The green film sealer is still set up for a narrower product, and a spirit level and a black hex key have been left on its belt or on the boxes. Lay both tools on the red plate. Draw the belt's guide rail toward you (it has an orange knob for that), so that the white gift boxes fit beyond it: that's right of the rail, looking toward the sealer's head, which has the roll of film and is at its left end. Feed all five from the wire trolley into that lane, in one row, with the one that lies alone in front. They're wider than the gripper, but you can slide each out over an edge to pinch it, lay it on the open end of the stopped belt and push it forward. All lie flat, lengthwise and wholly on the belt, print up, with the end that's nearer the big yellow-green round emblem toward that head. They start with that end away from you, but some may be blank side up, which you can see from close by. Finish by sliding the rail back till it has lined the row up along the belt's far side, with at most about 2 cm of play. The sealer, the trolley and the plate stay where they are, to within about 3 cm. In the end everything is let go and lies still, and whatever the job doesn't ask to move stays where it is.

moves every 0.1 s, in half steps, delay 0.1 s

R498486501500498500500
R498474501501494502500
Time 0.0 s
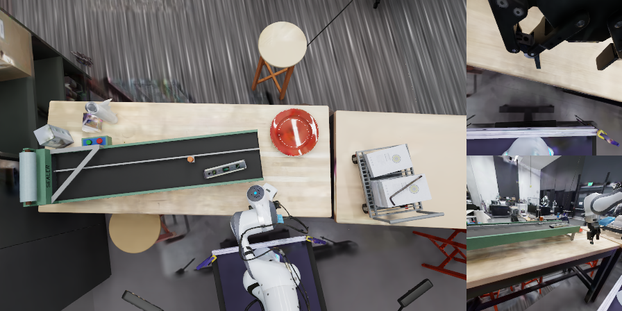C583 R538841217523594474404518481088e542736125

R495436504499488503500
R493400505500480504500
R482374514501468508500
R471364523502460510500
R447370540500446515494
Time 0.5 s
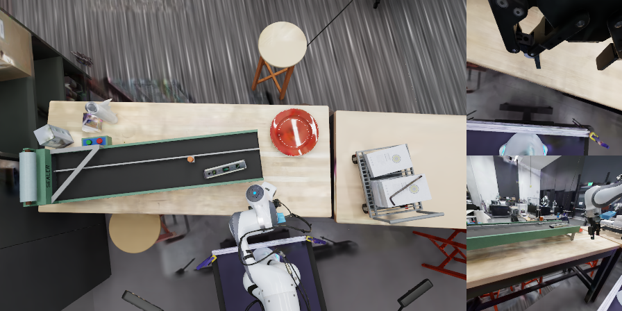C583 R537829220524594476406516471088e543736123

R430380555499434518494
R410396575498422520490
R396410587494414522495
R388426595492412523491
R386438600491412521495
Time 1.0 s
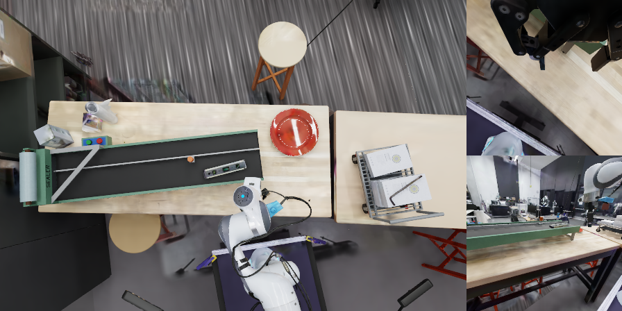C583 R523809231522597490427510432076e545736125

R387452604491414521494
R389460607492416523500
R389472607494418522500
R392482608497420523500
R392492604497422523500
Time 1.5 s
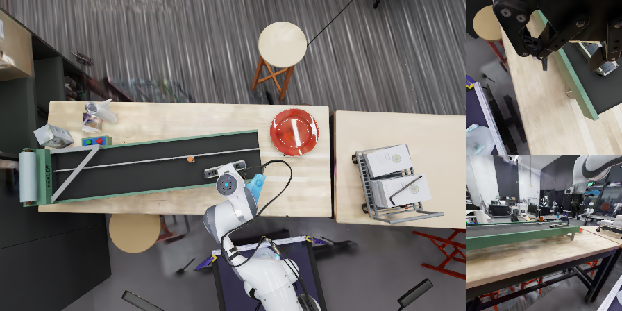C583 R503801248514599498472502404070e542734140

R395498601496424521500
R407500589497434519500
R419500580498444516500
R439498562499460513500
R457494546500470511500
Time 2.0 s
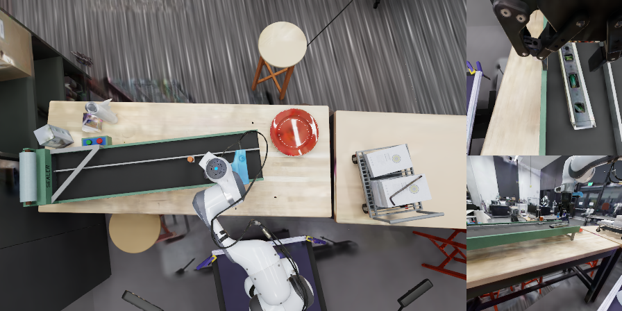C583 R487801262504600500514499401070e536734154

R472492531499482509500
R482490519500490506500
R488492512500494506500
R490492508500496506500
R490494508500496506500
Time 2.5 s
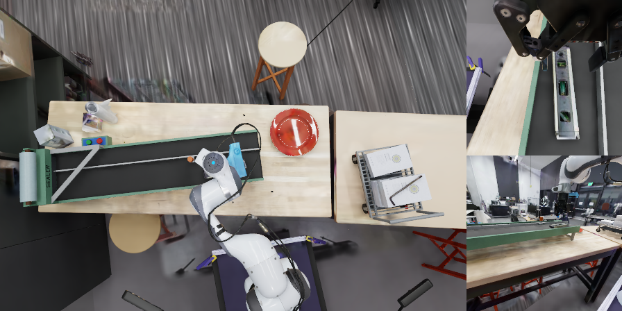C583 R483801266503600500522499402070e534735158

R492494508500496504500
R492496508
R493498505
R495500504
hold
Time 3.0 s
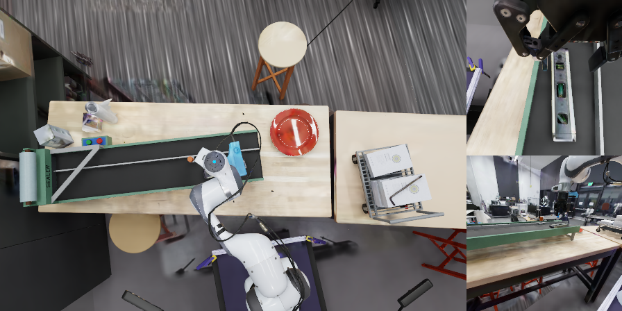C583 R482800267501600500524500403070e534735159

hold
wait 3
R506514498
R513526499
R523558499500496500500
R532586498
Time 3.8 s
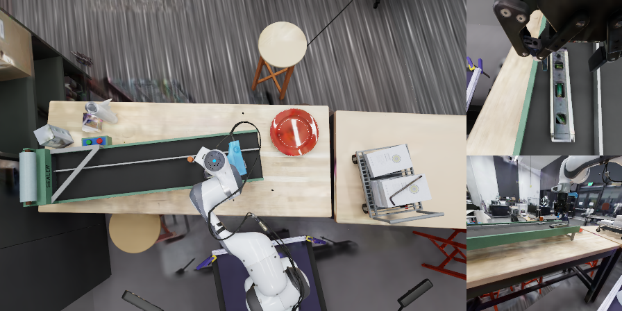C583 R483802268500600500524500403070e534735160

R530598494
R522598491
R515578489
R511558489
R509530490503498501495
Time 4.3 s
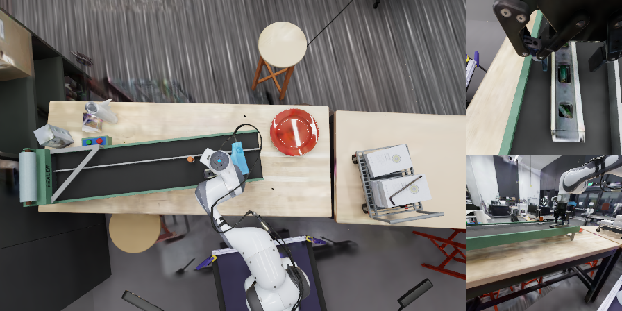C583 R486817268501600499525499403070e534735160

R509512490503498501495
R509502490503498501460
R509498490501498502460
R509498490500500500460
R509496490500500500460
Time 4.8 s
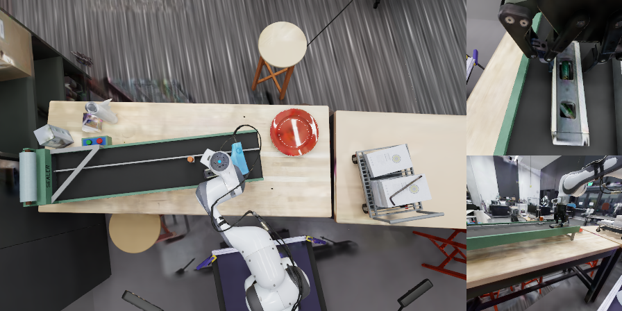C583 R486820268500600500526499404048e534735160

R509498490500500500460
R509498490500500500460
R509498490500500500460
R509498490
R509498490
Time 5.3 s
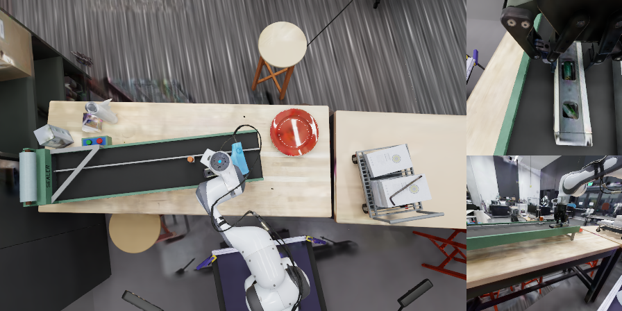C583 R486820269500600500526499404044e534735160

R506498489
R504498490
R501498491
R500498494
hold
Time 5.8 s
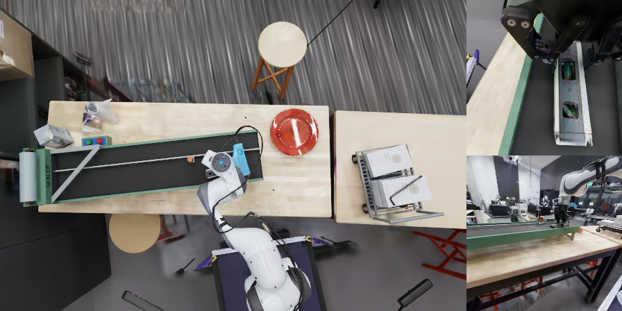C583 R487820267500600499526499404044e535735159

hold
hold
R500500504
R500500504
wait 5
R497486503
R497472503
R500446504500502500490
R505424502500504500490
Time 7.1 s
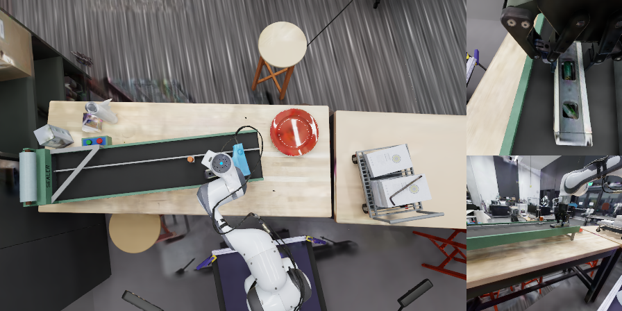C583 R487818267500600500526500404044e535734158

R541426520499528498490
R576436537497552499490
R612460559497576499490
R633478574496592500490
R639492583496598500490
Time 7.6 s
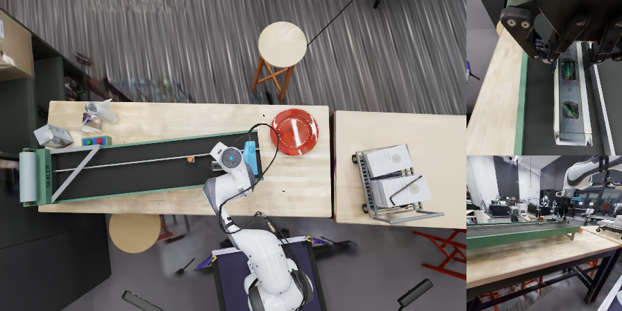C583 R498807274499600502502502400044e536735159

R636498586495600498490
R630500587493596499490
R626498588493594499490
R627496590496588500490
R627496592496586500490
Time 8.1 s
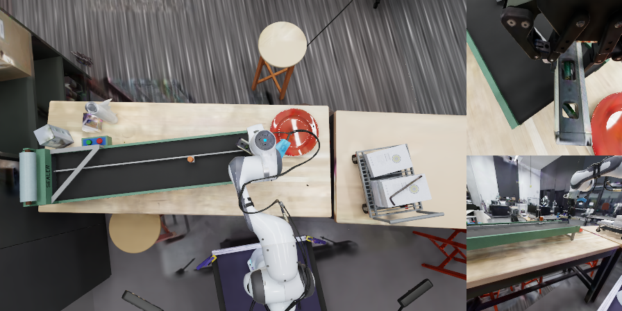C583 R525806288499600502446501416044e538737168

R630496593495582498490
R633496594493578499490
R628496594493574499490
R626496594495570498490
R607498585495560498490
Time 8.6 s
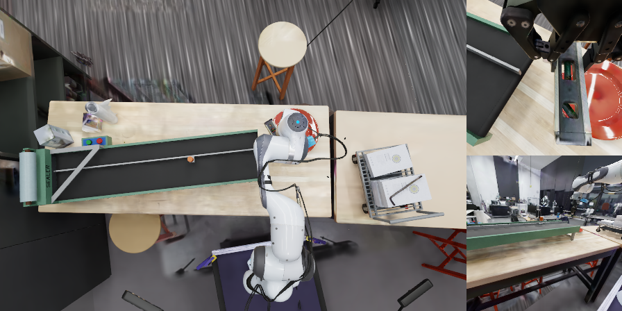C583 R552805303499600502413500451044e540743183

R588498576494552496490
R559498558494538496490
R538498543494528496490
R516498528496518495490
R504498516496514495490
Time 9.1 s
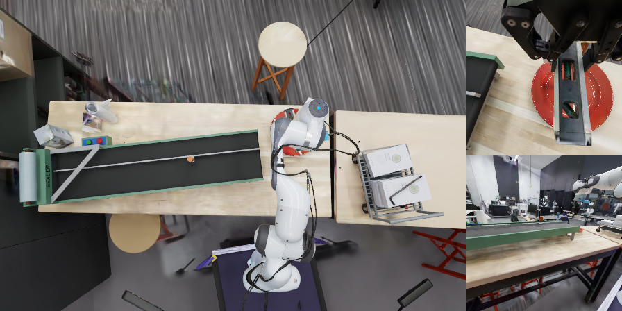C583 R567805314499600502403499474044e544752197

R499498507497510497490
R499498503495508498490
R500498500495508498490
R500500500495508498490
R500502500497506497490
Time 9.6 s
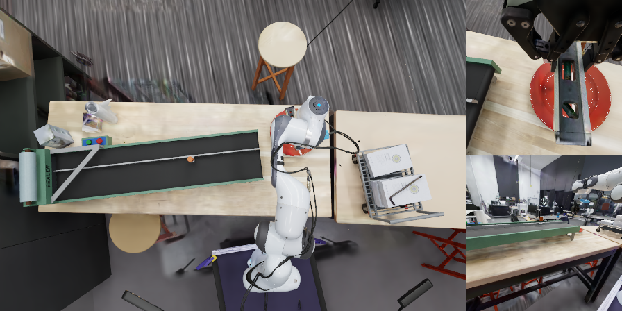C583 R567804315499600501403499477044e544754199

hold
hold
hold
hold
hold
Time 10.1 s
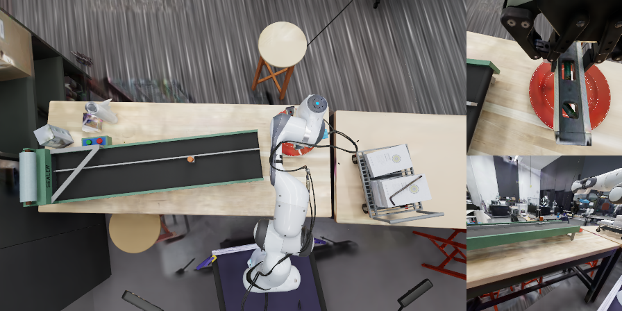C583 R567805316500600500402500479044e543755201

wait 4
R500512500
R502524499
R503558503
R507590506
R508628510
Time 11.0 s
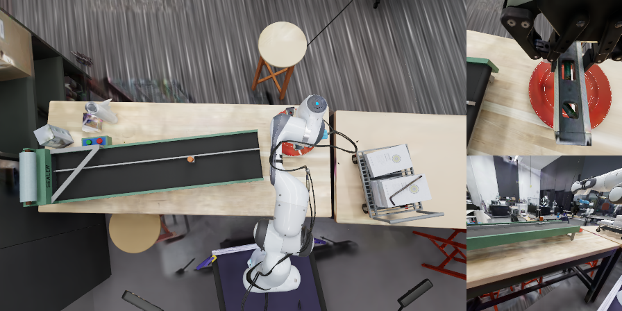C583 R568808316500600499402500480044e543755201

R508654510
R507658506
R502652504
R497624499503494501490
R493600499503494503490
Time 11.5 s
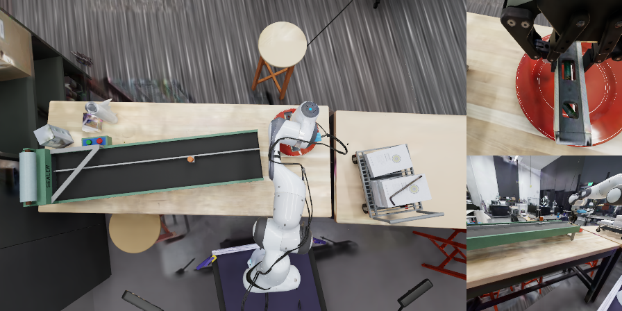C583 R570835317501600498402501482044e543757202

R491566499505494502490
R491542499506494504490
R490522502506494504490
R490510502506494504490
R490506502505494502490
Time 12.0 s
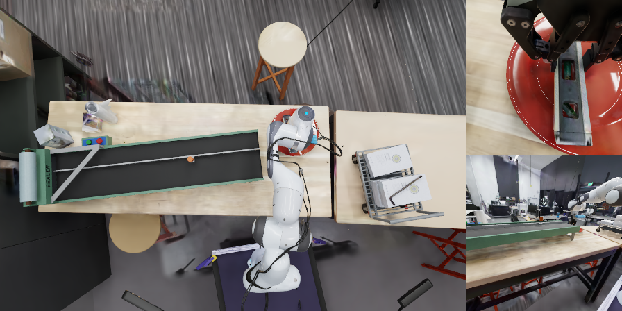C583 R570846317501600498402501482044e542758204

R490504502503492503490
R490504502503492503490
R492504501503494503490
R494504500503494503490
R497502497
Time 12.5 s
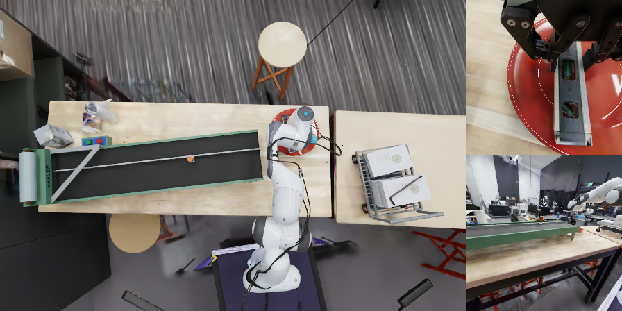C583 R569846318501600499402501480044e542758204

R498500496
R500498496
R500500496
hold
hold
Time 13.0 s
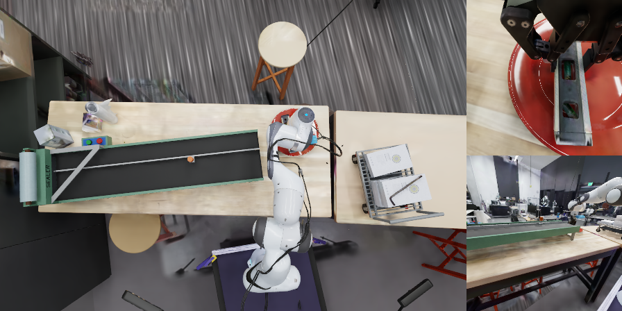C583 R569846317500600500402500478044e543757203

hold
hold
hold
R500500500500502500514
R500500500500502500514
R500500500500502500514
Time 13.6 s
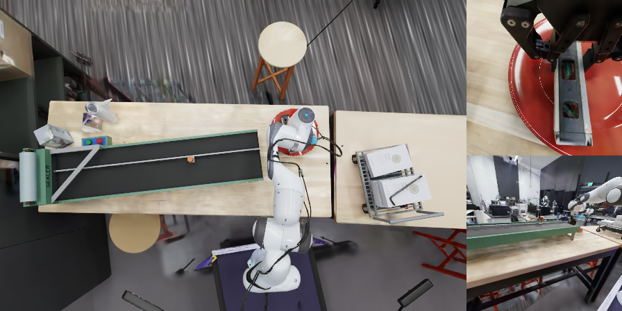C583 R569847317500600500402500478047e543757203

R500500500500502500508
hold
hold
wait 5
R500486500
R497472499
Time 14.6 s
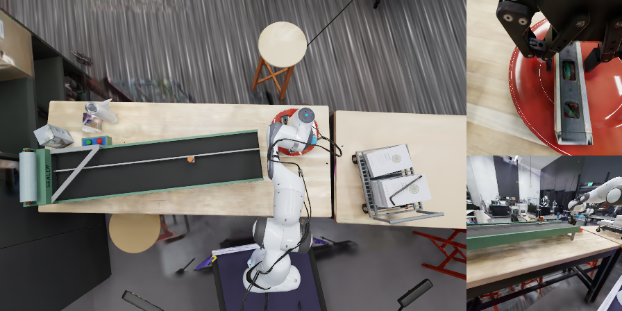C583 R569846317500600500402500479058e543757203

R492430497
R487394495
R474358489
R464338487
R439348478497502497500
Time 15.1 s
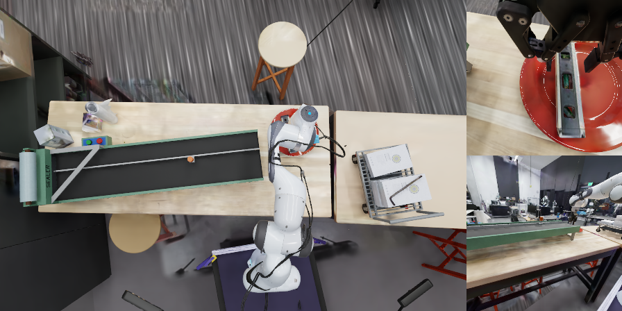C583 R567832317498600501402498480058e542754199

R419364471496502495500
R388394460495502493500
R367414452494502492500
R353428445494502490500
R348434438494504490500
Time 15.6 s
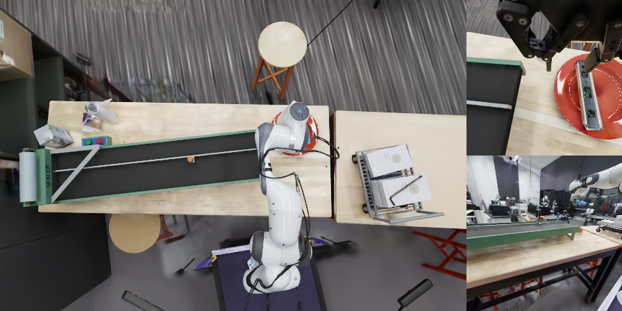C583 R546808312496600502402497481058e539748191

R346440432494504492500
R347440430496504491500
R349446429496504491500
R349452431496504491500
R354462436496504491500
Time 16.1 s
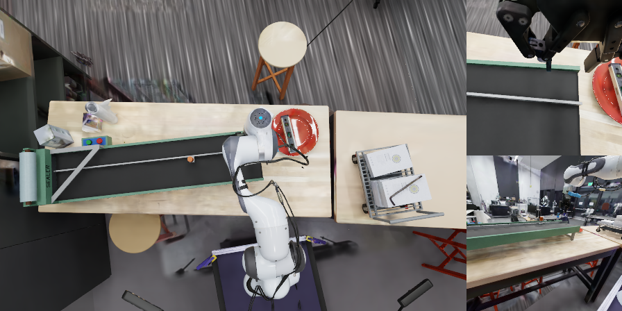C583 R512795301496600501402497482058e532743183

R357468439496506491500
R361476443498506490500
R362480450498506490500
R361486452498504490500
R358492456499504492500
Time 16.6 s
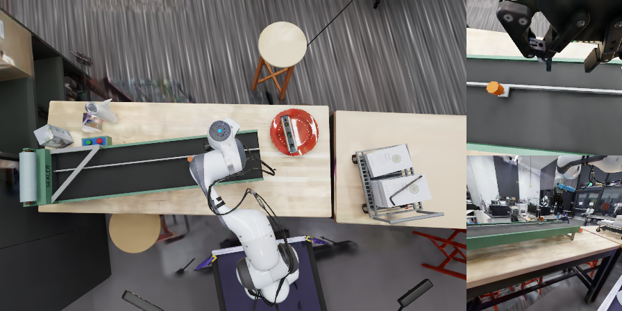C583 R480790288496600500401496484058e526742179

R363496462501506491500
R368502469500506489500
R389504479500506489500
R406504487500504489500
R437502500501504491500
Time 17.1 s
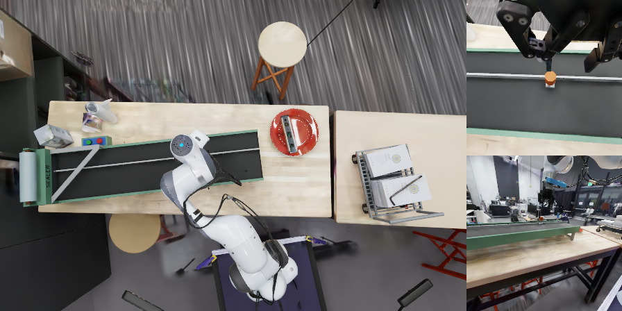C583 R452789277496600500401496486058e519744179

R463502509501504491500
R487500514501504491500
R501500517501502491500
R506500515501502491500
R508502514501502491500
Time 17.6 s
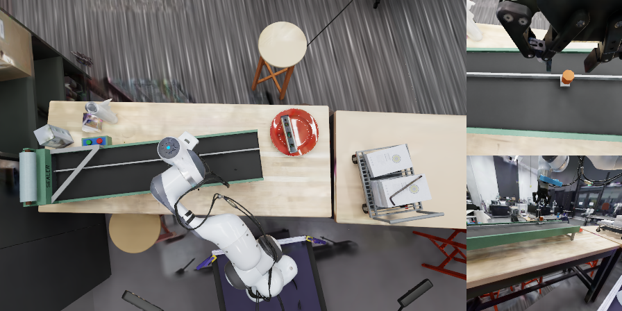C583 R444789276496600500401496487058e515746182

R508502514501502491500
R508502514501502491500
R504502514500502494500
R498498512
R496496506
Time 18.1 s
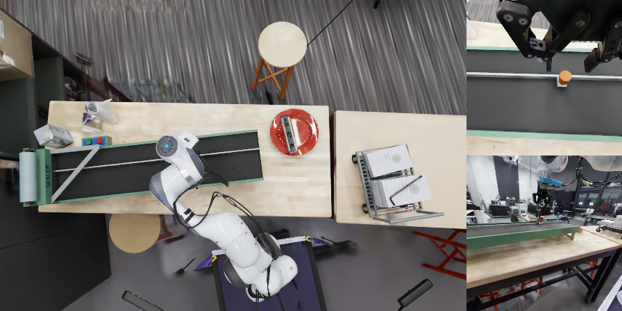C583 R445790277500600499401500488058e514748183

R497494503
R499494498
R501496497
R503498497
R503500497
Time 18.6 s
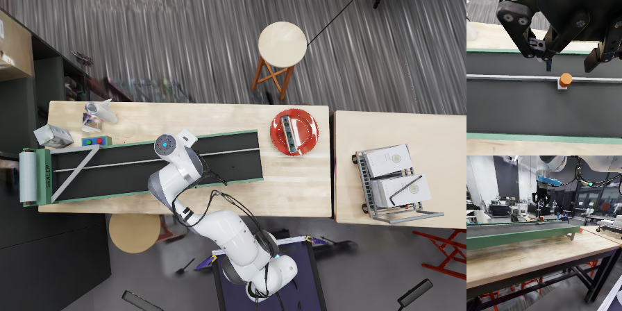C583 R445789278500600500401500488058e512749185

R503502497
R503502497
R503502497
R503502497
R503502497
R503502497
R506514498
R506526500
R510552502
R511574506
R513584505503500501494
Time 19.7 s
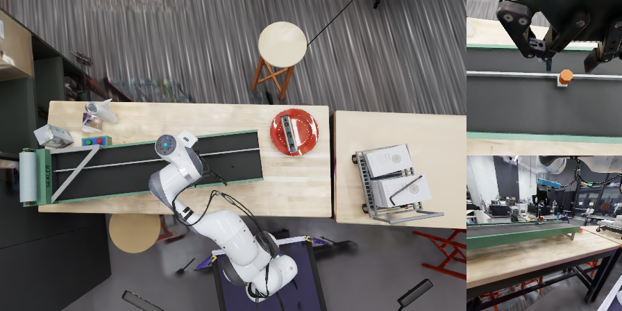C583 R445794277501600499401501488058e513749184

R512584502503500501494
R511564500503498503494
R508544499
R508518499503498503460
R507500501503498503460
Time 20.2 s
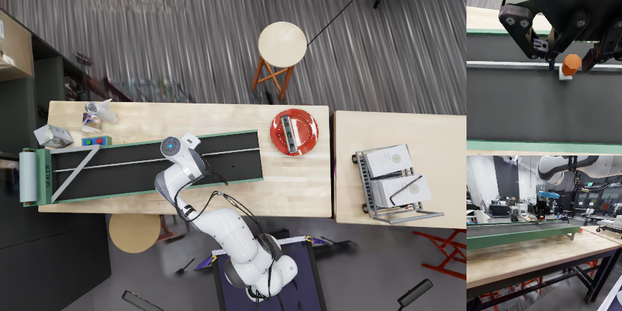C583 R446808278502600498401501489049e515747182

R504492505506498504460
R503490507506498504462
R499492507504498505471
R496490506504498505474
R498490494504498505474
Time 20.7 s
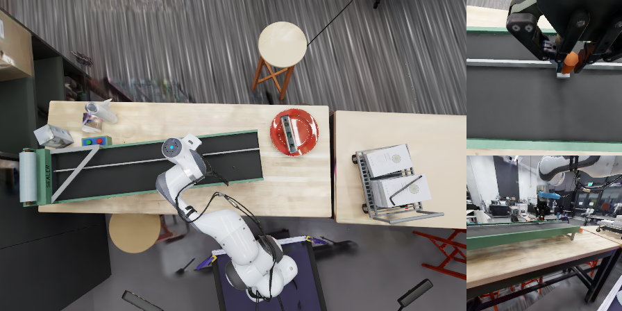C583 R447808277502600498401502489025e516746181

R499490481504498505474
R502490458
R505490435
R507490419
R508490410
R507490419
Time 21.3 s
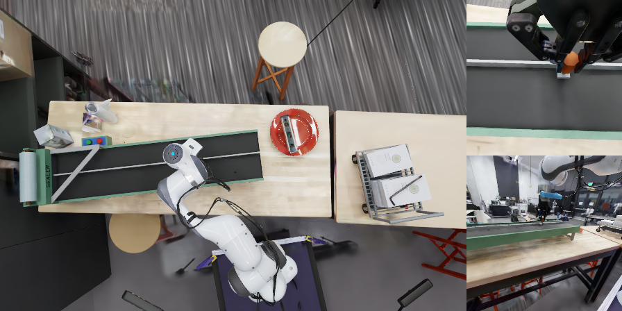C583 R448808271501600499401501489025e518743176

R506490432
R504490453
R502490469
R500490480
R499490487
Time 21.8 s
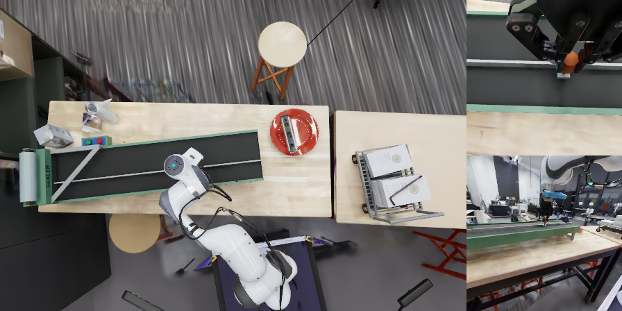C583 R449808263501600499401501488025e522739170

R499490492
R498490494
R498490496
R497490499
R498490501
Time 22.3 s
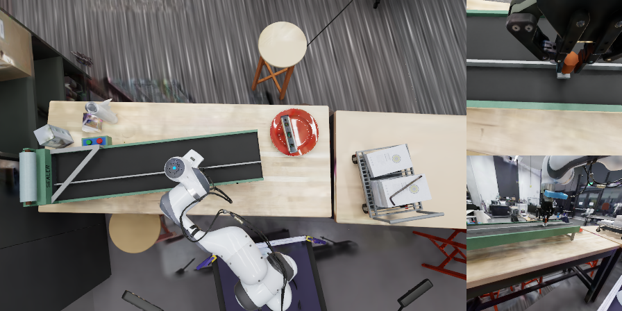C583 R449808262501600500401501488025e523738168

R498490501
R498490501
R498490501
R498490501
R498490501
R498490501
R498490501499500503529
R498490501499500503529
R498490501501500502529
R503506503499500498521
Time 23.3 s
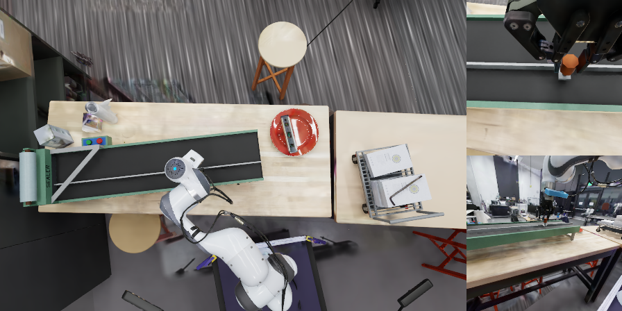C583 R448804261498600501401499488038e524738167

R502532506496500495512
R499546509495500493500
R498544512495500493500
R498530512
R498510510
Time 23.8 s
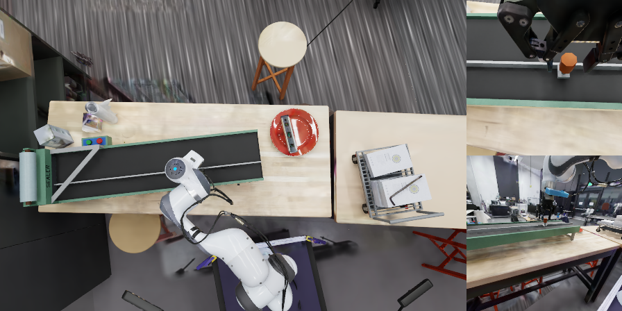C583 R449806260500600499401500488055e524738167

R499494509
R499486507
R500486506
R502492504
R504478500
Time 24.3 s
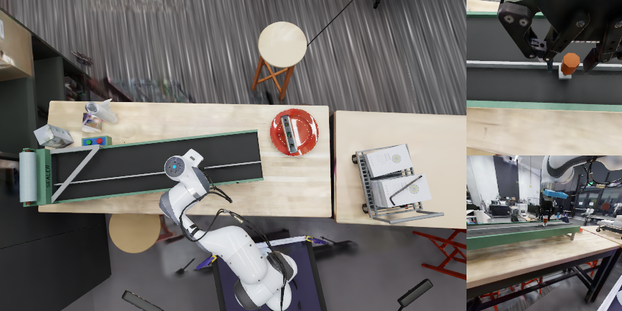C583 R448807262500600499401500488055e523739168

R504462498
R503418497
R504382494
R502384495
R500402496
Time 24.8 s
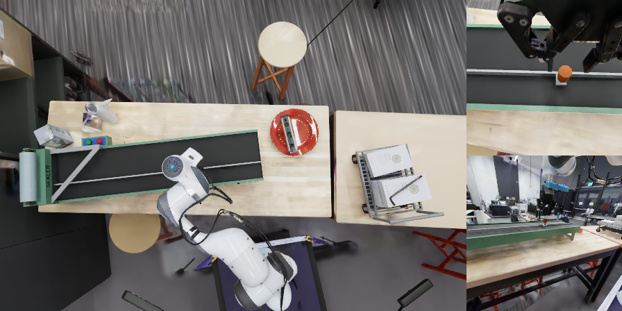C583 R449795262500600500401500488055e523739169

R497446499
R494480502
R493504503
R493512503
R494510500
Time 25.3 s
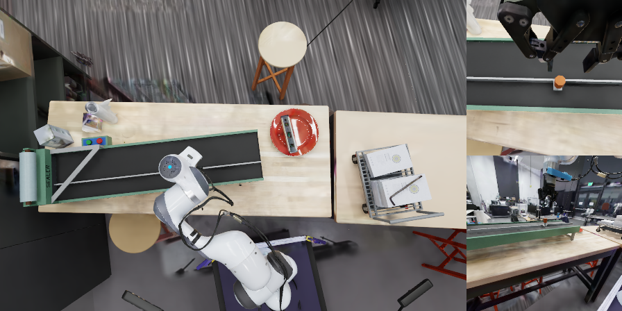C583 R449784262499600501401499488055e522739169

R495506498
R497502497
hold
hold
hold
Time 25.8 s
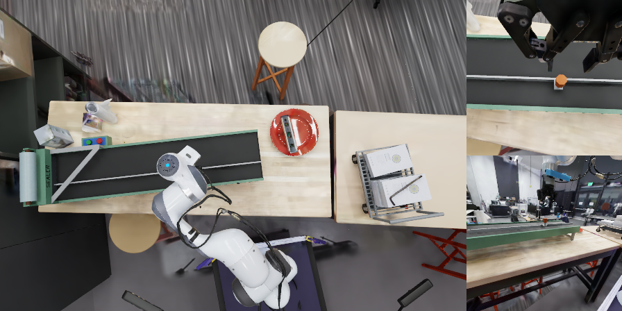C583 R449785262500600500401500488055e521740171

hold
R513500510501504502500e506498498
R543498536503510501500e513496501
R597494576507520501500e525496503
R660488617512532504500e541492504
R724484647517542504500e555490501
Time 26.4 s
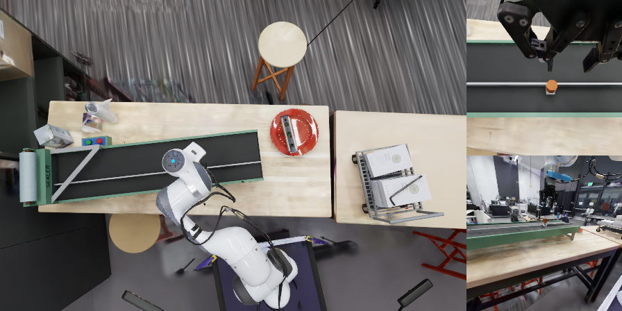C583 R457785268502600501400502494055e523740172

R676486608515532505500e544490497
R717482604517536504500e551488487
R770478599520546502500e558486478
R713484569518536501500e546486476
R779482561519544499500e556484468
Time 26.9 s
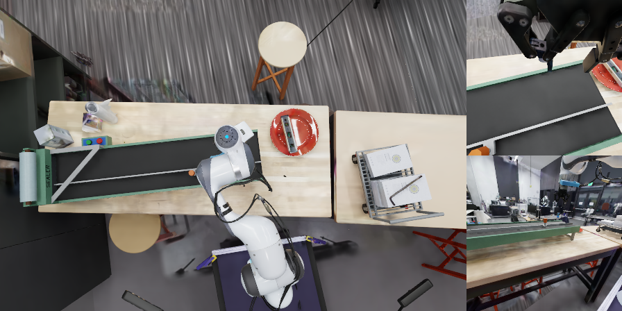C583 R500781292503599510402501521055e532739174

R833478538523552497500e558482458
R760482519520540496500e546484459
R811478491521546493500e548484449
R846474452522552491500e547482441
R761482451518540492500e532484447
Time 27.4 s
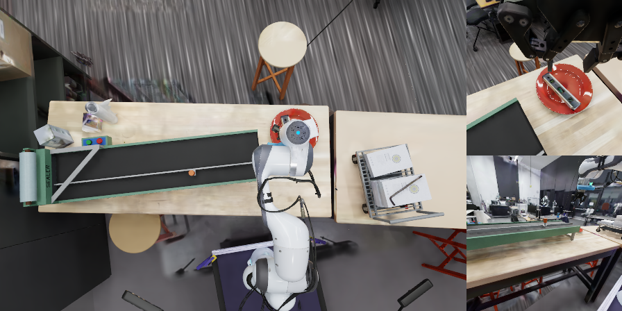C583 R559776300512598518414501551055e542738172

R795478413518544490500e534484440
R808474377519550488500e529486436
R726482398516536491500e519488447
R740480364515538489500e516488441
R733478341514540487500e511488439
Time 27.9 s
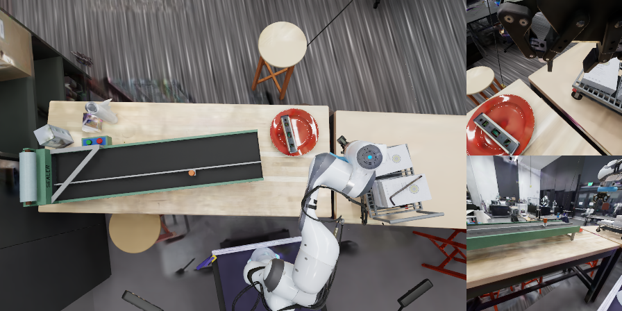C583 R618770284525595520434501575055e549736166

R667486376511530491500e505490450
R663486360511530491500e502490449
R644486362511528489500e497492451
R630488365511526489500e494492455
R593494391508518492500e492492460
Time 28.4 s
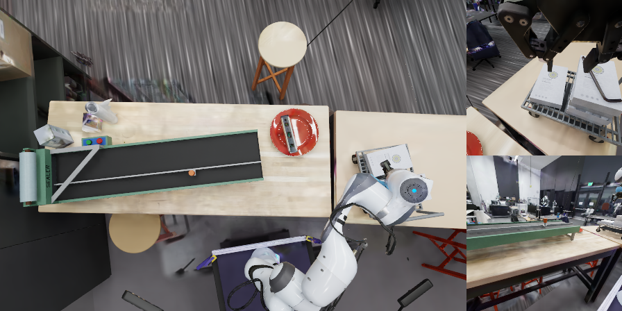C583 R654766257536592517454502589055e553736160

R545500438507508495500e489494470
R510504476506502498500
R493506499506498498500
R490506502506498498500
R493506499506498498500
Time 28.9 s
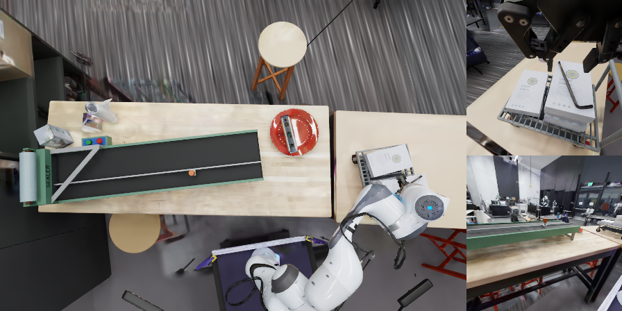C583 R664765247539591515460502591055e553735157

R496506495
R494506492
R495504493
R494502496
hold
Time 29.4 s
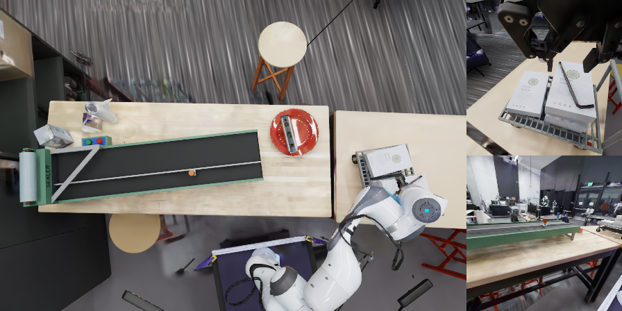C583 R663765247540590518459500591055e552735155

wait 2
R503500503
R503500503
R503500503
R503500503
R503500503
R503500503
R503500503
R507502501498498505500
R512504502495496509500
R542536496484482529482
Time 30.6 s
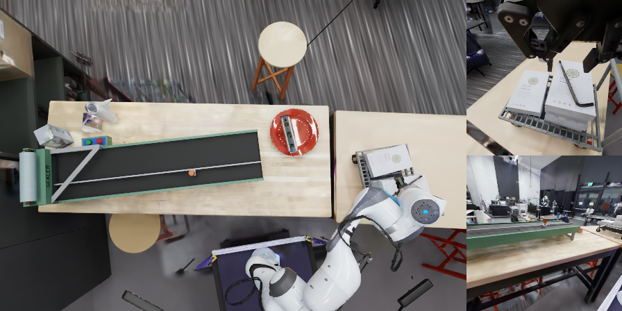C583 R663766246540590518459500591055e553735156

R571570488473468548482
R582570489474468548480
R584562499477472538490
R556536514485478521500
R524510520489484511500
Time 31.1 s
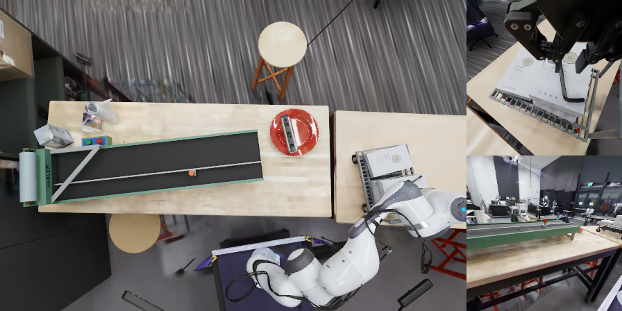C583 R673778241516598510448500585031e566741168

R503488518496490506500
R491478510497492503500
R488478503500494504500
R489484500500494504500
R494492500
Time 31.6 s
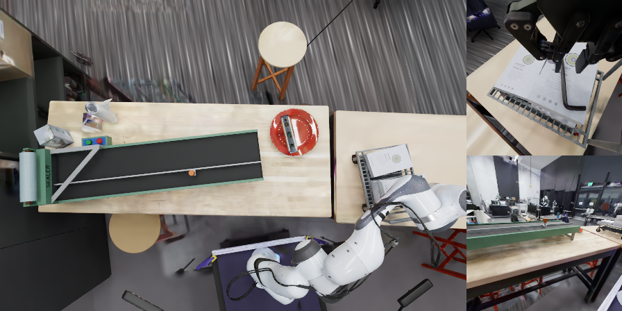C583 R675778244512599508444500583031e573746174

hold
R501504502
R501506502
hold
hold
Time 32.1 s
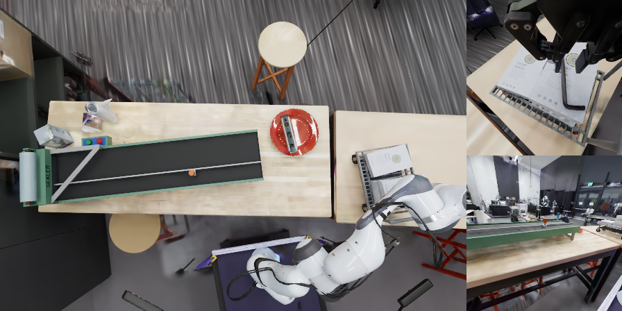C583 R675778244511599508443500582031e574747175

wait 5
R503510501
R509520505
R516544508500502500500
R525566513
R527572513
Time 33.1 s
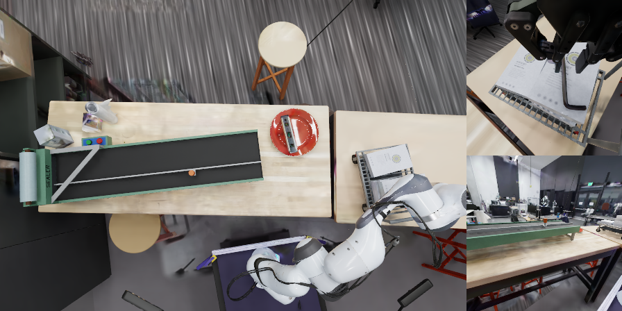C583 R676780244511599507443500582031e574747176

R522570512
R515552509
R507538506
R502526506
R500522504
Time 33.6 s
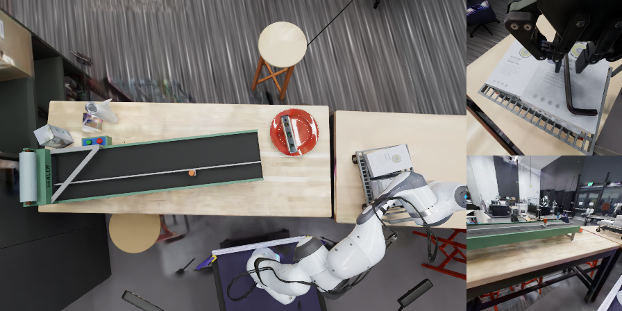C583 R679790245510599506444501583031e575748176

R499514503503500497468
R498508501503500497468
R498508501503500497471
R496508502501500497481
R496508502502500499490
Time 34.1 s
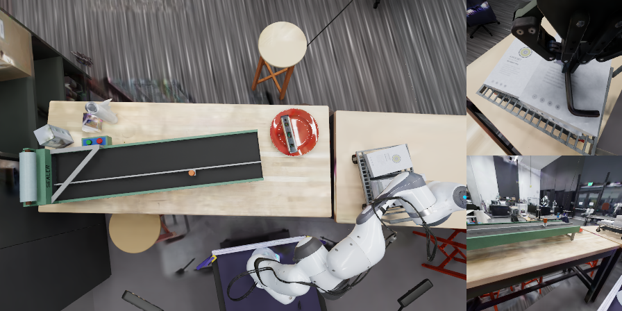C583 R679791246511599507444500583009e575748176

R496508502502500499491
R496508502502500499491
R496508502
R496508502
R496508502
R496508502
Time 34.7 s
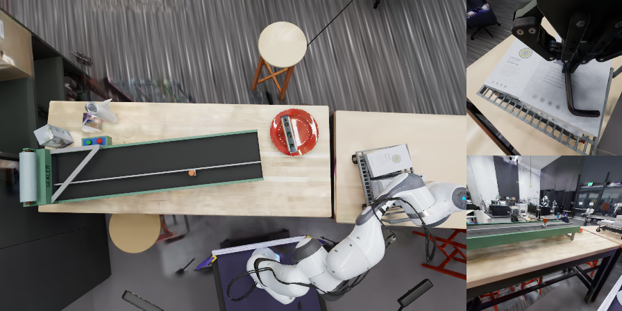C583 R679791246512599508444500583009e574747176

R496508502
R496508502
R496508502
R496508502
R496508502
R496508502
R496508502
R496508502
R496494502
R496478502
R491450504
R488422507498498501491
R447416544500478500491
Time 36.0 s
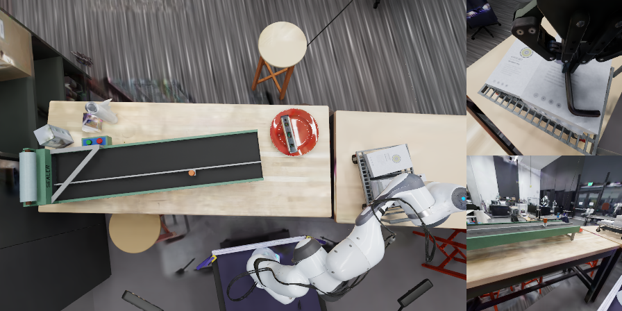C583 R678790246511599508443500582009e573747175

R410422579499458498491
R377444604499444498491
R359460609499438498491
R365472596498438496491
R373482579497440497491
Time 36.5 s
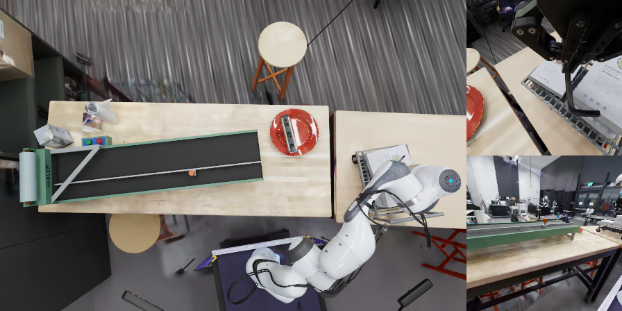C583 R657782264507599512423498563009e569746177

R382498571498444494491
R389508571498448494491
R392526574500450494491
R394536577500452494491
R396554578501454493491
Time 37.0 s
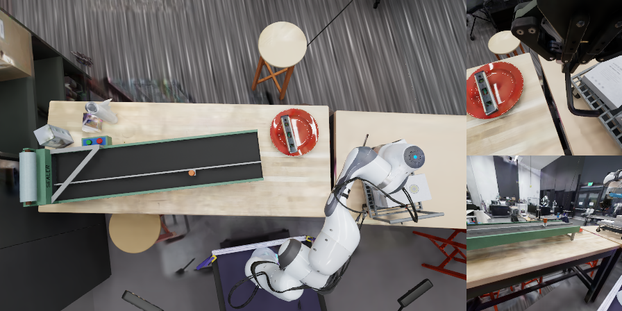C583 R630786282501599513406497533009e561744179

R399564579501456491491
R401578579501458491491
R403588580501460493491
R410594579501462493491
R417596582503464492491
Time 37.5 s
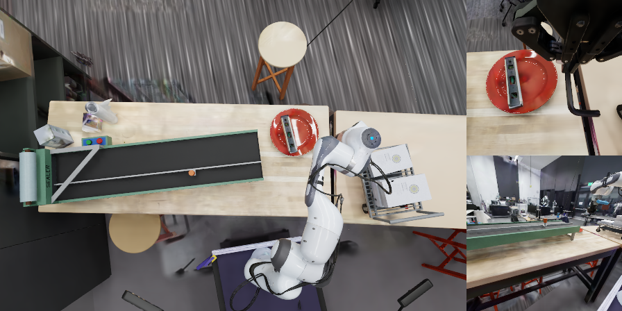C583 R605804299498599513400497505009e556744182

R425596584503466492491
R426594587503468492491
R446594577504472494491
R463592567504478494491
R494596548504486494491
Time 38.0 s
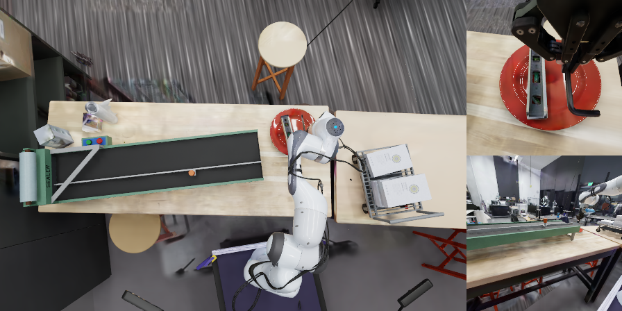C583 R584827312495599512401497484009e554748190

R516596532504492494491
R526578521504496494491
R531558517504498494491
R530530515504498494491
R529510518505498496491
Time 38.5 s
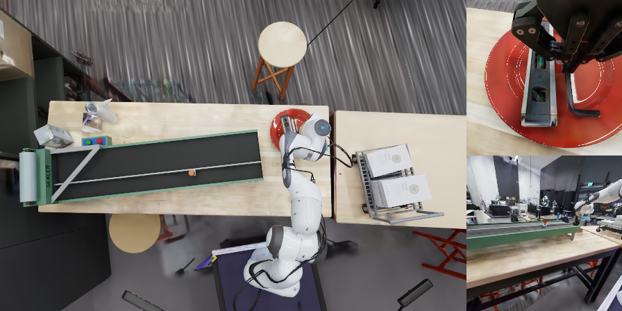C583 R581847315495599512402498480009e555752195

R529494516505498496491
R529490516
R529488516
R529488516
R529488516
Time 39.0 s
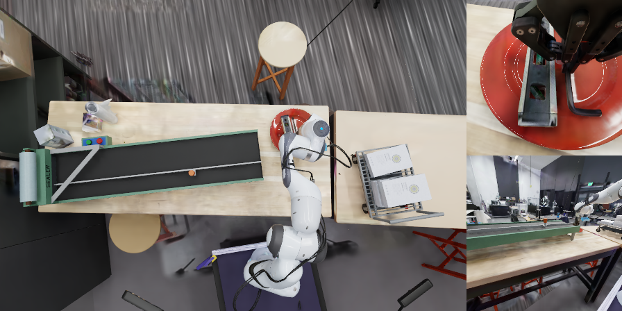C583 R581849315496599512402498480009e555753196

R526488515
R521490513
R512492512
R503494512
R499498507
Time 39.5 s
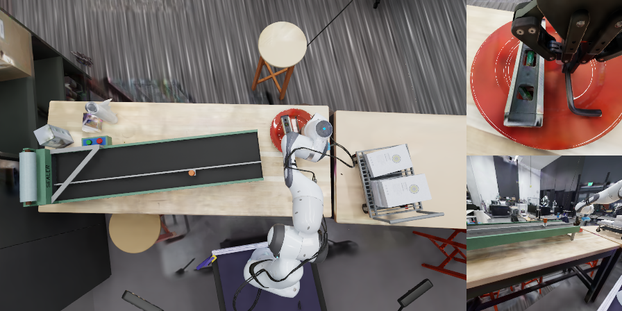C583 R585848317497599514402500479009e556753196

R497500503
hold
hold
R498500496
R498500496
R498500496
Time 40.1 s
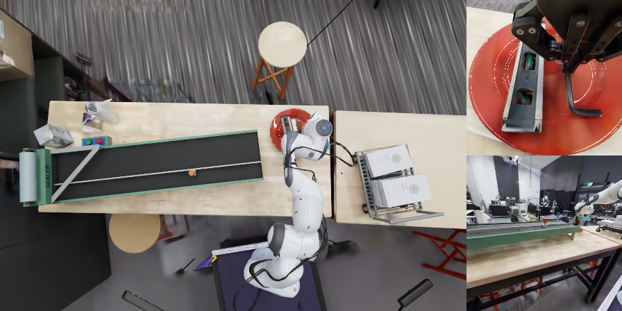C583 R584847318497599515402500479009e556753196

R498500496
hold
hold
hold
hold
R499498498500502500514
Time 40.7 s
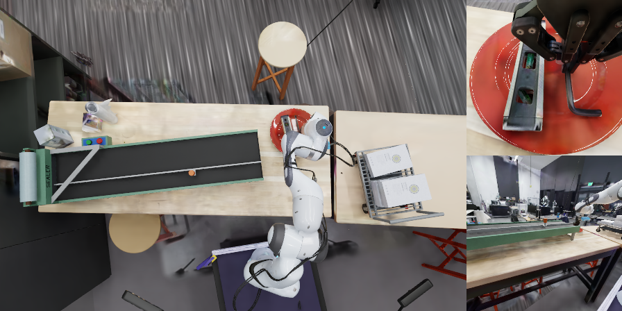C583 R584848318497599514402500479009e556754197

R499498498500502500513
R499498498500502500513
hold
hold
hold
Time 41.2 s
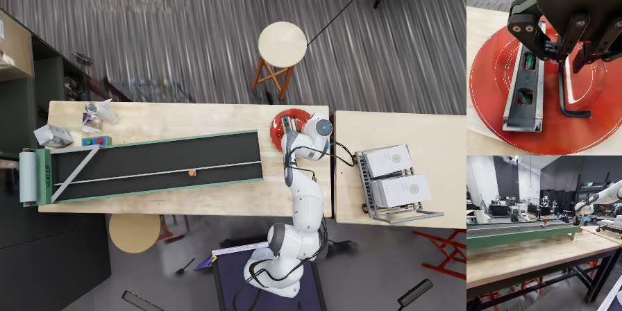C583 R584847318497599514402500479022e556754197

hold
hold
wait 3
R501486497
R503474497501504497500
R507436497503510497500
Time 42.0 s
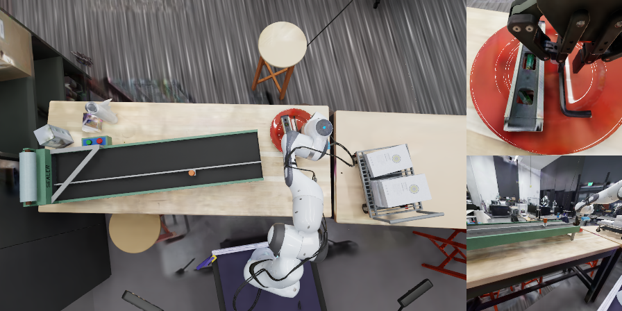C583 R584847318497599514402500480022e556753196

R513402495505514496500
R527374491508522494500
R542360487510528494500
R576370475513538490495
R602384468515546489495
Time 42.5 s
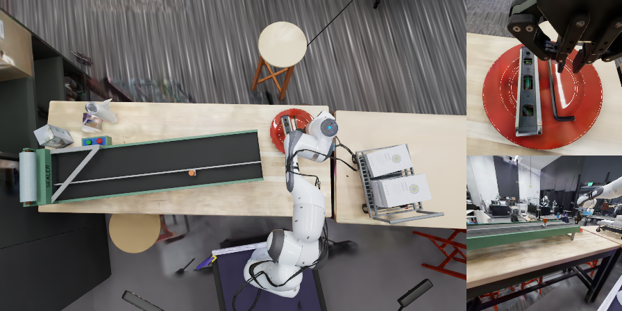C583 R588828317502598519400503493021e554749191

R632408458516554487492
R649426452518558486495
R662440452522560486492
R666446452524562485495
R666452452526562485492
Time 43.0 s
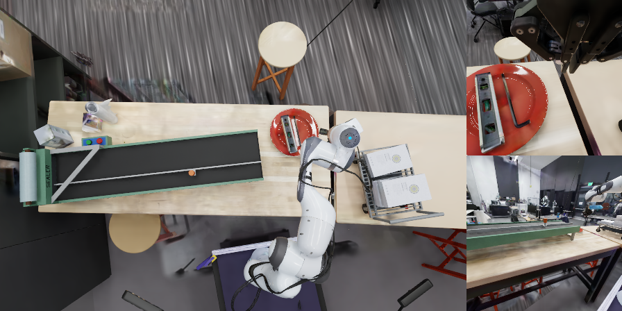C583 R615810310518595525405511529009e555744183

R664454453526562485495
R661460454526562485494
R659466455526560485500
R659474459523558484500
R660480463523556484500
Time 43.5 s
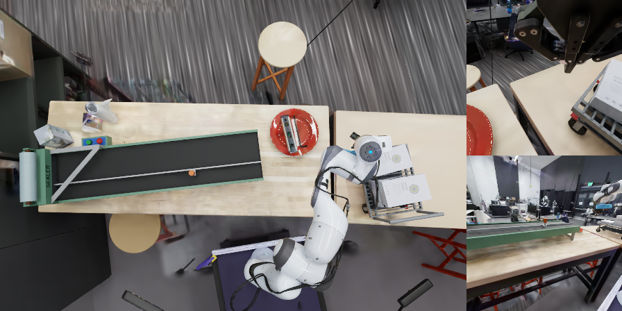C583 R647801299538588527427512567000e559744180

R663490469523556484500
R667496475523556484500
R663502481521552483500
R659502485521548483500
R636502493517540484500
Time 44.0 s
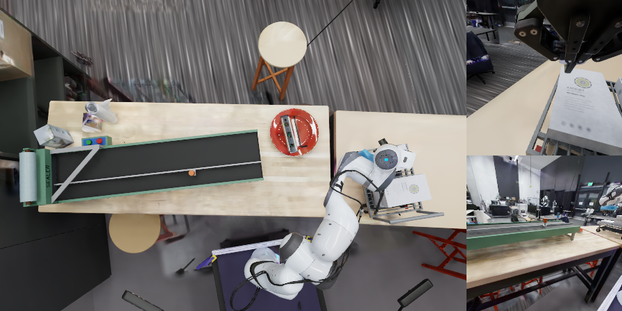C583 R675798288554581520458506590000e564747183

R618500498513534486500
R587498507510524487500
R564496512509516490500
R541496515505508491500
R526496515501502493500
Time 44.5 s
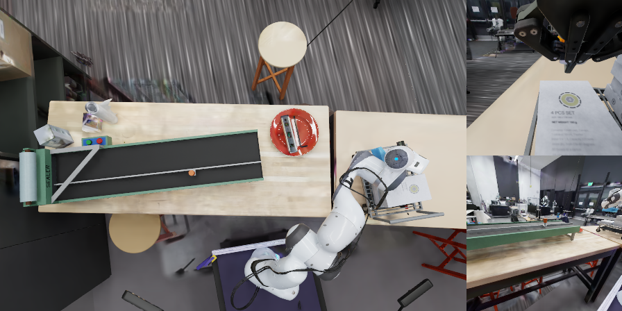C583 R692799285562577515477500597000e570753189

R517496515
R514498513
R514500512
R513502510
R510502509
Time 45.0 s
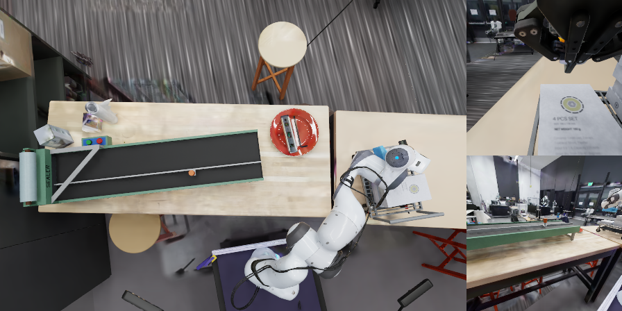C583 R694798285563576514478500597000e571754190

R508502508
R505500507
R502498504
hold
hold
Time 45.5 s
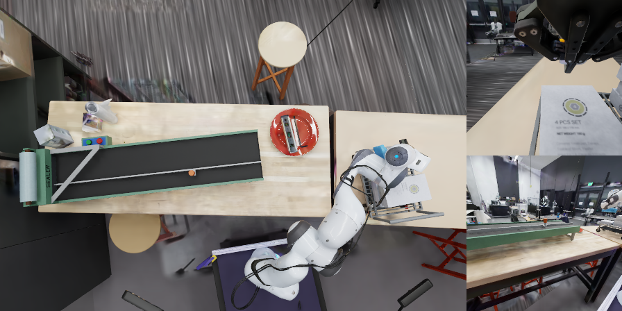C583 R695799287564575514477501597000e572756191

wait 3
R511508500
R522514501
R552532506
R580546510
R593558515
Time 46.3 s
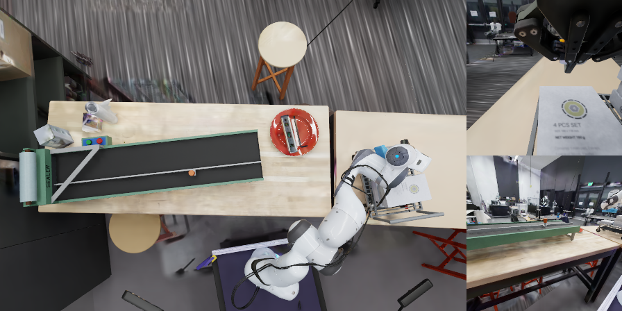C583 R698800286565575513478502598000e573758193

R594566521
R569572525503496503500
R543574525506496504500
R496554517506496504500
R458532504507496506500
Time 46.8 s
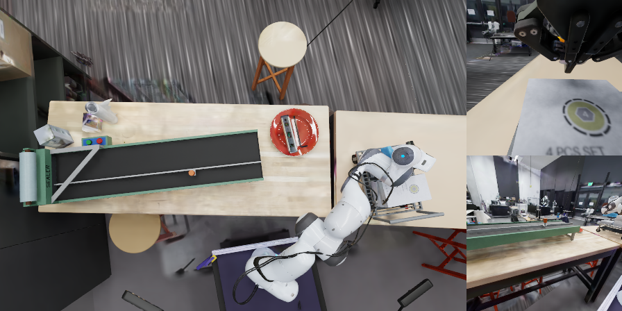C583 R711812287566574512479503598000e582768197

R428512489505498507500
R409502473505500507500
R397498461503502507500
R387502452501502508500
R385508448501502508500
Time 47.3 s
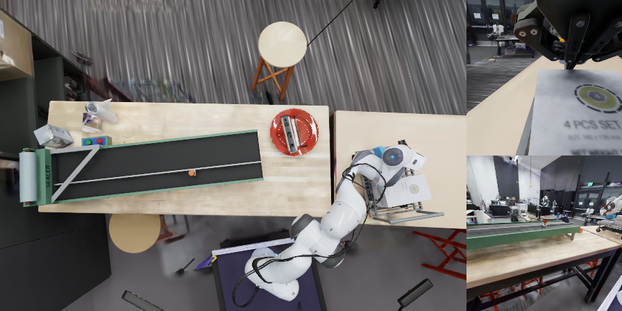C583 R703814288567573515476502597000e576762196

R385514448502502510500
R403518454502502510500
R418522459502502510500
R440522466501502508500
R458524472501502508500
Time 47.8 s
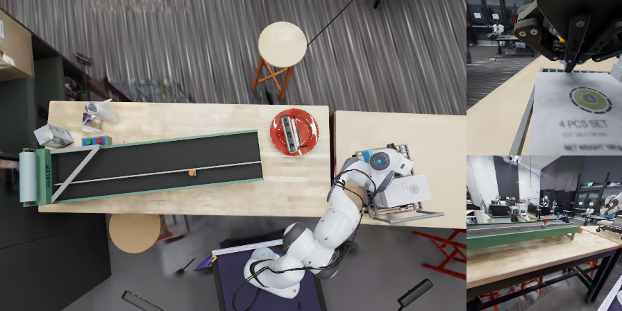C583 R690812284566573515476502597000e567752190

R469510478501502508500
R477496481500502506500
R481470486500502506500
R484444487500502506500
R474434485493498503514
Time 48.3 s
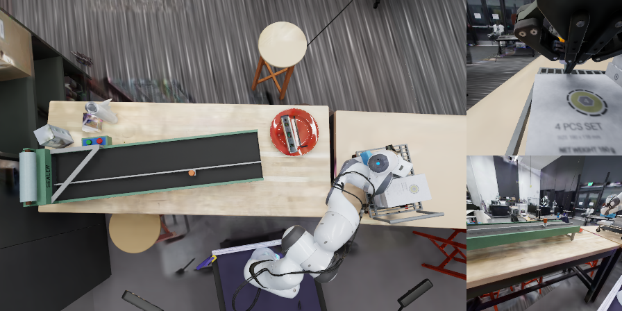C583 R688810282566574515477501597000e565750187

R463432483485492500508
R444444480472486496513
R431456475462480492500
R416470470454476489514
R406480461449472487508
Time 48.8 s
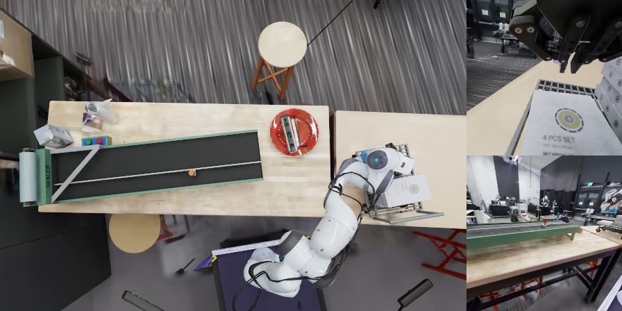C583 R683799281569571511471514595017e562746184

R394492454445468484514
R387498448443464483508
R381506444441462479513
R378510441441460479507
R375514440441458477513
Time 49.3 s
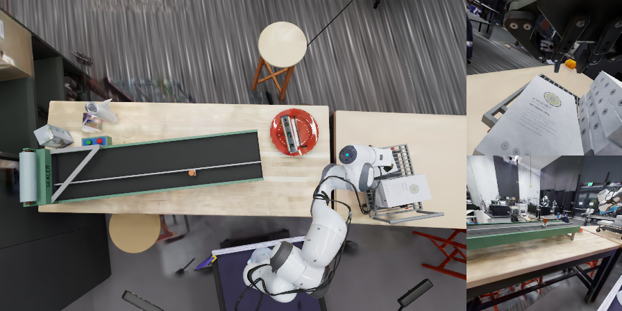C583 R666796278579562503459550576036e554741176

R373516441442458476508
R378516441446458475514
R383516443451460475508
R392514445455462476514
R401510446459466476508
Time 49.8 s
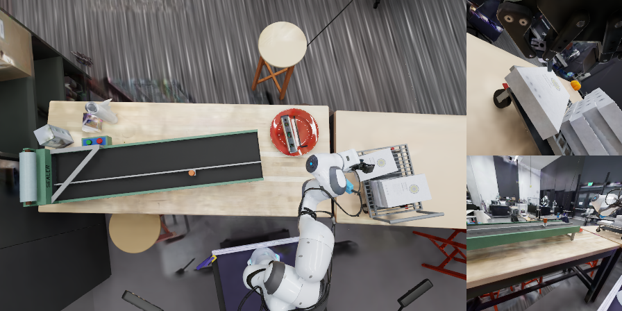C583 R647800273588547506455578543056e549736163

R418506450465470480514
R431502455471476482508
R454496463480484489506
R472490469488492492500
R483486475493496494500
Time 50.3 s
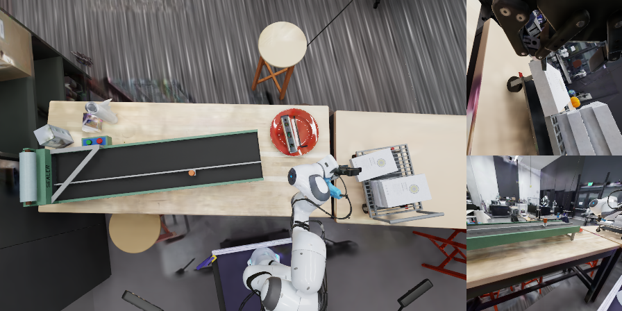C583 R635803268591539513459589522072e547734153

R490486480494498496500
R490488482
R491488484
R492490486
R494492490
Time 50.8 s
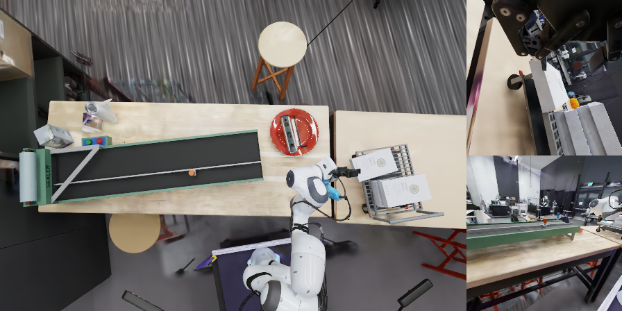C583 R634802267592538514460590519072e547734151

R497496493
hold
hold
R504502500
R503502503
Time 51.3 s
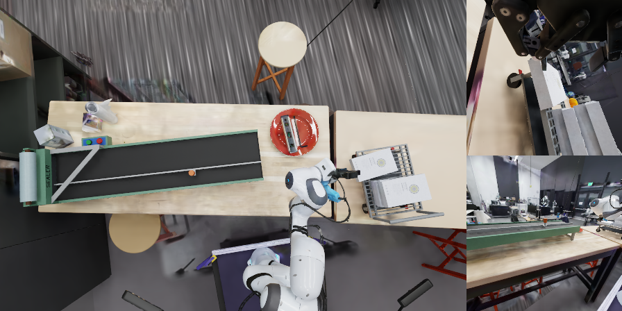C583 R633801265592538513461590518072e546734149

R502502504
R500502504
R500502504
R502502504
R502502504
R502502504
R504508505500498494500
R504516505497496488500
R508536503492490475500
R507556501489484463500
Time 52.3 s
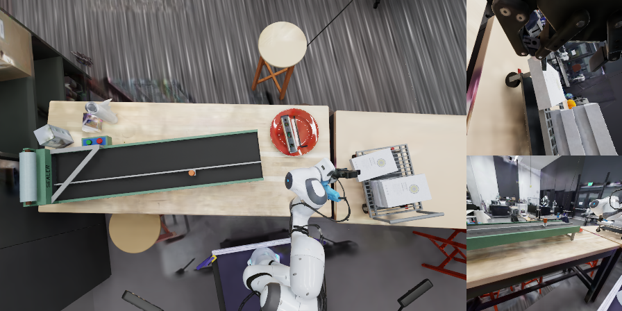C583 R634801266593534515464592515072e546734150

R510574498485480450500
R510586498485476443500
R521574504489480453500
R533560512493484464500
R549534518498490479495
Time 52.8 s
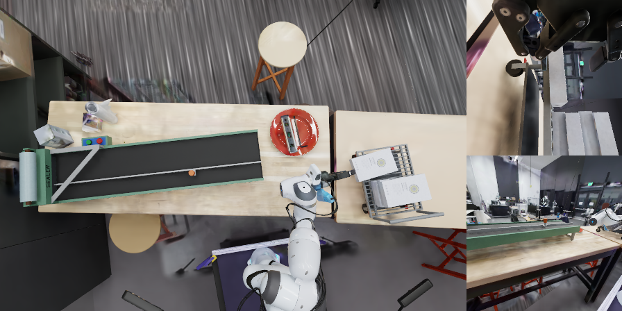C583 R637814265596507526493600500072e547735159

R559514523502496488495
R555502522504498494495
R548496521506500498500
R531500517506500500491
R520502516505498502492
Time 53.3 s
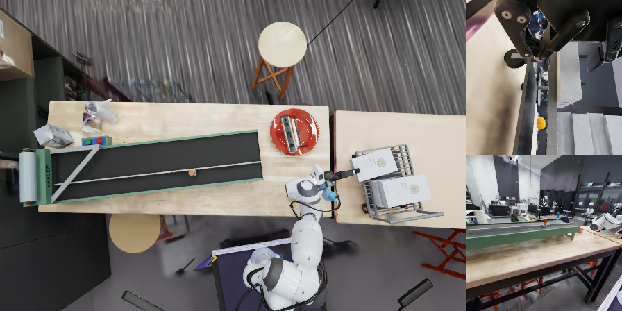C583 R645817267596499528501600497064e549737168

R512504512506498504494
R510504509506498504500
R509502507506498504500
R509502507506498504500
R508502508
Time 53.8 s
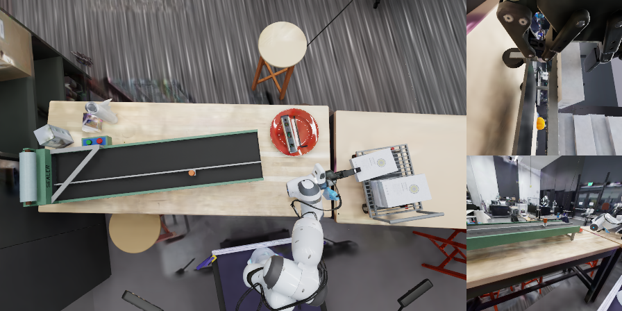C583 R646817268596499528501600498057e549737169

R504502505
R500502504
R497502503
R496500502500500500460
R496500500500500500460
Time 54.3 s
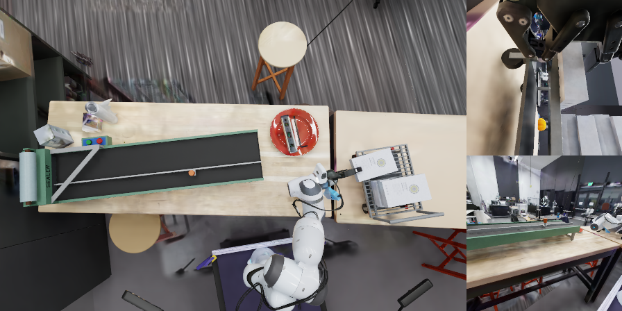C583 R647818269596500529500600500055e549738170

R496498500500500500460
R497498497500500500460
R498498496500500500465
R498502494498502501470
R498502494498502501470
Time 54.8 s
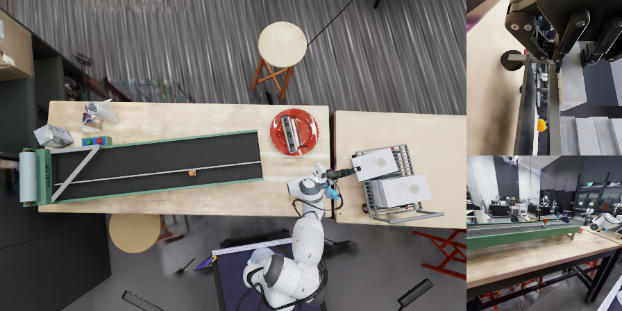C583 R646817270596500529500600501030e549738170

R498502494498502501470
R498502494
R498502494
R498502494
R498502494
R498502494
R498502494
R498502494
R498502494
R500502494
R500502494
R500502494
R500502496
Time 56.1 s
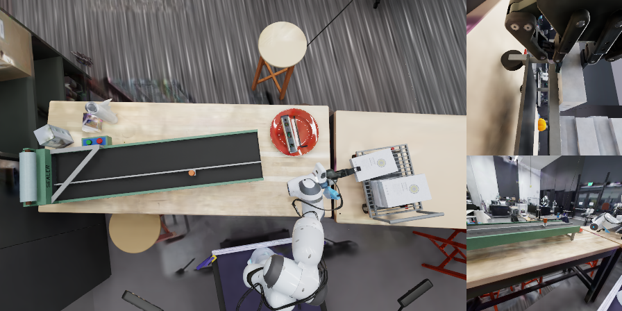C583 R646817269596500529500600500030e549737169

R499496498
R500488500
R498470505
R498452512
R493432525512502504490
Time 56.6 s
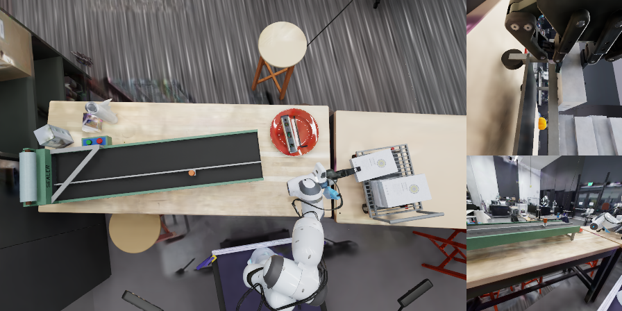C583 R646817269596501528499600499030e549737169

R488414540525506507490
R480398556542512513490
R474394567553516517490
R471392575566522522490
R467392577577528524490
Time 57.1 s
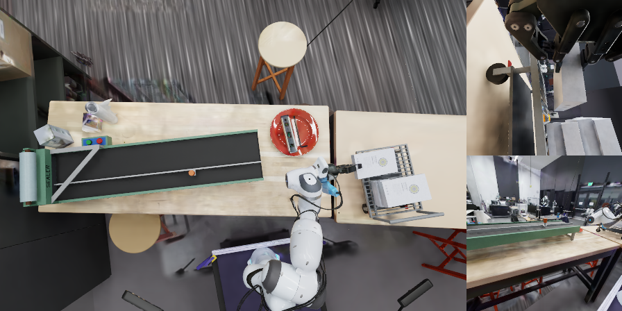C583 R642807273598507520490598516030e548736167

R465394576588536528490
R463398576594542532490
R458404576600548536490
R456408577601554540490
R451414575602560546490
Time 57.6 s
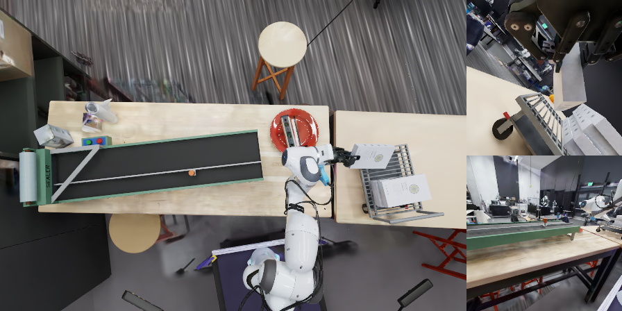C583 R633792283596528504477571566030e545737169

R448420572602564551490
R443426565597570555490
R439432560595574560490
R434440554586576566490
R434446549580578573490
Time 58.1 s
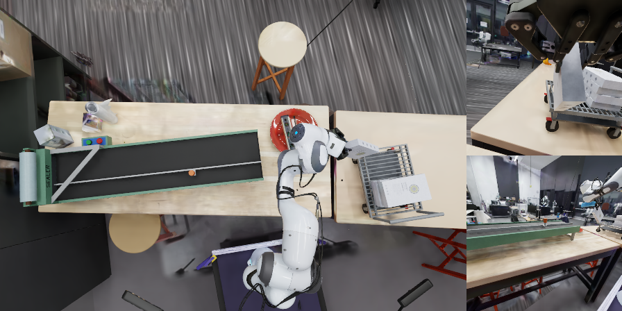C583 R618781291575566497494512599030e545739175

R431452542570580579490
R430458536562582585490
R425464529549582590490
R420470527540580596490
R416476522525578600490
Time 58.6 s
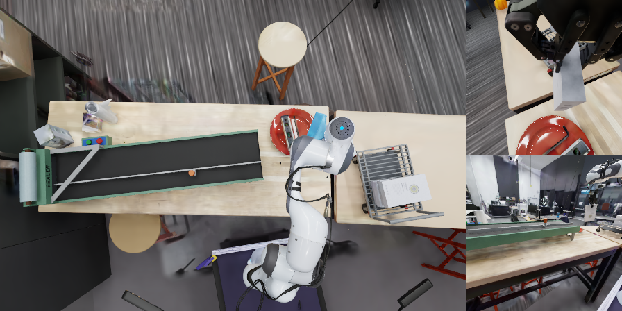C583 R600775295524597507544483588030e549742180

R413480519514576605490
R407488517497570607490
R403496517484564613490
R396508516467554613490
R391520515457546614490
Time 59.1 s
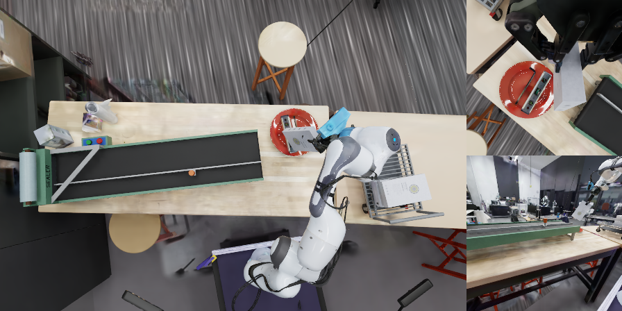C583 R578772297456588516574525563030e557745183

R384542512444532610490
R378560508436522607490
R372586504430510597490
R371604502429502589490
R375620496430494577490
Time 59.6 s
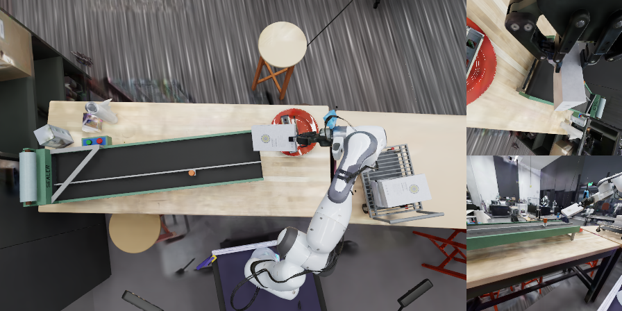C583 R554782299410543505542583537030e563751190

R381628491434490569490
R400626484443488554490
R416620481449488543490
R452590483463490526490
R482562488476494515490
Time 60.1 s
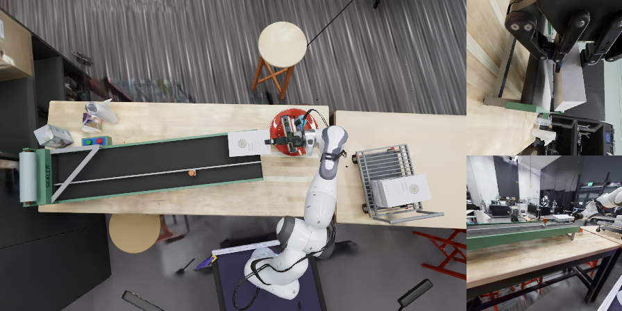C583 R531809299401505490504600508030e565761201

R503534492485496506490
R512520493490498502490
R512506493492498501490
R512504493494498500490
R512504493494498500490
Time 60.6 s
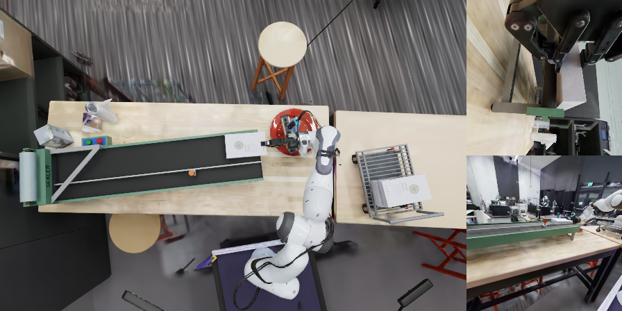C583 R529816298401500489500600503030e566765204

R512504493494498500490
R512504493494498500490
R512504493494498500490
R512504493494498500490
R510504494494498500490
R505504496494498500490
R501504497
hold
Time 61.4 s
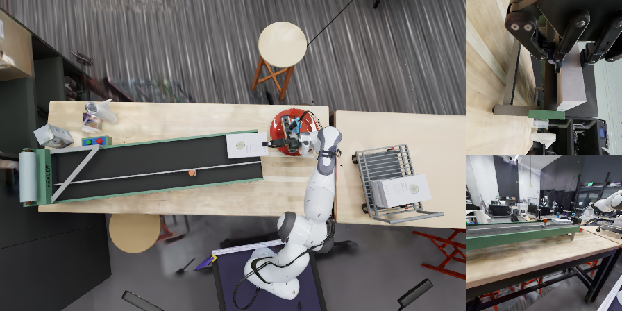C583 R531817298401499490499600501030e566765204

hold
hold
hold
hold
hold
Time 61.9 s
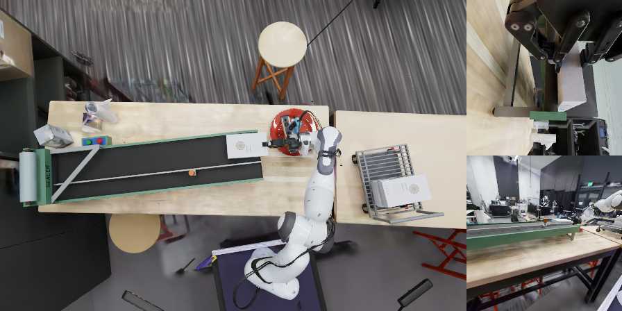C583 R530817297401499489499600499030e567765204

hold
hold
hold
hold
R500500500500500500528
R500500500500500500528
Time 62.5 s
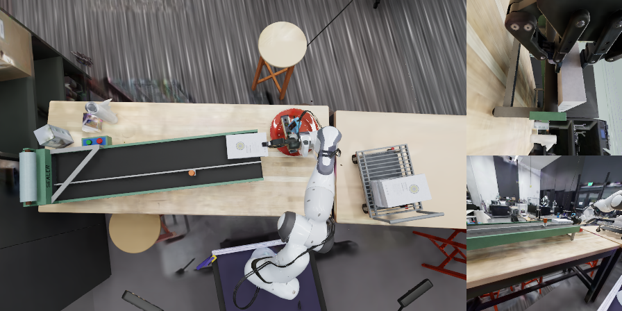C583 R530817297401499488499600500030e567765204

R500500500499500498528
R501502502501500497520
R501500502501500497512
hold
hold
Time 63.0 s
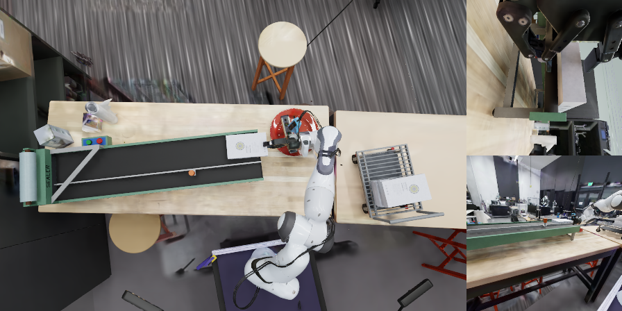C583 R530817297401500488500600500057e567765204

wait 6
R510502502
R519502505
R544500507
R568500508
R570500505499500498500
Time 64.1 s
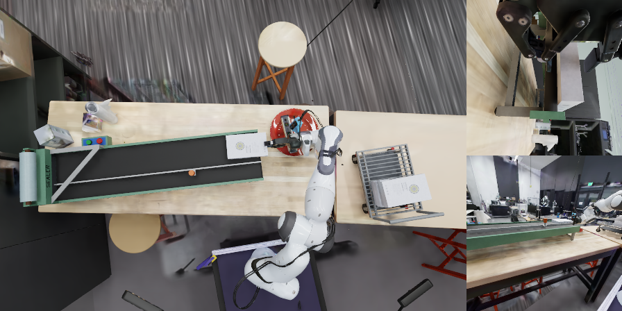C583 R533817298401501488501600500057e567766204

R559500501500498494500
R538502497502498480460
R521502493503498466460
R510500492503498462460
R503498492503500460460
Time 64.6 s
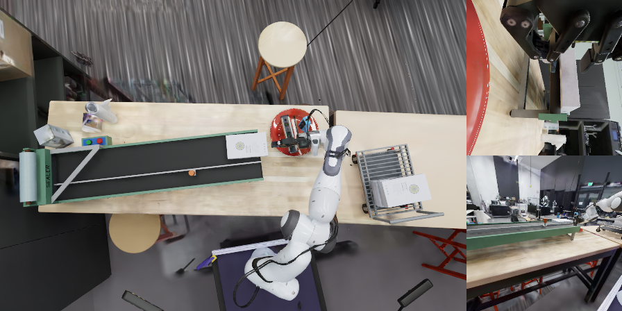C583 R542818298401512488511599502040e570767204

R500492494504502468464
R500492494503502475474
R488494492502504484483
R479498491499504487493
R465500489499504487500
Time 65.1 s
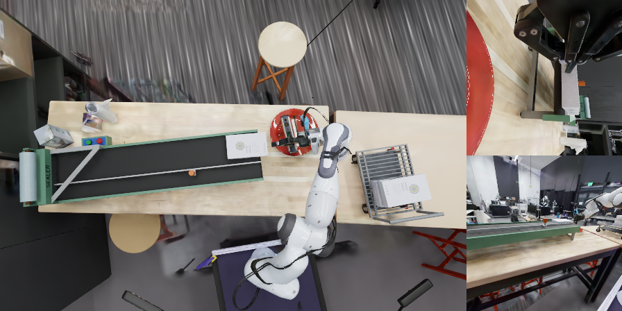C583 R542817298405529487529596505000e565762202

R453502485499504487500
R442500481499504483500
R437500479500504480500
R426500475503506475500
R415500473503506471500
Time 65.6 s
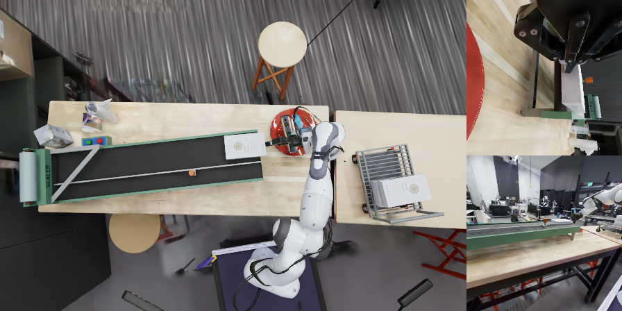C583 R534817298408538487538592506000e560757199

R400502468504504468500
R389502464502504464500
R383500460503502466500
R383500458506502467500
R385500459509498475500
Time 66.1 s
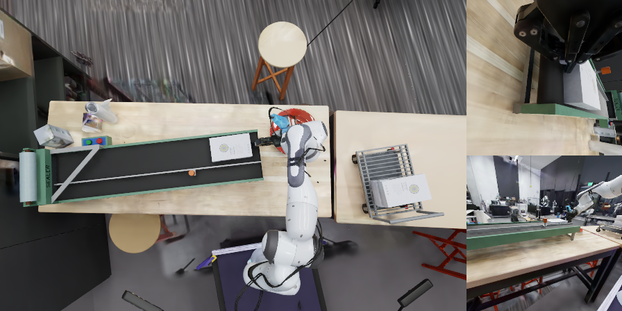C583 R516818297419558489557582509000e549748191

R390502460513496479500
R392502461515492485500
R393504462516490487500
R400504464514490487500
R407504465514490487500
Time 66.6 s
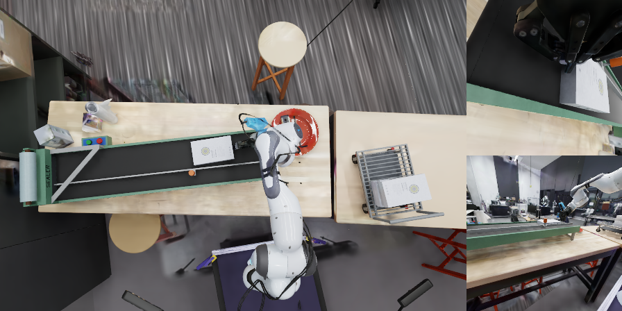C583 R494816294428568490566573520000e541743183

R430502469511494491500
R452502473508496492500
R480496478508496494500
R499490481511494495500
R515468485524484494500
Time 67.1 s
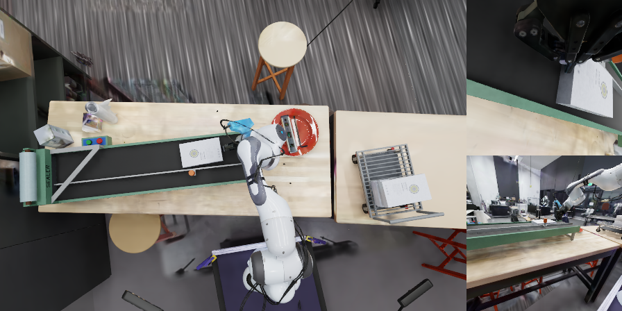C583 R483815292432573492568567529000e538741180

R525450487538474493500
R554438488546468490500
R580432488548464486500
R615436489547464482500
R637440486543462480500
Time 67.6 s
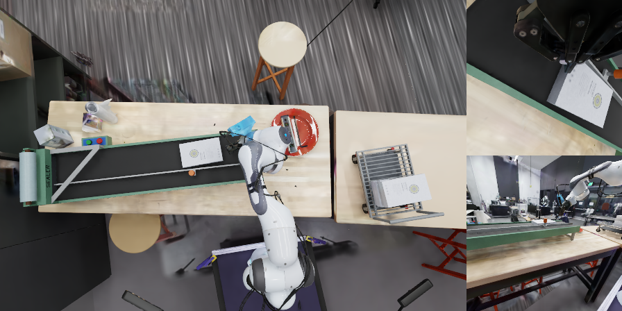C583 R491806293439579499566552555000e539738174

R661446480540460477500
R672450476537460476500
R682454473534460473500
R687458469531460470500
R690462466525460468500
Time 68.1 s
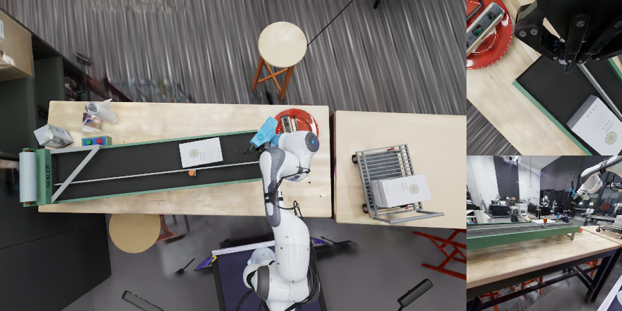C583 R523795292453588510558522579000e542736166

R690466466523460467500
R689470464520460465500
R688472462518460464500
R687476460515462463500
R686478459512462462500
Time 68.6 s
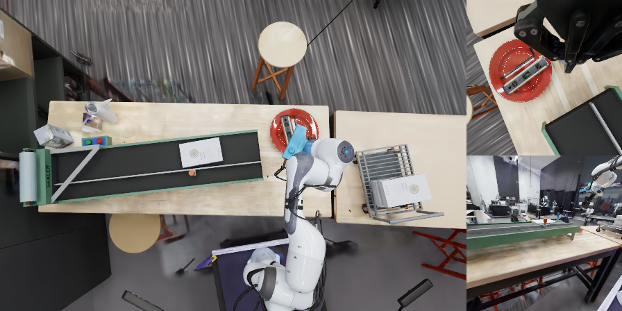C583 R562787288473595517541495591000e545735162

R685482455510462461500
R687484454507462460500
R688486456505462461500
R688488458503464462500
R691490459501464461500
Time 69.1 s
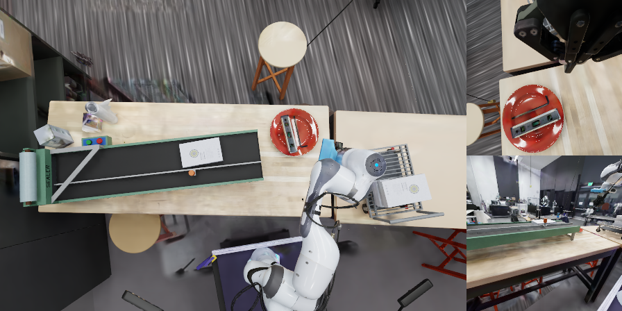C583 R600782280496598520518481597000e548735161

R692494461498464460500
R693498458496466460500
R692500456494468459500
R694500451492470460500
R693500449490470461500
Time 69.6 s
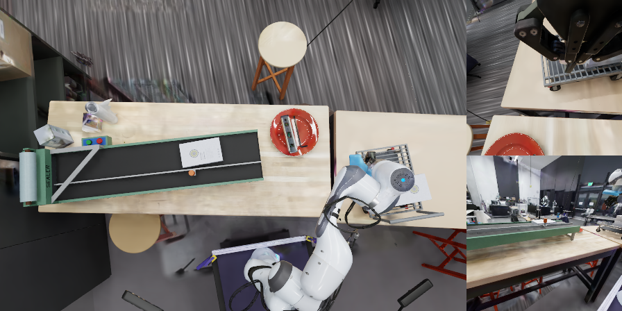C583 R637779270519596521495480598000e553736162

R690502446489472463500
R689502444487474464500
R682504443487476464500
R676504443487478464500
R658506447487480469500
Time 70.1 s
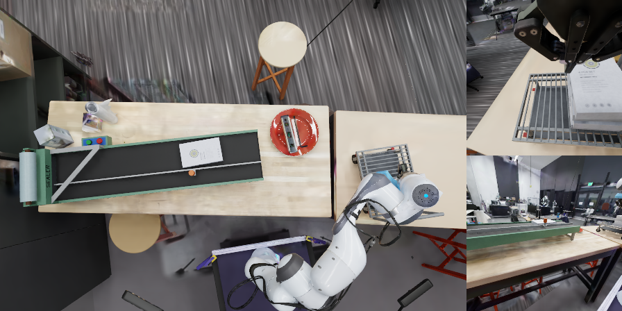C583 R673777258540590520478488597000e559738166

R644506450488482470500
R617506459488484477500
R599506467490486480500
R564508482493490488500
R536508493495492493500
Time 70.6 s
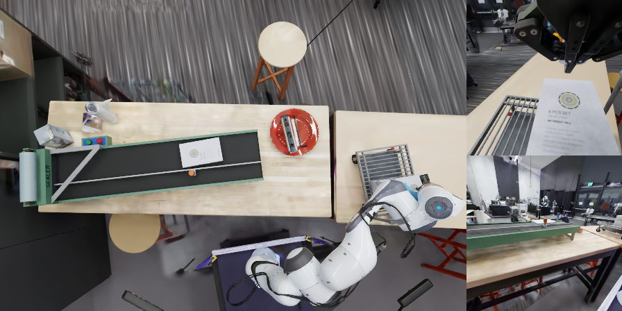C583 R697776249553583519469498595000e565741169

R515510500497494497500
R508510503
R506510500
R506510500
R506510500
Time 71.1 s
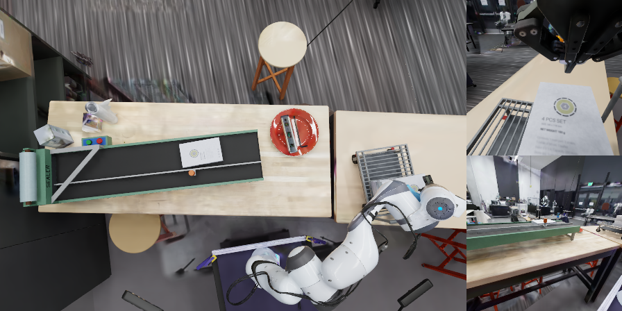C583 R699776248554582519468500595000e566741170

R504508500
R504506498
hold
hold
hold
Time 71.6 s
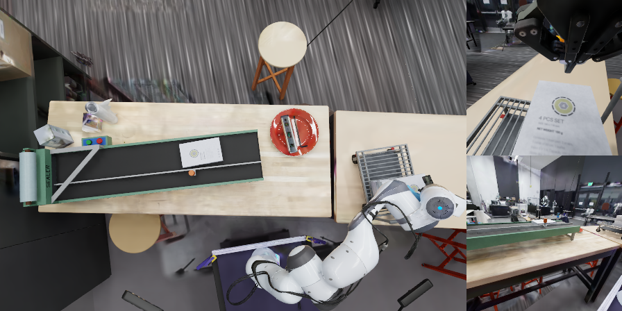C583 R700777248554582518466501594000e567742170

R496500502
hold
hold
hold
R508506503
R519512505
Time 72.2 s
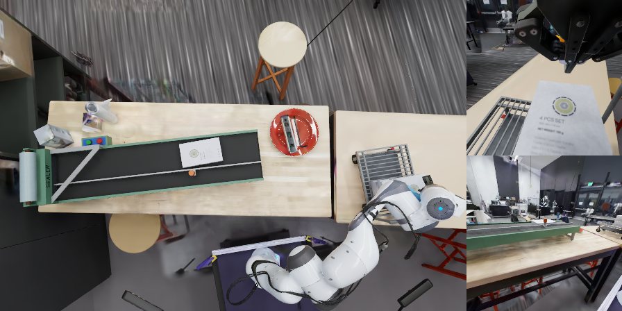C583 R700777248554582519466500594000e567742170

R547528513
R572544517
R585554523
R589560526
R568566521
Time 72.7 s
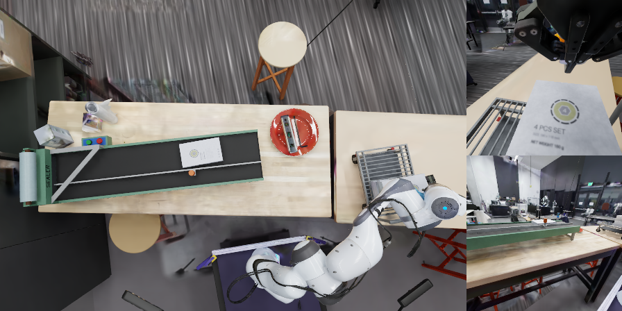C583 R708784249553582520466499594000e572745174

R545566518
R500548511
R464526502
R432508492
R408500482
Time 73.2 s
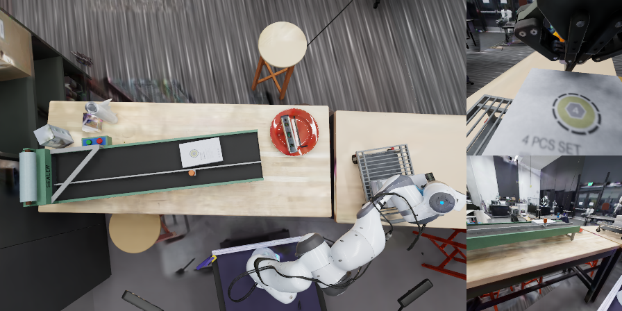C583 R714794252554582519466500594000e576750178

R395498472
R391502468
R404508467
R419512471
R442516475
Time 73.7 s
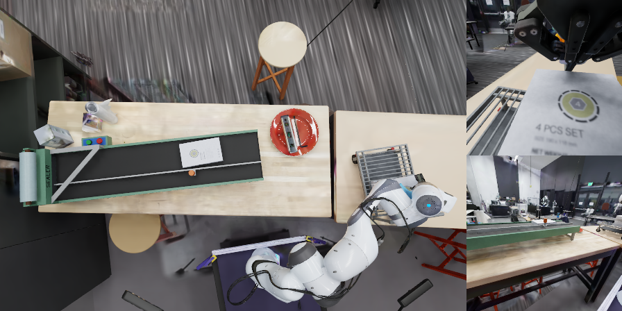C583 R702792250555581521465500594000e568743172

R459516480
R471504484
R477490486
R482466488
R485442489
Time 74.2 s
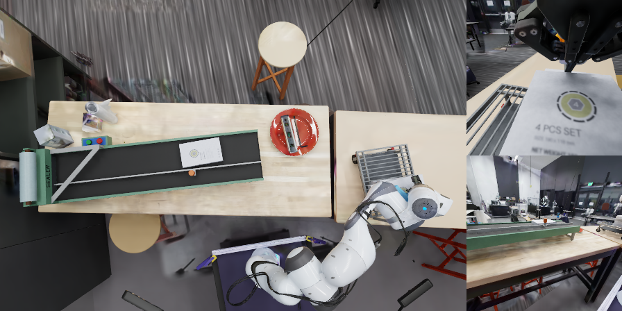C583 R698791249554581522464499593000e565741169

R478430488488500498514
R469430487481496495508
R450444484468492490513
R438458481460488487500
R421470477451486482515
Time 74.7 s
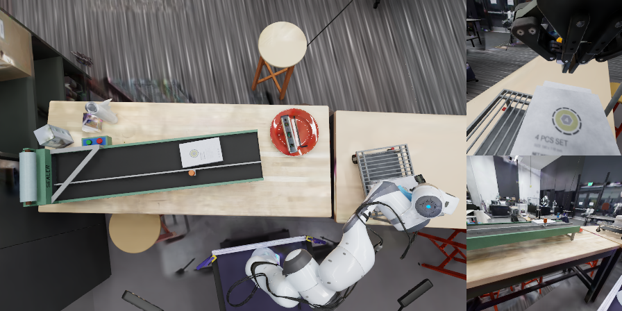C583 R695779249557580517461508592010e563740167

R410478473448484479510
R395490468446482475516
R385498464447478472509
R378504458448474470516
R374506453449472467508
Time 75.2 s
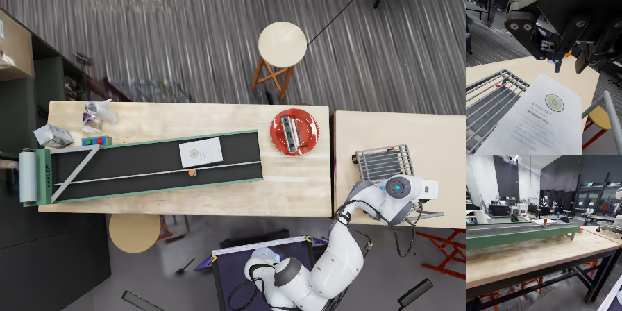C583 R681775247568573500453544576032e555736161

R371510450452470464515
R370510448454466463508
R374512449459466463514
R378512447462466462507
R388510450467468464513
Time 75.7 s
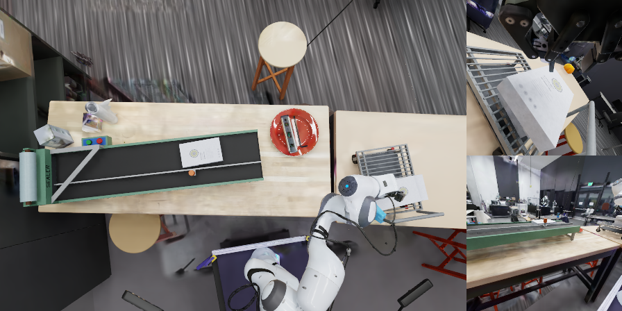C583 R662777243583556496451574546053e545733146

R396510453473468466508
R413506458481472469514
R426504464487474473508
R450498473494482481506
R468496481498490486500
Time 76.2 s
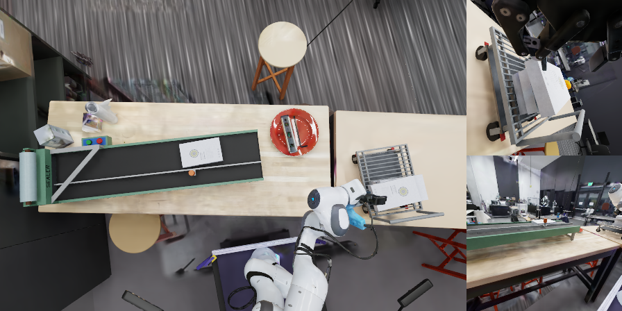C583 R647780238591542504458588523071e537734131

R480490489502494490500
R488490496502496490500
R491488499503498492500
R493488499503498492500
R493490499504500494500
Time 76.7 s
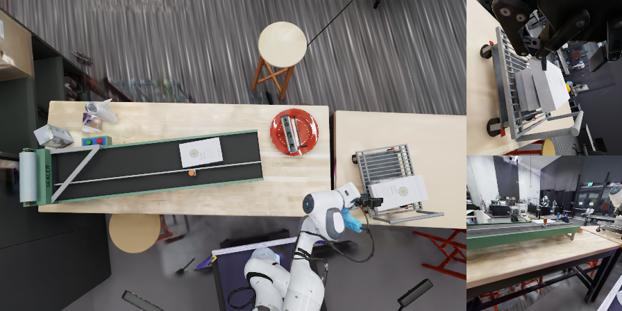C583 R645781236592540506460589520071e535735127

R494494496
R498496496
R500498496
hold
hold
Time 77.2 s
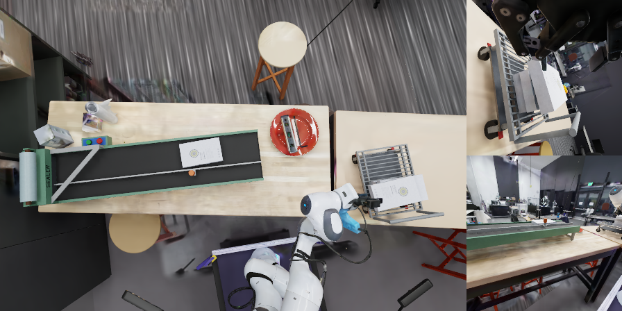C583 R643779236592538507462590522071e534736126

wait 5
R501508502498496494500
R502514499495494489500
R503536497489486474500
R503554497485480463500
R504574494479474455500
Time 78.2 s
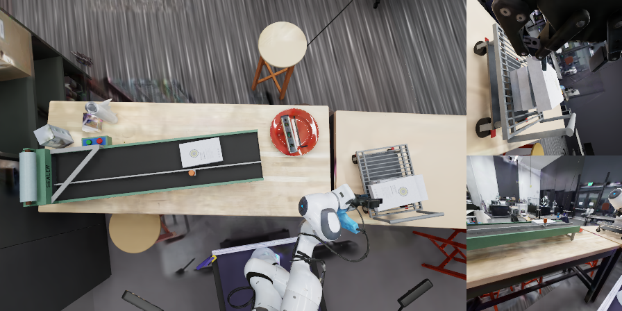C583 R645781235595529508470594517071e533736126

R503586492476470449500
R516578497480474457500
R529562503483480466500
R546534511491488480495
R559516521496494491495
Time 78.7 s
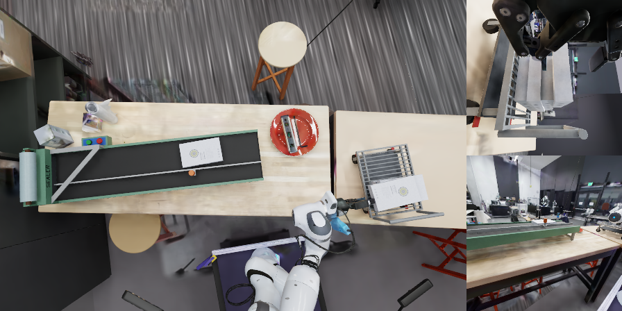C583 R647794234597503522497600501071e533735131

R558506519498498496495
R553500519
R539500516500500500491
R527502513501500502492
R519500509501500502494
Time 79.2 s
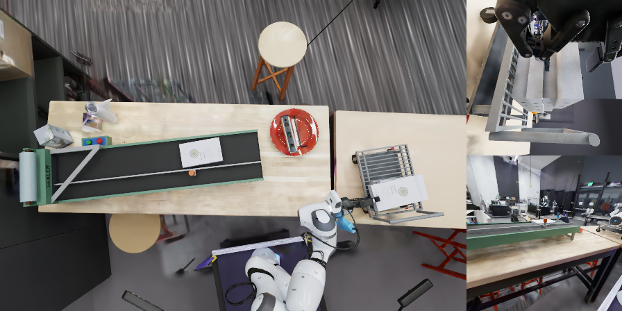C583 R654796236597499524501600499060e537734137

R516500508
R514498507
R513500505
R511500506
R507502506
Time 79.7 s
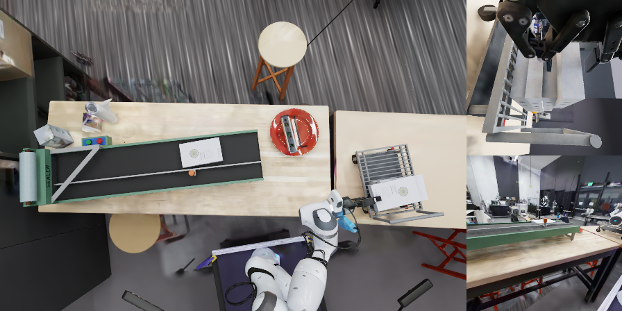C583 R656796236597499524501600500057e538734138

R503502507
R498502505
R495502504500500500460
R494500500500500500460
R495500498500500500460
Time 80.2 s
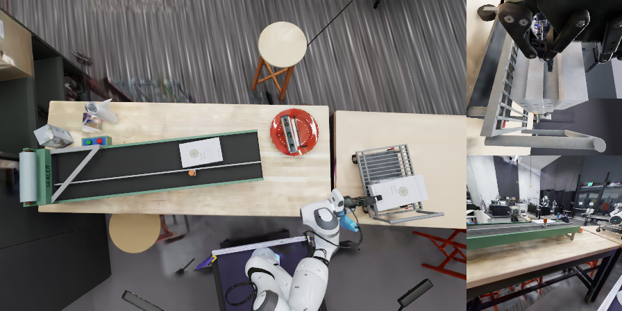C583 R656796237597500524500600499049e539733139

R496498495500502500460
R498498494500502500465
R497502493500502500470
R497502493500502500470
R497502493500502500470
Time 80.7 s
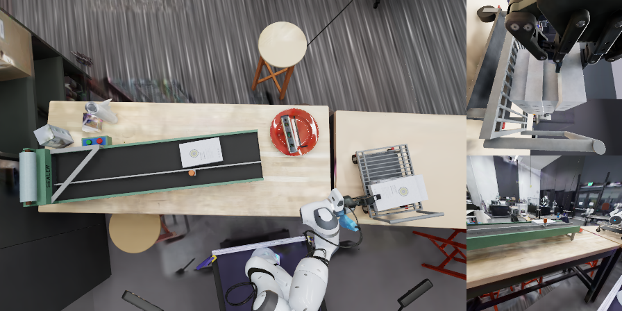C583 R656796237597500525500600500030e539733138

R497502493
R497502493
R497502493
R497502493
R497502493
R497502493
R497502493
R497502493
R497502493
R498502494
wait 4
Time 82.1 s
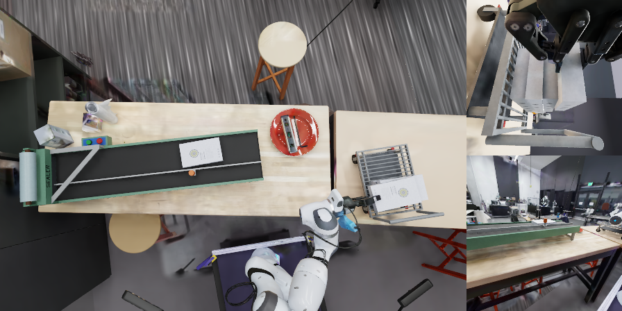C583 R656796236597500524500600500030e538734138

hold
R500492500
R500484500
R501468502
R500450504
R495430515507500501490
R494412526514500503490
R487400547526504506490
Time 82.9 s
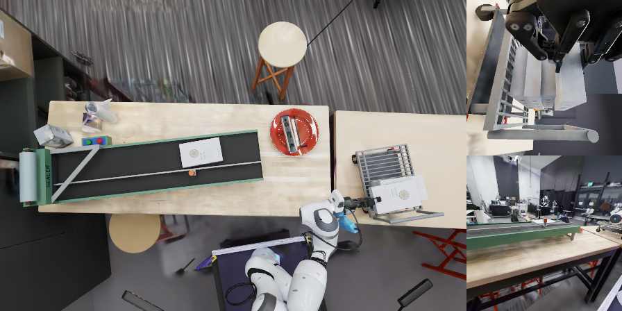C583 R655794235598502521498600502030e537734136

R482394562536506509490
R477396575547510513490
R476398582554514514490
R473400585562518518490
R471406592568522521490
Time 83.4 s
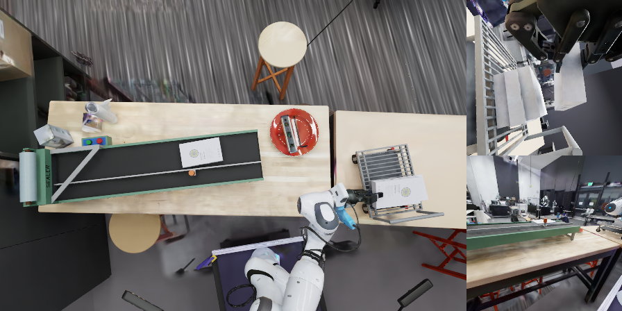C583 R650781242599509513487595529030e536734135

R468414598574528527490
R465420603580532531490
R460430606583538537490
R459436608585542542490
R454446606586548549490
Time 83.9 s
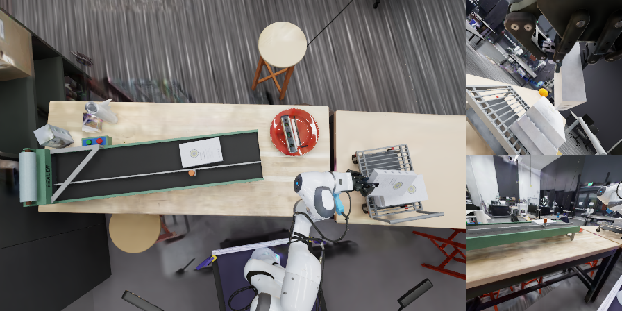C583 R639771254595531501478566572030e538733141

R449454606585554553490
R444464604583560558490
R437480609584562567490
R432490607578568571490
R434488601572572574490
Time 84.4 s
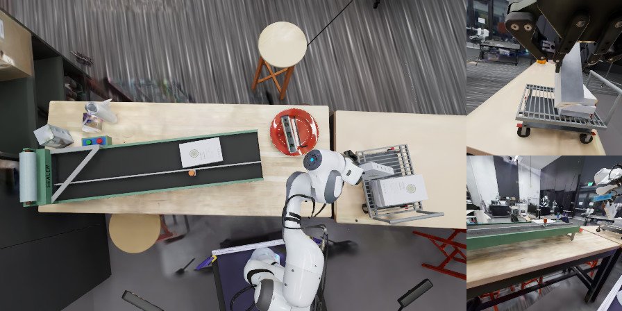C583 R624769267572569496493512599030e542734154

R434486595565576577490
R436486590558580582490
R437488583546582585490
R438490580539580588490
R437492576525578589490
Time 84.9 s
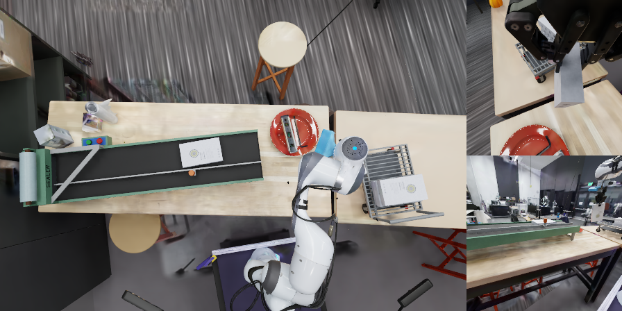C583 R604772279521598505543486589030e548737167

R433496574515576591490
R429500569500572593490
R428504565492566594490
R423510560479556595490
R421514555470550595490
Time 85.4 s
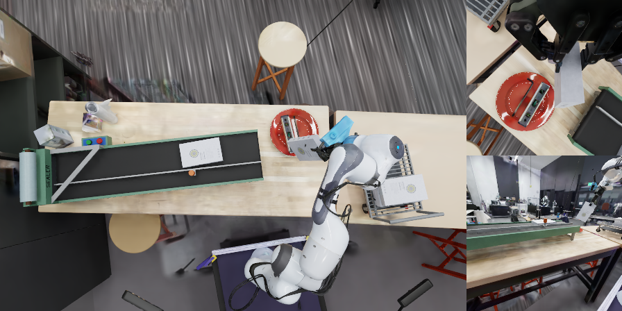C583 R583774289459590513574524563030e557742178

R414524549461538592490
R409532547455530590490
R400552540449518584490
R393568534445510582490
R388586523444502573490
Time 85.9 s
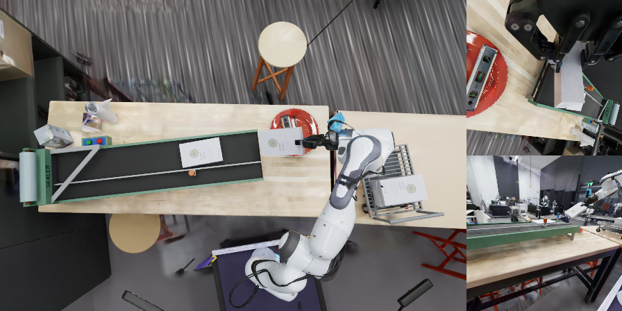C583 R561780296415553506551577538030e564749187

R386596518444496569490
R393604508447492559490
R399610503451490553490
R418606500459492541490
R434602497466492532490
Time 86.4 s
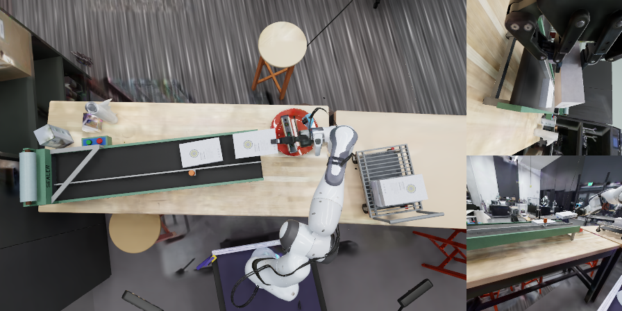C583 R537800298401512490511599512030e567758197

R467580499475496519490
R494562500486498508490
R510544502492500501490
R517534504
R517522504
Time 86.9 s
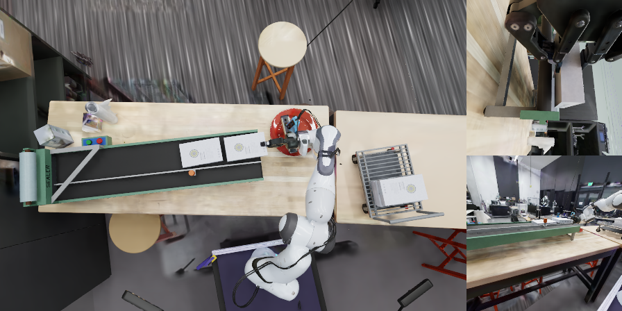C583 R528814297401498486498600500030e568765203

R517516504
R517514504
R517512504
R517512504
R512512504
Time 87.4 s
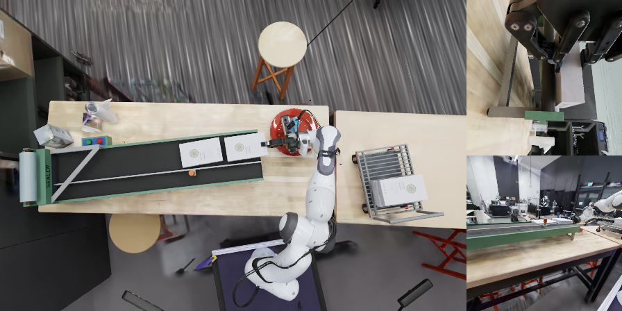C583 R529815297401498487498600499030e568766204

R508510503
R503508503
R502504504
R499502503
hold
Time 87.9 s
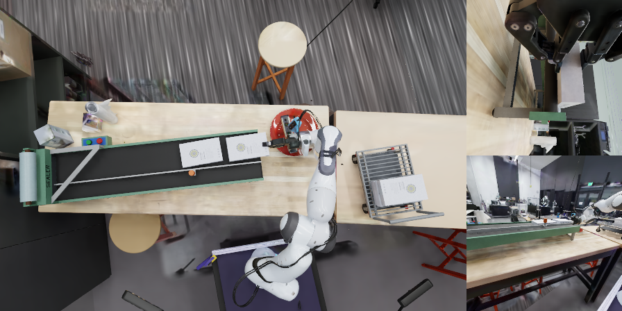C583 R531817297401499487499600500030e569766204

hold
R496500502
hold
hold
hold
hold
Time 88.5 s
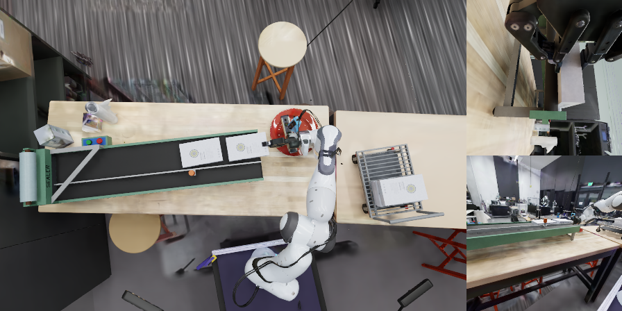C583 R530817298401500487500600500030e569766204

hold
R500500500500500500528
R500500500500500500528
R500500500500500500528
R500500500500500500520
R499502498500500500512
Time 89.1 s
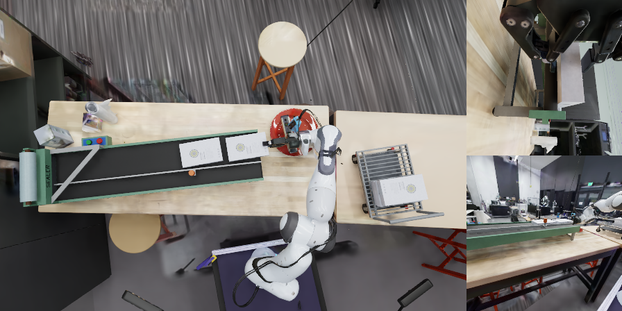C583 R530817298401500487500600500050e569766204

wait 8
R511500500
R522500501
R547498504
R570498507500502500500
R571496505500500496500
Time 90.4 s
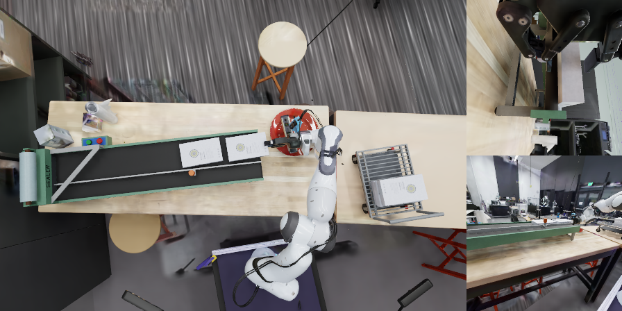C583 R533817298401500488500600500057e570767204

R564496502499498492500
R542498497501498478460
R526500494502496464460
R514498492503498460460
R506496493504500457460
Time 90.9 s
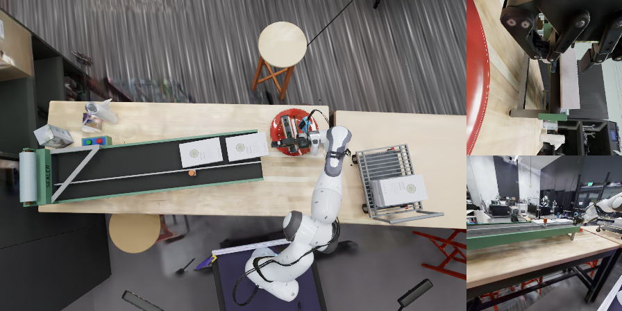C583 R542819298401510488510599502040e572768204

R502490495502502464464
R501490493502502473474
R490492491499504481484
R481496491498504486493
R465500489498504486500
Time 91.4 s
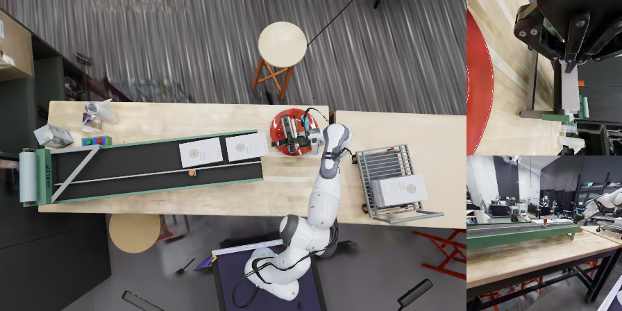C583 R542817298405528488527596505000e567762201

R455500486497504484500
R445498484498504479500
R440498482499504477500
R428496478501504471500
R416498477502504469500
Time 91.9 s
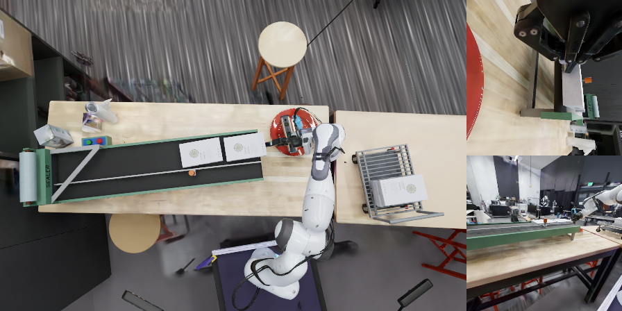C583 R534818298408537488536593506000e562757198

R401500472502504464500
R392500470501504461500
R383498464503502462500
R381498463504502464500
R381496463509498470500
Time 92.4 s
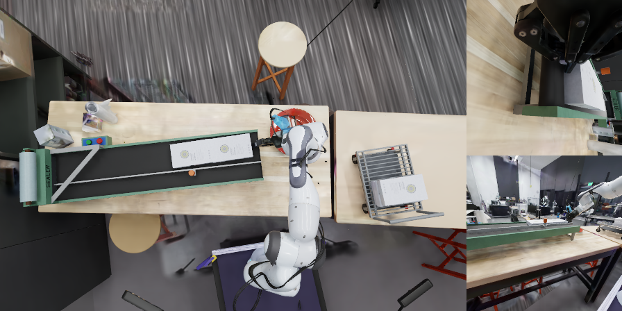C583 R516818297418557490556582509000e551748190

R383496464512494478500
R386496466515490483500
R389498468515490485500
R394500471515490485500
R401500472513490486500
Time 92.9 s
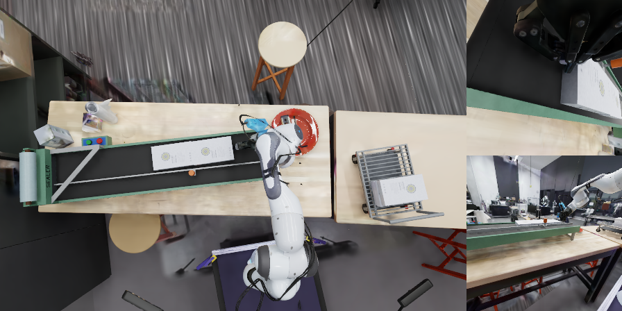C583 R495817293427568491565573520000e542742183

R425496475511492489500
R444494480508496492500
R474486485508496494500
R493482488511494495500
R510462492526484494500
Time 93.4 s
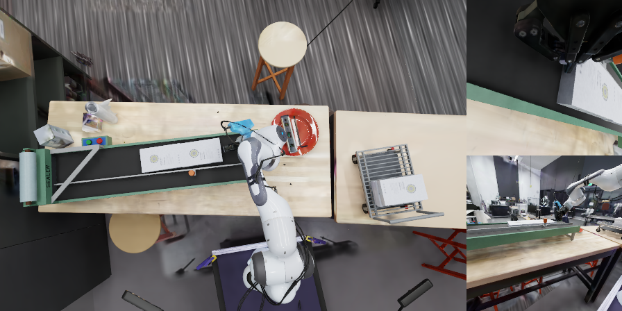C583 R483816291432573491568567530000e539741179

R519442494537476491500
R550432494547468487500
R578426493549466484500
R614430493548466480500
R639438489546466476500
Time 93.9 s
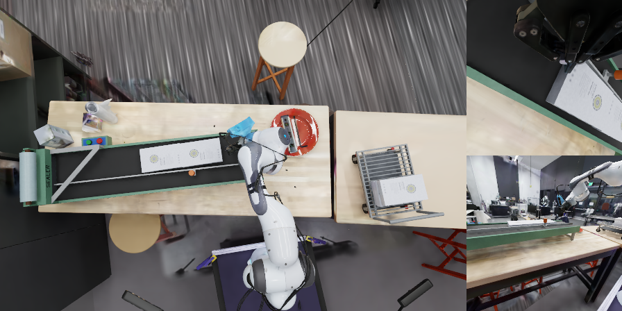C583 R490807292438578499565552555000e539738173

R662446482541464474500
R674452475538464471500
R685456470534464468500
R690460468532464467500
R693464464528462464500
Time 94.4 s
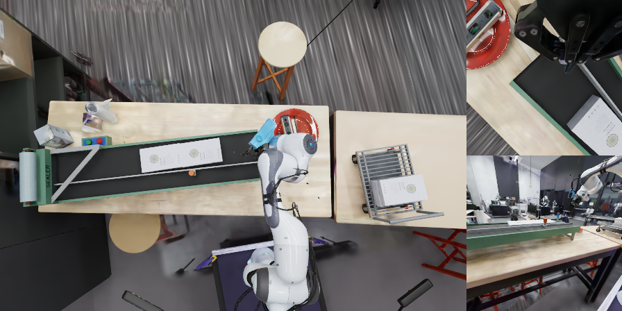C583 R522797291453588510558522579000e541736164

R693468463526462463500
R693470463523464462500
R693472463519464462500
R692474461516464461500
R692476461513464460500
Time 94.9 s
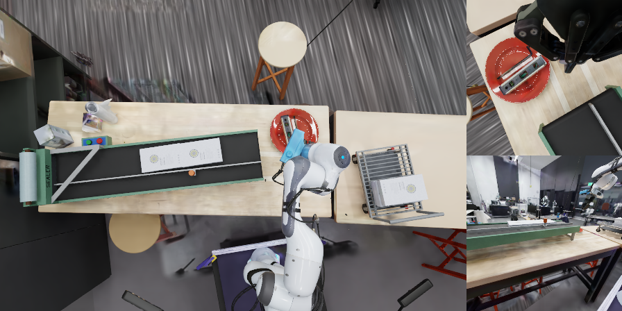C583 R561792286473595518542494591000e544734158

R692478461512464460500
R693480463511466459500
R695482464508466458500
R695484464506466456500
R694486462502468458500
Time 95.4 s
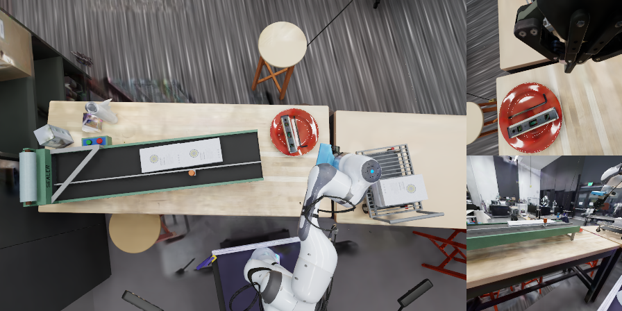C583 R599788277495597522518479596000e547734157

R697490463499468457500
R699492462496470458500
R701494461494472459500
R700494459491474458500
R702494459491474458500
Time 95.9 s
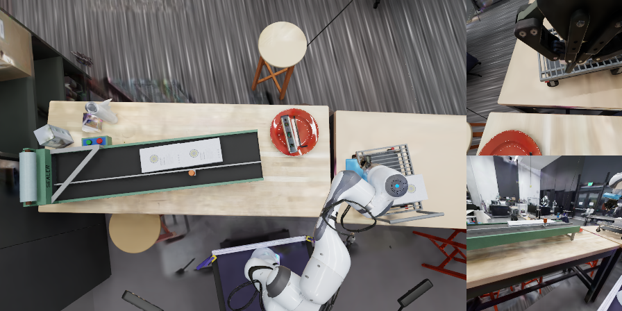C583 R636786267518596523495478597000e551735158

R698494456489476459500
R697494452487478460500
R688494451486480461500
R682494452485482463500
R664496457486484467500
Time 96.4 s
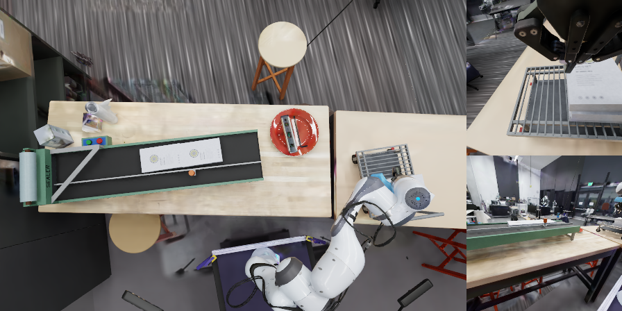C583 R672785256539590521478487597000e558737163

R651496462487486469500
R626496469487488473500
R607494475488490477500
R571494488491494484500
R542494497494496490500
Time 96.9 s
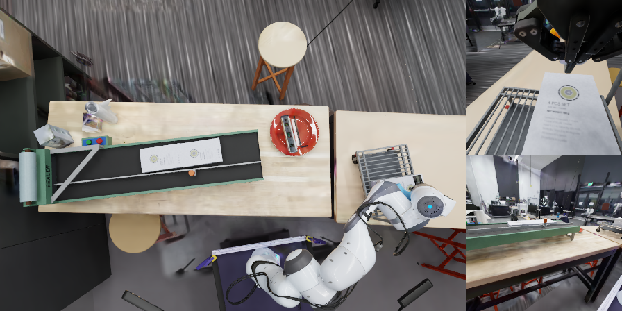C583 R696785248552584518471497596000e564740168

R523494503495496493500
R515494505498496494500
R512496504
R512496502
R509498501
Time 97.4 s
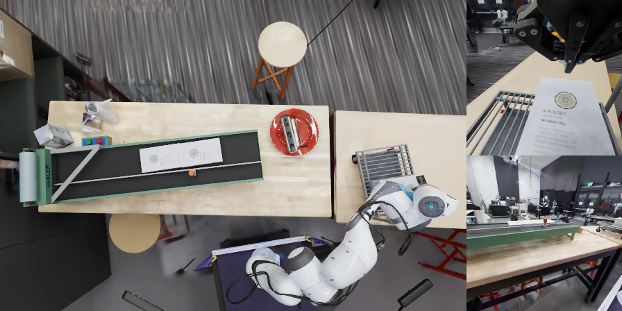C583 R699785248554582518470499595000e566741169

R509500501
R506500500
hold
hold
hold
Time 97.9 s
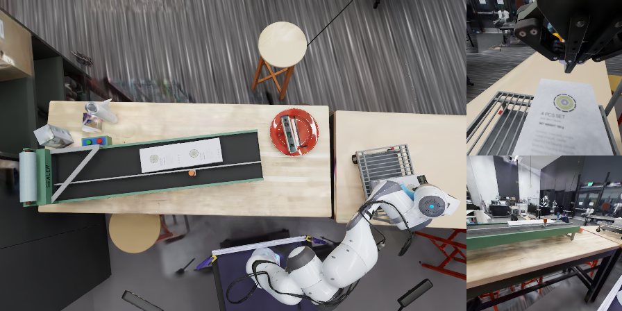C583 R700785248555582518469500595000e567742170

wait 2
R510508502
R524514505
R554530510
R579544517
R590556523
R592560529
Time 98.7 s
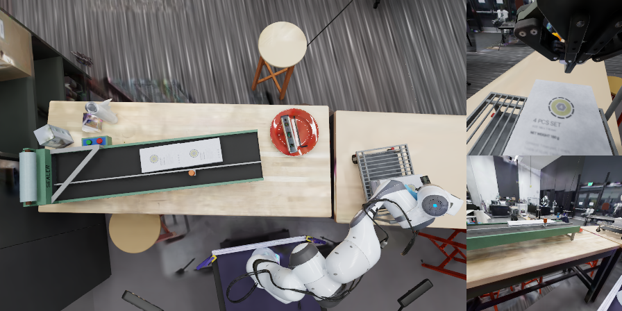C583 R707788247556582516469502595000e571744172

R566566529
R541568526
R493548518
R452524509506500504500
R419506499506500504500
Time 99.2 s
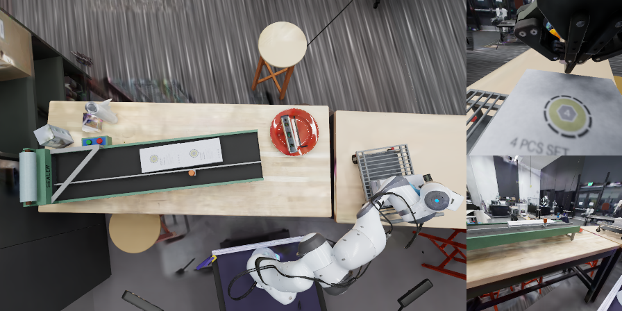C583 R717801250556581515469503595000e578751179

R398498489506502504500
R385496479504502505500
R379500470505504507500
R394506469505504507500
R410510471505504507500
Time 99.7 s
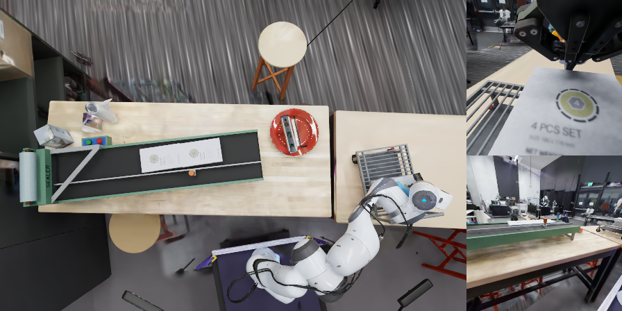C583 R705800251556581517468503595000e571745174

R433512476504504505500
R453512481504504505500
R465500484504504505500
R473488487502504506500
R478462490502504506500
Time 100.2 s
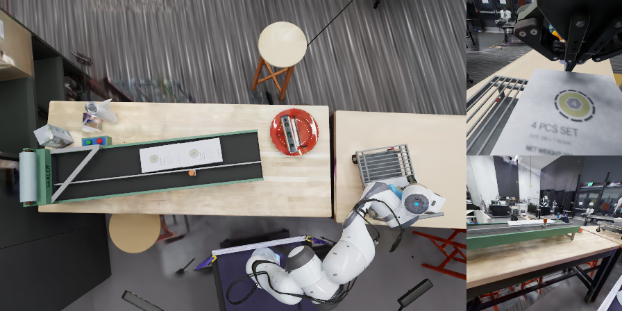C583 R699799249556581518467502594000e566741170

R481440491502504506500
R472430490494502502514
R463432489485498500508
R445446488472492495513
R432458487464490491500
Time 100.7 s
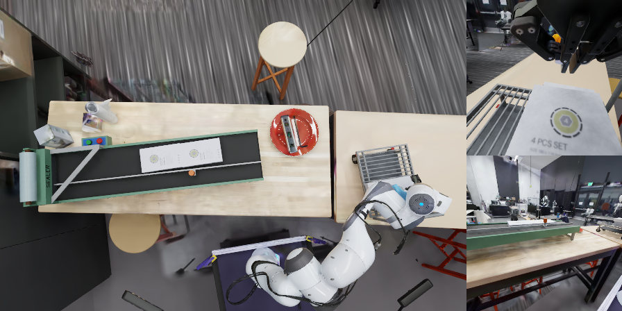C583 R697788248558580515466506594010e564740168

R417472483458486487514
R405482479454486484508
R391494474451482482514
R378502469449478478508
R370510464449476476513
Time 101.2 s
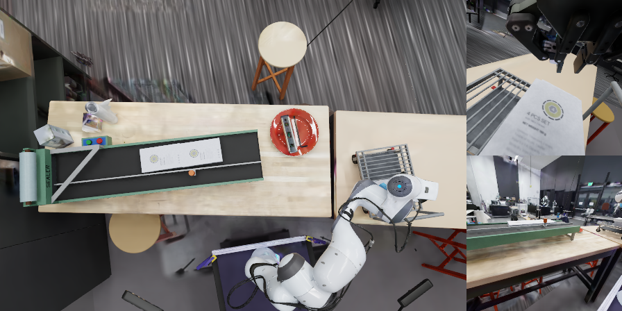C583 R686782248567574499458539582029e558738164

R366514459451472475507
R364518455454470474513
R362520451455468471508
R367522447460466471514
R369522447462466471508
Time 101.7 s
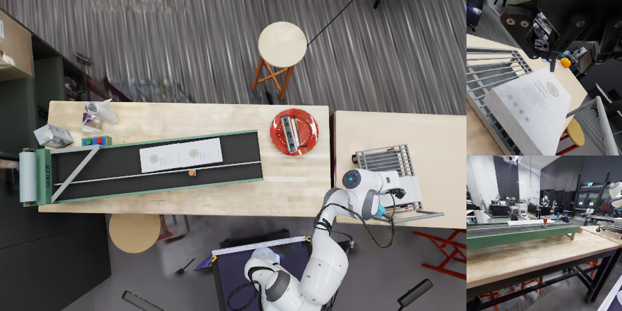C583 R667783246582557492455572553048e548734153

R380522446469468474514
R389520447472470475508
R406518453480476478514
R419516458484478483508
R444512465494488490506
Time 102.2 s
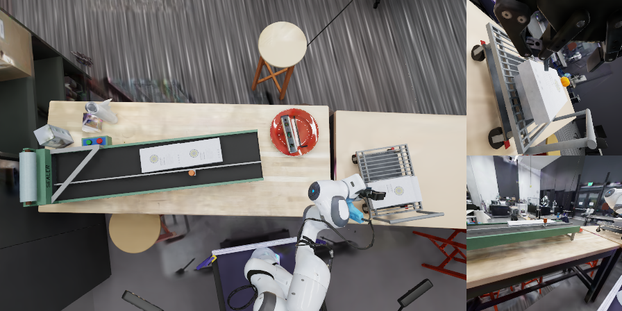C583 R649785242591541500461588526068e539733138

R462508472500494494500
R476506480
R483506485
R486506487
R486506488
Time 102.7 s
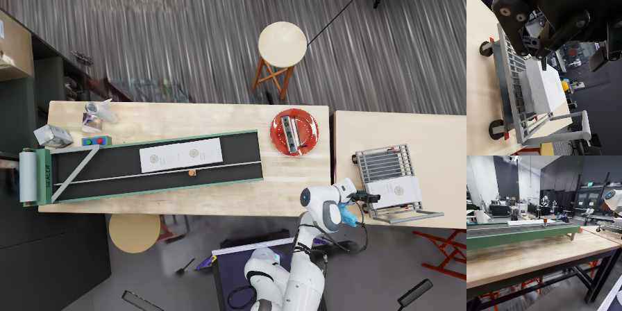C583 R645786239593537502463590521072e536734133

R487504490
R490500491
R493500494
R498498496
hold
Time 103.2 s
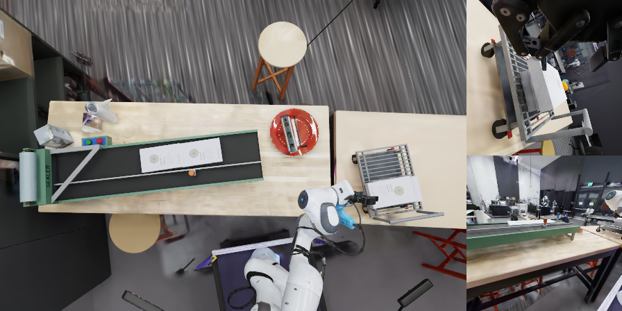C583 R643787238593537503463590523072e535735131

hold
R503500503
R503500503
R503500503
R503500503
R503500503
R503500503
R503500503
R503508503496498495500
R504514500494494490500
R504534498488488477500
R504554494483482464500
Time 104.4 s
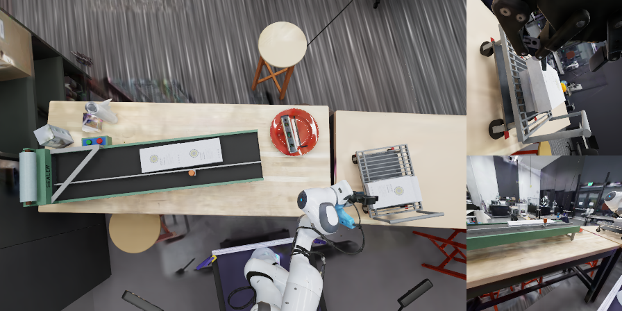C583 R644787238594533504466592520072e536734131

R502576490476476454500
R503588486474474448500
R514578487478478457500
R527562493483482466500
R546536500490490480495
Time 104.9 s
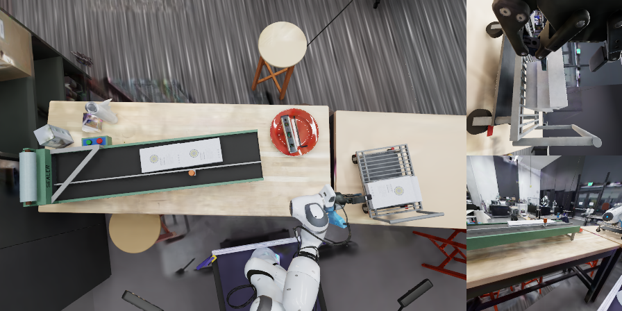C583 R646799238598506516493600503072e537734137

R559520506495496489495
R554510505498500496495
R550504505
R534504503501502502491
R524504501501502502492
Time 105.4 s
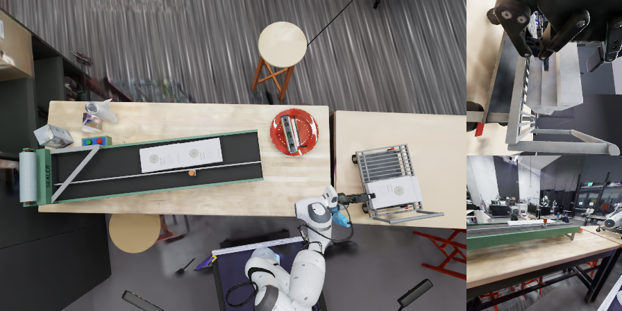C583 R653802239598499520501600500064e540733144

R514504498501500502494
R511504495
R510504494
R510504492
R508504494
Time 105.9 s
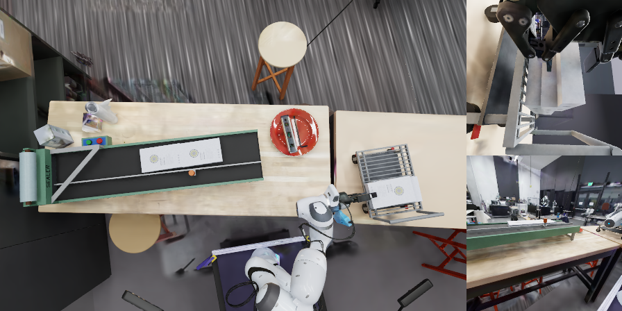C583 R655802239598499520501600500057e541733145

R506504498
R503504501
hold
R499502503499500503460
R498500501498500501460
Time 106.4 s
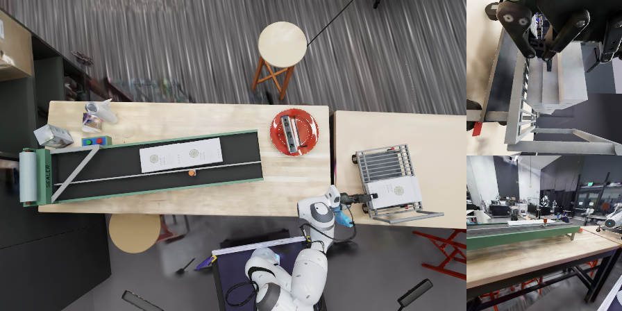C583 R656803239598500520500600500055e542733145

R497500499500500500460
R497500497500502500460
R497500497500502500465
R497502497498502501470
R497502497498502501470
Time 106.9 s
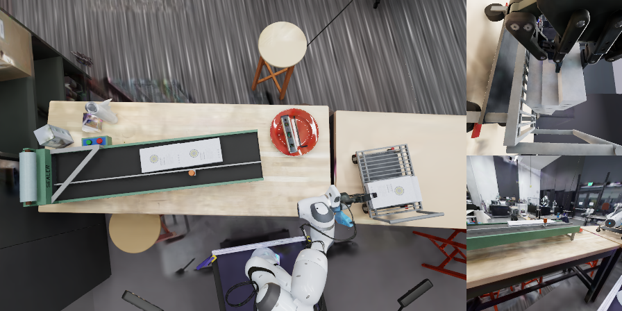C583 R656803239598500520500600500030e541733145

R497502497498502501470
R497502497
R497502497
R497502497
R497502497
R497502497
R497502497
R497502497
R497502497
R497502497
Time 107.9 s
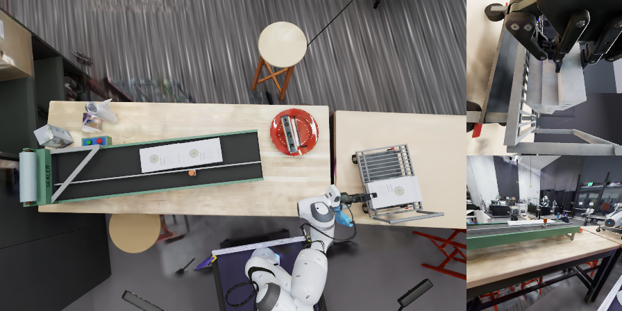C583 R656803239598500519500600500030e541733145

R497502497
R498494496
R498488496
R498470496
R499452498
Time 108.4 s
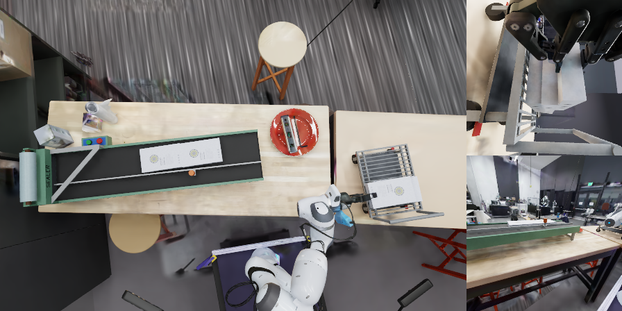C583 R656803239598501519500600499030e541733145

R505420502518506501490
R513388510534512503490
R518360523558520508490
R519348535572526511490
R512348549588532517490
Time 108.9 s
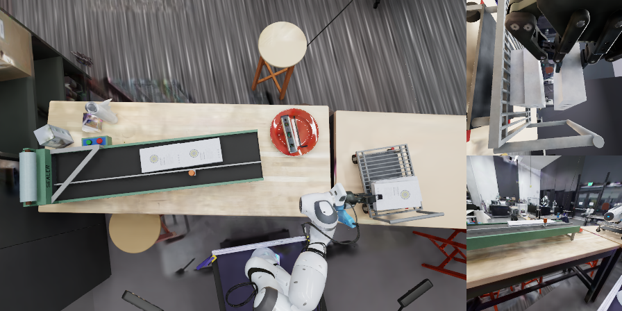C583 R657792238599504509494599515030e540733142

R507356558599538519490
R493372570609544526490
R482388581615548530490
R465408597615552536490
R452422607615554541490
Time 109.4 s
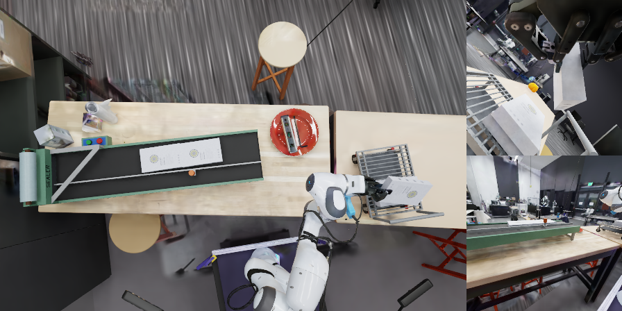C583 R653770247596526492487568572030e541733145

R433440615610558549490
R419452617606560555490
R402464619598562563490
R391470617592566570490
R380480613583568578490
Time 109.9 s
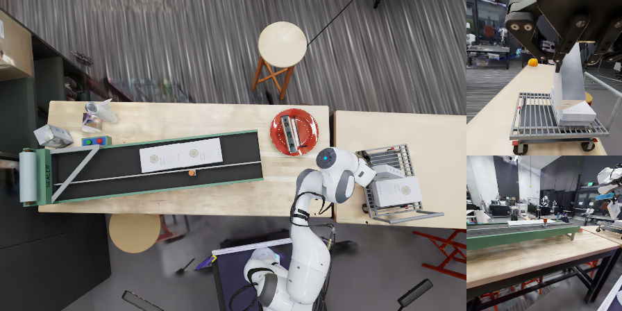C583 R633765266573569495503505600030e544734157

R374486609574570584490
R369490601560574592490
R366494595549574596490
R371498585532574602490
R376502576521572606490
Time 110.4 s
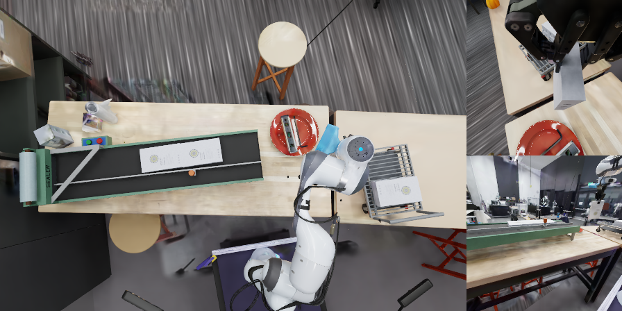C583 R602766284518598512548481586030e549737169

R379506564502568608490
R382510556488564611490
R383516547472556609490
R385524542461548608490
R389536531449536600490
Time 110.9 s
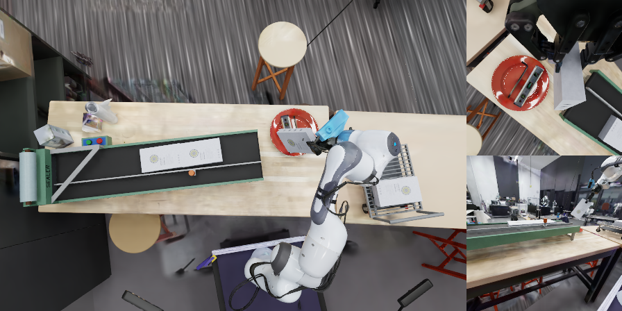C583 R572769295451585517572529563030e557743180

R391548524441528596490
R393570514434518591490
R396584507432510585490
R404602499432502576490
R410610492432498570490
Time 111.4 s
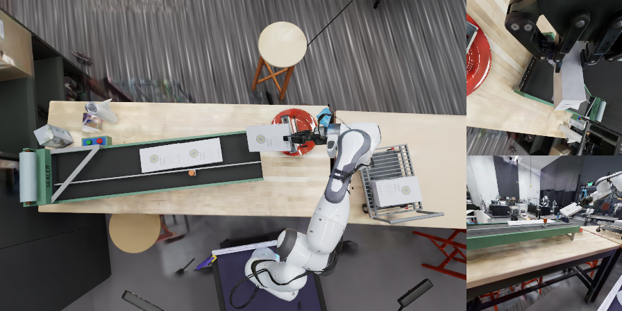C583 R549781300410545502542582539030e563751190

R419614488436496559490
R428614485440494553490
R445606482448494541490
R457598479456494534490
R478574483467494520490
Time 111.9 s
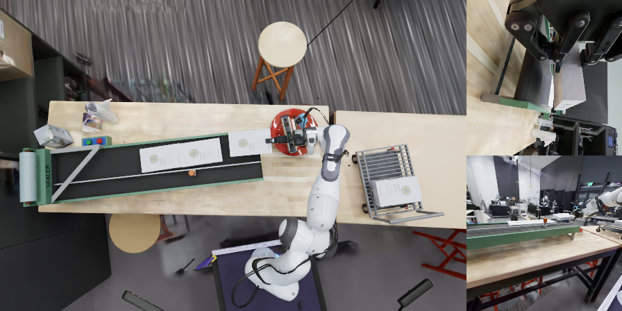C583 R532805299401508490507599512030e567760200

R493554488478496509490
R504536490486498504490
R507526491489498500490
R507514491491498499490
R507508491493498499490
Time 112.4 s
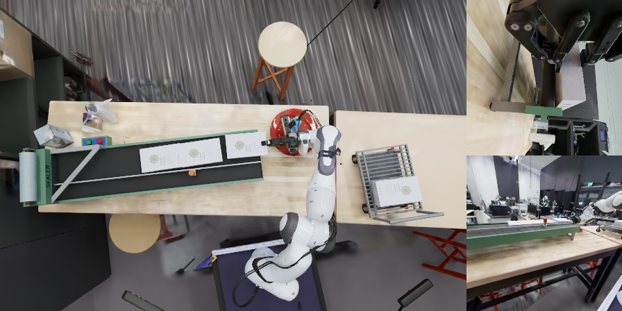C583 R529816299401499488499600503030e569766204

R507504491493498499490
R507504491492498497490
R507504491492498497490
R507504491492498497490
R507504491492498497490
R507504491492498497490
R508504492495498498490
R508502492
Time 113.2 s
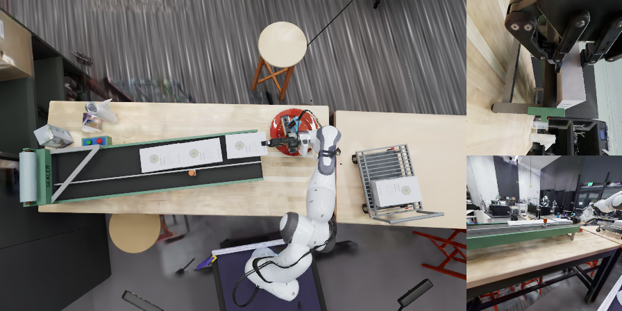C583 R530816298401499488499600501030e569766204

R506502493
R502502495
hold
hold
hold
R500500500499500498528
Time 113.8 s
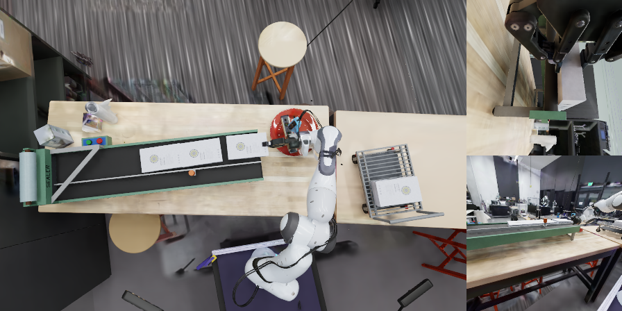C583 R530817298401499488499600500030e569766204

R500500500499500498528
R500500500499500498528
R501502502499500498521
R499500503499500498512
hold
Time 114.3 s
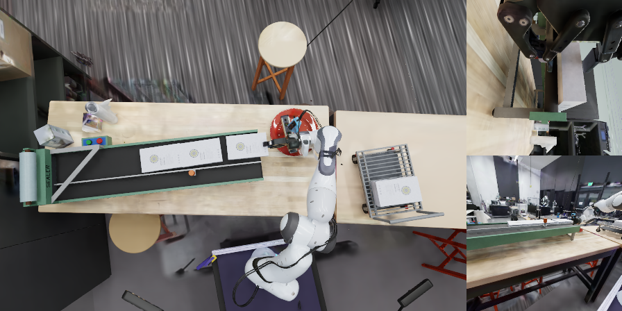C583 R530817297401499487499600499056e569766204

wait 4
R499504503
R499504503
hold
R510502504
R522502506
R547500508
R567500509
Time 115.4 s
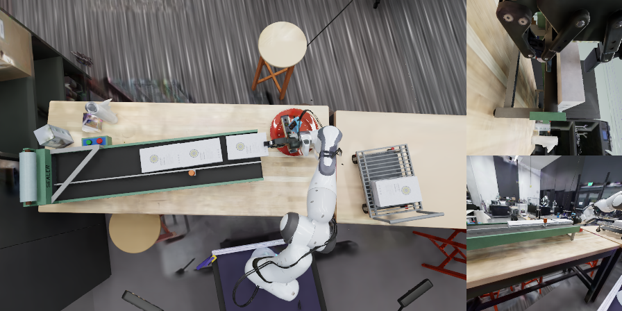C583 R532817297401501488501600499058e569766204

R566500507502500499500
R556502505502500495500
R537506500503498481460
R522508495505498470460
R510506494505498465460
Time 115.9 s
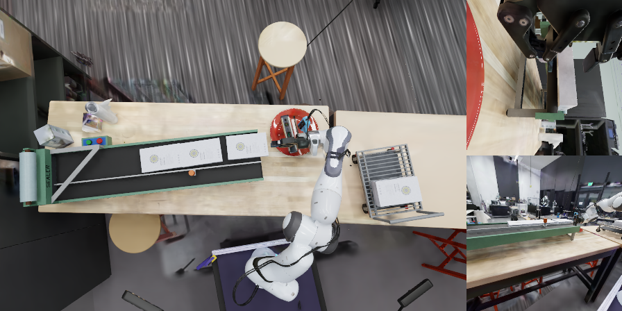C583 R541817298401508489508600500050e571767203

R502502495506500463460
R498498496505500470464
R498498496503502477474
R487500495501502487483
R478504494501504491493
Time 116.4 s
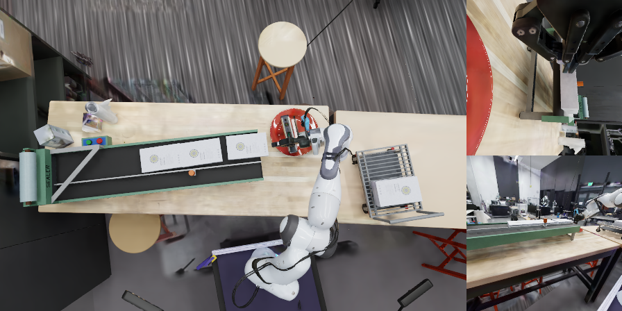C583 R543816297405528487528596504003e568762201

R462508492501504491500
R450510489500504489500
R440510486502502484500
R434508482500502480500
R422506481503504475500
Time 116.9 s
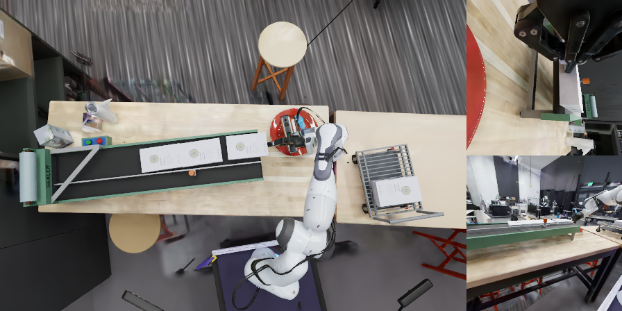C583 R536817298407536488535593505000e563757198

R410508477503504471500
R394510471503504466500
R385510468502502464500
R374510464503500466500
R367510463505498470500
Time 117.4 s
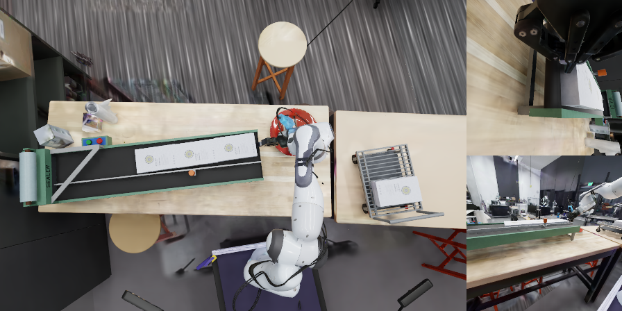C583 R522816297417555490554584507000e553749191

R367510463510494476500
R369510462512490482500
R372510463513488486500
R374510464514486487500
R380510468515486489500
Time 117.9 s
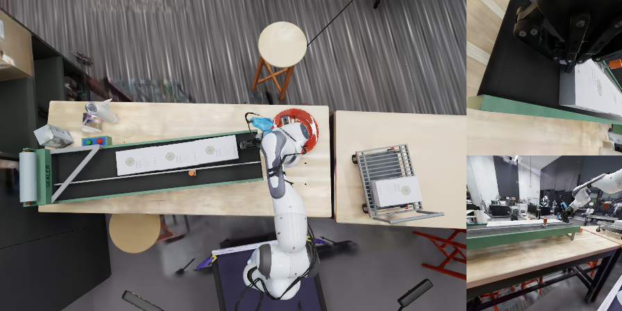C583 R500816294427568491566573517000e544743183

R387510467513486490500
R410508473510490494500
R431508475507492495500
R461500479507492497500
R480494483510492498500
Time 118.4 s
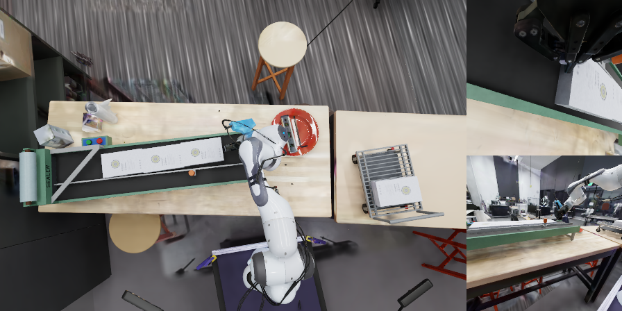C583 R484815292432573492569567529000e539741179

R496474486524482496500
R509454490537472495500
R539446490546466490500
R570444490548464486500
R606452490546464481500
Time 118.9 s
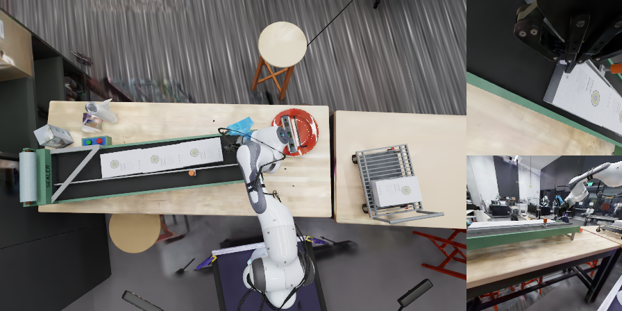C583 R487807292436577497567557548000e539739174

R634460487545462477500
R656470480539462475500
R669476473536460472500
R680482468533462469500
R683488466530462468500
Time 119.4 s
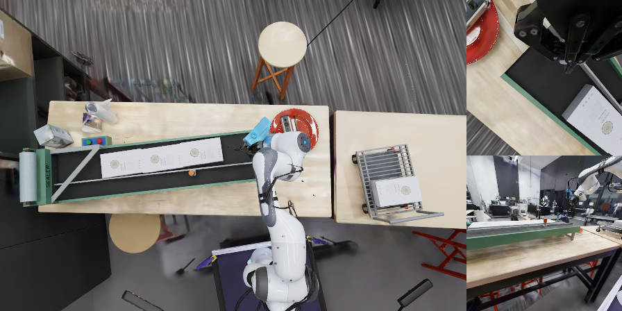C583 R515797292451586510562527574000e541736166

R685492461527462465500
R685496459524460464500
R684500457519460464500
R683504456517460463500
R683508456512460462500
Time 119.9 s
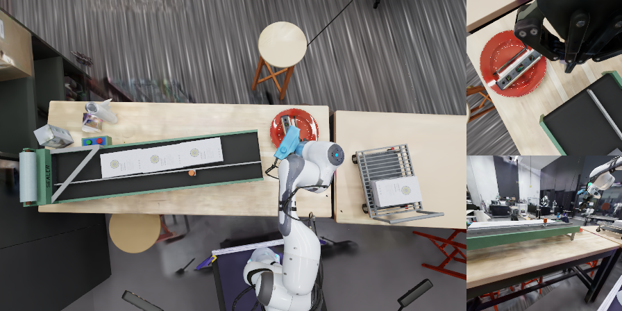C583 R554792288471594519548498588000e543734159

R682508458512460460500
R684510462509462459500
R685508466509462459500
R684510464504462459500
R684510464503464460500
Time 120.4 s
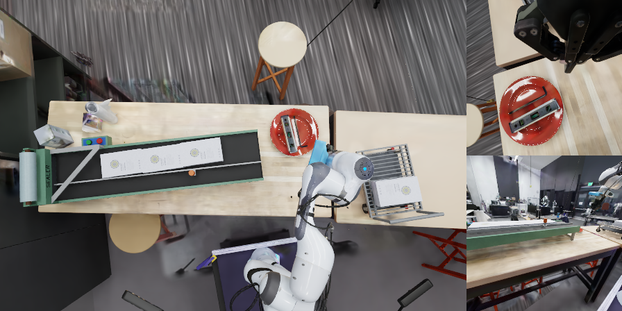C583 R592790279493597522526481594000e546734157

R686512463498464460500
R687514465496464460500
R690518466494466459500
R692520467492468460500
R693520464487470460500
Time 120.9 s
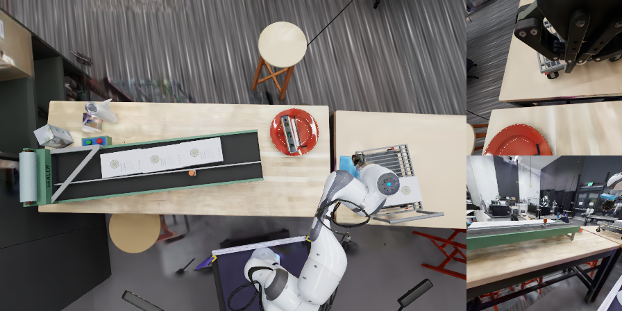C583 R630789269516596523503476597000e549735157

R693520463486470461500
R692520461484472461500
R689520460483474464500
R682520458481478465500
R677520461482480467500
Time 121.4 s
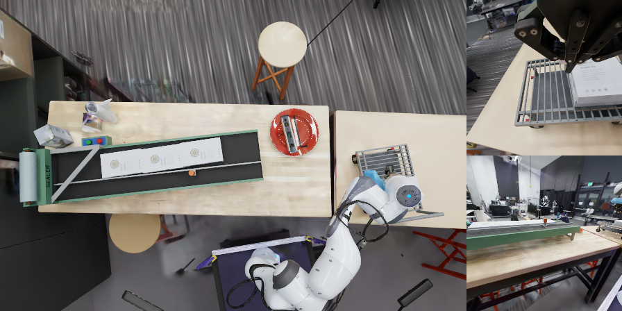C583 R666789258537591521485484598000e556736161

R659520466482480468500
R647520469481482471500
R622520475484484477500
R601520482485486480500
R565520494488490488500
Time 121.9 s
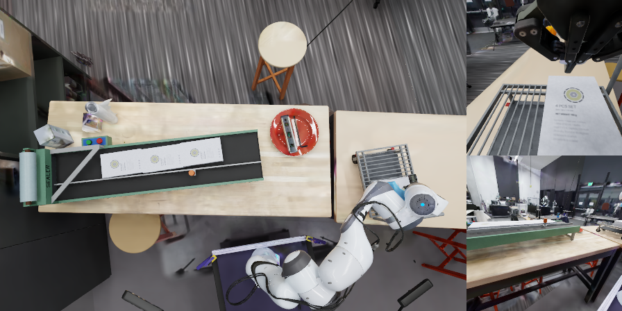C583 R693789248552584517476495597000e563740167

R538520503491492493500
R520518511492492497500
R512518512493492499500
R509518511496494500500
R508520510496494500500
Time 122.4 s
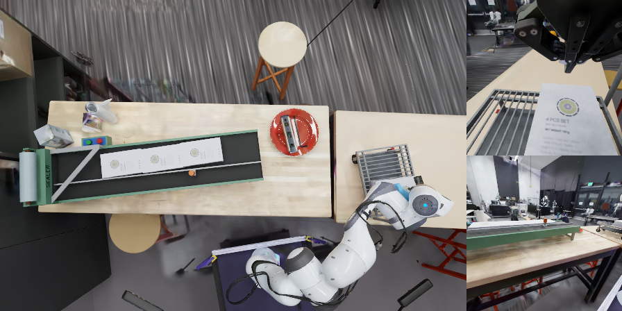C583 R699789247555582516475498597000e566741169

R508520508496494500500
R507514506
R504508505
hold
R496496502
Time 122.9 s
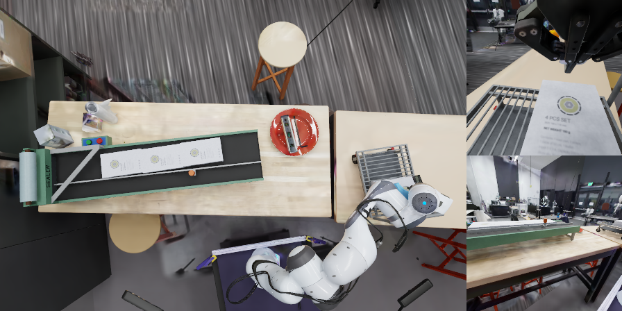C583 R700792248555582515472501596000e567742170

R496496500
R496498500
R495500498
R495500498
R495500498
R495500498
R495500498
R495500498
R506506500
R517514499
R544528501501502502500
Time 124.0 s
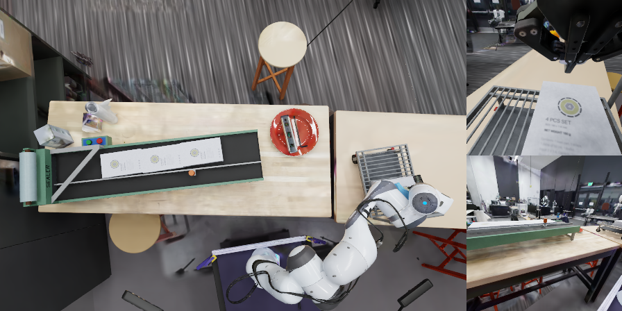C583 R700792248556582515472501596000e568742170

R570544505
R587554511
R596560516500502500500
R578566519
R559570521
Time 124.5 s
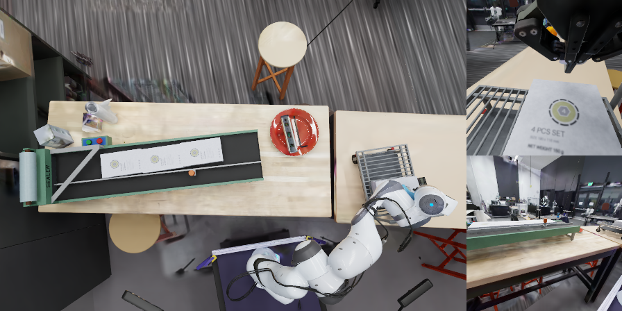C583 R710799246554583515474500596000e573746174

R519554518
R486538513
R455518506
R431506496
R415502488
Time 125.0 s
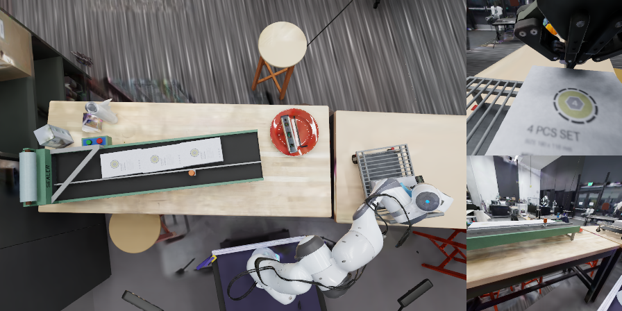C583 R712808248555582515472501596000e576749177

R401504481
R399508475
R400512473
R417516474
R433520476
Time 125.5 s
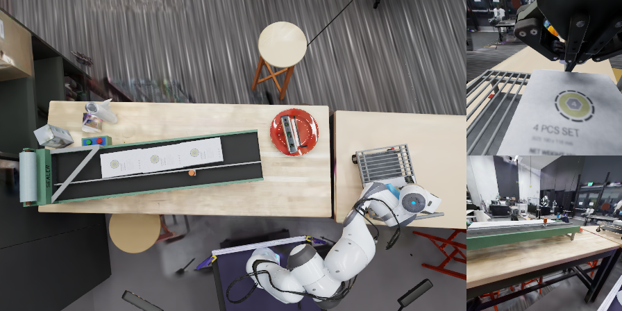C583 R699806248555582516472501596000e568742171

R455520480
R471520484500506500500
R484506487500506500500
R489492489498506501500
R494468490
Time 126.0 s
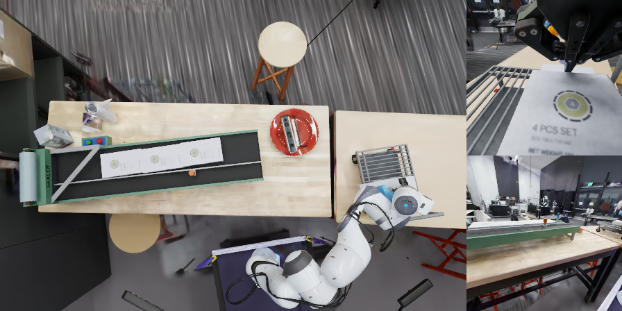C583 R694805246555582517472500596000e563740166

R498442490498506501500
R489432489491502499514
R481430491481498497508
R463444489468492492513
R450458490460488487500
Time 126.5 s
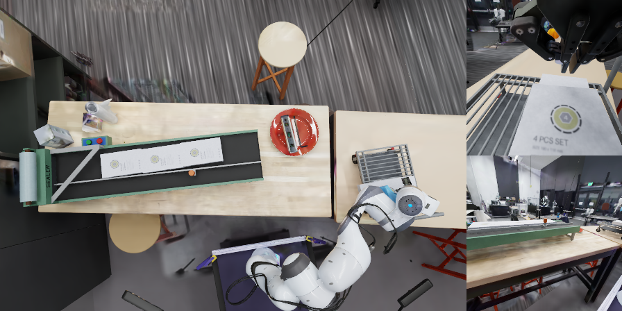C583 R691796245556581514471504596010e561738164

R436472488452484483513
R424480484448482480508
R409490480447480477514
R399496475446478475508
R392502470446474470513
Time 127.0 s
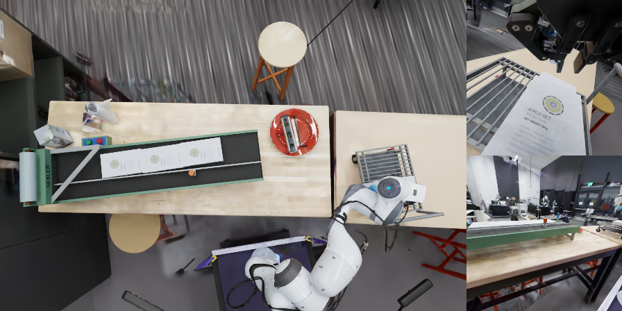C583 R680790245566575497460538584029e555736160

R388506465448470470508
R386508461450468469514
R384510457454466467508
R387510458457466466514
R391512457462466466508
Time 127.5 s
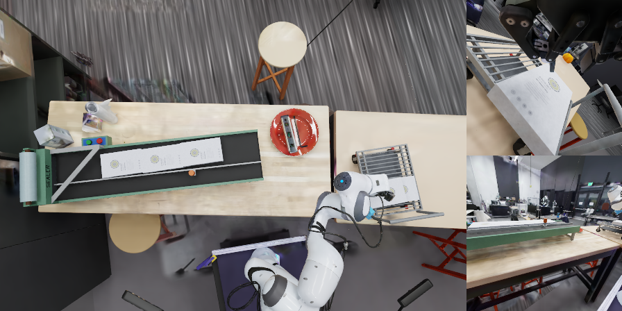C583 R660791243581559490455571554049e546734150

R400512459467468468514
R409510460472470470508
R426508464479474476514
R439504467485478480507
R461500475492486486505
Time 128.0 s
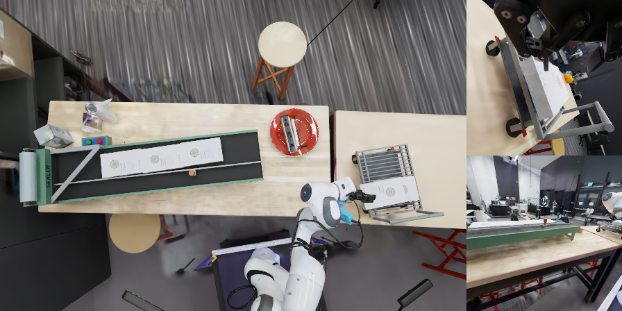C583 R643794239591542498460587527069e537734137

R479496485498492490500
R492494492502496495500
R499494498
R501496502
R501496502
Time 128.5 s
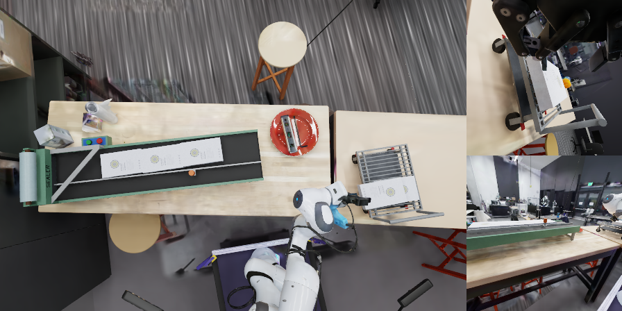C583 R640794236592539501462590522071e534735131

hold
hold
hold
hold
hold
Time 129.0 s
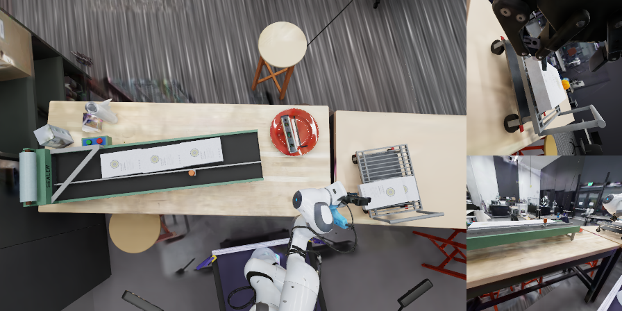C583 R640794236593538502463590523071e535735131

hold
hold
hold
R500508500496498495500
R500514500494494490500
R499534498487488475500
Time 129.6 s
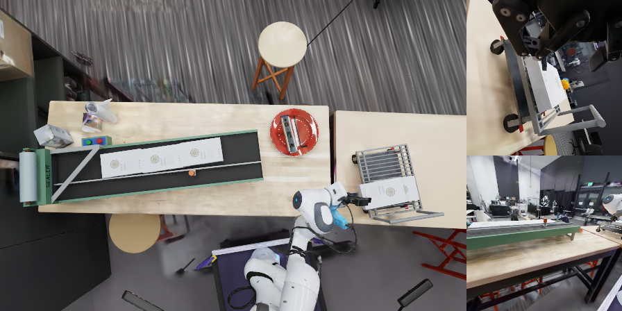C583 R640794236593536502464590523071e535735131

R498552496483480464500
R497572497476474454500
R498582494473472446500
R514570496475478452500
R529556503481484460500
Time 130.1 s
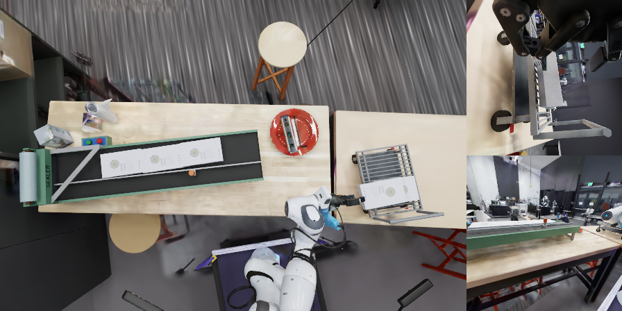C583 R640804235598513515486599507071e535734133

R550530511489492474495
R565514516494498485495
R562504518497502493500
R557496517500504496500
R541496515501504497491
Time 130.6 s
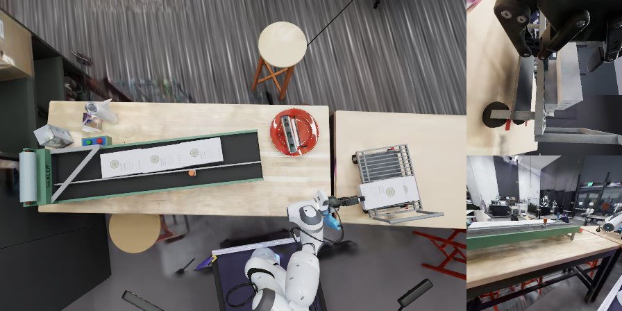C583 R646811235598501521499600500066e539733142

R531498513499504498491
R522498510499502498494
R520498507
R518498506
R519498503
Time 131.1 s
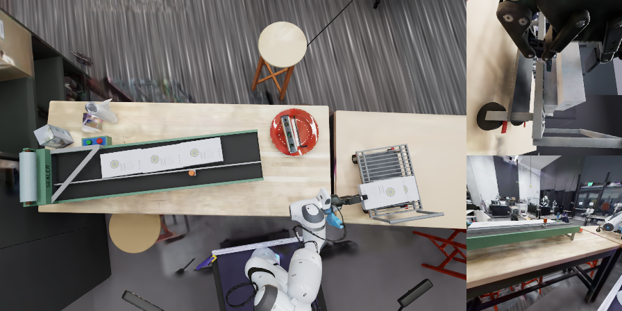C583 R648810237598501521499600500057e540733144

R515500505
R511500506
R504500505
R500500504
R496498502500500500460
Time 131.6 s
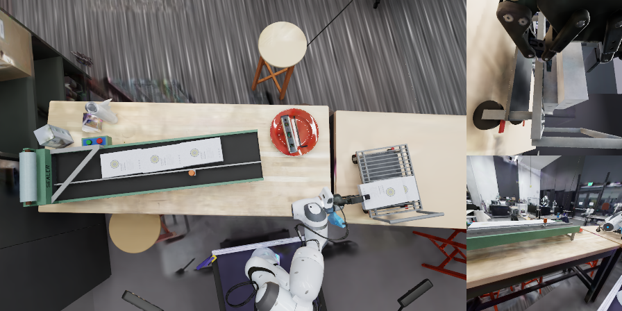C583 R651810237598500520500600500057e541733146

R494498500500500500460
R493498499500500500460
R492498497500500500460
R494498496500502500464
R495500493500502500470
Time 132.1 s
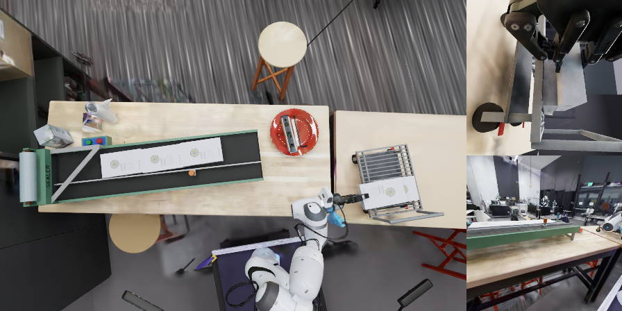C583 R651810238598500520500600500030e541733147

R495500493500502500470
R495500493500502500470
R495500493
R495500493
R495500493
R495500493
R497500493
R498500494
R498500494
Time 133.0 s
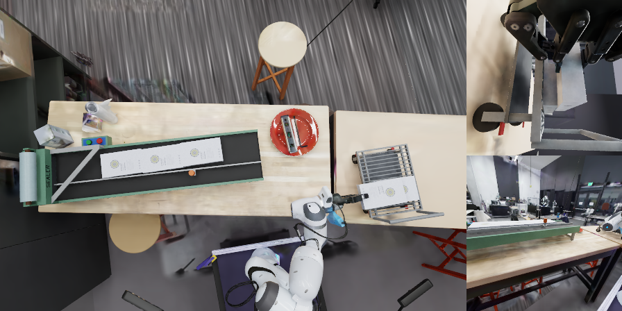C583 R650810238598500520500600500030e541733147

R498500496
hold
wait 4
R502492499
R500484500
R500466500
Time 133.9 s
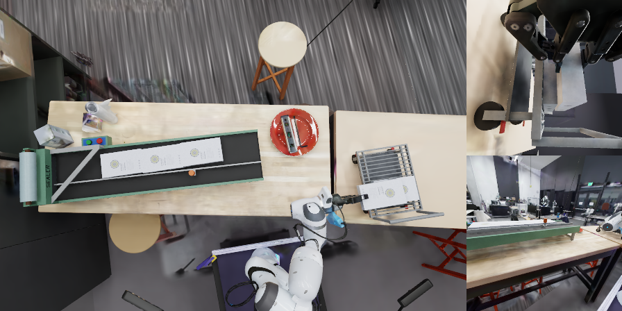C583 R650810237598500519500600500030e541733146

R501448502
R510412513516504502490
R518382523533510506490
R528352540554518510490
R532336556571522514490
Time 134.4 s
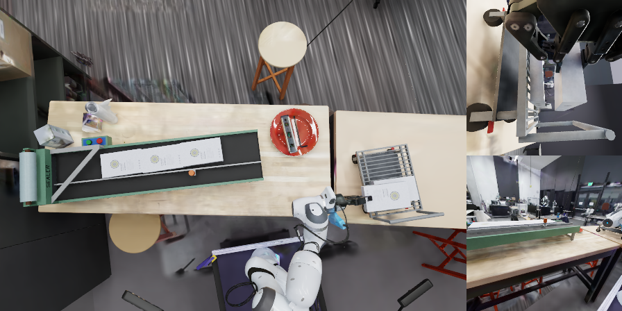C583 R651800236599500513498599510030e538733142

R527336573589528521490
R522342584601532525490
R508360596609536532490
R497378607612540535490
R479404620613544542490
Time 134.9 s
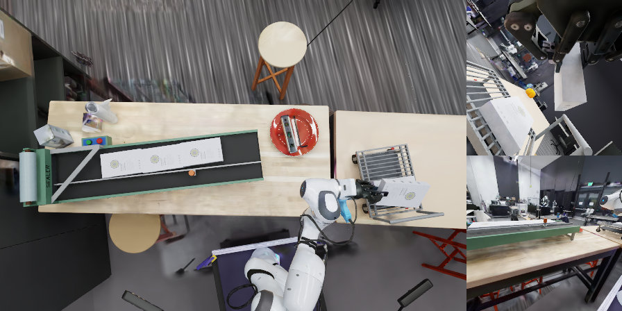C583 R651772244598517496490575565030e538733142

R465424628611548547490
R444448634606550555490
R427462637602552561490
R410476637594556569490
R398486634588558576490
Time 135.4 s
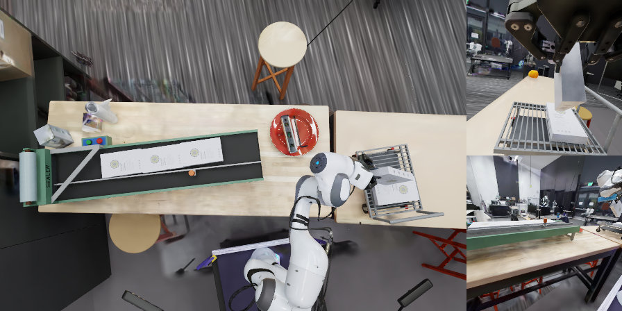C583 R636762262581558494499512599030e543734153

R387496630578560582490
R381504624569562588490
R376508613557566595490
R375512605548566599490
R381512593533568603490
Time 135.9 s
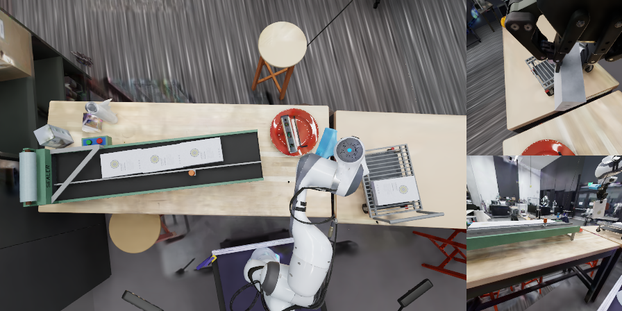C583 R607764281532594510540477589030e548737167

R385514583520568609490
R389518572503564610490
R393522565491560612490
R395528555475552610490
R396532548465544608490
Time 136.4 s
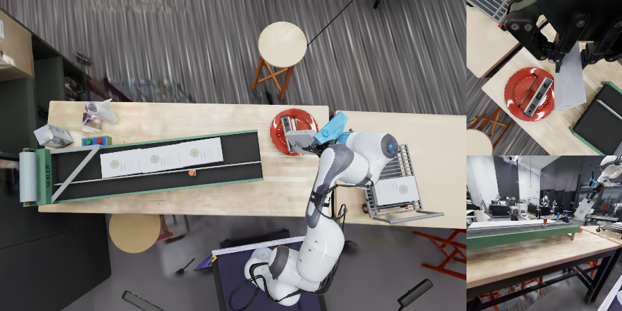C583 R577767293464592518574516565030e555741177

R398544541452534603490
R397556534445526597490
R401578527438516591490
R402596520436508585490
R410612512437502578490
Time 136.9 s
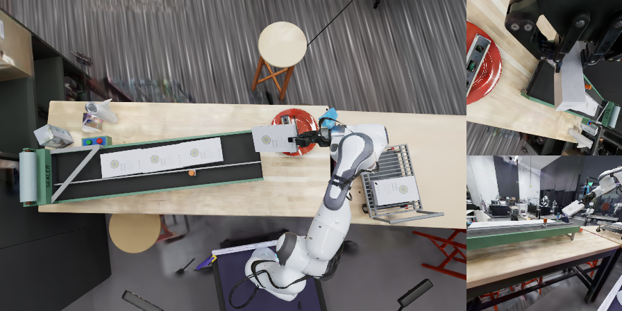C583 R553776298416554505551575542030e562748187

R414622508437498572490
R425626501441496562490
R434626497447496555490
R448616496455496543490
R461608495460496534490
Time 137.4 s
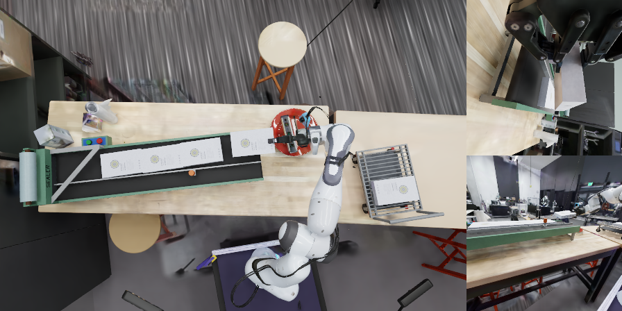C583 R534799298401513489512598514030e566758197

R481586497472498521490
R497568499480500510490
R510550502489500505490
R514540503492502501490
R514530503
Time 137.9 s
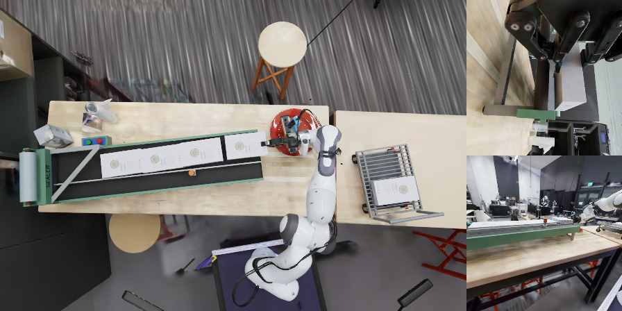C583 R529813297401500486500600502030e568764203

R514524503
R514520503
R514518503
R514518503
R512514504
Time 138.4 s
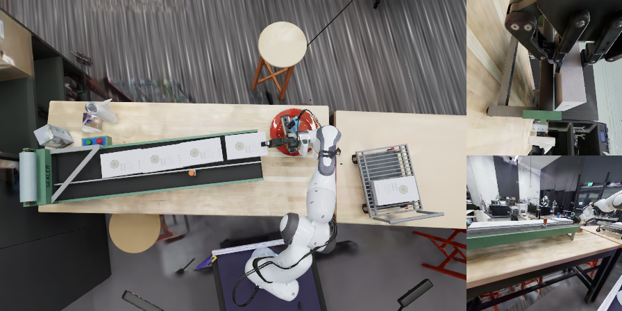C583 R529815297401499487499600501030e569765203

R508510503
R503504503
hold
hold
hold
hold
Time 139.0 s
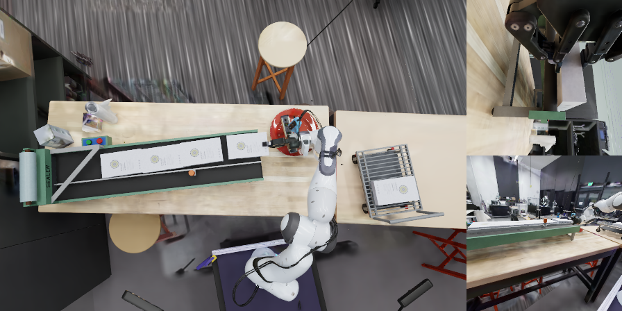C583 R531816298401499488499600500030e570766204

hold
hold
hold
hold
hold
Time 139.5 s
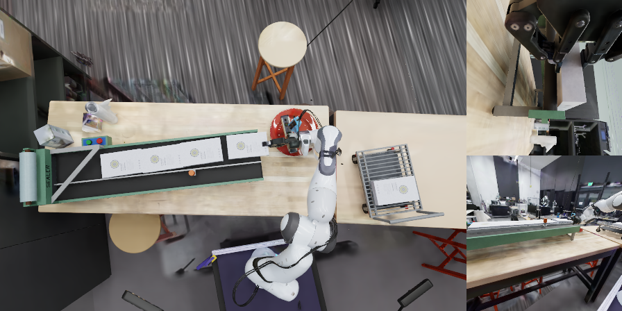C583 R530816298401500487500600500030e570766204

hold
hold
R502500499500500500528
R502500499500500500528
R502500499500500500528
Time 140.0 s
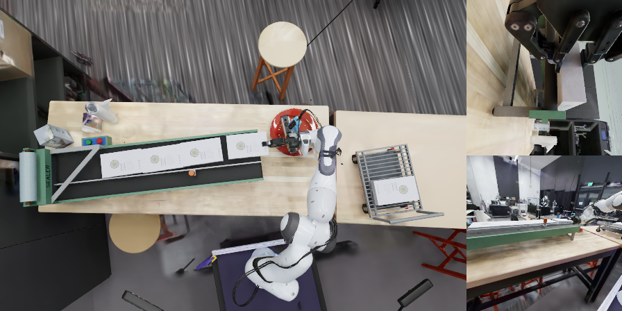C583 R530816298401500487500600499033e570766204

R502502499500500500521
R501502497500500500512
hold
hold
hold
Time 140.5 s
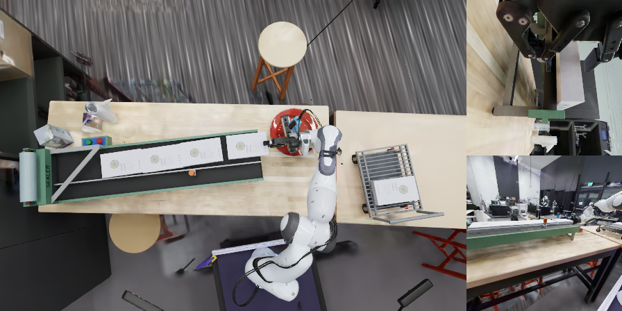C583 R531816298401500487500600500058e570766204

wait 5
R508502499
R520502500
R545500503
R568498506
R568496508501500497500
R560496508501498493500
R538498503504498479460
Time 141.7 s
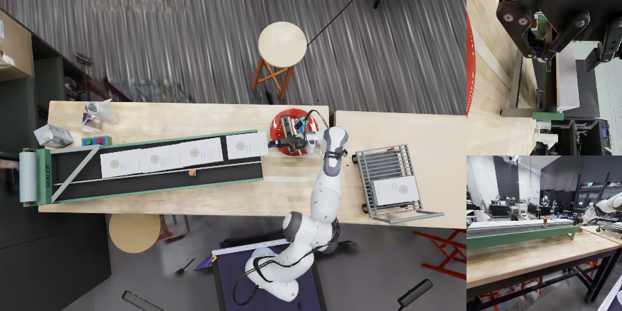C583 R539817298401502489502600500058e572767203

R522500500505496465460
R510498498505498461460
R502496499506500458460
R498492501505502465464
R496492500504502474474
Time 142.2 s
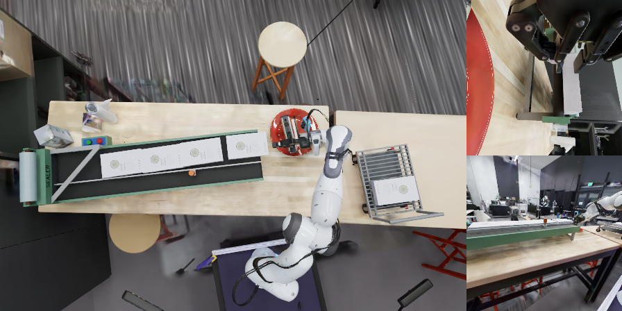C583 R543818297403520487520598503021e571765202

R487494499501504482483
R477498497501504487493
R463502494501504487500
R451502492501504487500
R442500492501504482500
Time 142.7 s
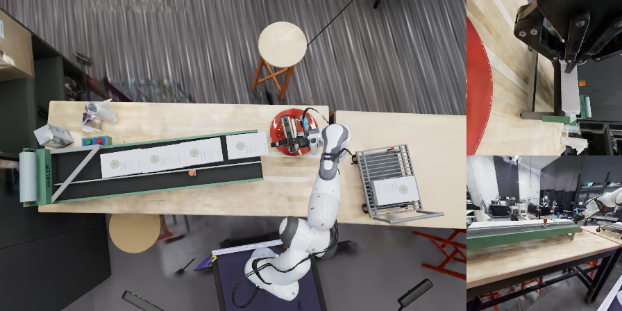C583 R541817297405530488530595504000e567760200

R439500489502504480500
R428498485503504475500
R417500483503504471500
R402500478503502466500
R390500477504502464500
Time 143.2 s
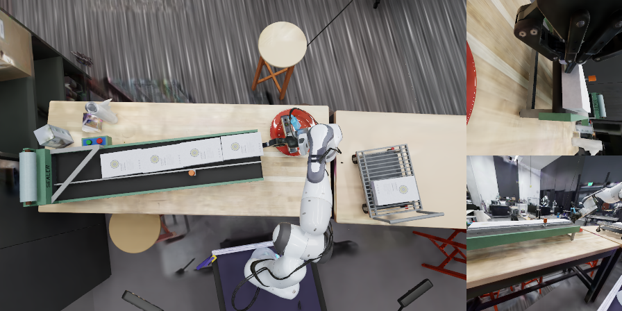C583 R530818297410543489542590506000e559753195

R380498472504502464500
R370498470504502464500
R367498467507498471500
R367496467510494478500
R369496468513490484500
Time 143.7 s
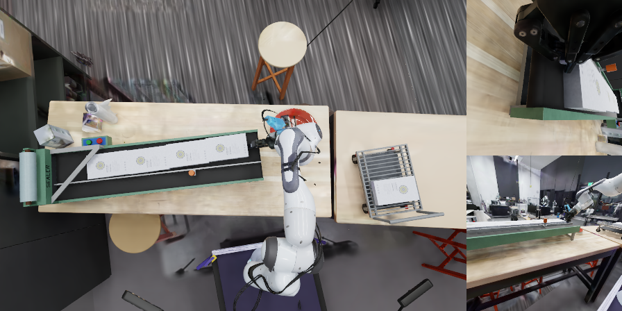C583 R512817295422562490561578510000e548745187

R373496471514490487500
R374496473515488489500
R374496473515488489500
R378496473513488490500
R385496474513490490500
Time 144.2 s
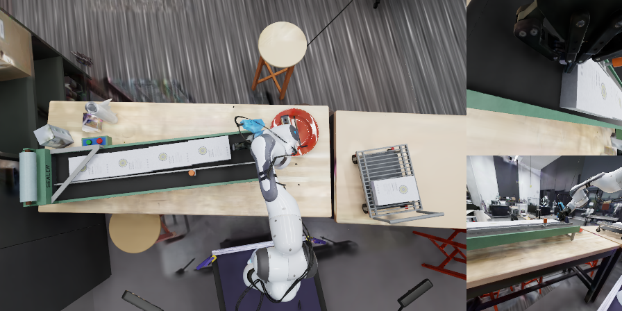C583 R491817293429570491567571522000e542742181

R408494478510492494500
R429492482507496495500
R453492485
R468494490
R474494489
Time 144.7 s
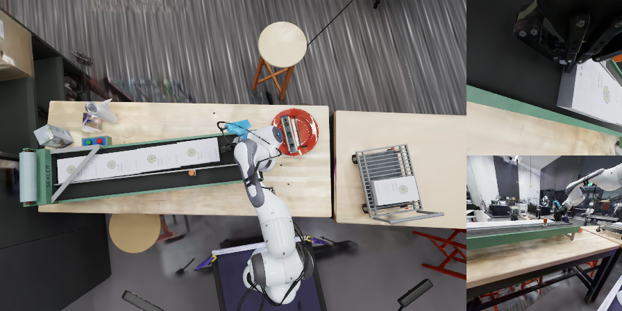C583 R480817291433573492569566529000e538741179

R475494491
R475494491
R475494491
R476496490
R482496493
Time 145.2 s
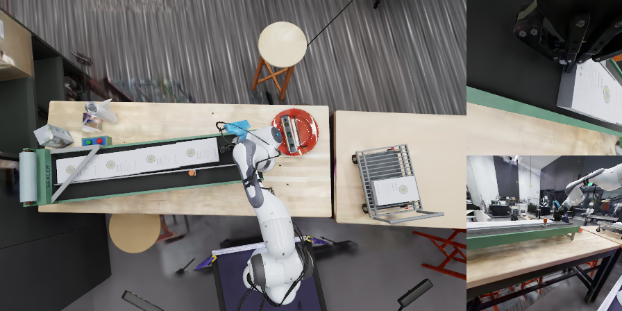C583 R479817290433574492569566529000e538741179

R490496496
R495496498
R500498500
hold
hold
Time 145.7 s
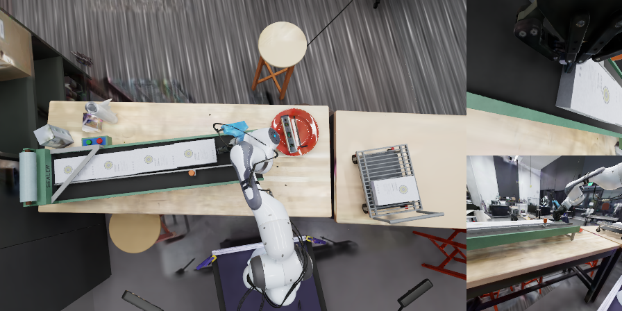C583 R477816289433574492569566529000e538740178

hold
hold
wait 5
R494490502506494500500
R489484500511492500500
R499462503526480495500
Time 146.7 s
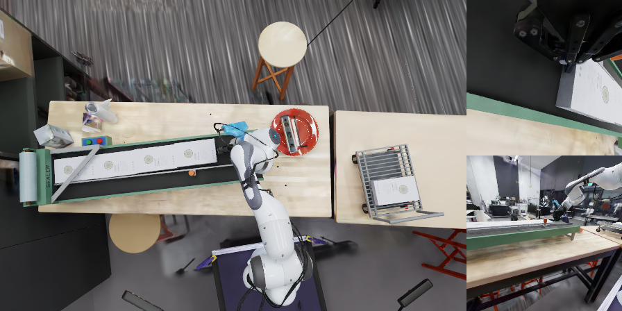C583 R477816289432573492569566529000e538740177

R510442504538472493500
R542432506547466487500
R571432509551464481500
R614446513552464474500
R646458517550464468500
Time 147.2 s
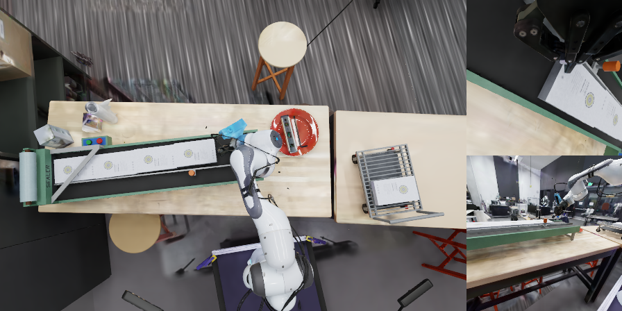C583 R480805290435576500564555554000e538738172

R672468517546466465500
R687474512543466462500
R700480505539466460500
R706484500536466457500
R713488495531466455500
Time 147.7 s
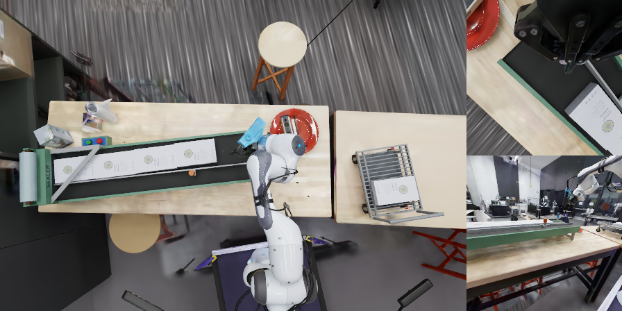C583 R509796294449585515559522578000e540735164

R717492489528468453500
R720496486523468451500
R721498483520468450500
R722502481518468449500
R722502481516468450500
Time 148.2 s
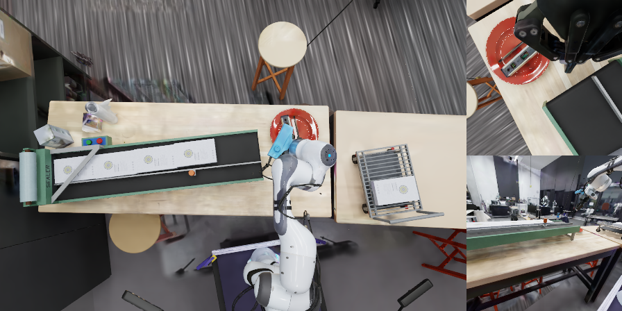C583 R547792293468592525546492588000e542734159

R721504479513470449500
R721506474509470449500
R722506470504470448500
R722508465502470447500
R722510461498472449500
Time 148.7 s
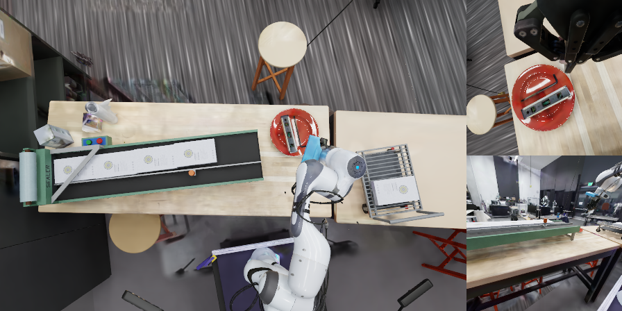C583 R586792288490595530526473593000e545734158

R721514459495472448500
R722518455492474449500
R722520450487474449500
R720520445484476451500
R720518440482478451500
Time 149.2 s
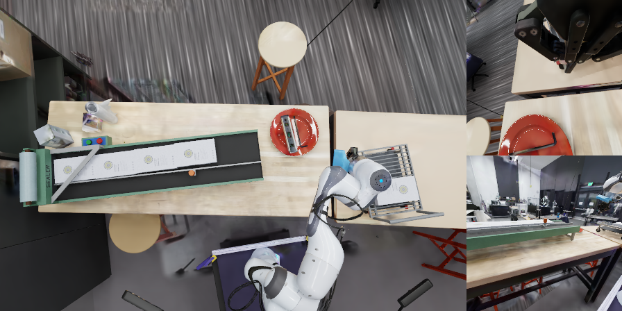C583 R624793279512594531504469595000e549735159

R717516437480478452500
R717516433476480454500
R710516431475482456500
R705516431473482457500
R695516433474484459500
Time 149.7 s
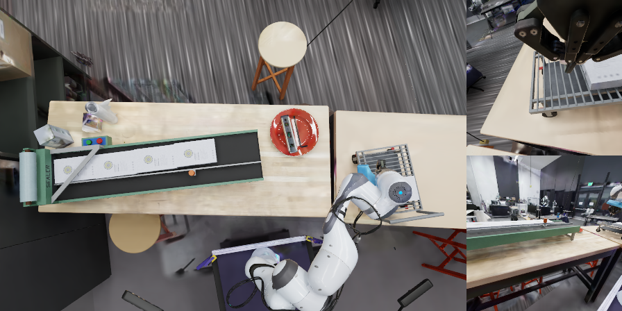C583 R660796265533591526488477597000e555737162

R687516434473486461500
R669514438472486464500
R655512441473488466500
R630510454475490471500
R612508462477490475500
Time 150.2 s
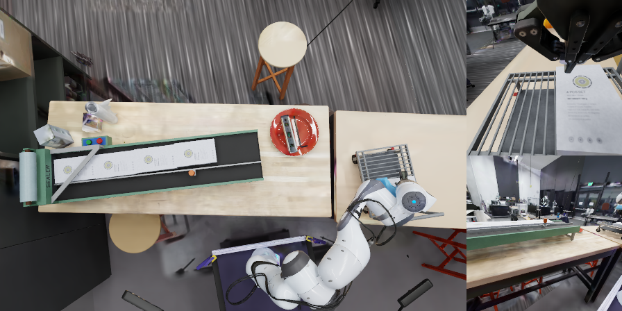C583 R688798252548585520480489597000e562739167

R579504477481492482500
R556500488483492485500
R538498493485494489500
R533498495487494490500
R530500494487494490500
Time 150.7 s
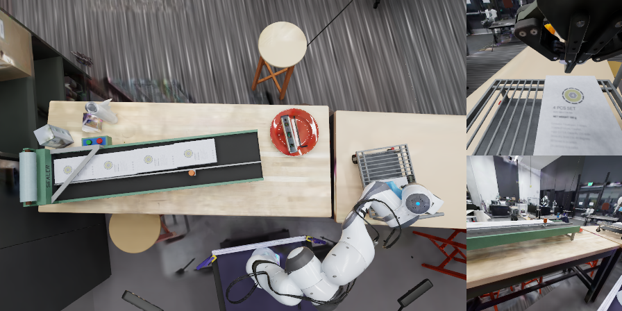C583 R696799249553583517478494597000e566741169

R530502494488494492500
R526504495489496494500
R520502496491498495500
R513502499
R504500498
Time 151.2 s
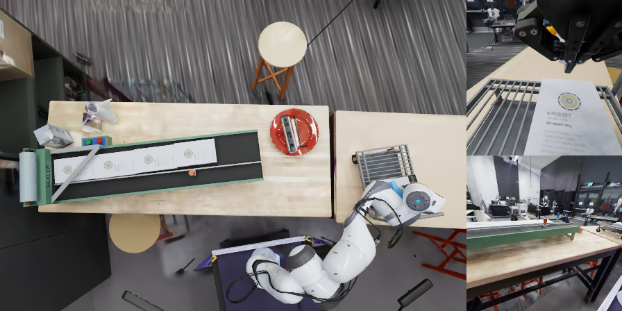C583 R700799248555582514476500597000e567742171

hold
R495496498
R495498498
R495500498
R493500499
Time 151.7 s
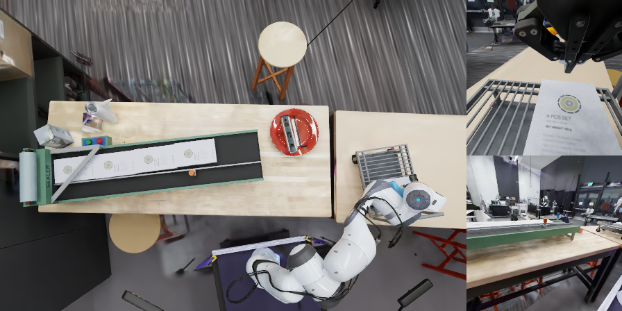C583 R701799248556582514475501597000e569743172

R495500498
R495500498
R493500499
R495500498
R506506498
R517514499
R548530501501502502500
R578544506
R597556514
R604562521503502501500
R583570526
R560574529
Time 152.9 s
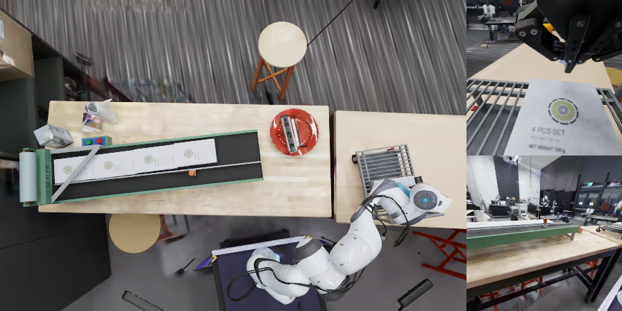C583 R711807246555583511478502598000e575748176

R515556524506498500500
R477536518506496500500
R446514510508498499500
R422504500506498500500
R402504489
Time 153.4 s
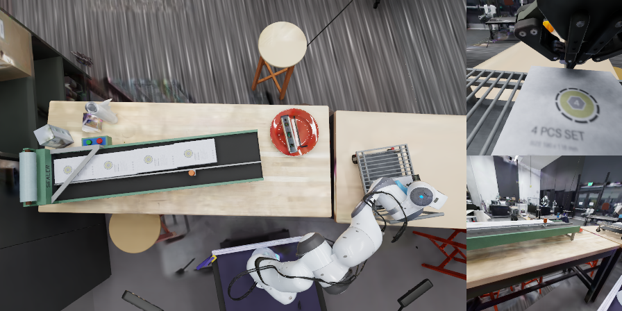C583 R713815249556582511477502597000e577751179

R391508483
R390510481505502502500
R391512478505502502500
R407514480506502504500
R423514482506502504500
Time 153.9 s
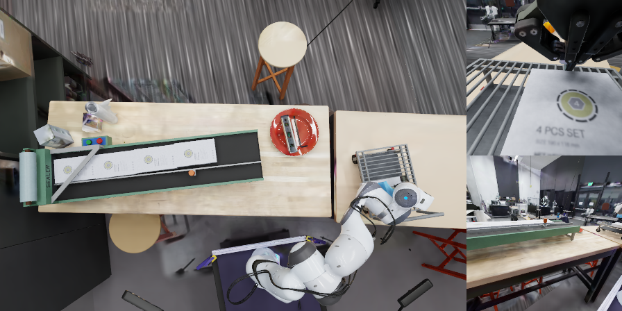C583 R699813247557582511477503597000e568743173

R447516488505502502500
R464516491
R479504496
R486492497
R491466499
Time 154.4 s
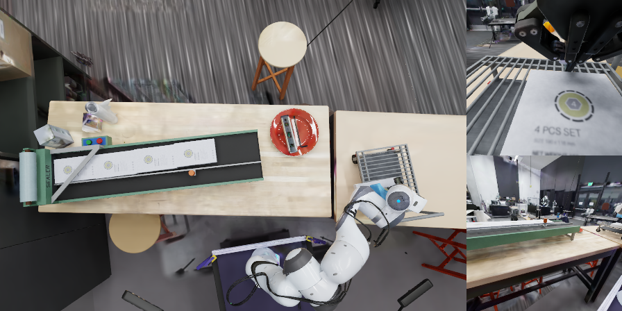C583 R693813246556582512477502597000e564740168

R496442500
R487430499496498500514
R476430499486494497508
R459444500474486494513
R445456499463482489500
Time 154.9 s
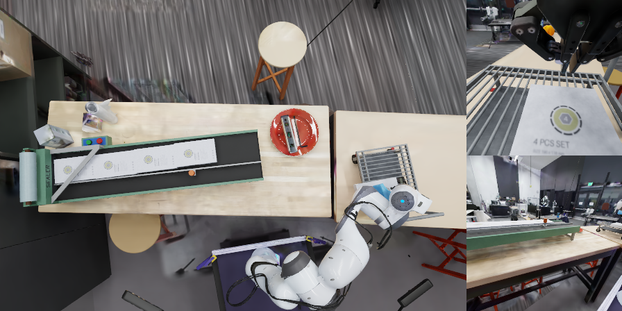C583 R691803245557581510476505597010e562739166

R431470496455478486513
R419480493451476482508
R405490490448472479514
R392498487447470477508
R384504482449466476513
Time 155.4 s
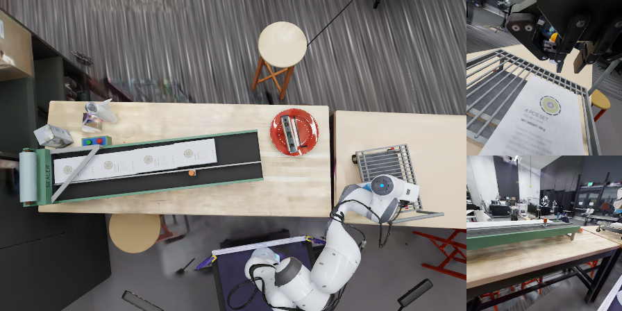C583 R679797244567574494464539585029e556736161

R378508478450464473507
R376512474452462473514
R375514470453462472508
R378516469458460472514
R383516469462460471508
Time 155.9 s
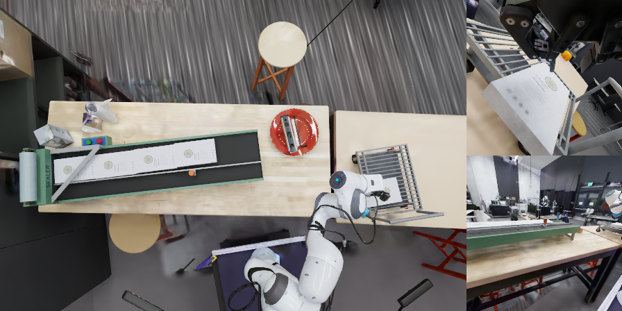C583 R660798242581557488458572555049e547734151

R391516468467462473514
R398516469472464475508
R414512471479470481514
R426510475484474483508
R451506482491484489506
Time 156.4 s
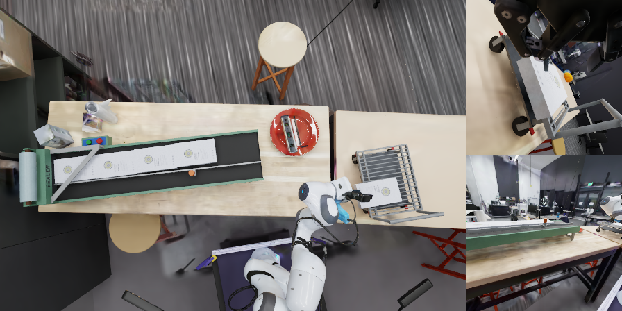C583 R643801239591541498461588528069e539733139

R469504487496490495500
R482502493
R488502498
R490502502
R491502504
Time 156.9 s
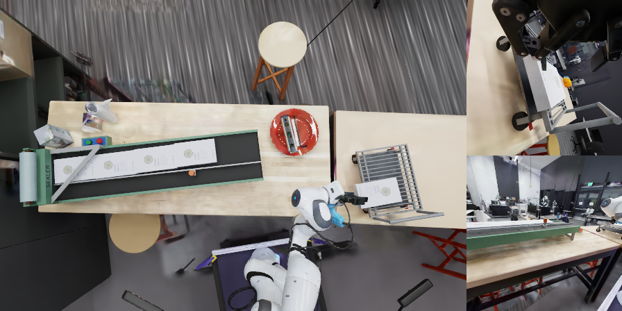C583 R640801236592538501463590524072e537734133

R491502504
R493502503
R496502502
hold
hold
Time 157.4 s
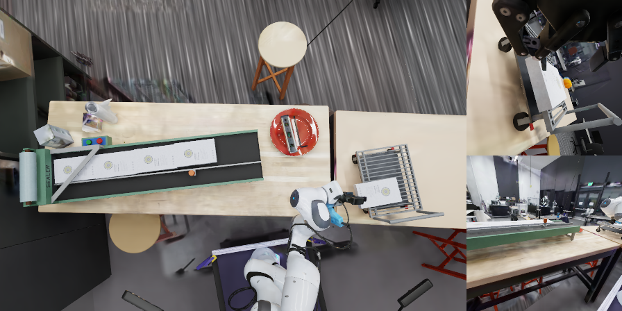C583 R638801237593538501463590523072e536734133

hold
hold
R500508500498498494500
R502514499495494489500
R501534497489488474500
R500552494485482463500
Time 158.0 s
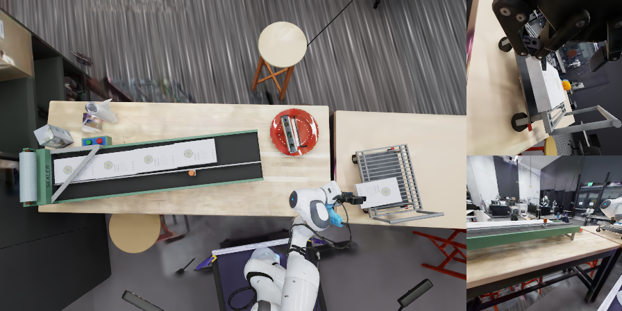C583 R638802237594534504466592520072e536734133

R499572492478478453500
R502584488475476445500
R517572495478480453500
R532560504485484463500
R553534512493492477495
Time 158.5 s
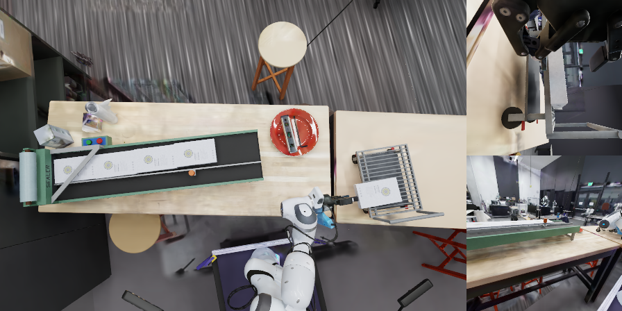C583 R638814235598508517492600502072e538733140

R568516517498498486495
R563506517501502493495
R559500516502504495500
R543500514503504497491
R531500511504504498492
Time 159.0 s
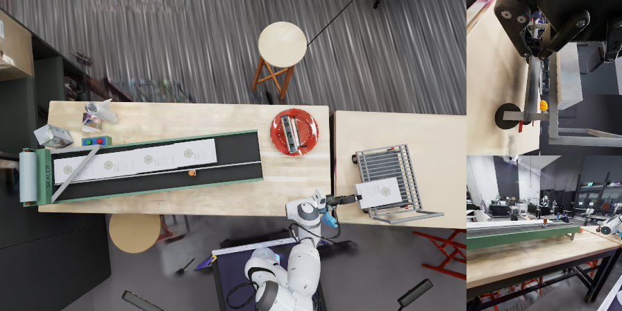C583 R646817236598501520499600499064e542733148

R523500508502502499494
R519500505
R519500503
R519500503
R517502504
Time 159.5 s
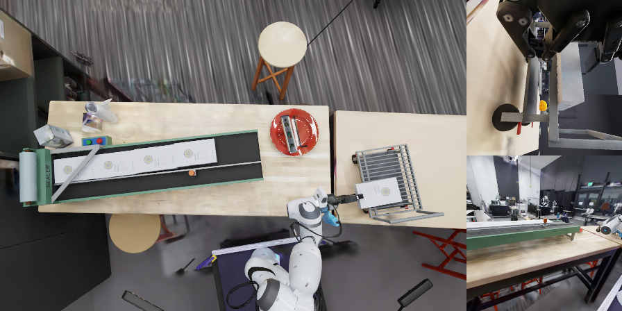C583 R647817237598501520499600499057e543733150

R512502504
R508502503
hold
R498500501502500499460
R496498500502500499460
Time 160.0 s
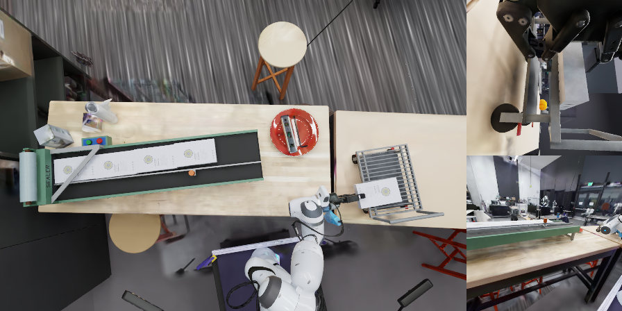C583 R649818238598501519499600500056e544734151

R495498498500500500460
R495496498499500498460
R492498497499500498465
R492502497500500500470
R492502497500500500470
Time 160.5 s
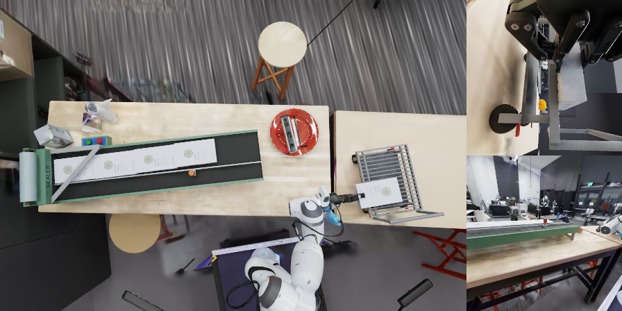C583 R649817238598500519500600500030e544734152

R492502497500500500470
R492502497
R492502497
R492502497
R492502497
R492502497
R494502496
R494502496
R495502498
R497502497
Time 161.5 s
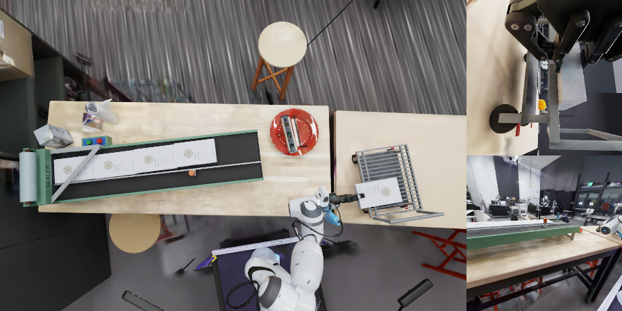C583 R649817238598500519500600501030e544734151

R497502497
hold
hold
hold
hold
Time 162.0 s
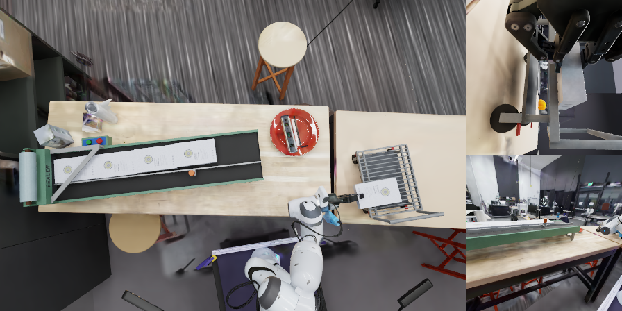C583 R648817238598499519500600501030e544733151

hold
R502494499
R502486499
R502468499
R502450499
R508420508510506502490
R513394516521512504490
R518370533540518507490
R520356548552522511490
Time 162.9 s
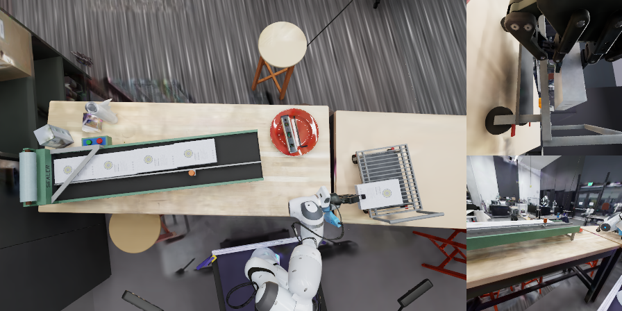C583 R648811237599502516497600509030e541733147

R518352564568526517490
R515354572578530521490
R508362581589534526490
R504368587595538530490
R495382591599542534490
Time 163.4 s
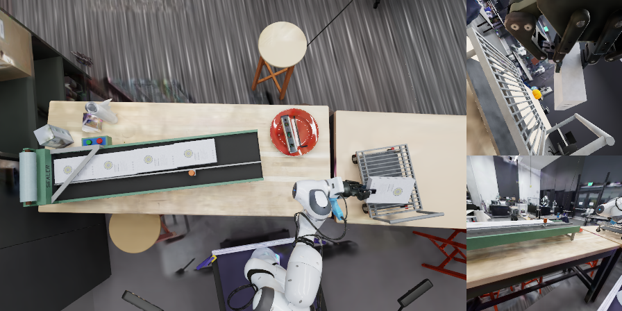C583 R647787246599514500488583554030e540733145

R488394596599546539490
R475410600599550545490
R465420602597554550490
R450434603593556556490
R440444605589558562490
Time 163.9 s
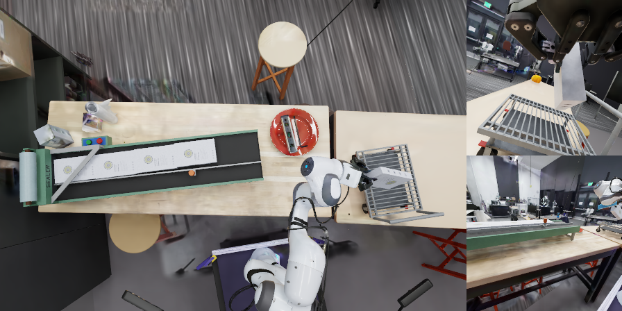C583 R638771260588548493492528596030e542734151

R427456605583558567490
R417464602577560574490
R407474598567560578490
R401480596561560583490
R397486591550560588490
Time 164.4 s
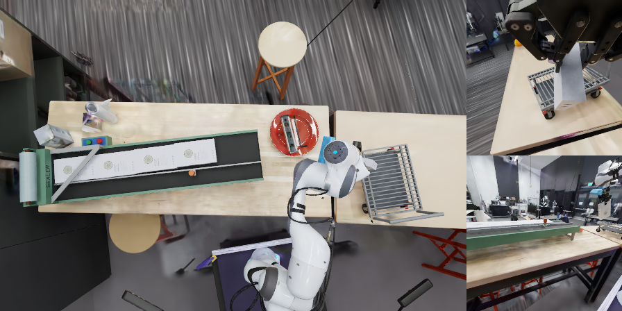C583 R618766276552585503527480594030e546735162

R397492585541558591490
R398496578527556595490
R398500571519554596490
R397504565506550597490
R395508559497546597490
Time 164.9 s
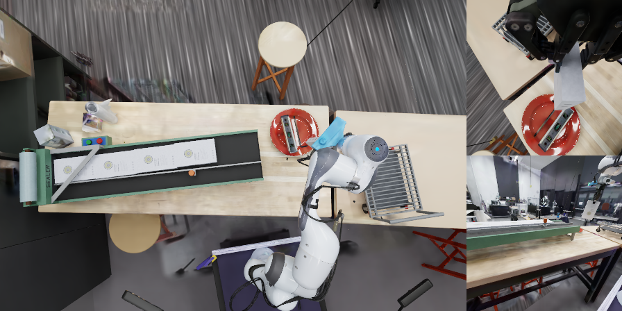C583 R592767288495599516568491572030e551739173

R394512553484540596490
R394516547476536597490
R398524541468528594490
R400532536462522590490
R403546532456514586490
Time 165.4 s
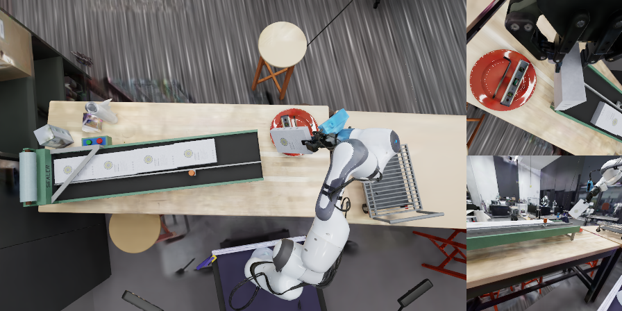C583 R568771296440579514572545553030e559745182

R401558528452508583490
R406574520451504579490
R410584512449500576490
R418590502449498569490
R424592495451496564490
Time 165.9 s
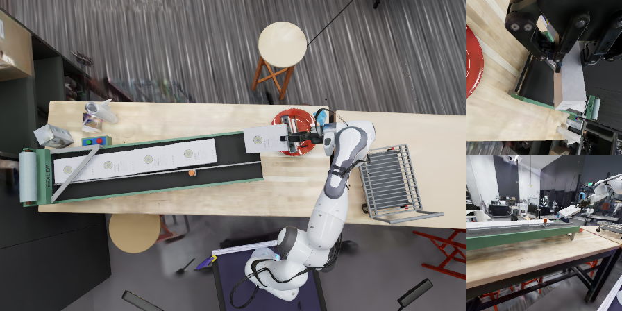C583 R546785300409541498539587530030e564753192

R433592491455496558490
R441590488459496552490
R454582489466496543490
R465576489472496536490
R484560494481498523490
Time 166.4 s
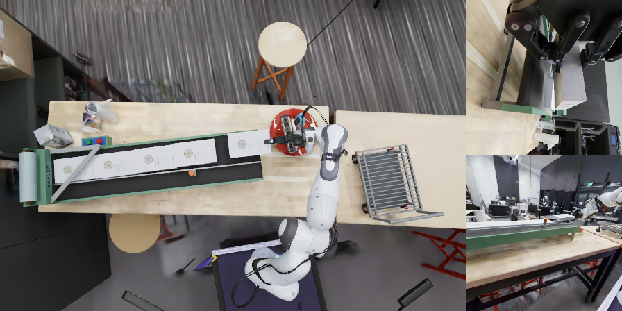C583 R531806298401509488508600506030e567761200

R499548498489500515490
R511532500497500508490
R514524503
R514512503
R514506503
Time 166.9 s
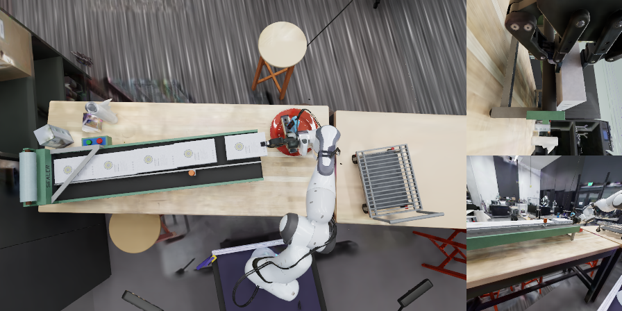C583 R529816297401501487501600498030e568765203

R514502503
R514500503
R514500503
R514500503
R512500504
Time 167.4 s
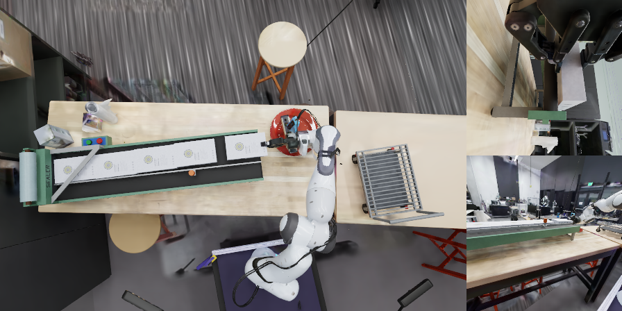C583 R529816297401500487501600499030e569765203

R510500502
R505498502
hold
hold
hold
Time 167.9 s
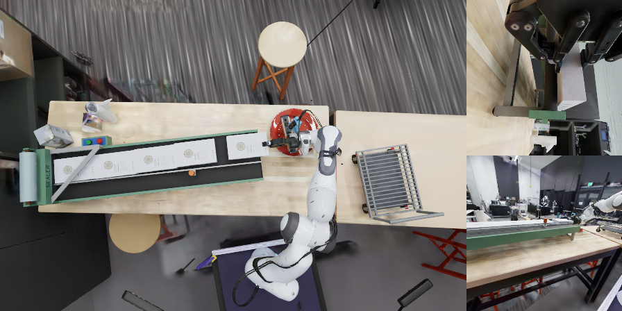C583 R531816298401500487500600500030e569766204

hold
hold
hold
hold
R497502499498500501528
R497502499498500501528
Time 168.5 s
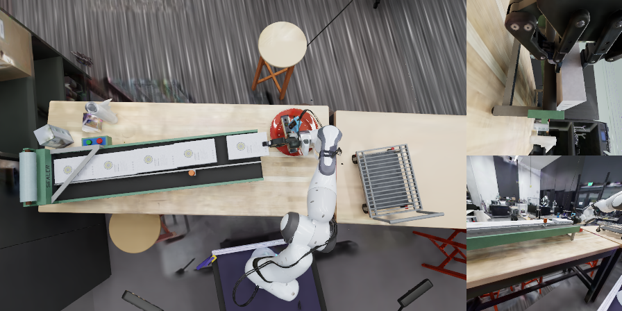C583 R531816298401500487499600501030e570766204

R497500499498500501528
R500504500499500498521
R500506500498500496512
R500506500
R500506500
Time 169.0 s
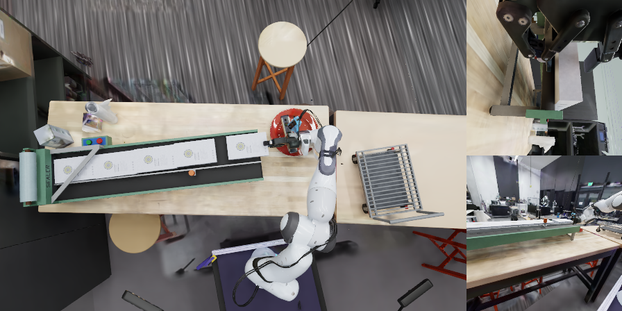C583 R530816298401499487498600501058e569766204

R500506500
R500504500
R500504500
R500504500
R500504500
R500504500
R513504501
R528502504
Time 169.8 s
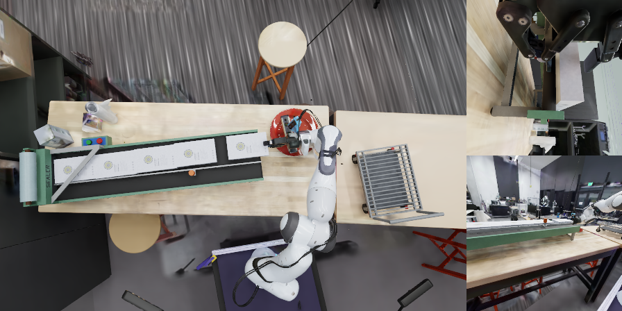C583 R530816298401499487499600500058e570767204

R555500507
R577498509500502500500
R571500503501500493500
R557502496504498483500
R533502491504496472460
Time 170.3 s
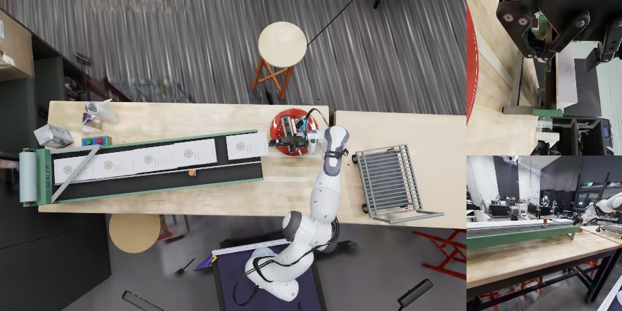C583 R540817299401504490504600500058e572768204

R514500487504496464460
R504496488505498465460
R498494490505500472460
R486490488502502480464
R478494488501502487474
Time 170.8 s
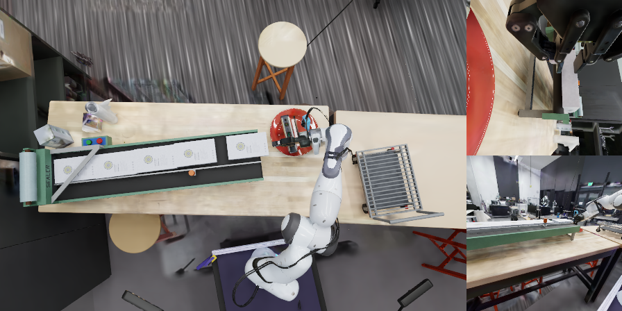C583 R543817299403523488523597503021e570764202

R465500484500502489483
R455502482500502489493
R448504480501502487500
R445502478501502487500
R442500476502502484500
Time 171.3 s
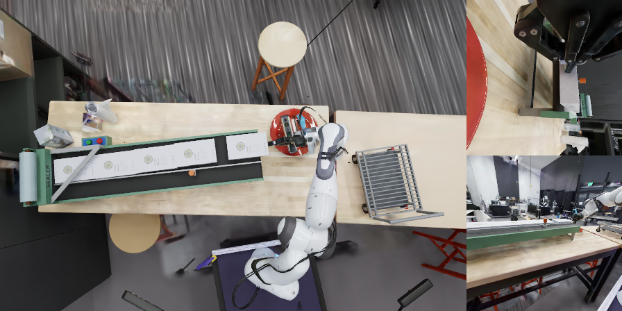C583 R537817299406531488531595504000e565760200

R442500475501502482500
R443502474501502482500
R445504473499502483500
R450506473500502485500
R457506475499502487500
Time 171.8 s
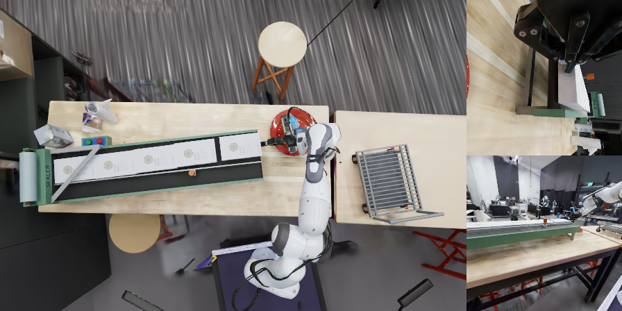C583 R529816298410541489541591506000e559754196

R461504475500500489500
R466504475499500492500
R474504479
R481504480
R486506482
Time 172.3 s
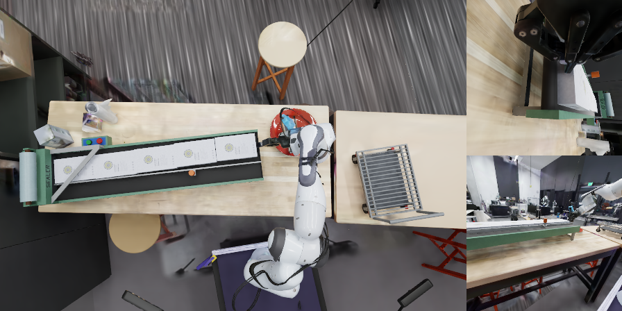C583 R524815297412547490546588506000e556750193

R489506483
R489506483
R489506485
R490504487
R492502490
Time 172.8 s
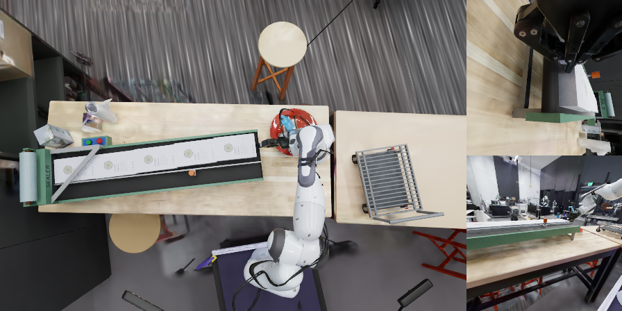C583 R523816296412547489546588505000e555750192

R493500494
R494500496
R494500496
R494500496
R494500496
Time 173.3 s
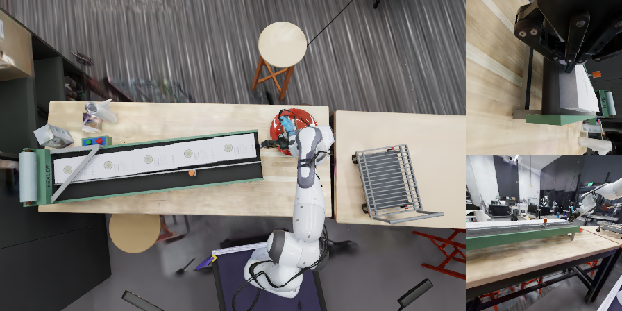C583 R523816295413548490547588505000e555749191

R494500496
R494500496
R495500498
R497498497
hold
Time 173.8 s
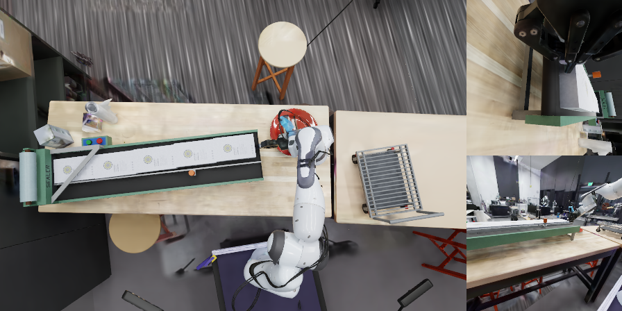C583 R523816295413547490547588505000e554748190

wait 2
R511496500502498499500
R522494501504498498500
R528466504533490486500
R532436504563482474500
R522414501588472461500
R509402496600466454500
R475416478605454450500
R450436463603444446500
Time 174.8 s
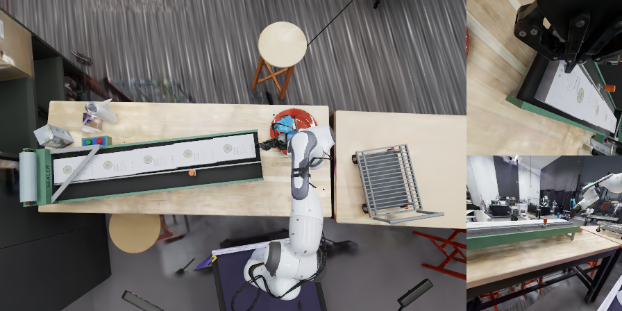C583 R522805295423564498555569548000e549742180

R428460452602436444500
R418472445600430443500
R417476442598428444500
R419476441595426443500
R421474442591422442500
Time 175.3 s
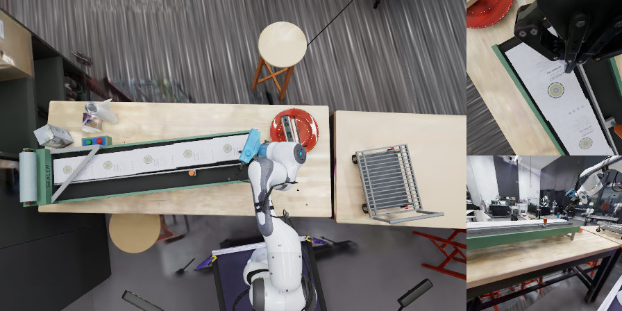C583 R502798285446583514533505594000e537734156

R424474443588420441500
R424474447583418439514
R424474449578416437508
R422476453570414434519
R420476455565414432510
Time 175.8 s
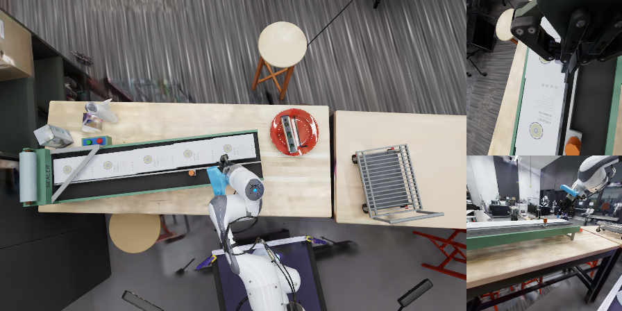C583 R481796271467588534470456584011e531735134

R418478461559412428524
R417478463553412426515
R420478469548416428524
R421476472544422434516
R431474481539430443515
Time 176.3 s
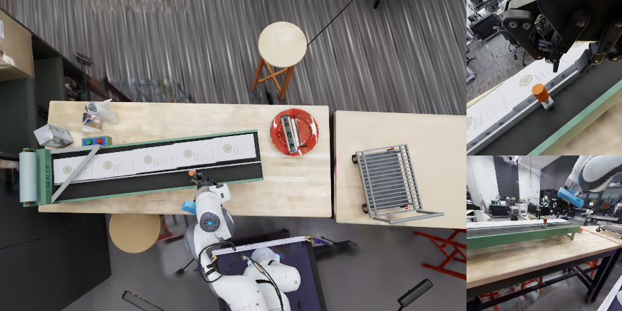C583 R462798259486586550412466534042e529737123

R438472487535438449508
R452472494529450460511
R459470500523458467505
R470468506517470478500
R477466512514478487500
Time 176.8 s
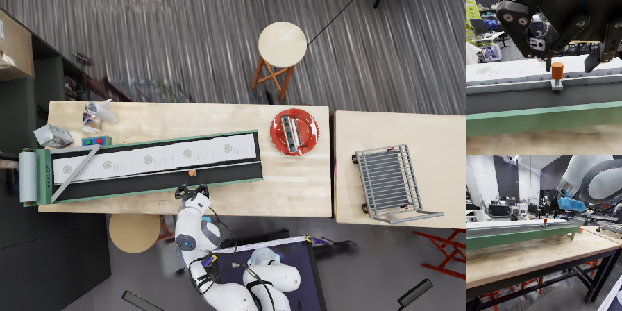C583 R452799252494579561400496496058e527739119

R485466517509488496500
R491466521507492501500
R494466522506496504500
R496466521504496505500
R496466521504498505500
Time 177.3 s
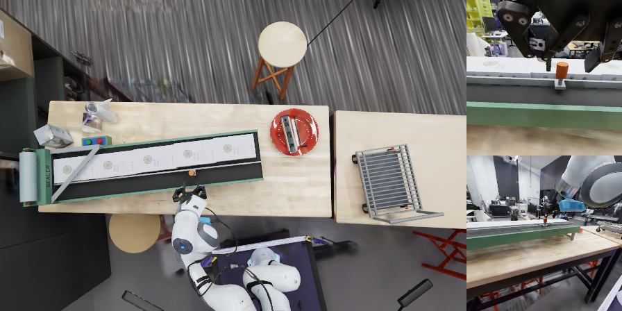C583 R450799252495578562401502489058e526739119

R496466521504498505500
R497468519504498505500
R498474516
R498484512
R496494506
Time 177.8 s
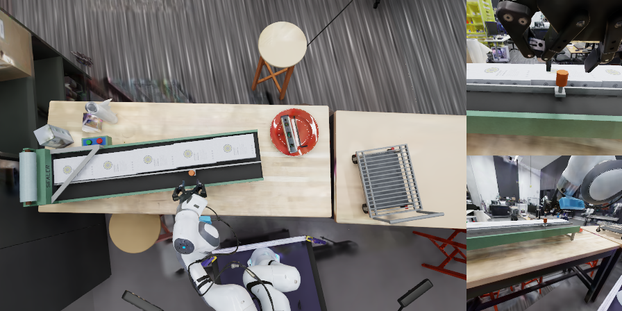C583 R450795254493576564401500488058e527739119

R494500502
R496504500
R496506500
R497504499
R497504499
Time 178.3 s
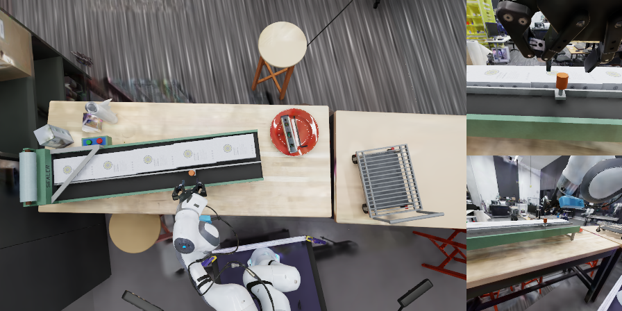C583 R450794254492576564401500488058e527738119

hold
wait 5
R500508504
R498518512
R496538526
R495554539
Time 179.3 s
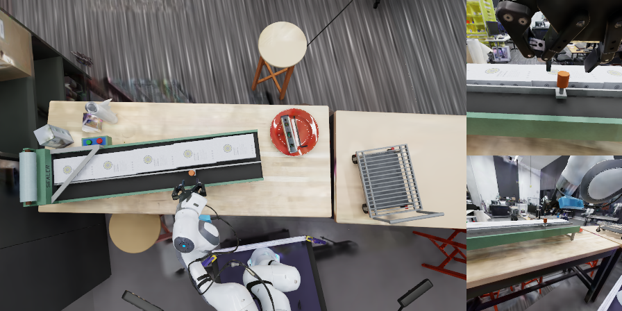C583 R449796255492577564401501487058e526738121

R494564548501504502493
R495566550500504504493
R496554541500504504493
R495540530
R496522517502504504460
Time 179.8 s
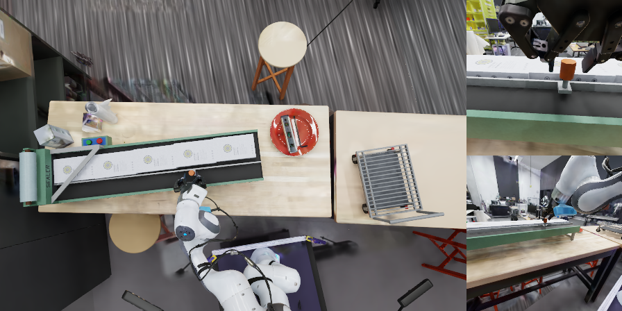C583 R449805262492577563401501486050e524736129

R496506506502504504460
R498498501503504503460
R500494500503506503463
R497494499503504503472
R497494497503504503475
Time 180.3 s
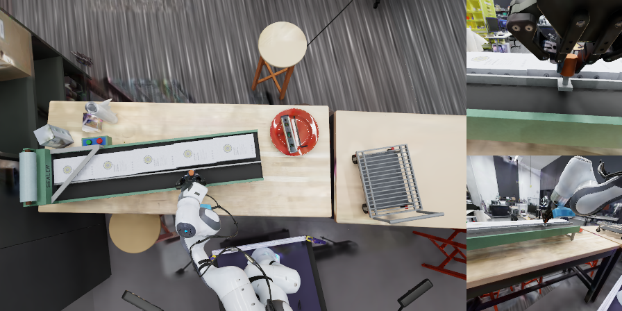C583 R449807264492577563401501486025e523736132

R495494504503504503475
R494494511503504503475
R493494520
R492494527
R492494532
R491494534
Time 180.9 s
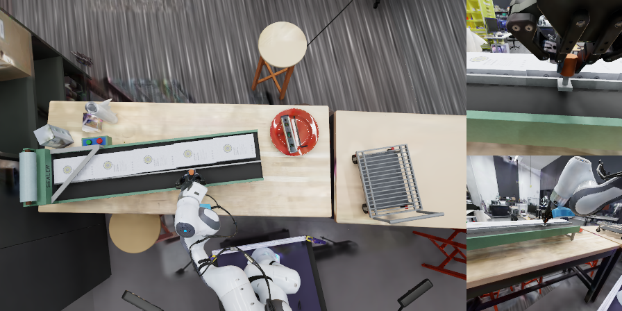C583 R449807265493577564401501487025e523736132

R491494534
R491494536
R491494536
R489494537
R489494537
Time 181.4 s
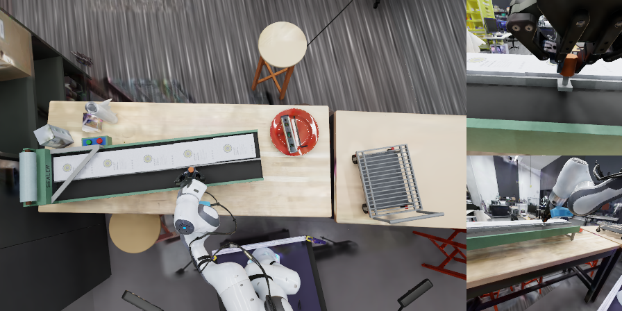C583 R448807267493577564401502487025e522736135

R489494537
R490494539
R490494539
R490494539
R490494539
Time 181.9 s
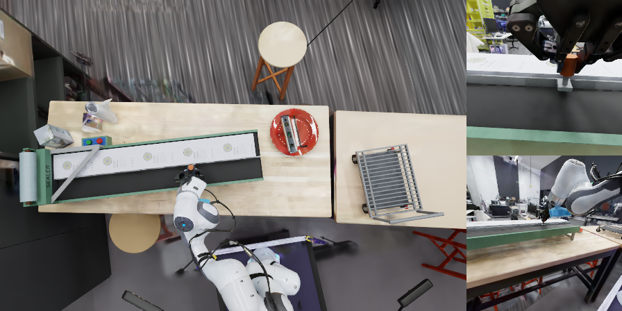C583 R448807270494576564401502488025e522736138

R491494534
R491494530
R491494525
R490494524
R492494523
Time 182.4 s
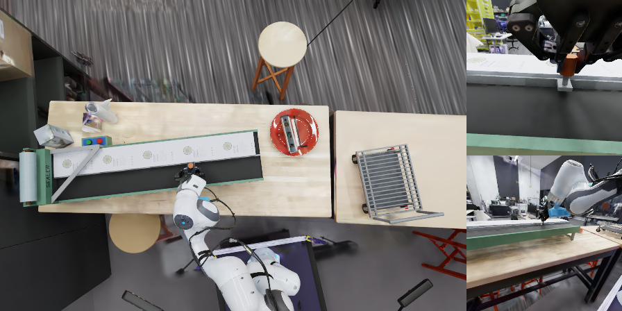C583 R448807272494576564401502488025e522735140

R492494523
R492494523
R492494523
R492494523
R492494523
R492494523
R492494523
R492494523
R492494523498502505534
R492494523498502505534
R492494523498502505534
R494498518500502504526
R497502508499502503517
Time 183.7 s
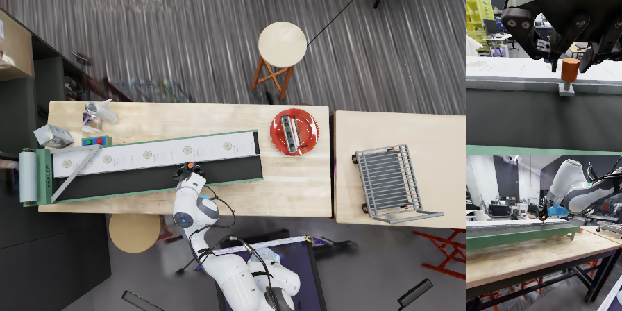C583 R447806274492576564401500488046e522735142

R499504498500500500508
R500502494
R502500495
R504498494
R507498497
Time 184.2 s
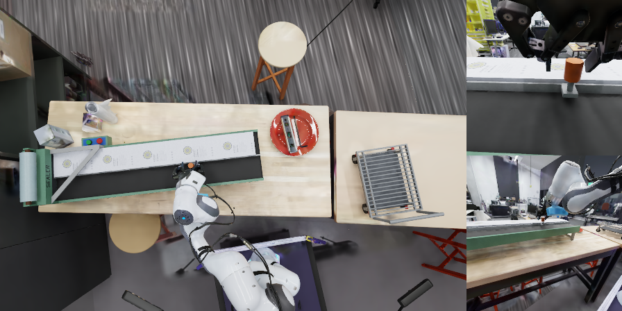C583 R446807275492577563401499488059e522735144

R507498497
R507498497
R507500497
R509492490
R508484484
R508462468498502501500
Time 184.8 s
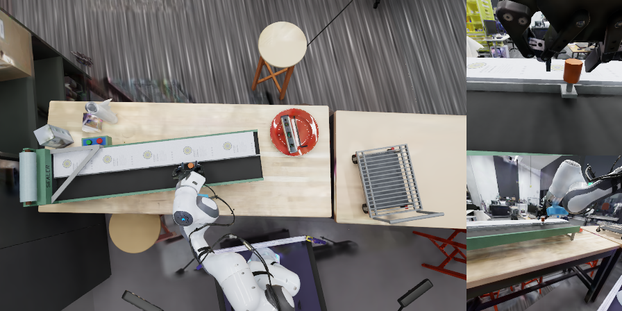C583 R446806275492576564401500488059e522735142

R508444451494500500500
R509424444480500498500
R510412446470498495500
R504410457461496495500
R496418469455494497500
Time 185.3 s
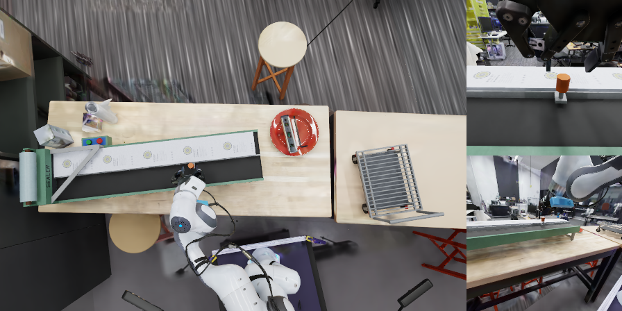C583 R449794268495580560400501492059e523736135

R489444483461492499500
R484466492466490501500
R480492498473488503500
R480504498478490505500
R480510498483490505500
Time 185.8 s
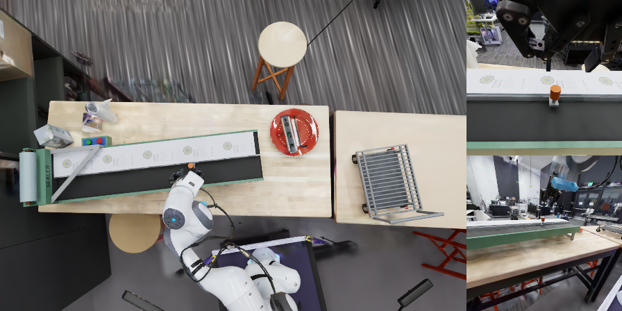C583 R451783265498587549400502493059e525735138

R482510494484490504500
R484508492486490504500
R485506491488490503500
R487504495490492502500
R491504499494496500500
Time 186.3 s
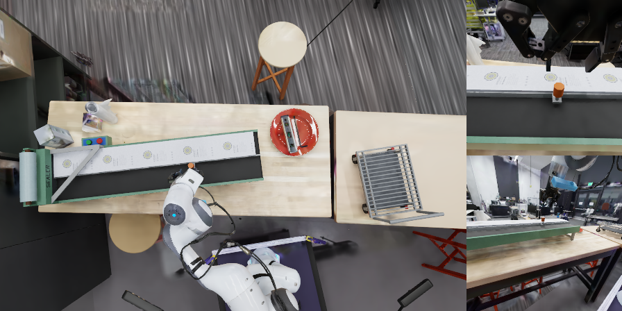C583 R449784265496590544401501490059e525735141

R496502500
hold
hold
hold
hold
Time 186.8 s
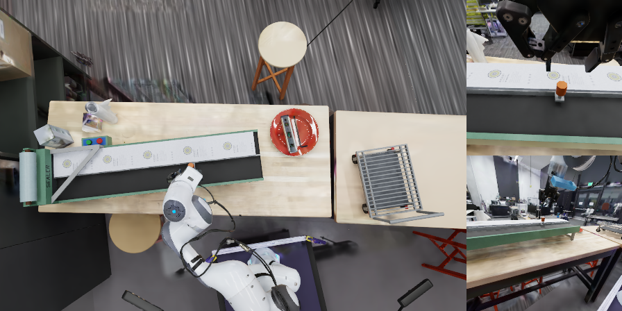C583 R448784264495591542401500488059e526734144

hold
hold
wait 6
R503502501
R503504501
R503504501
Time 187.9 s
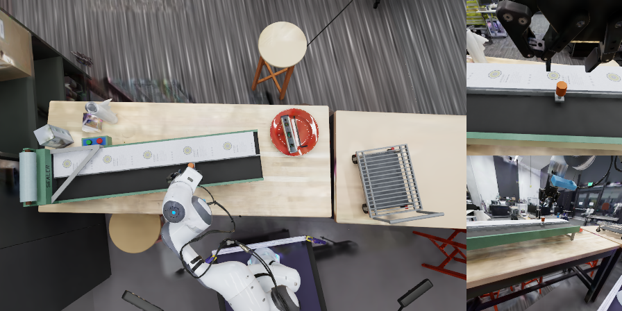C583 R448784264495591542401500488059e526735143

done
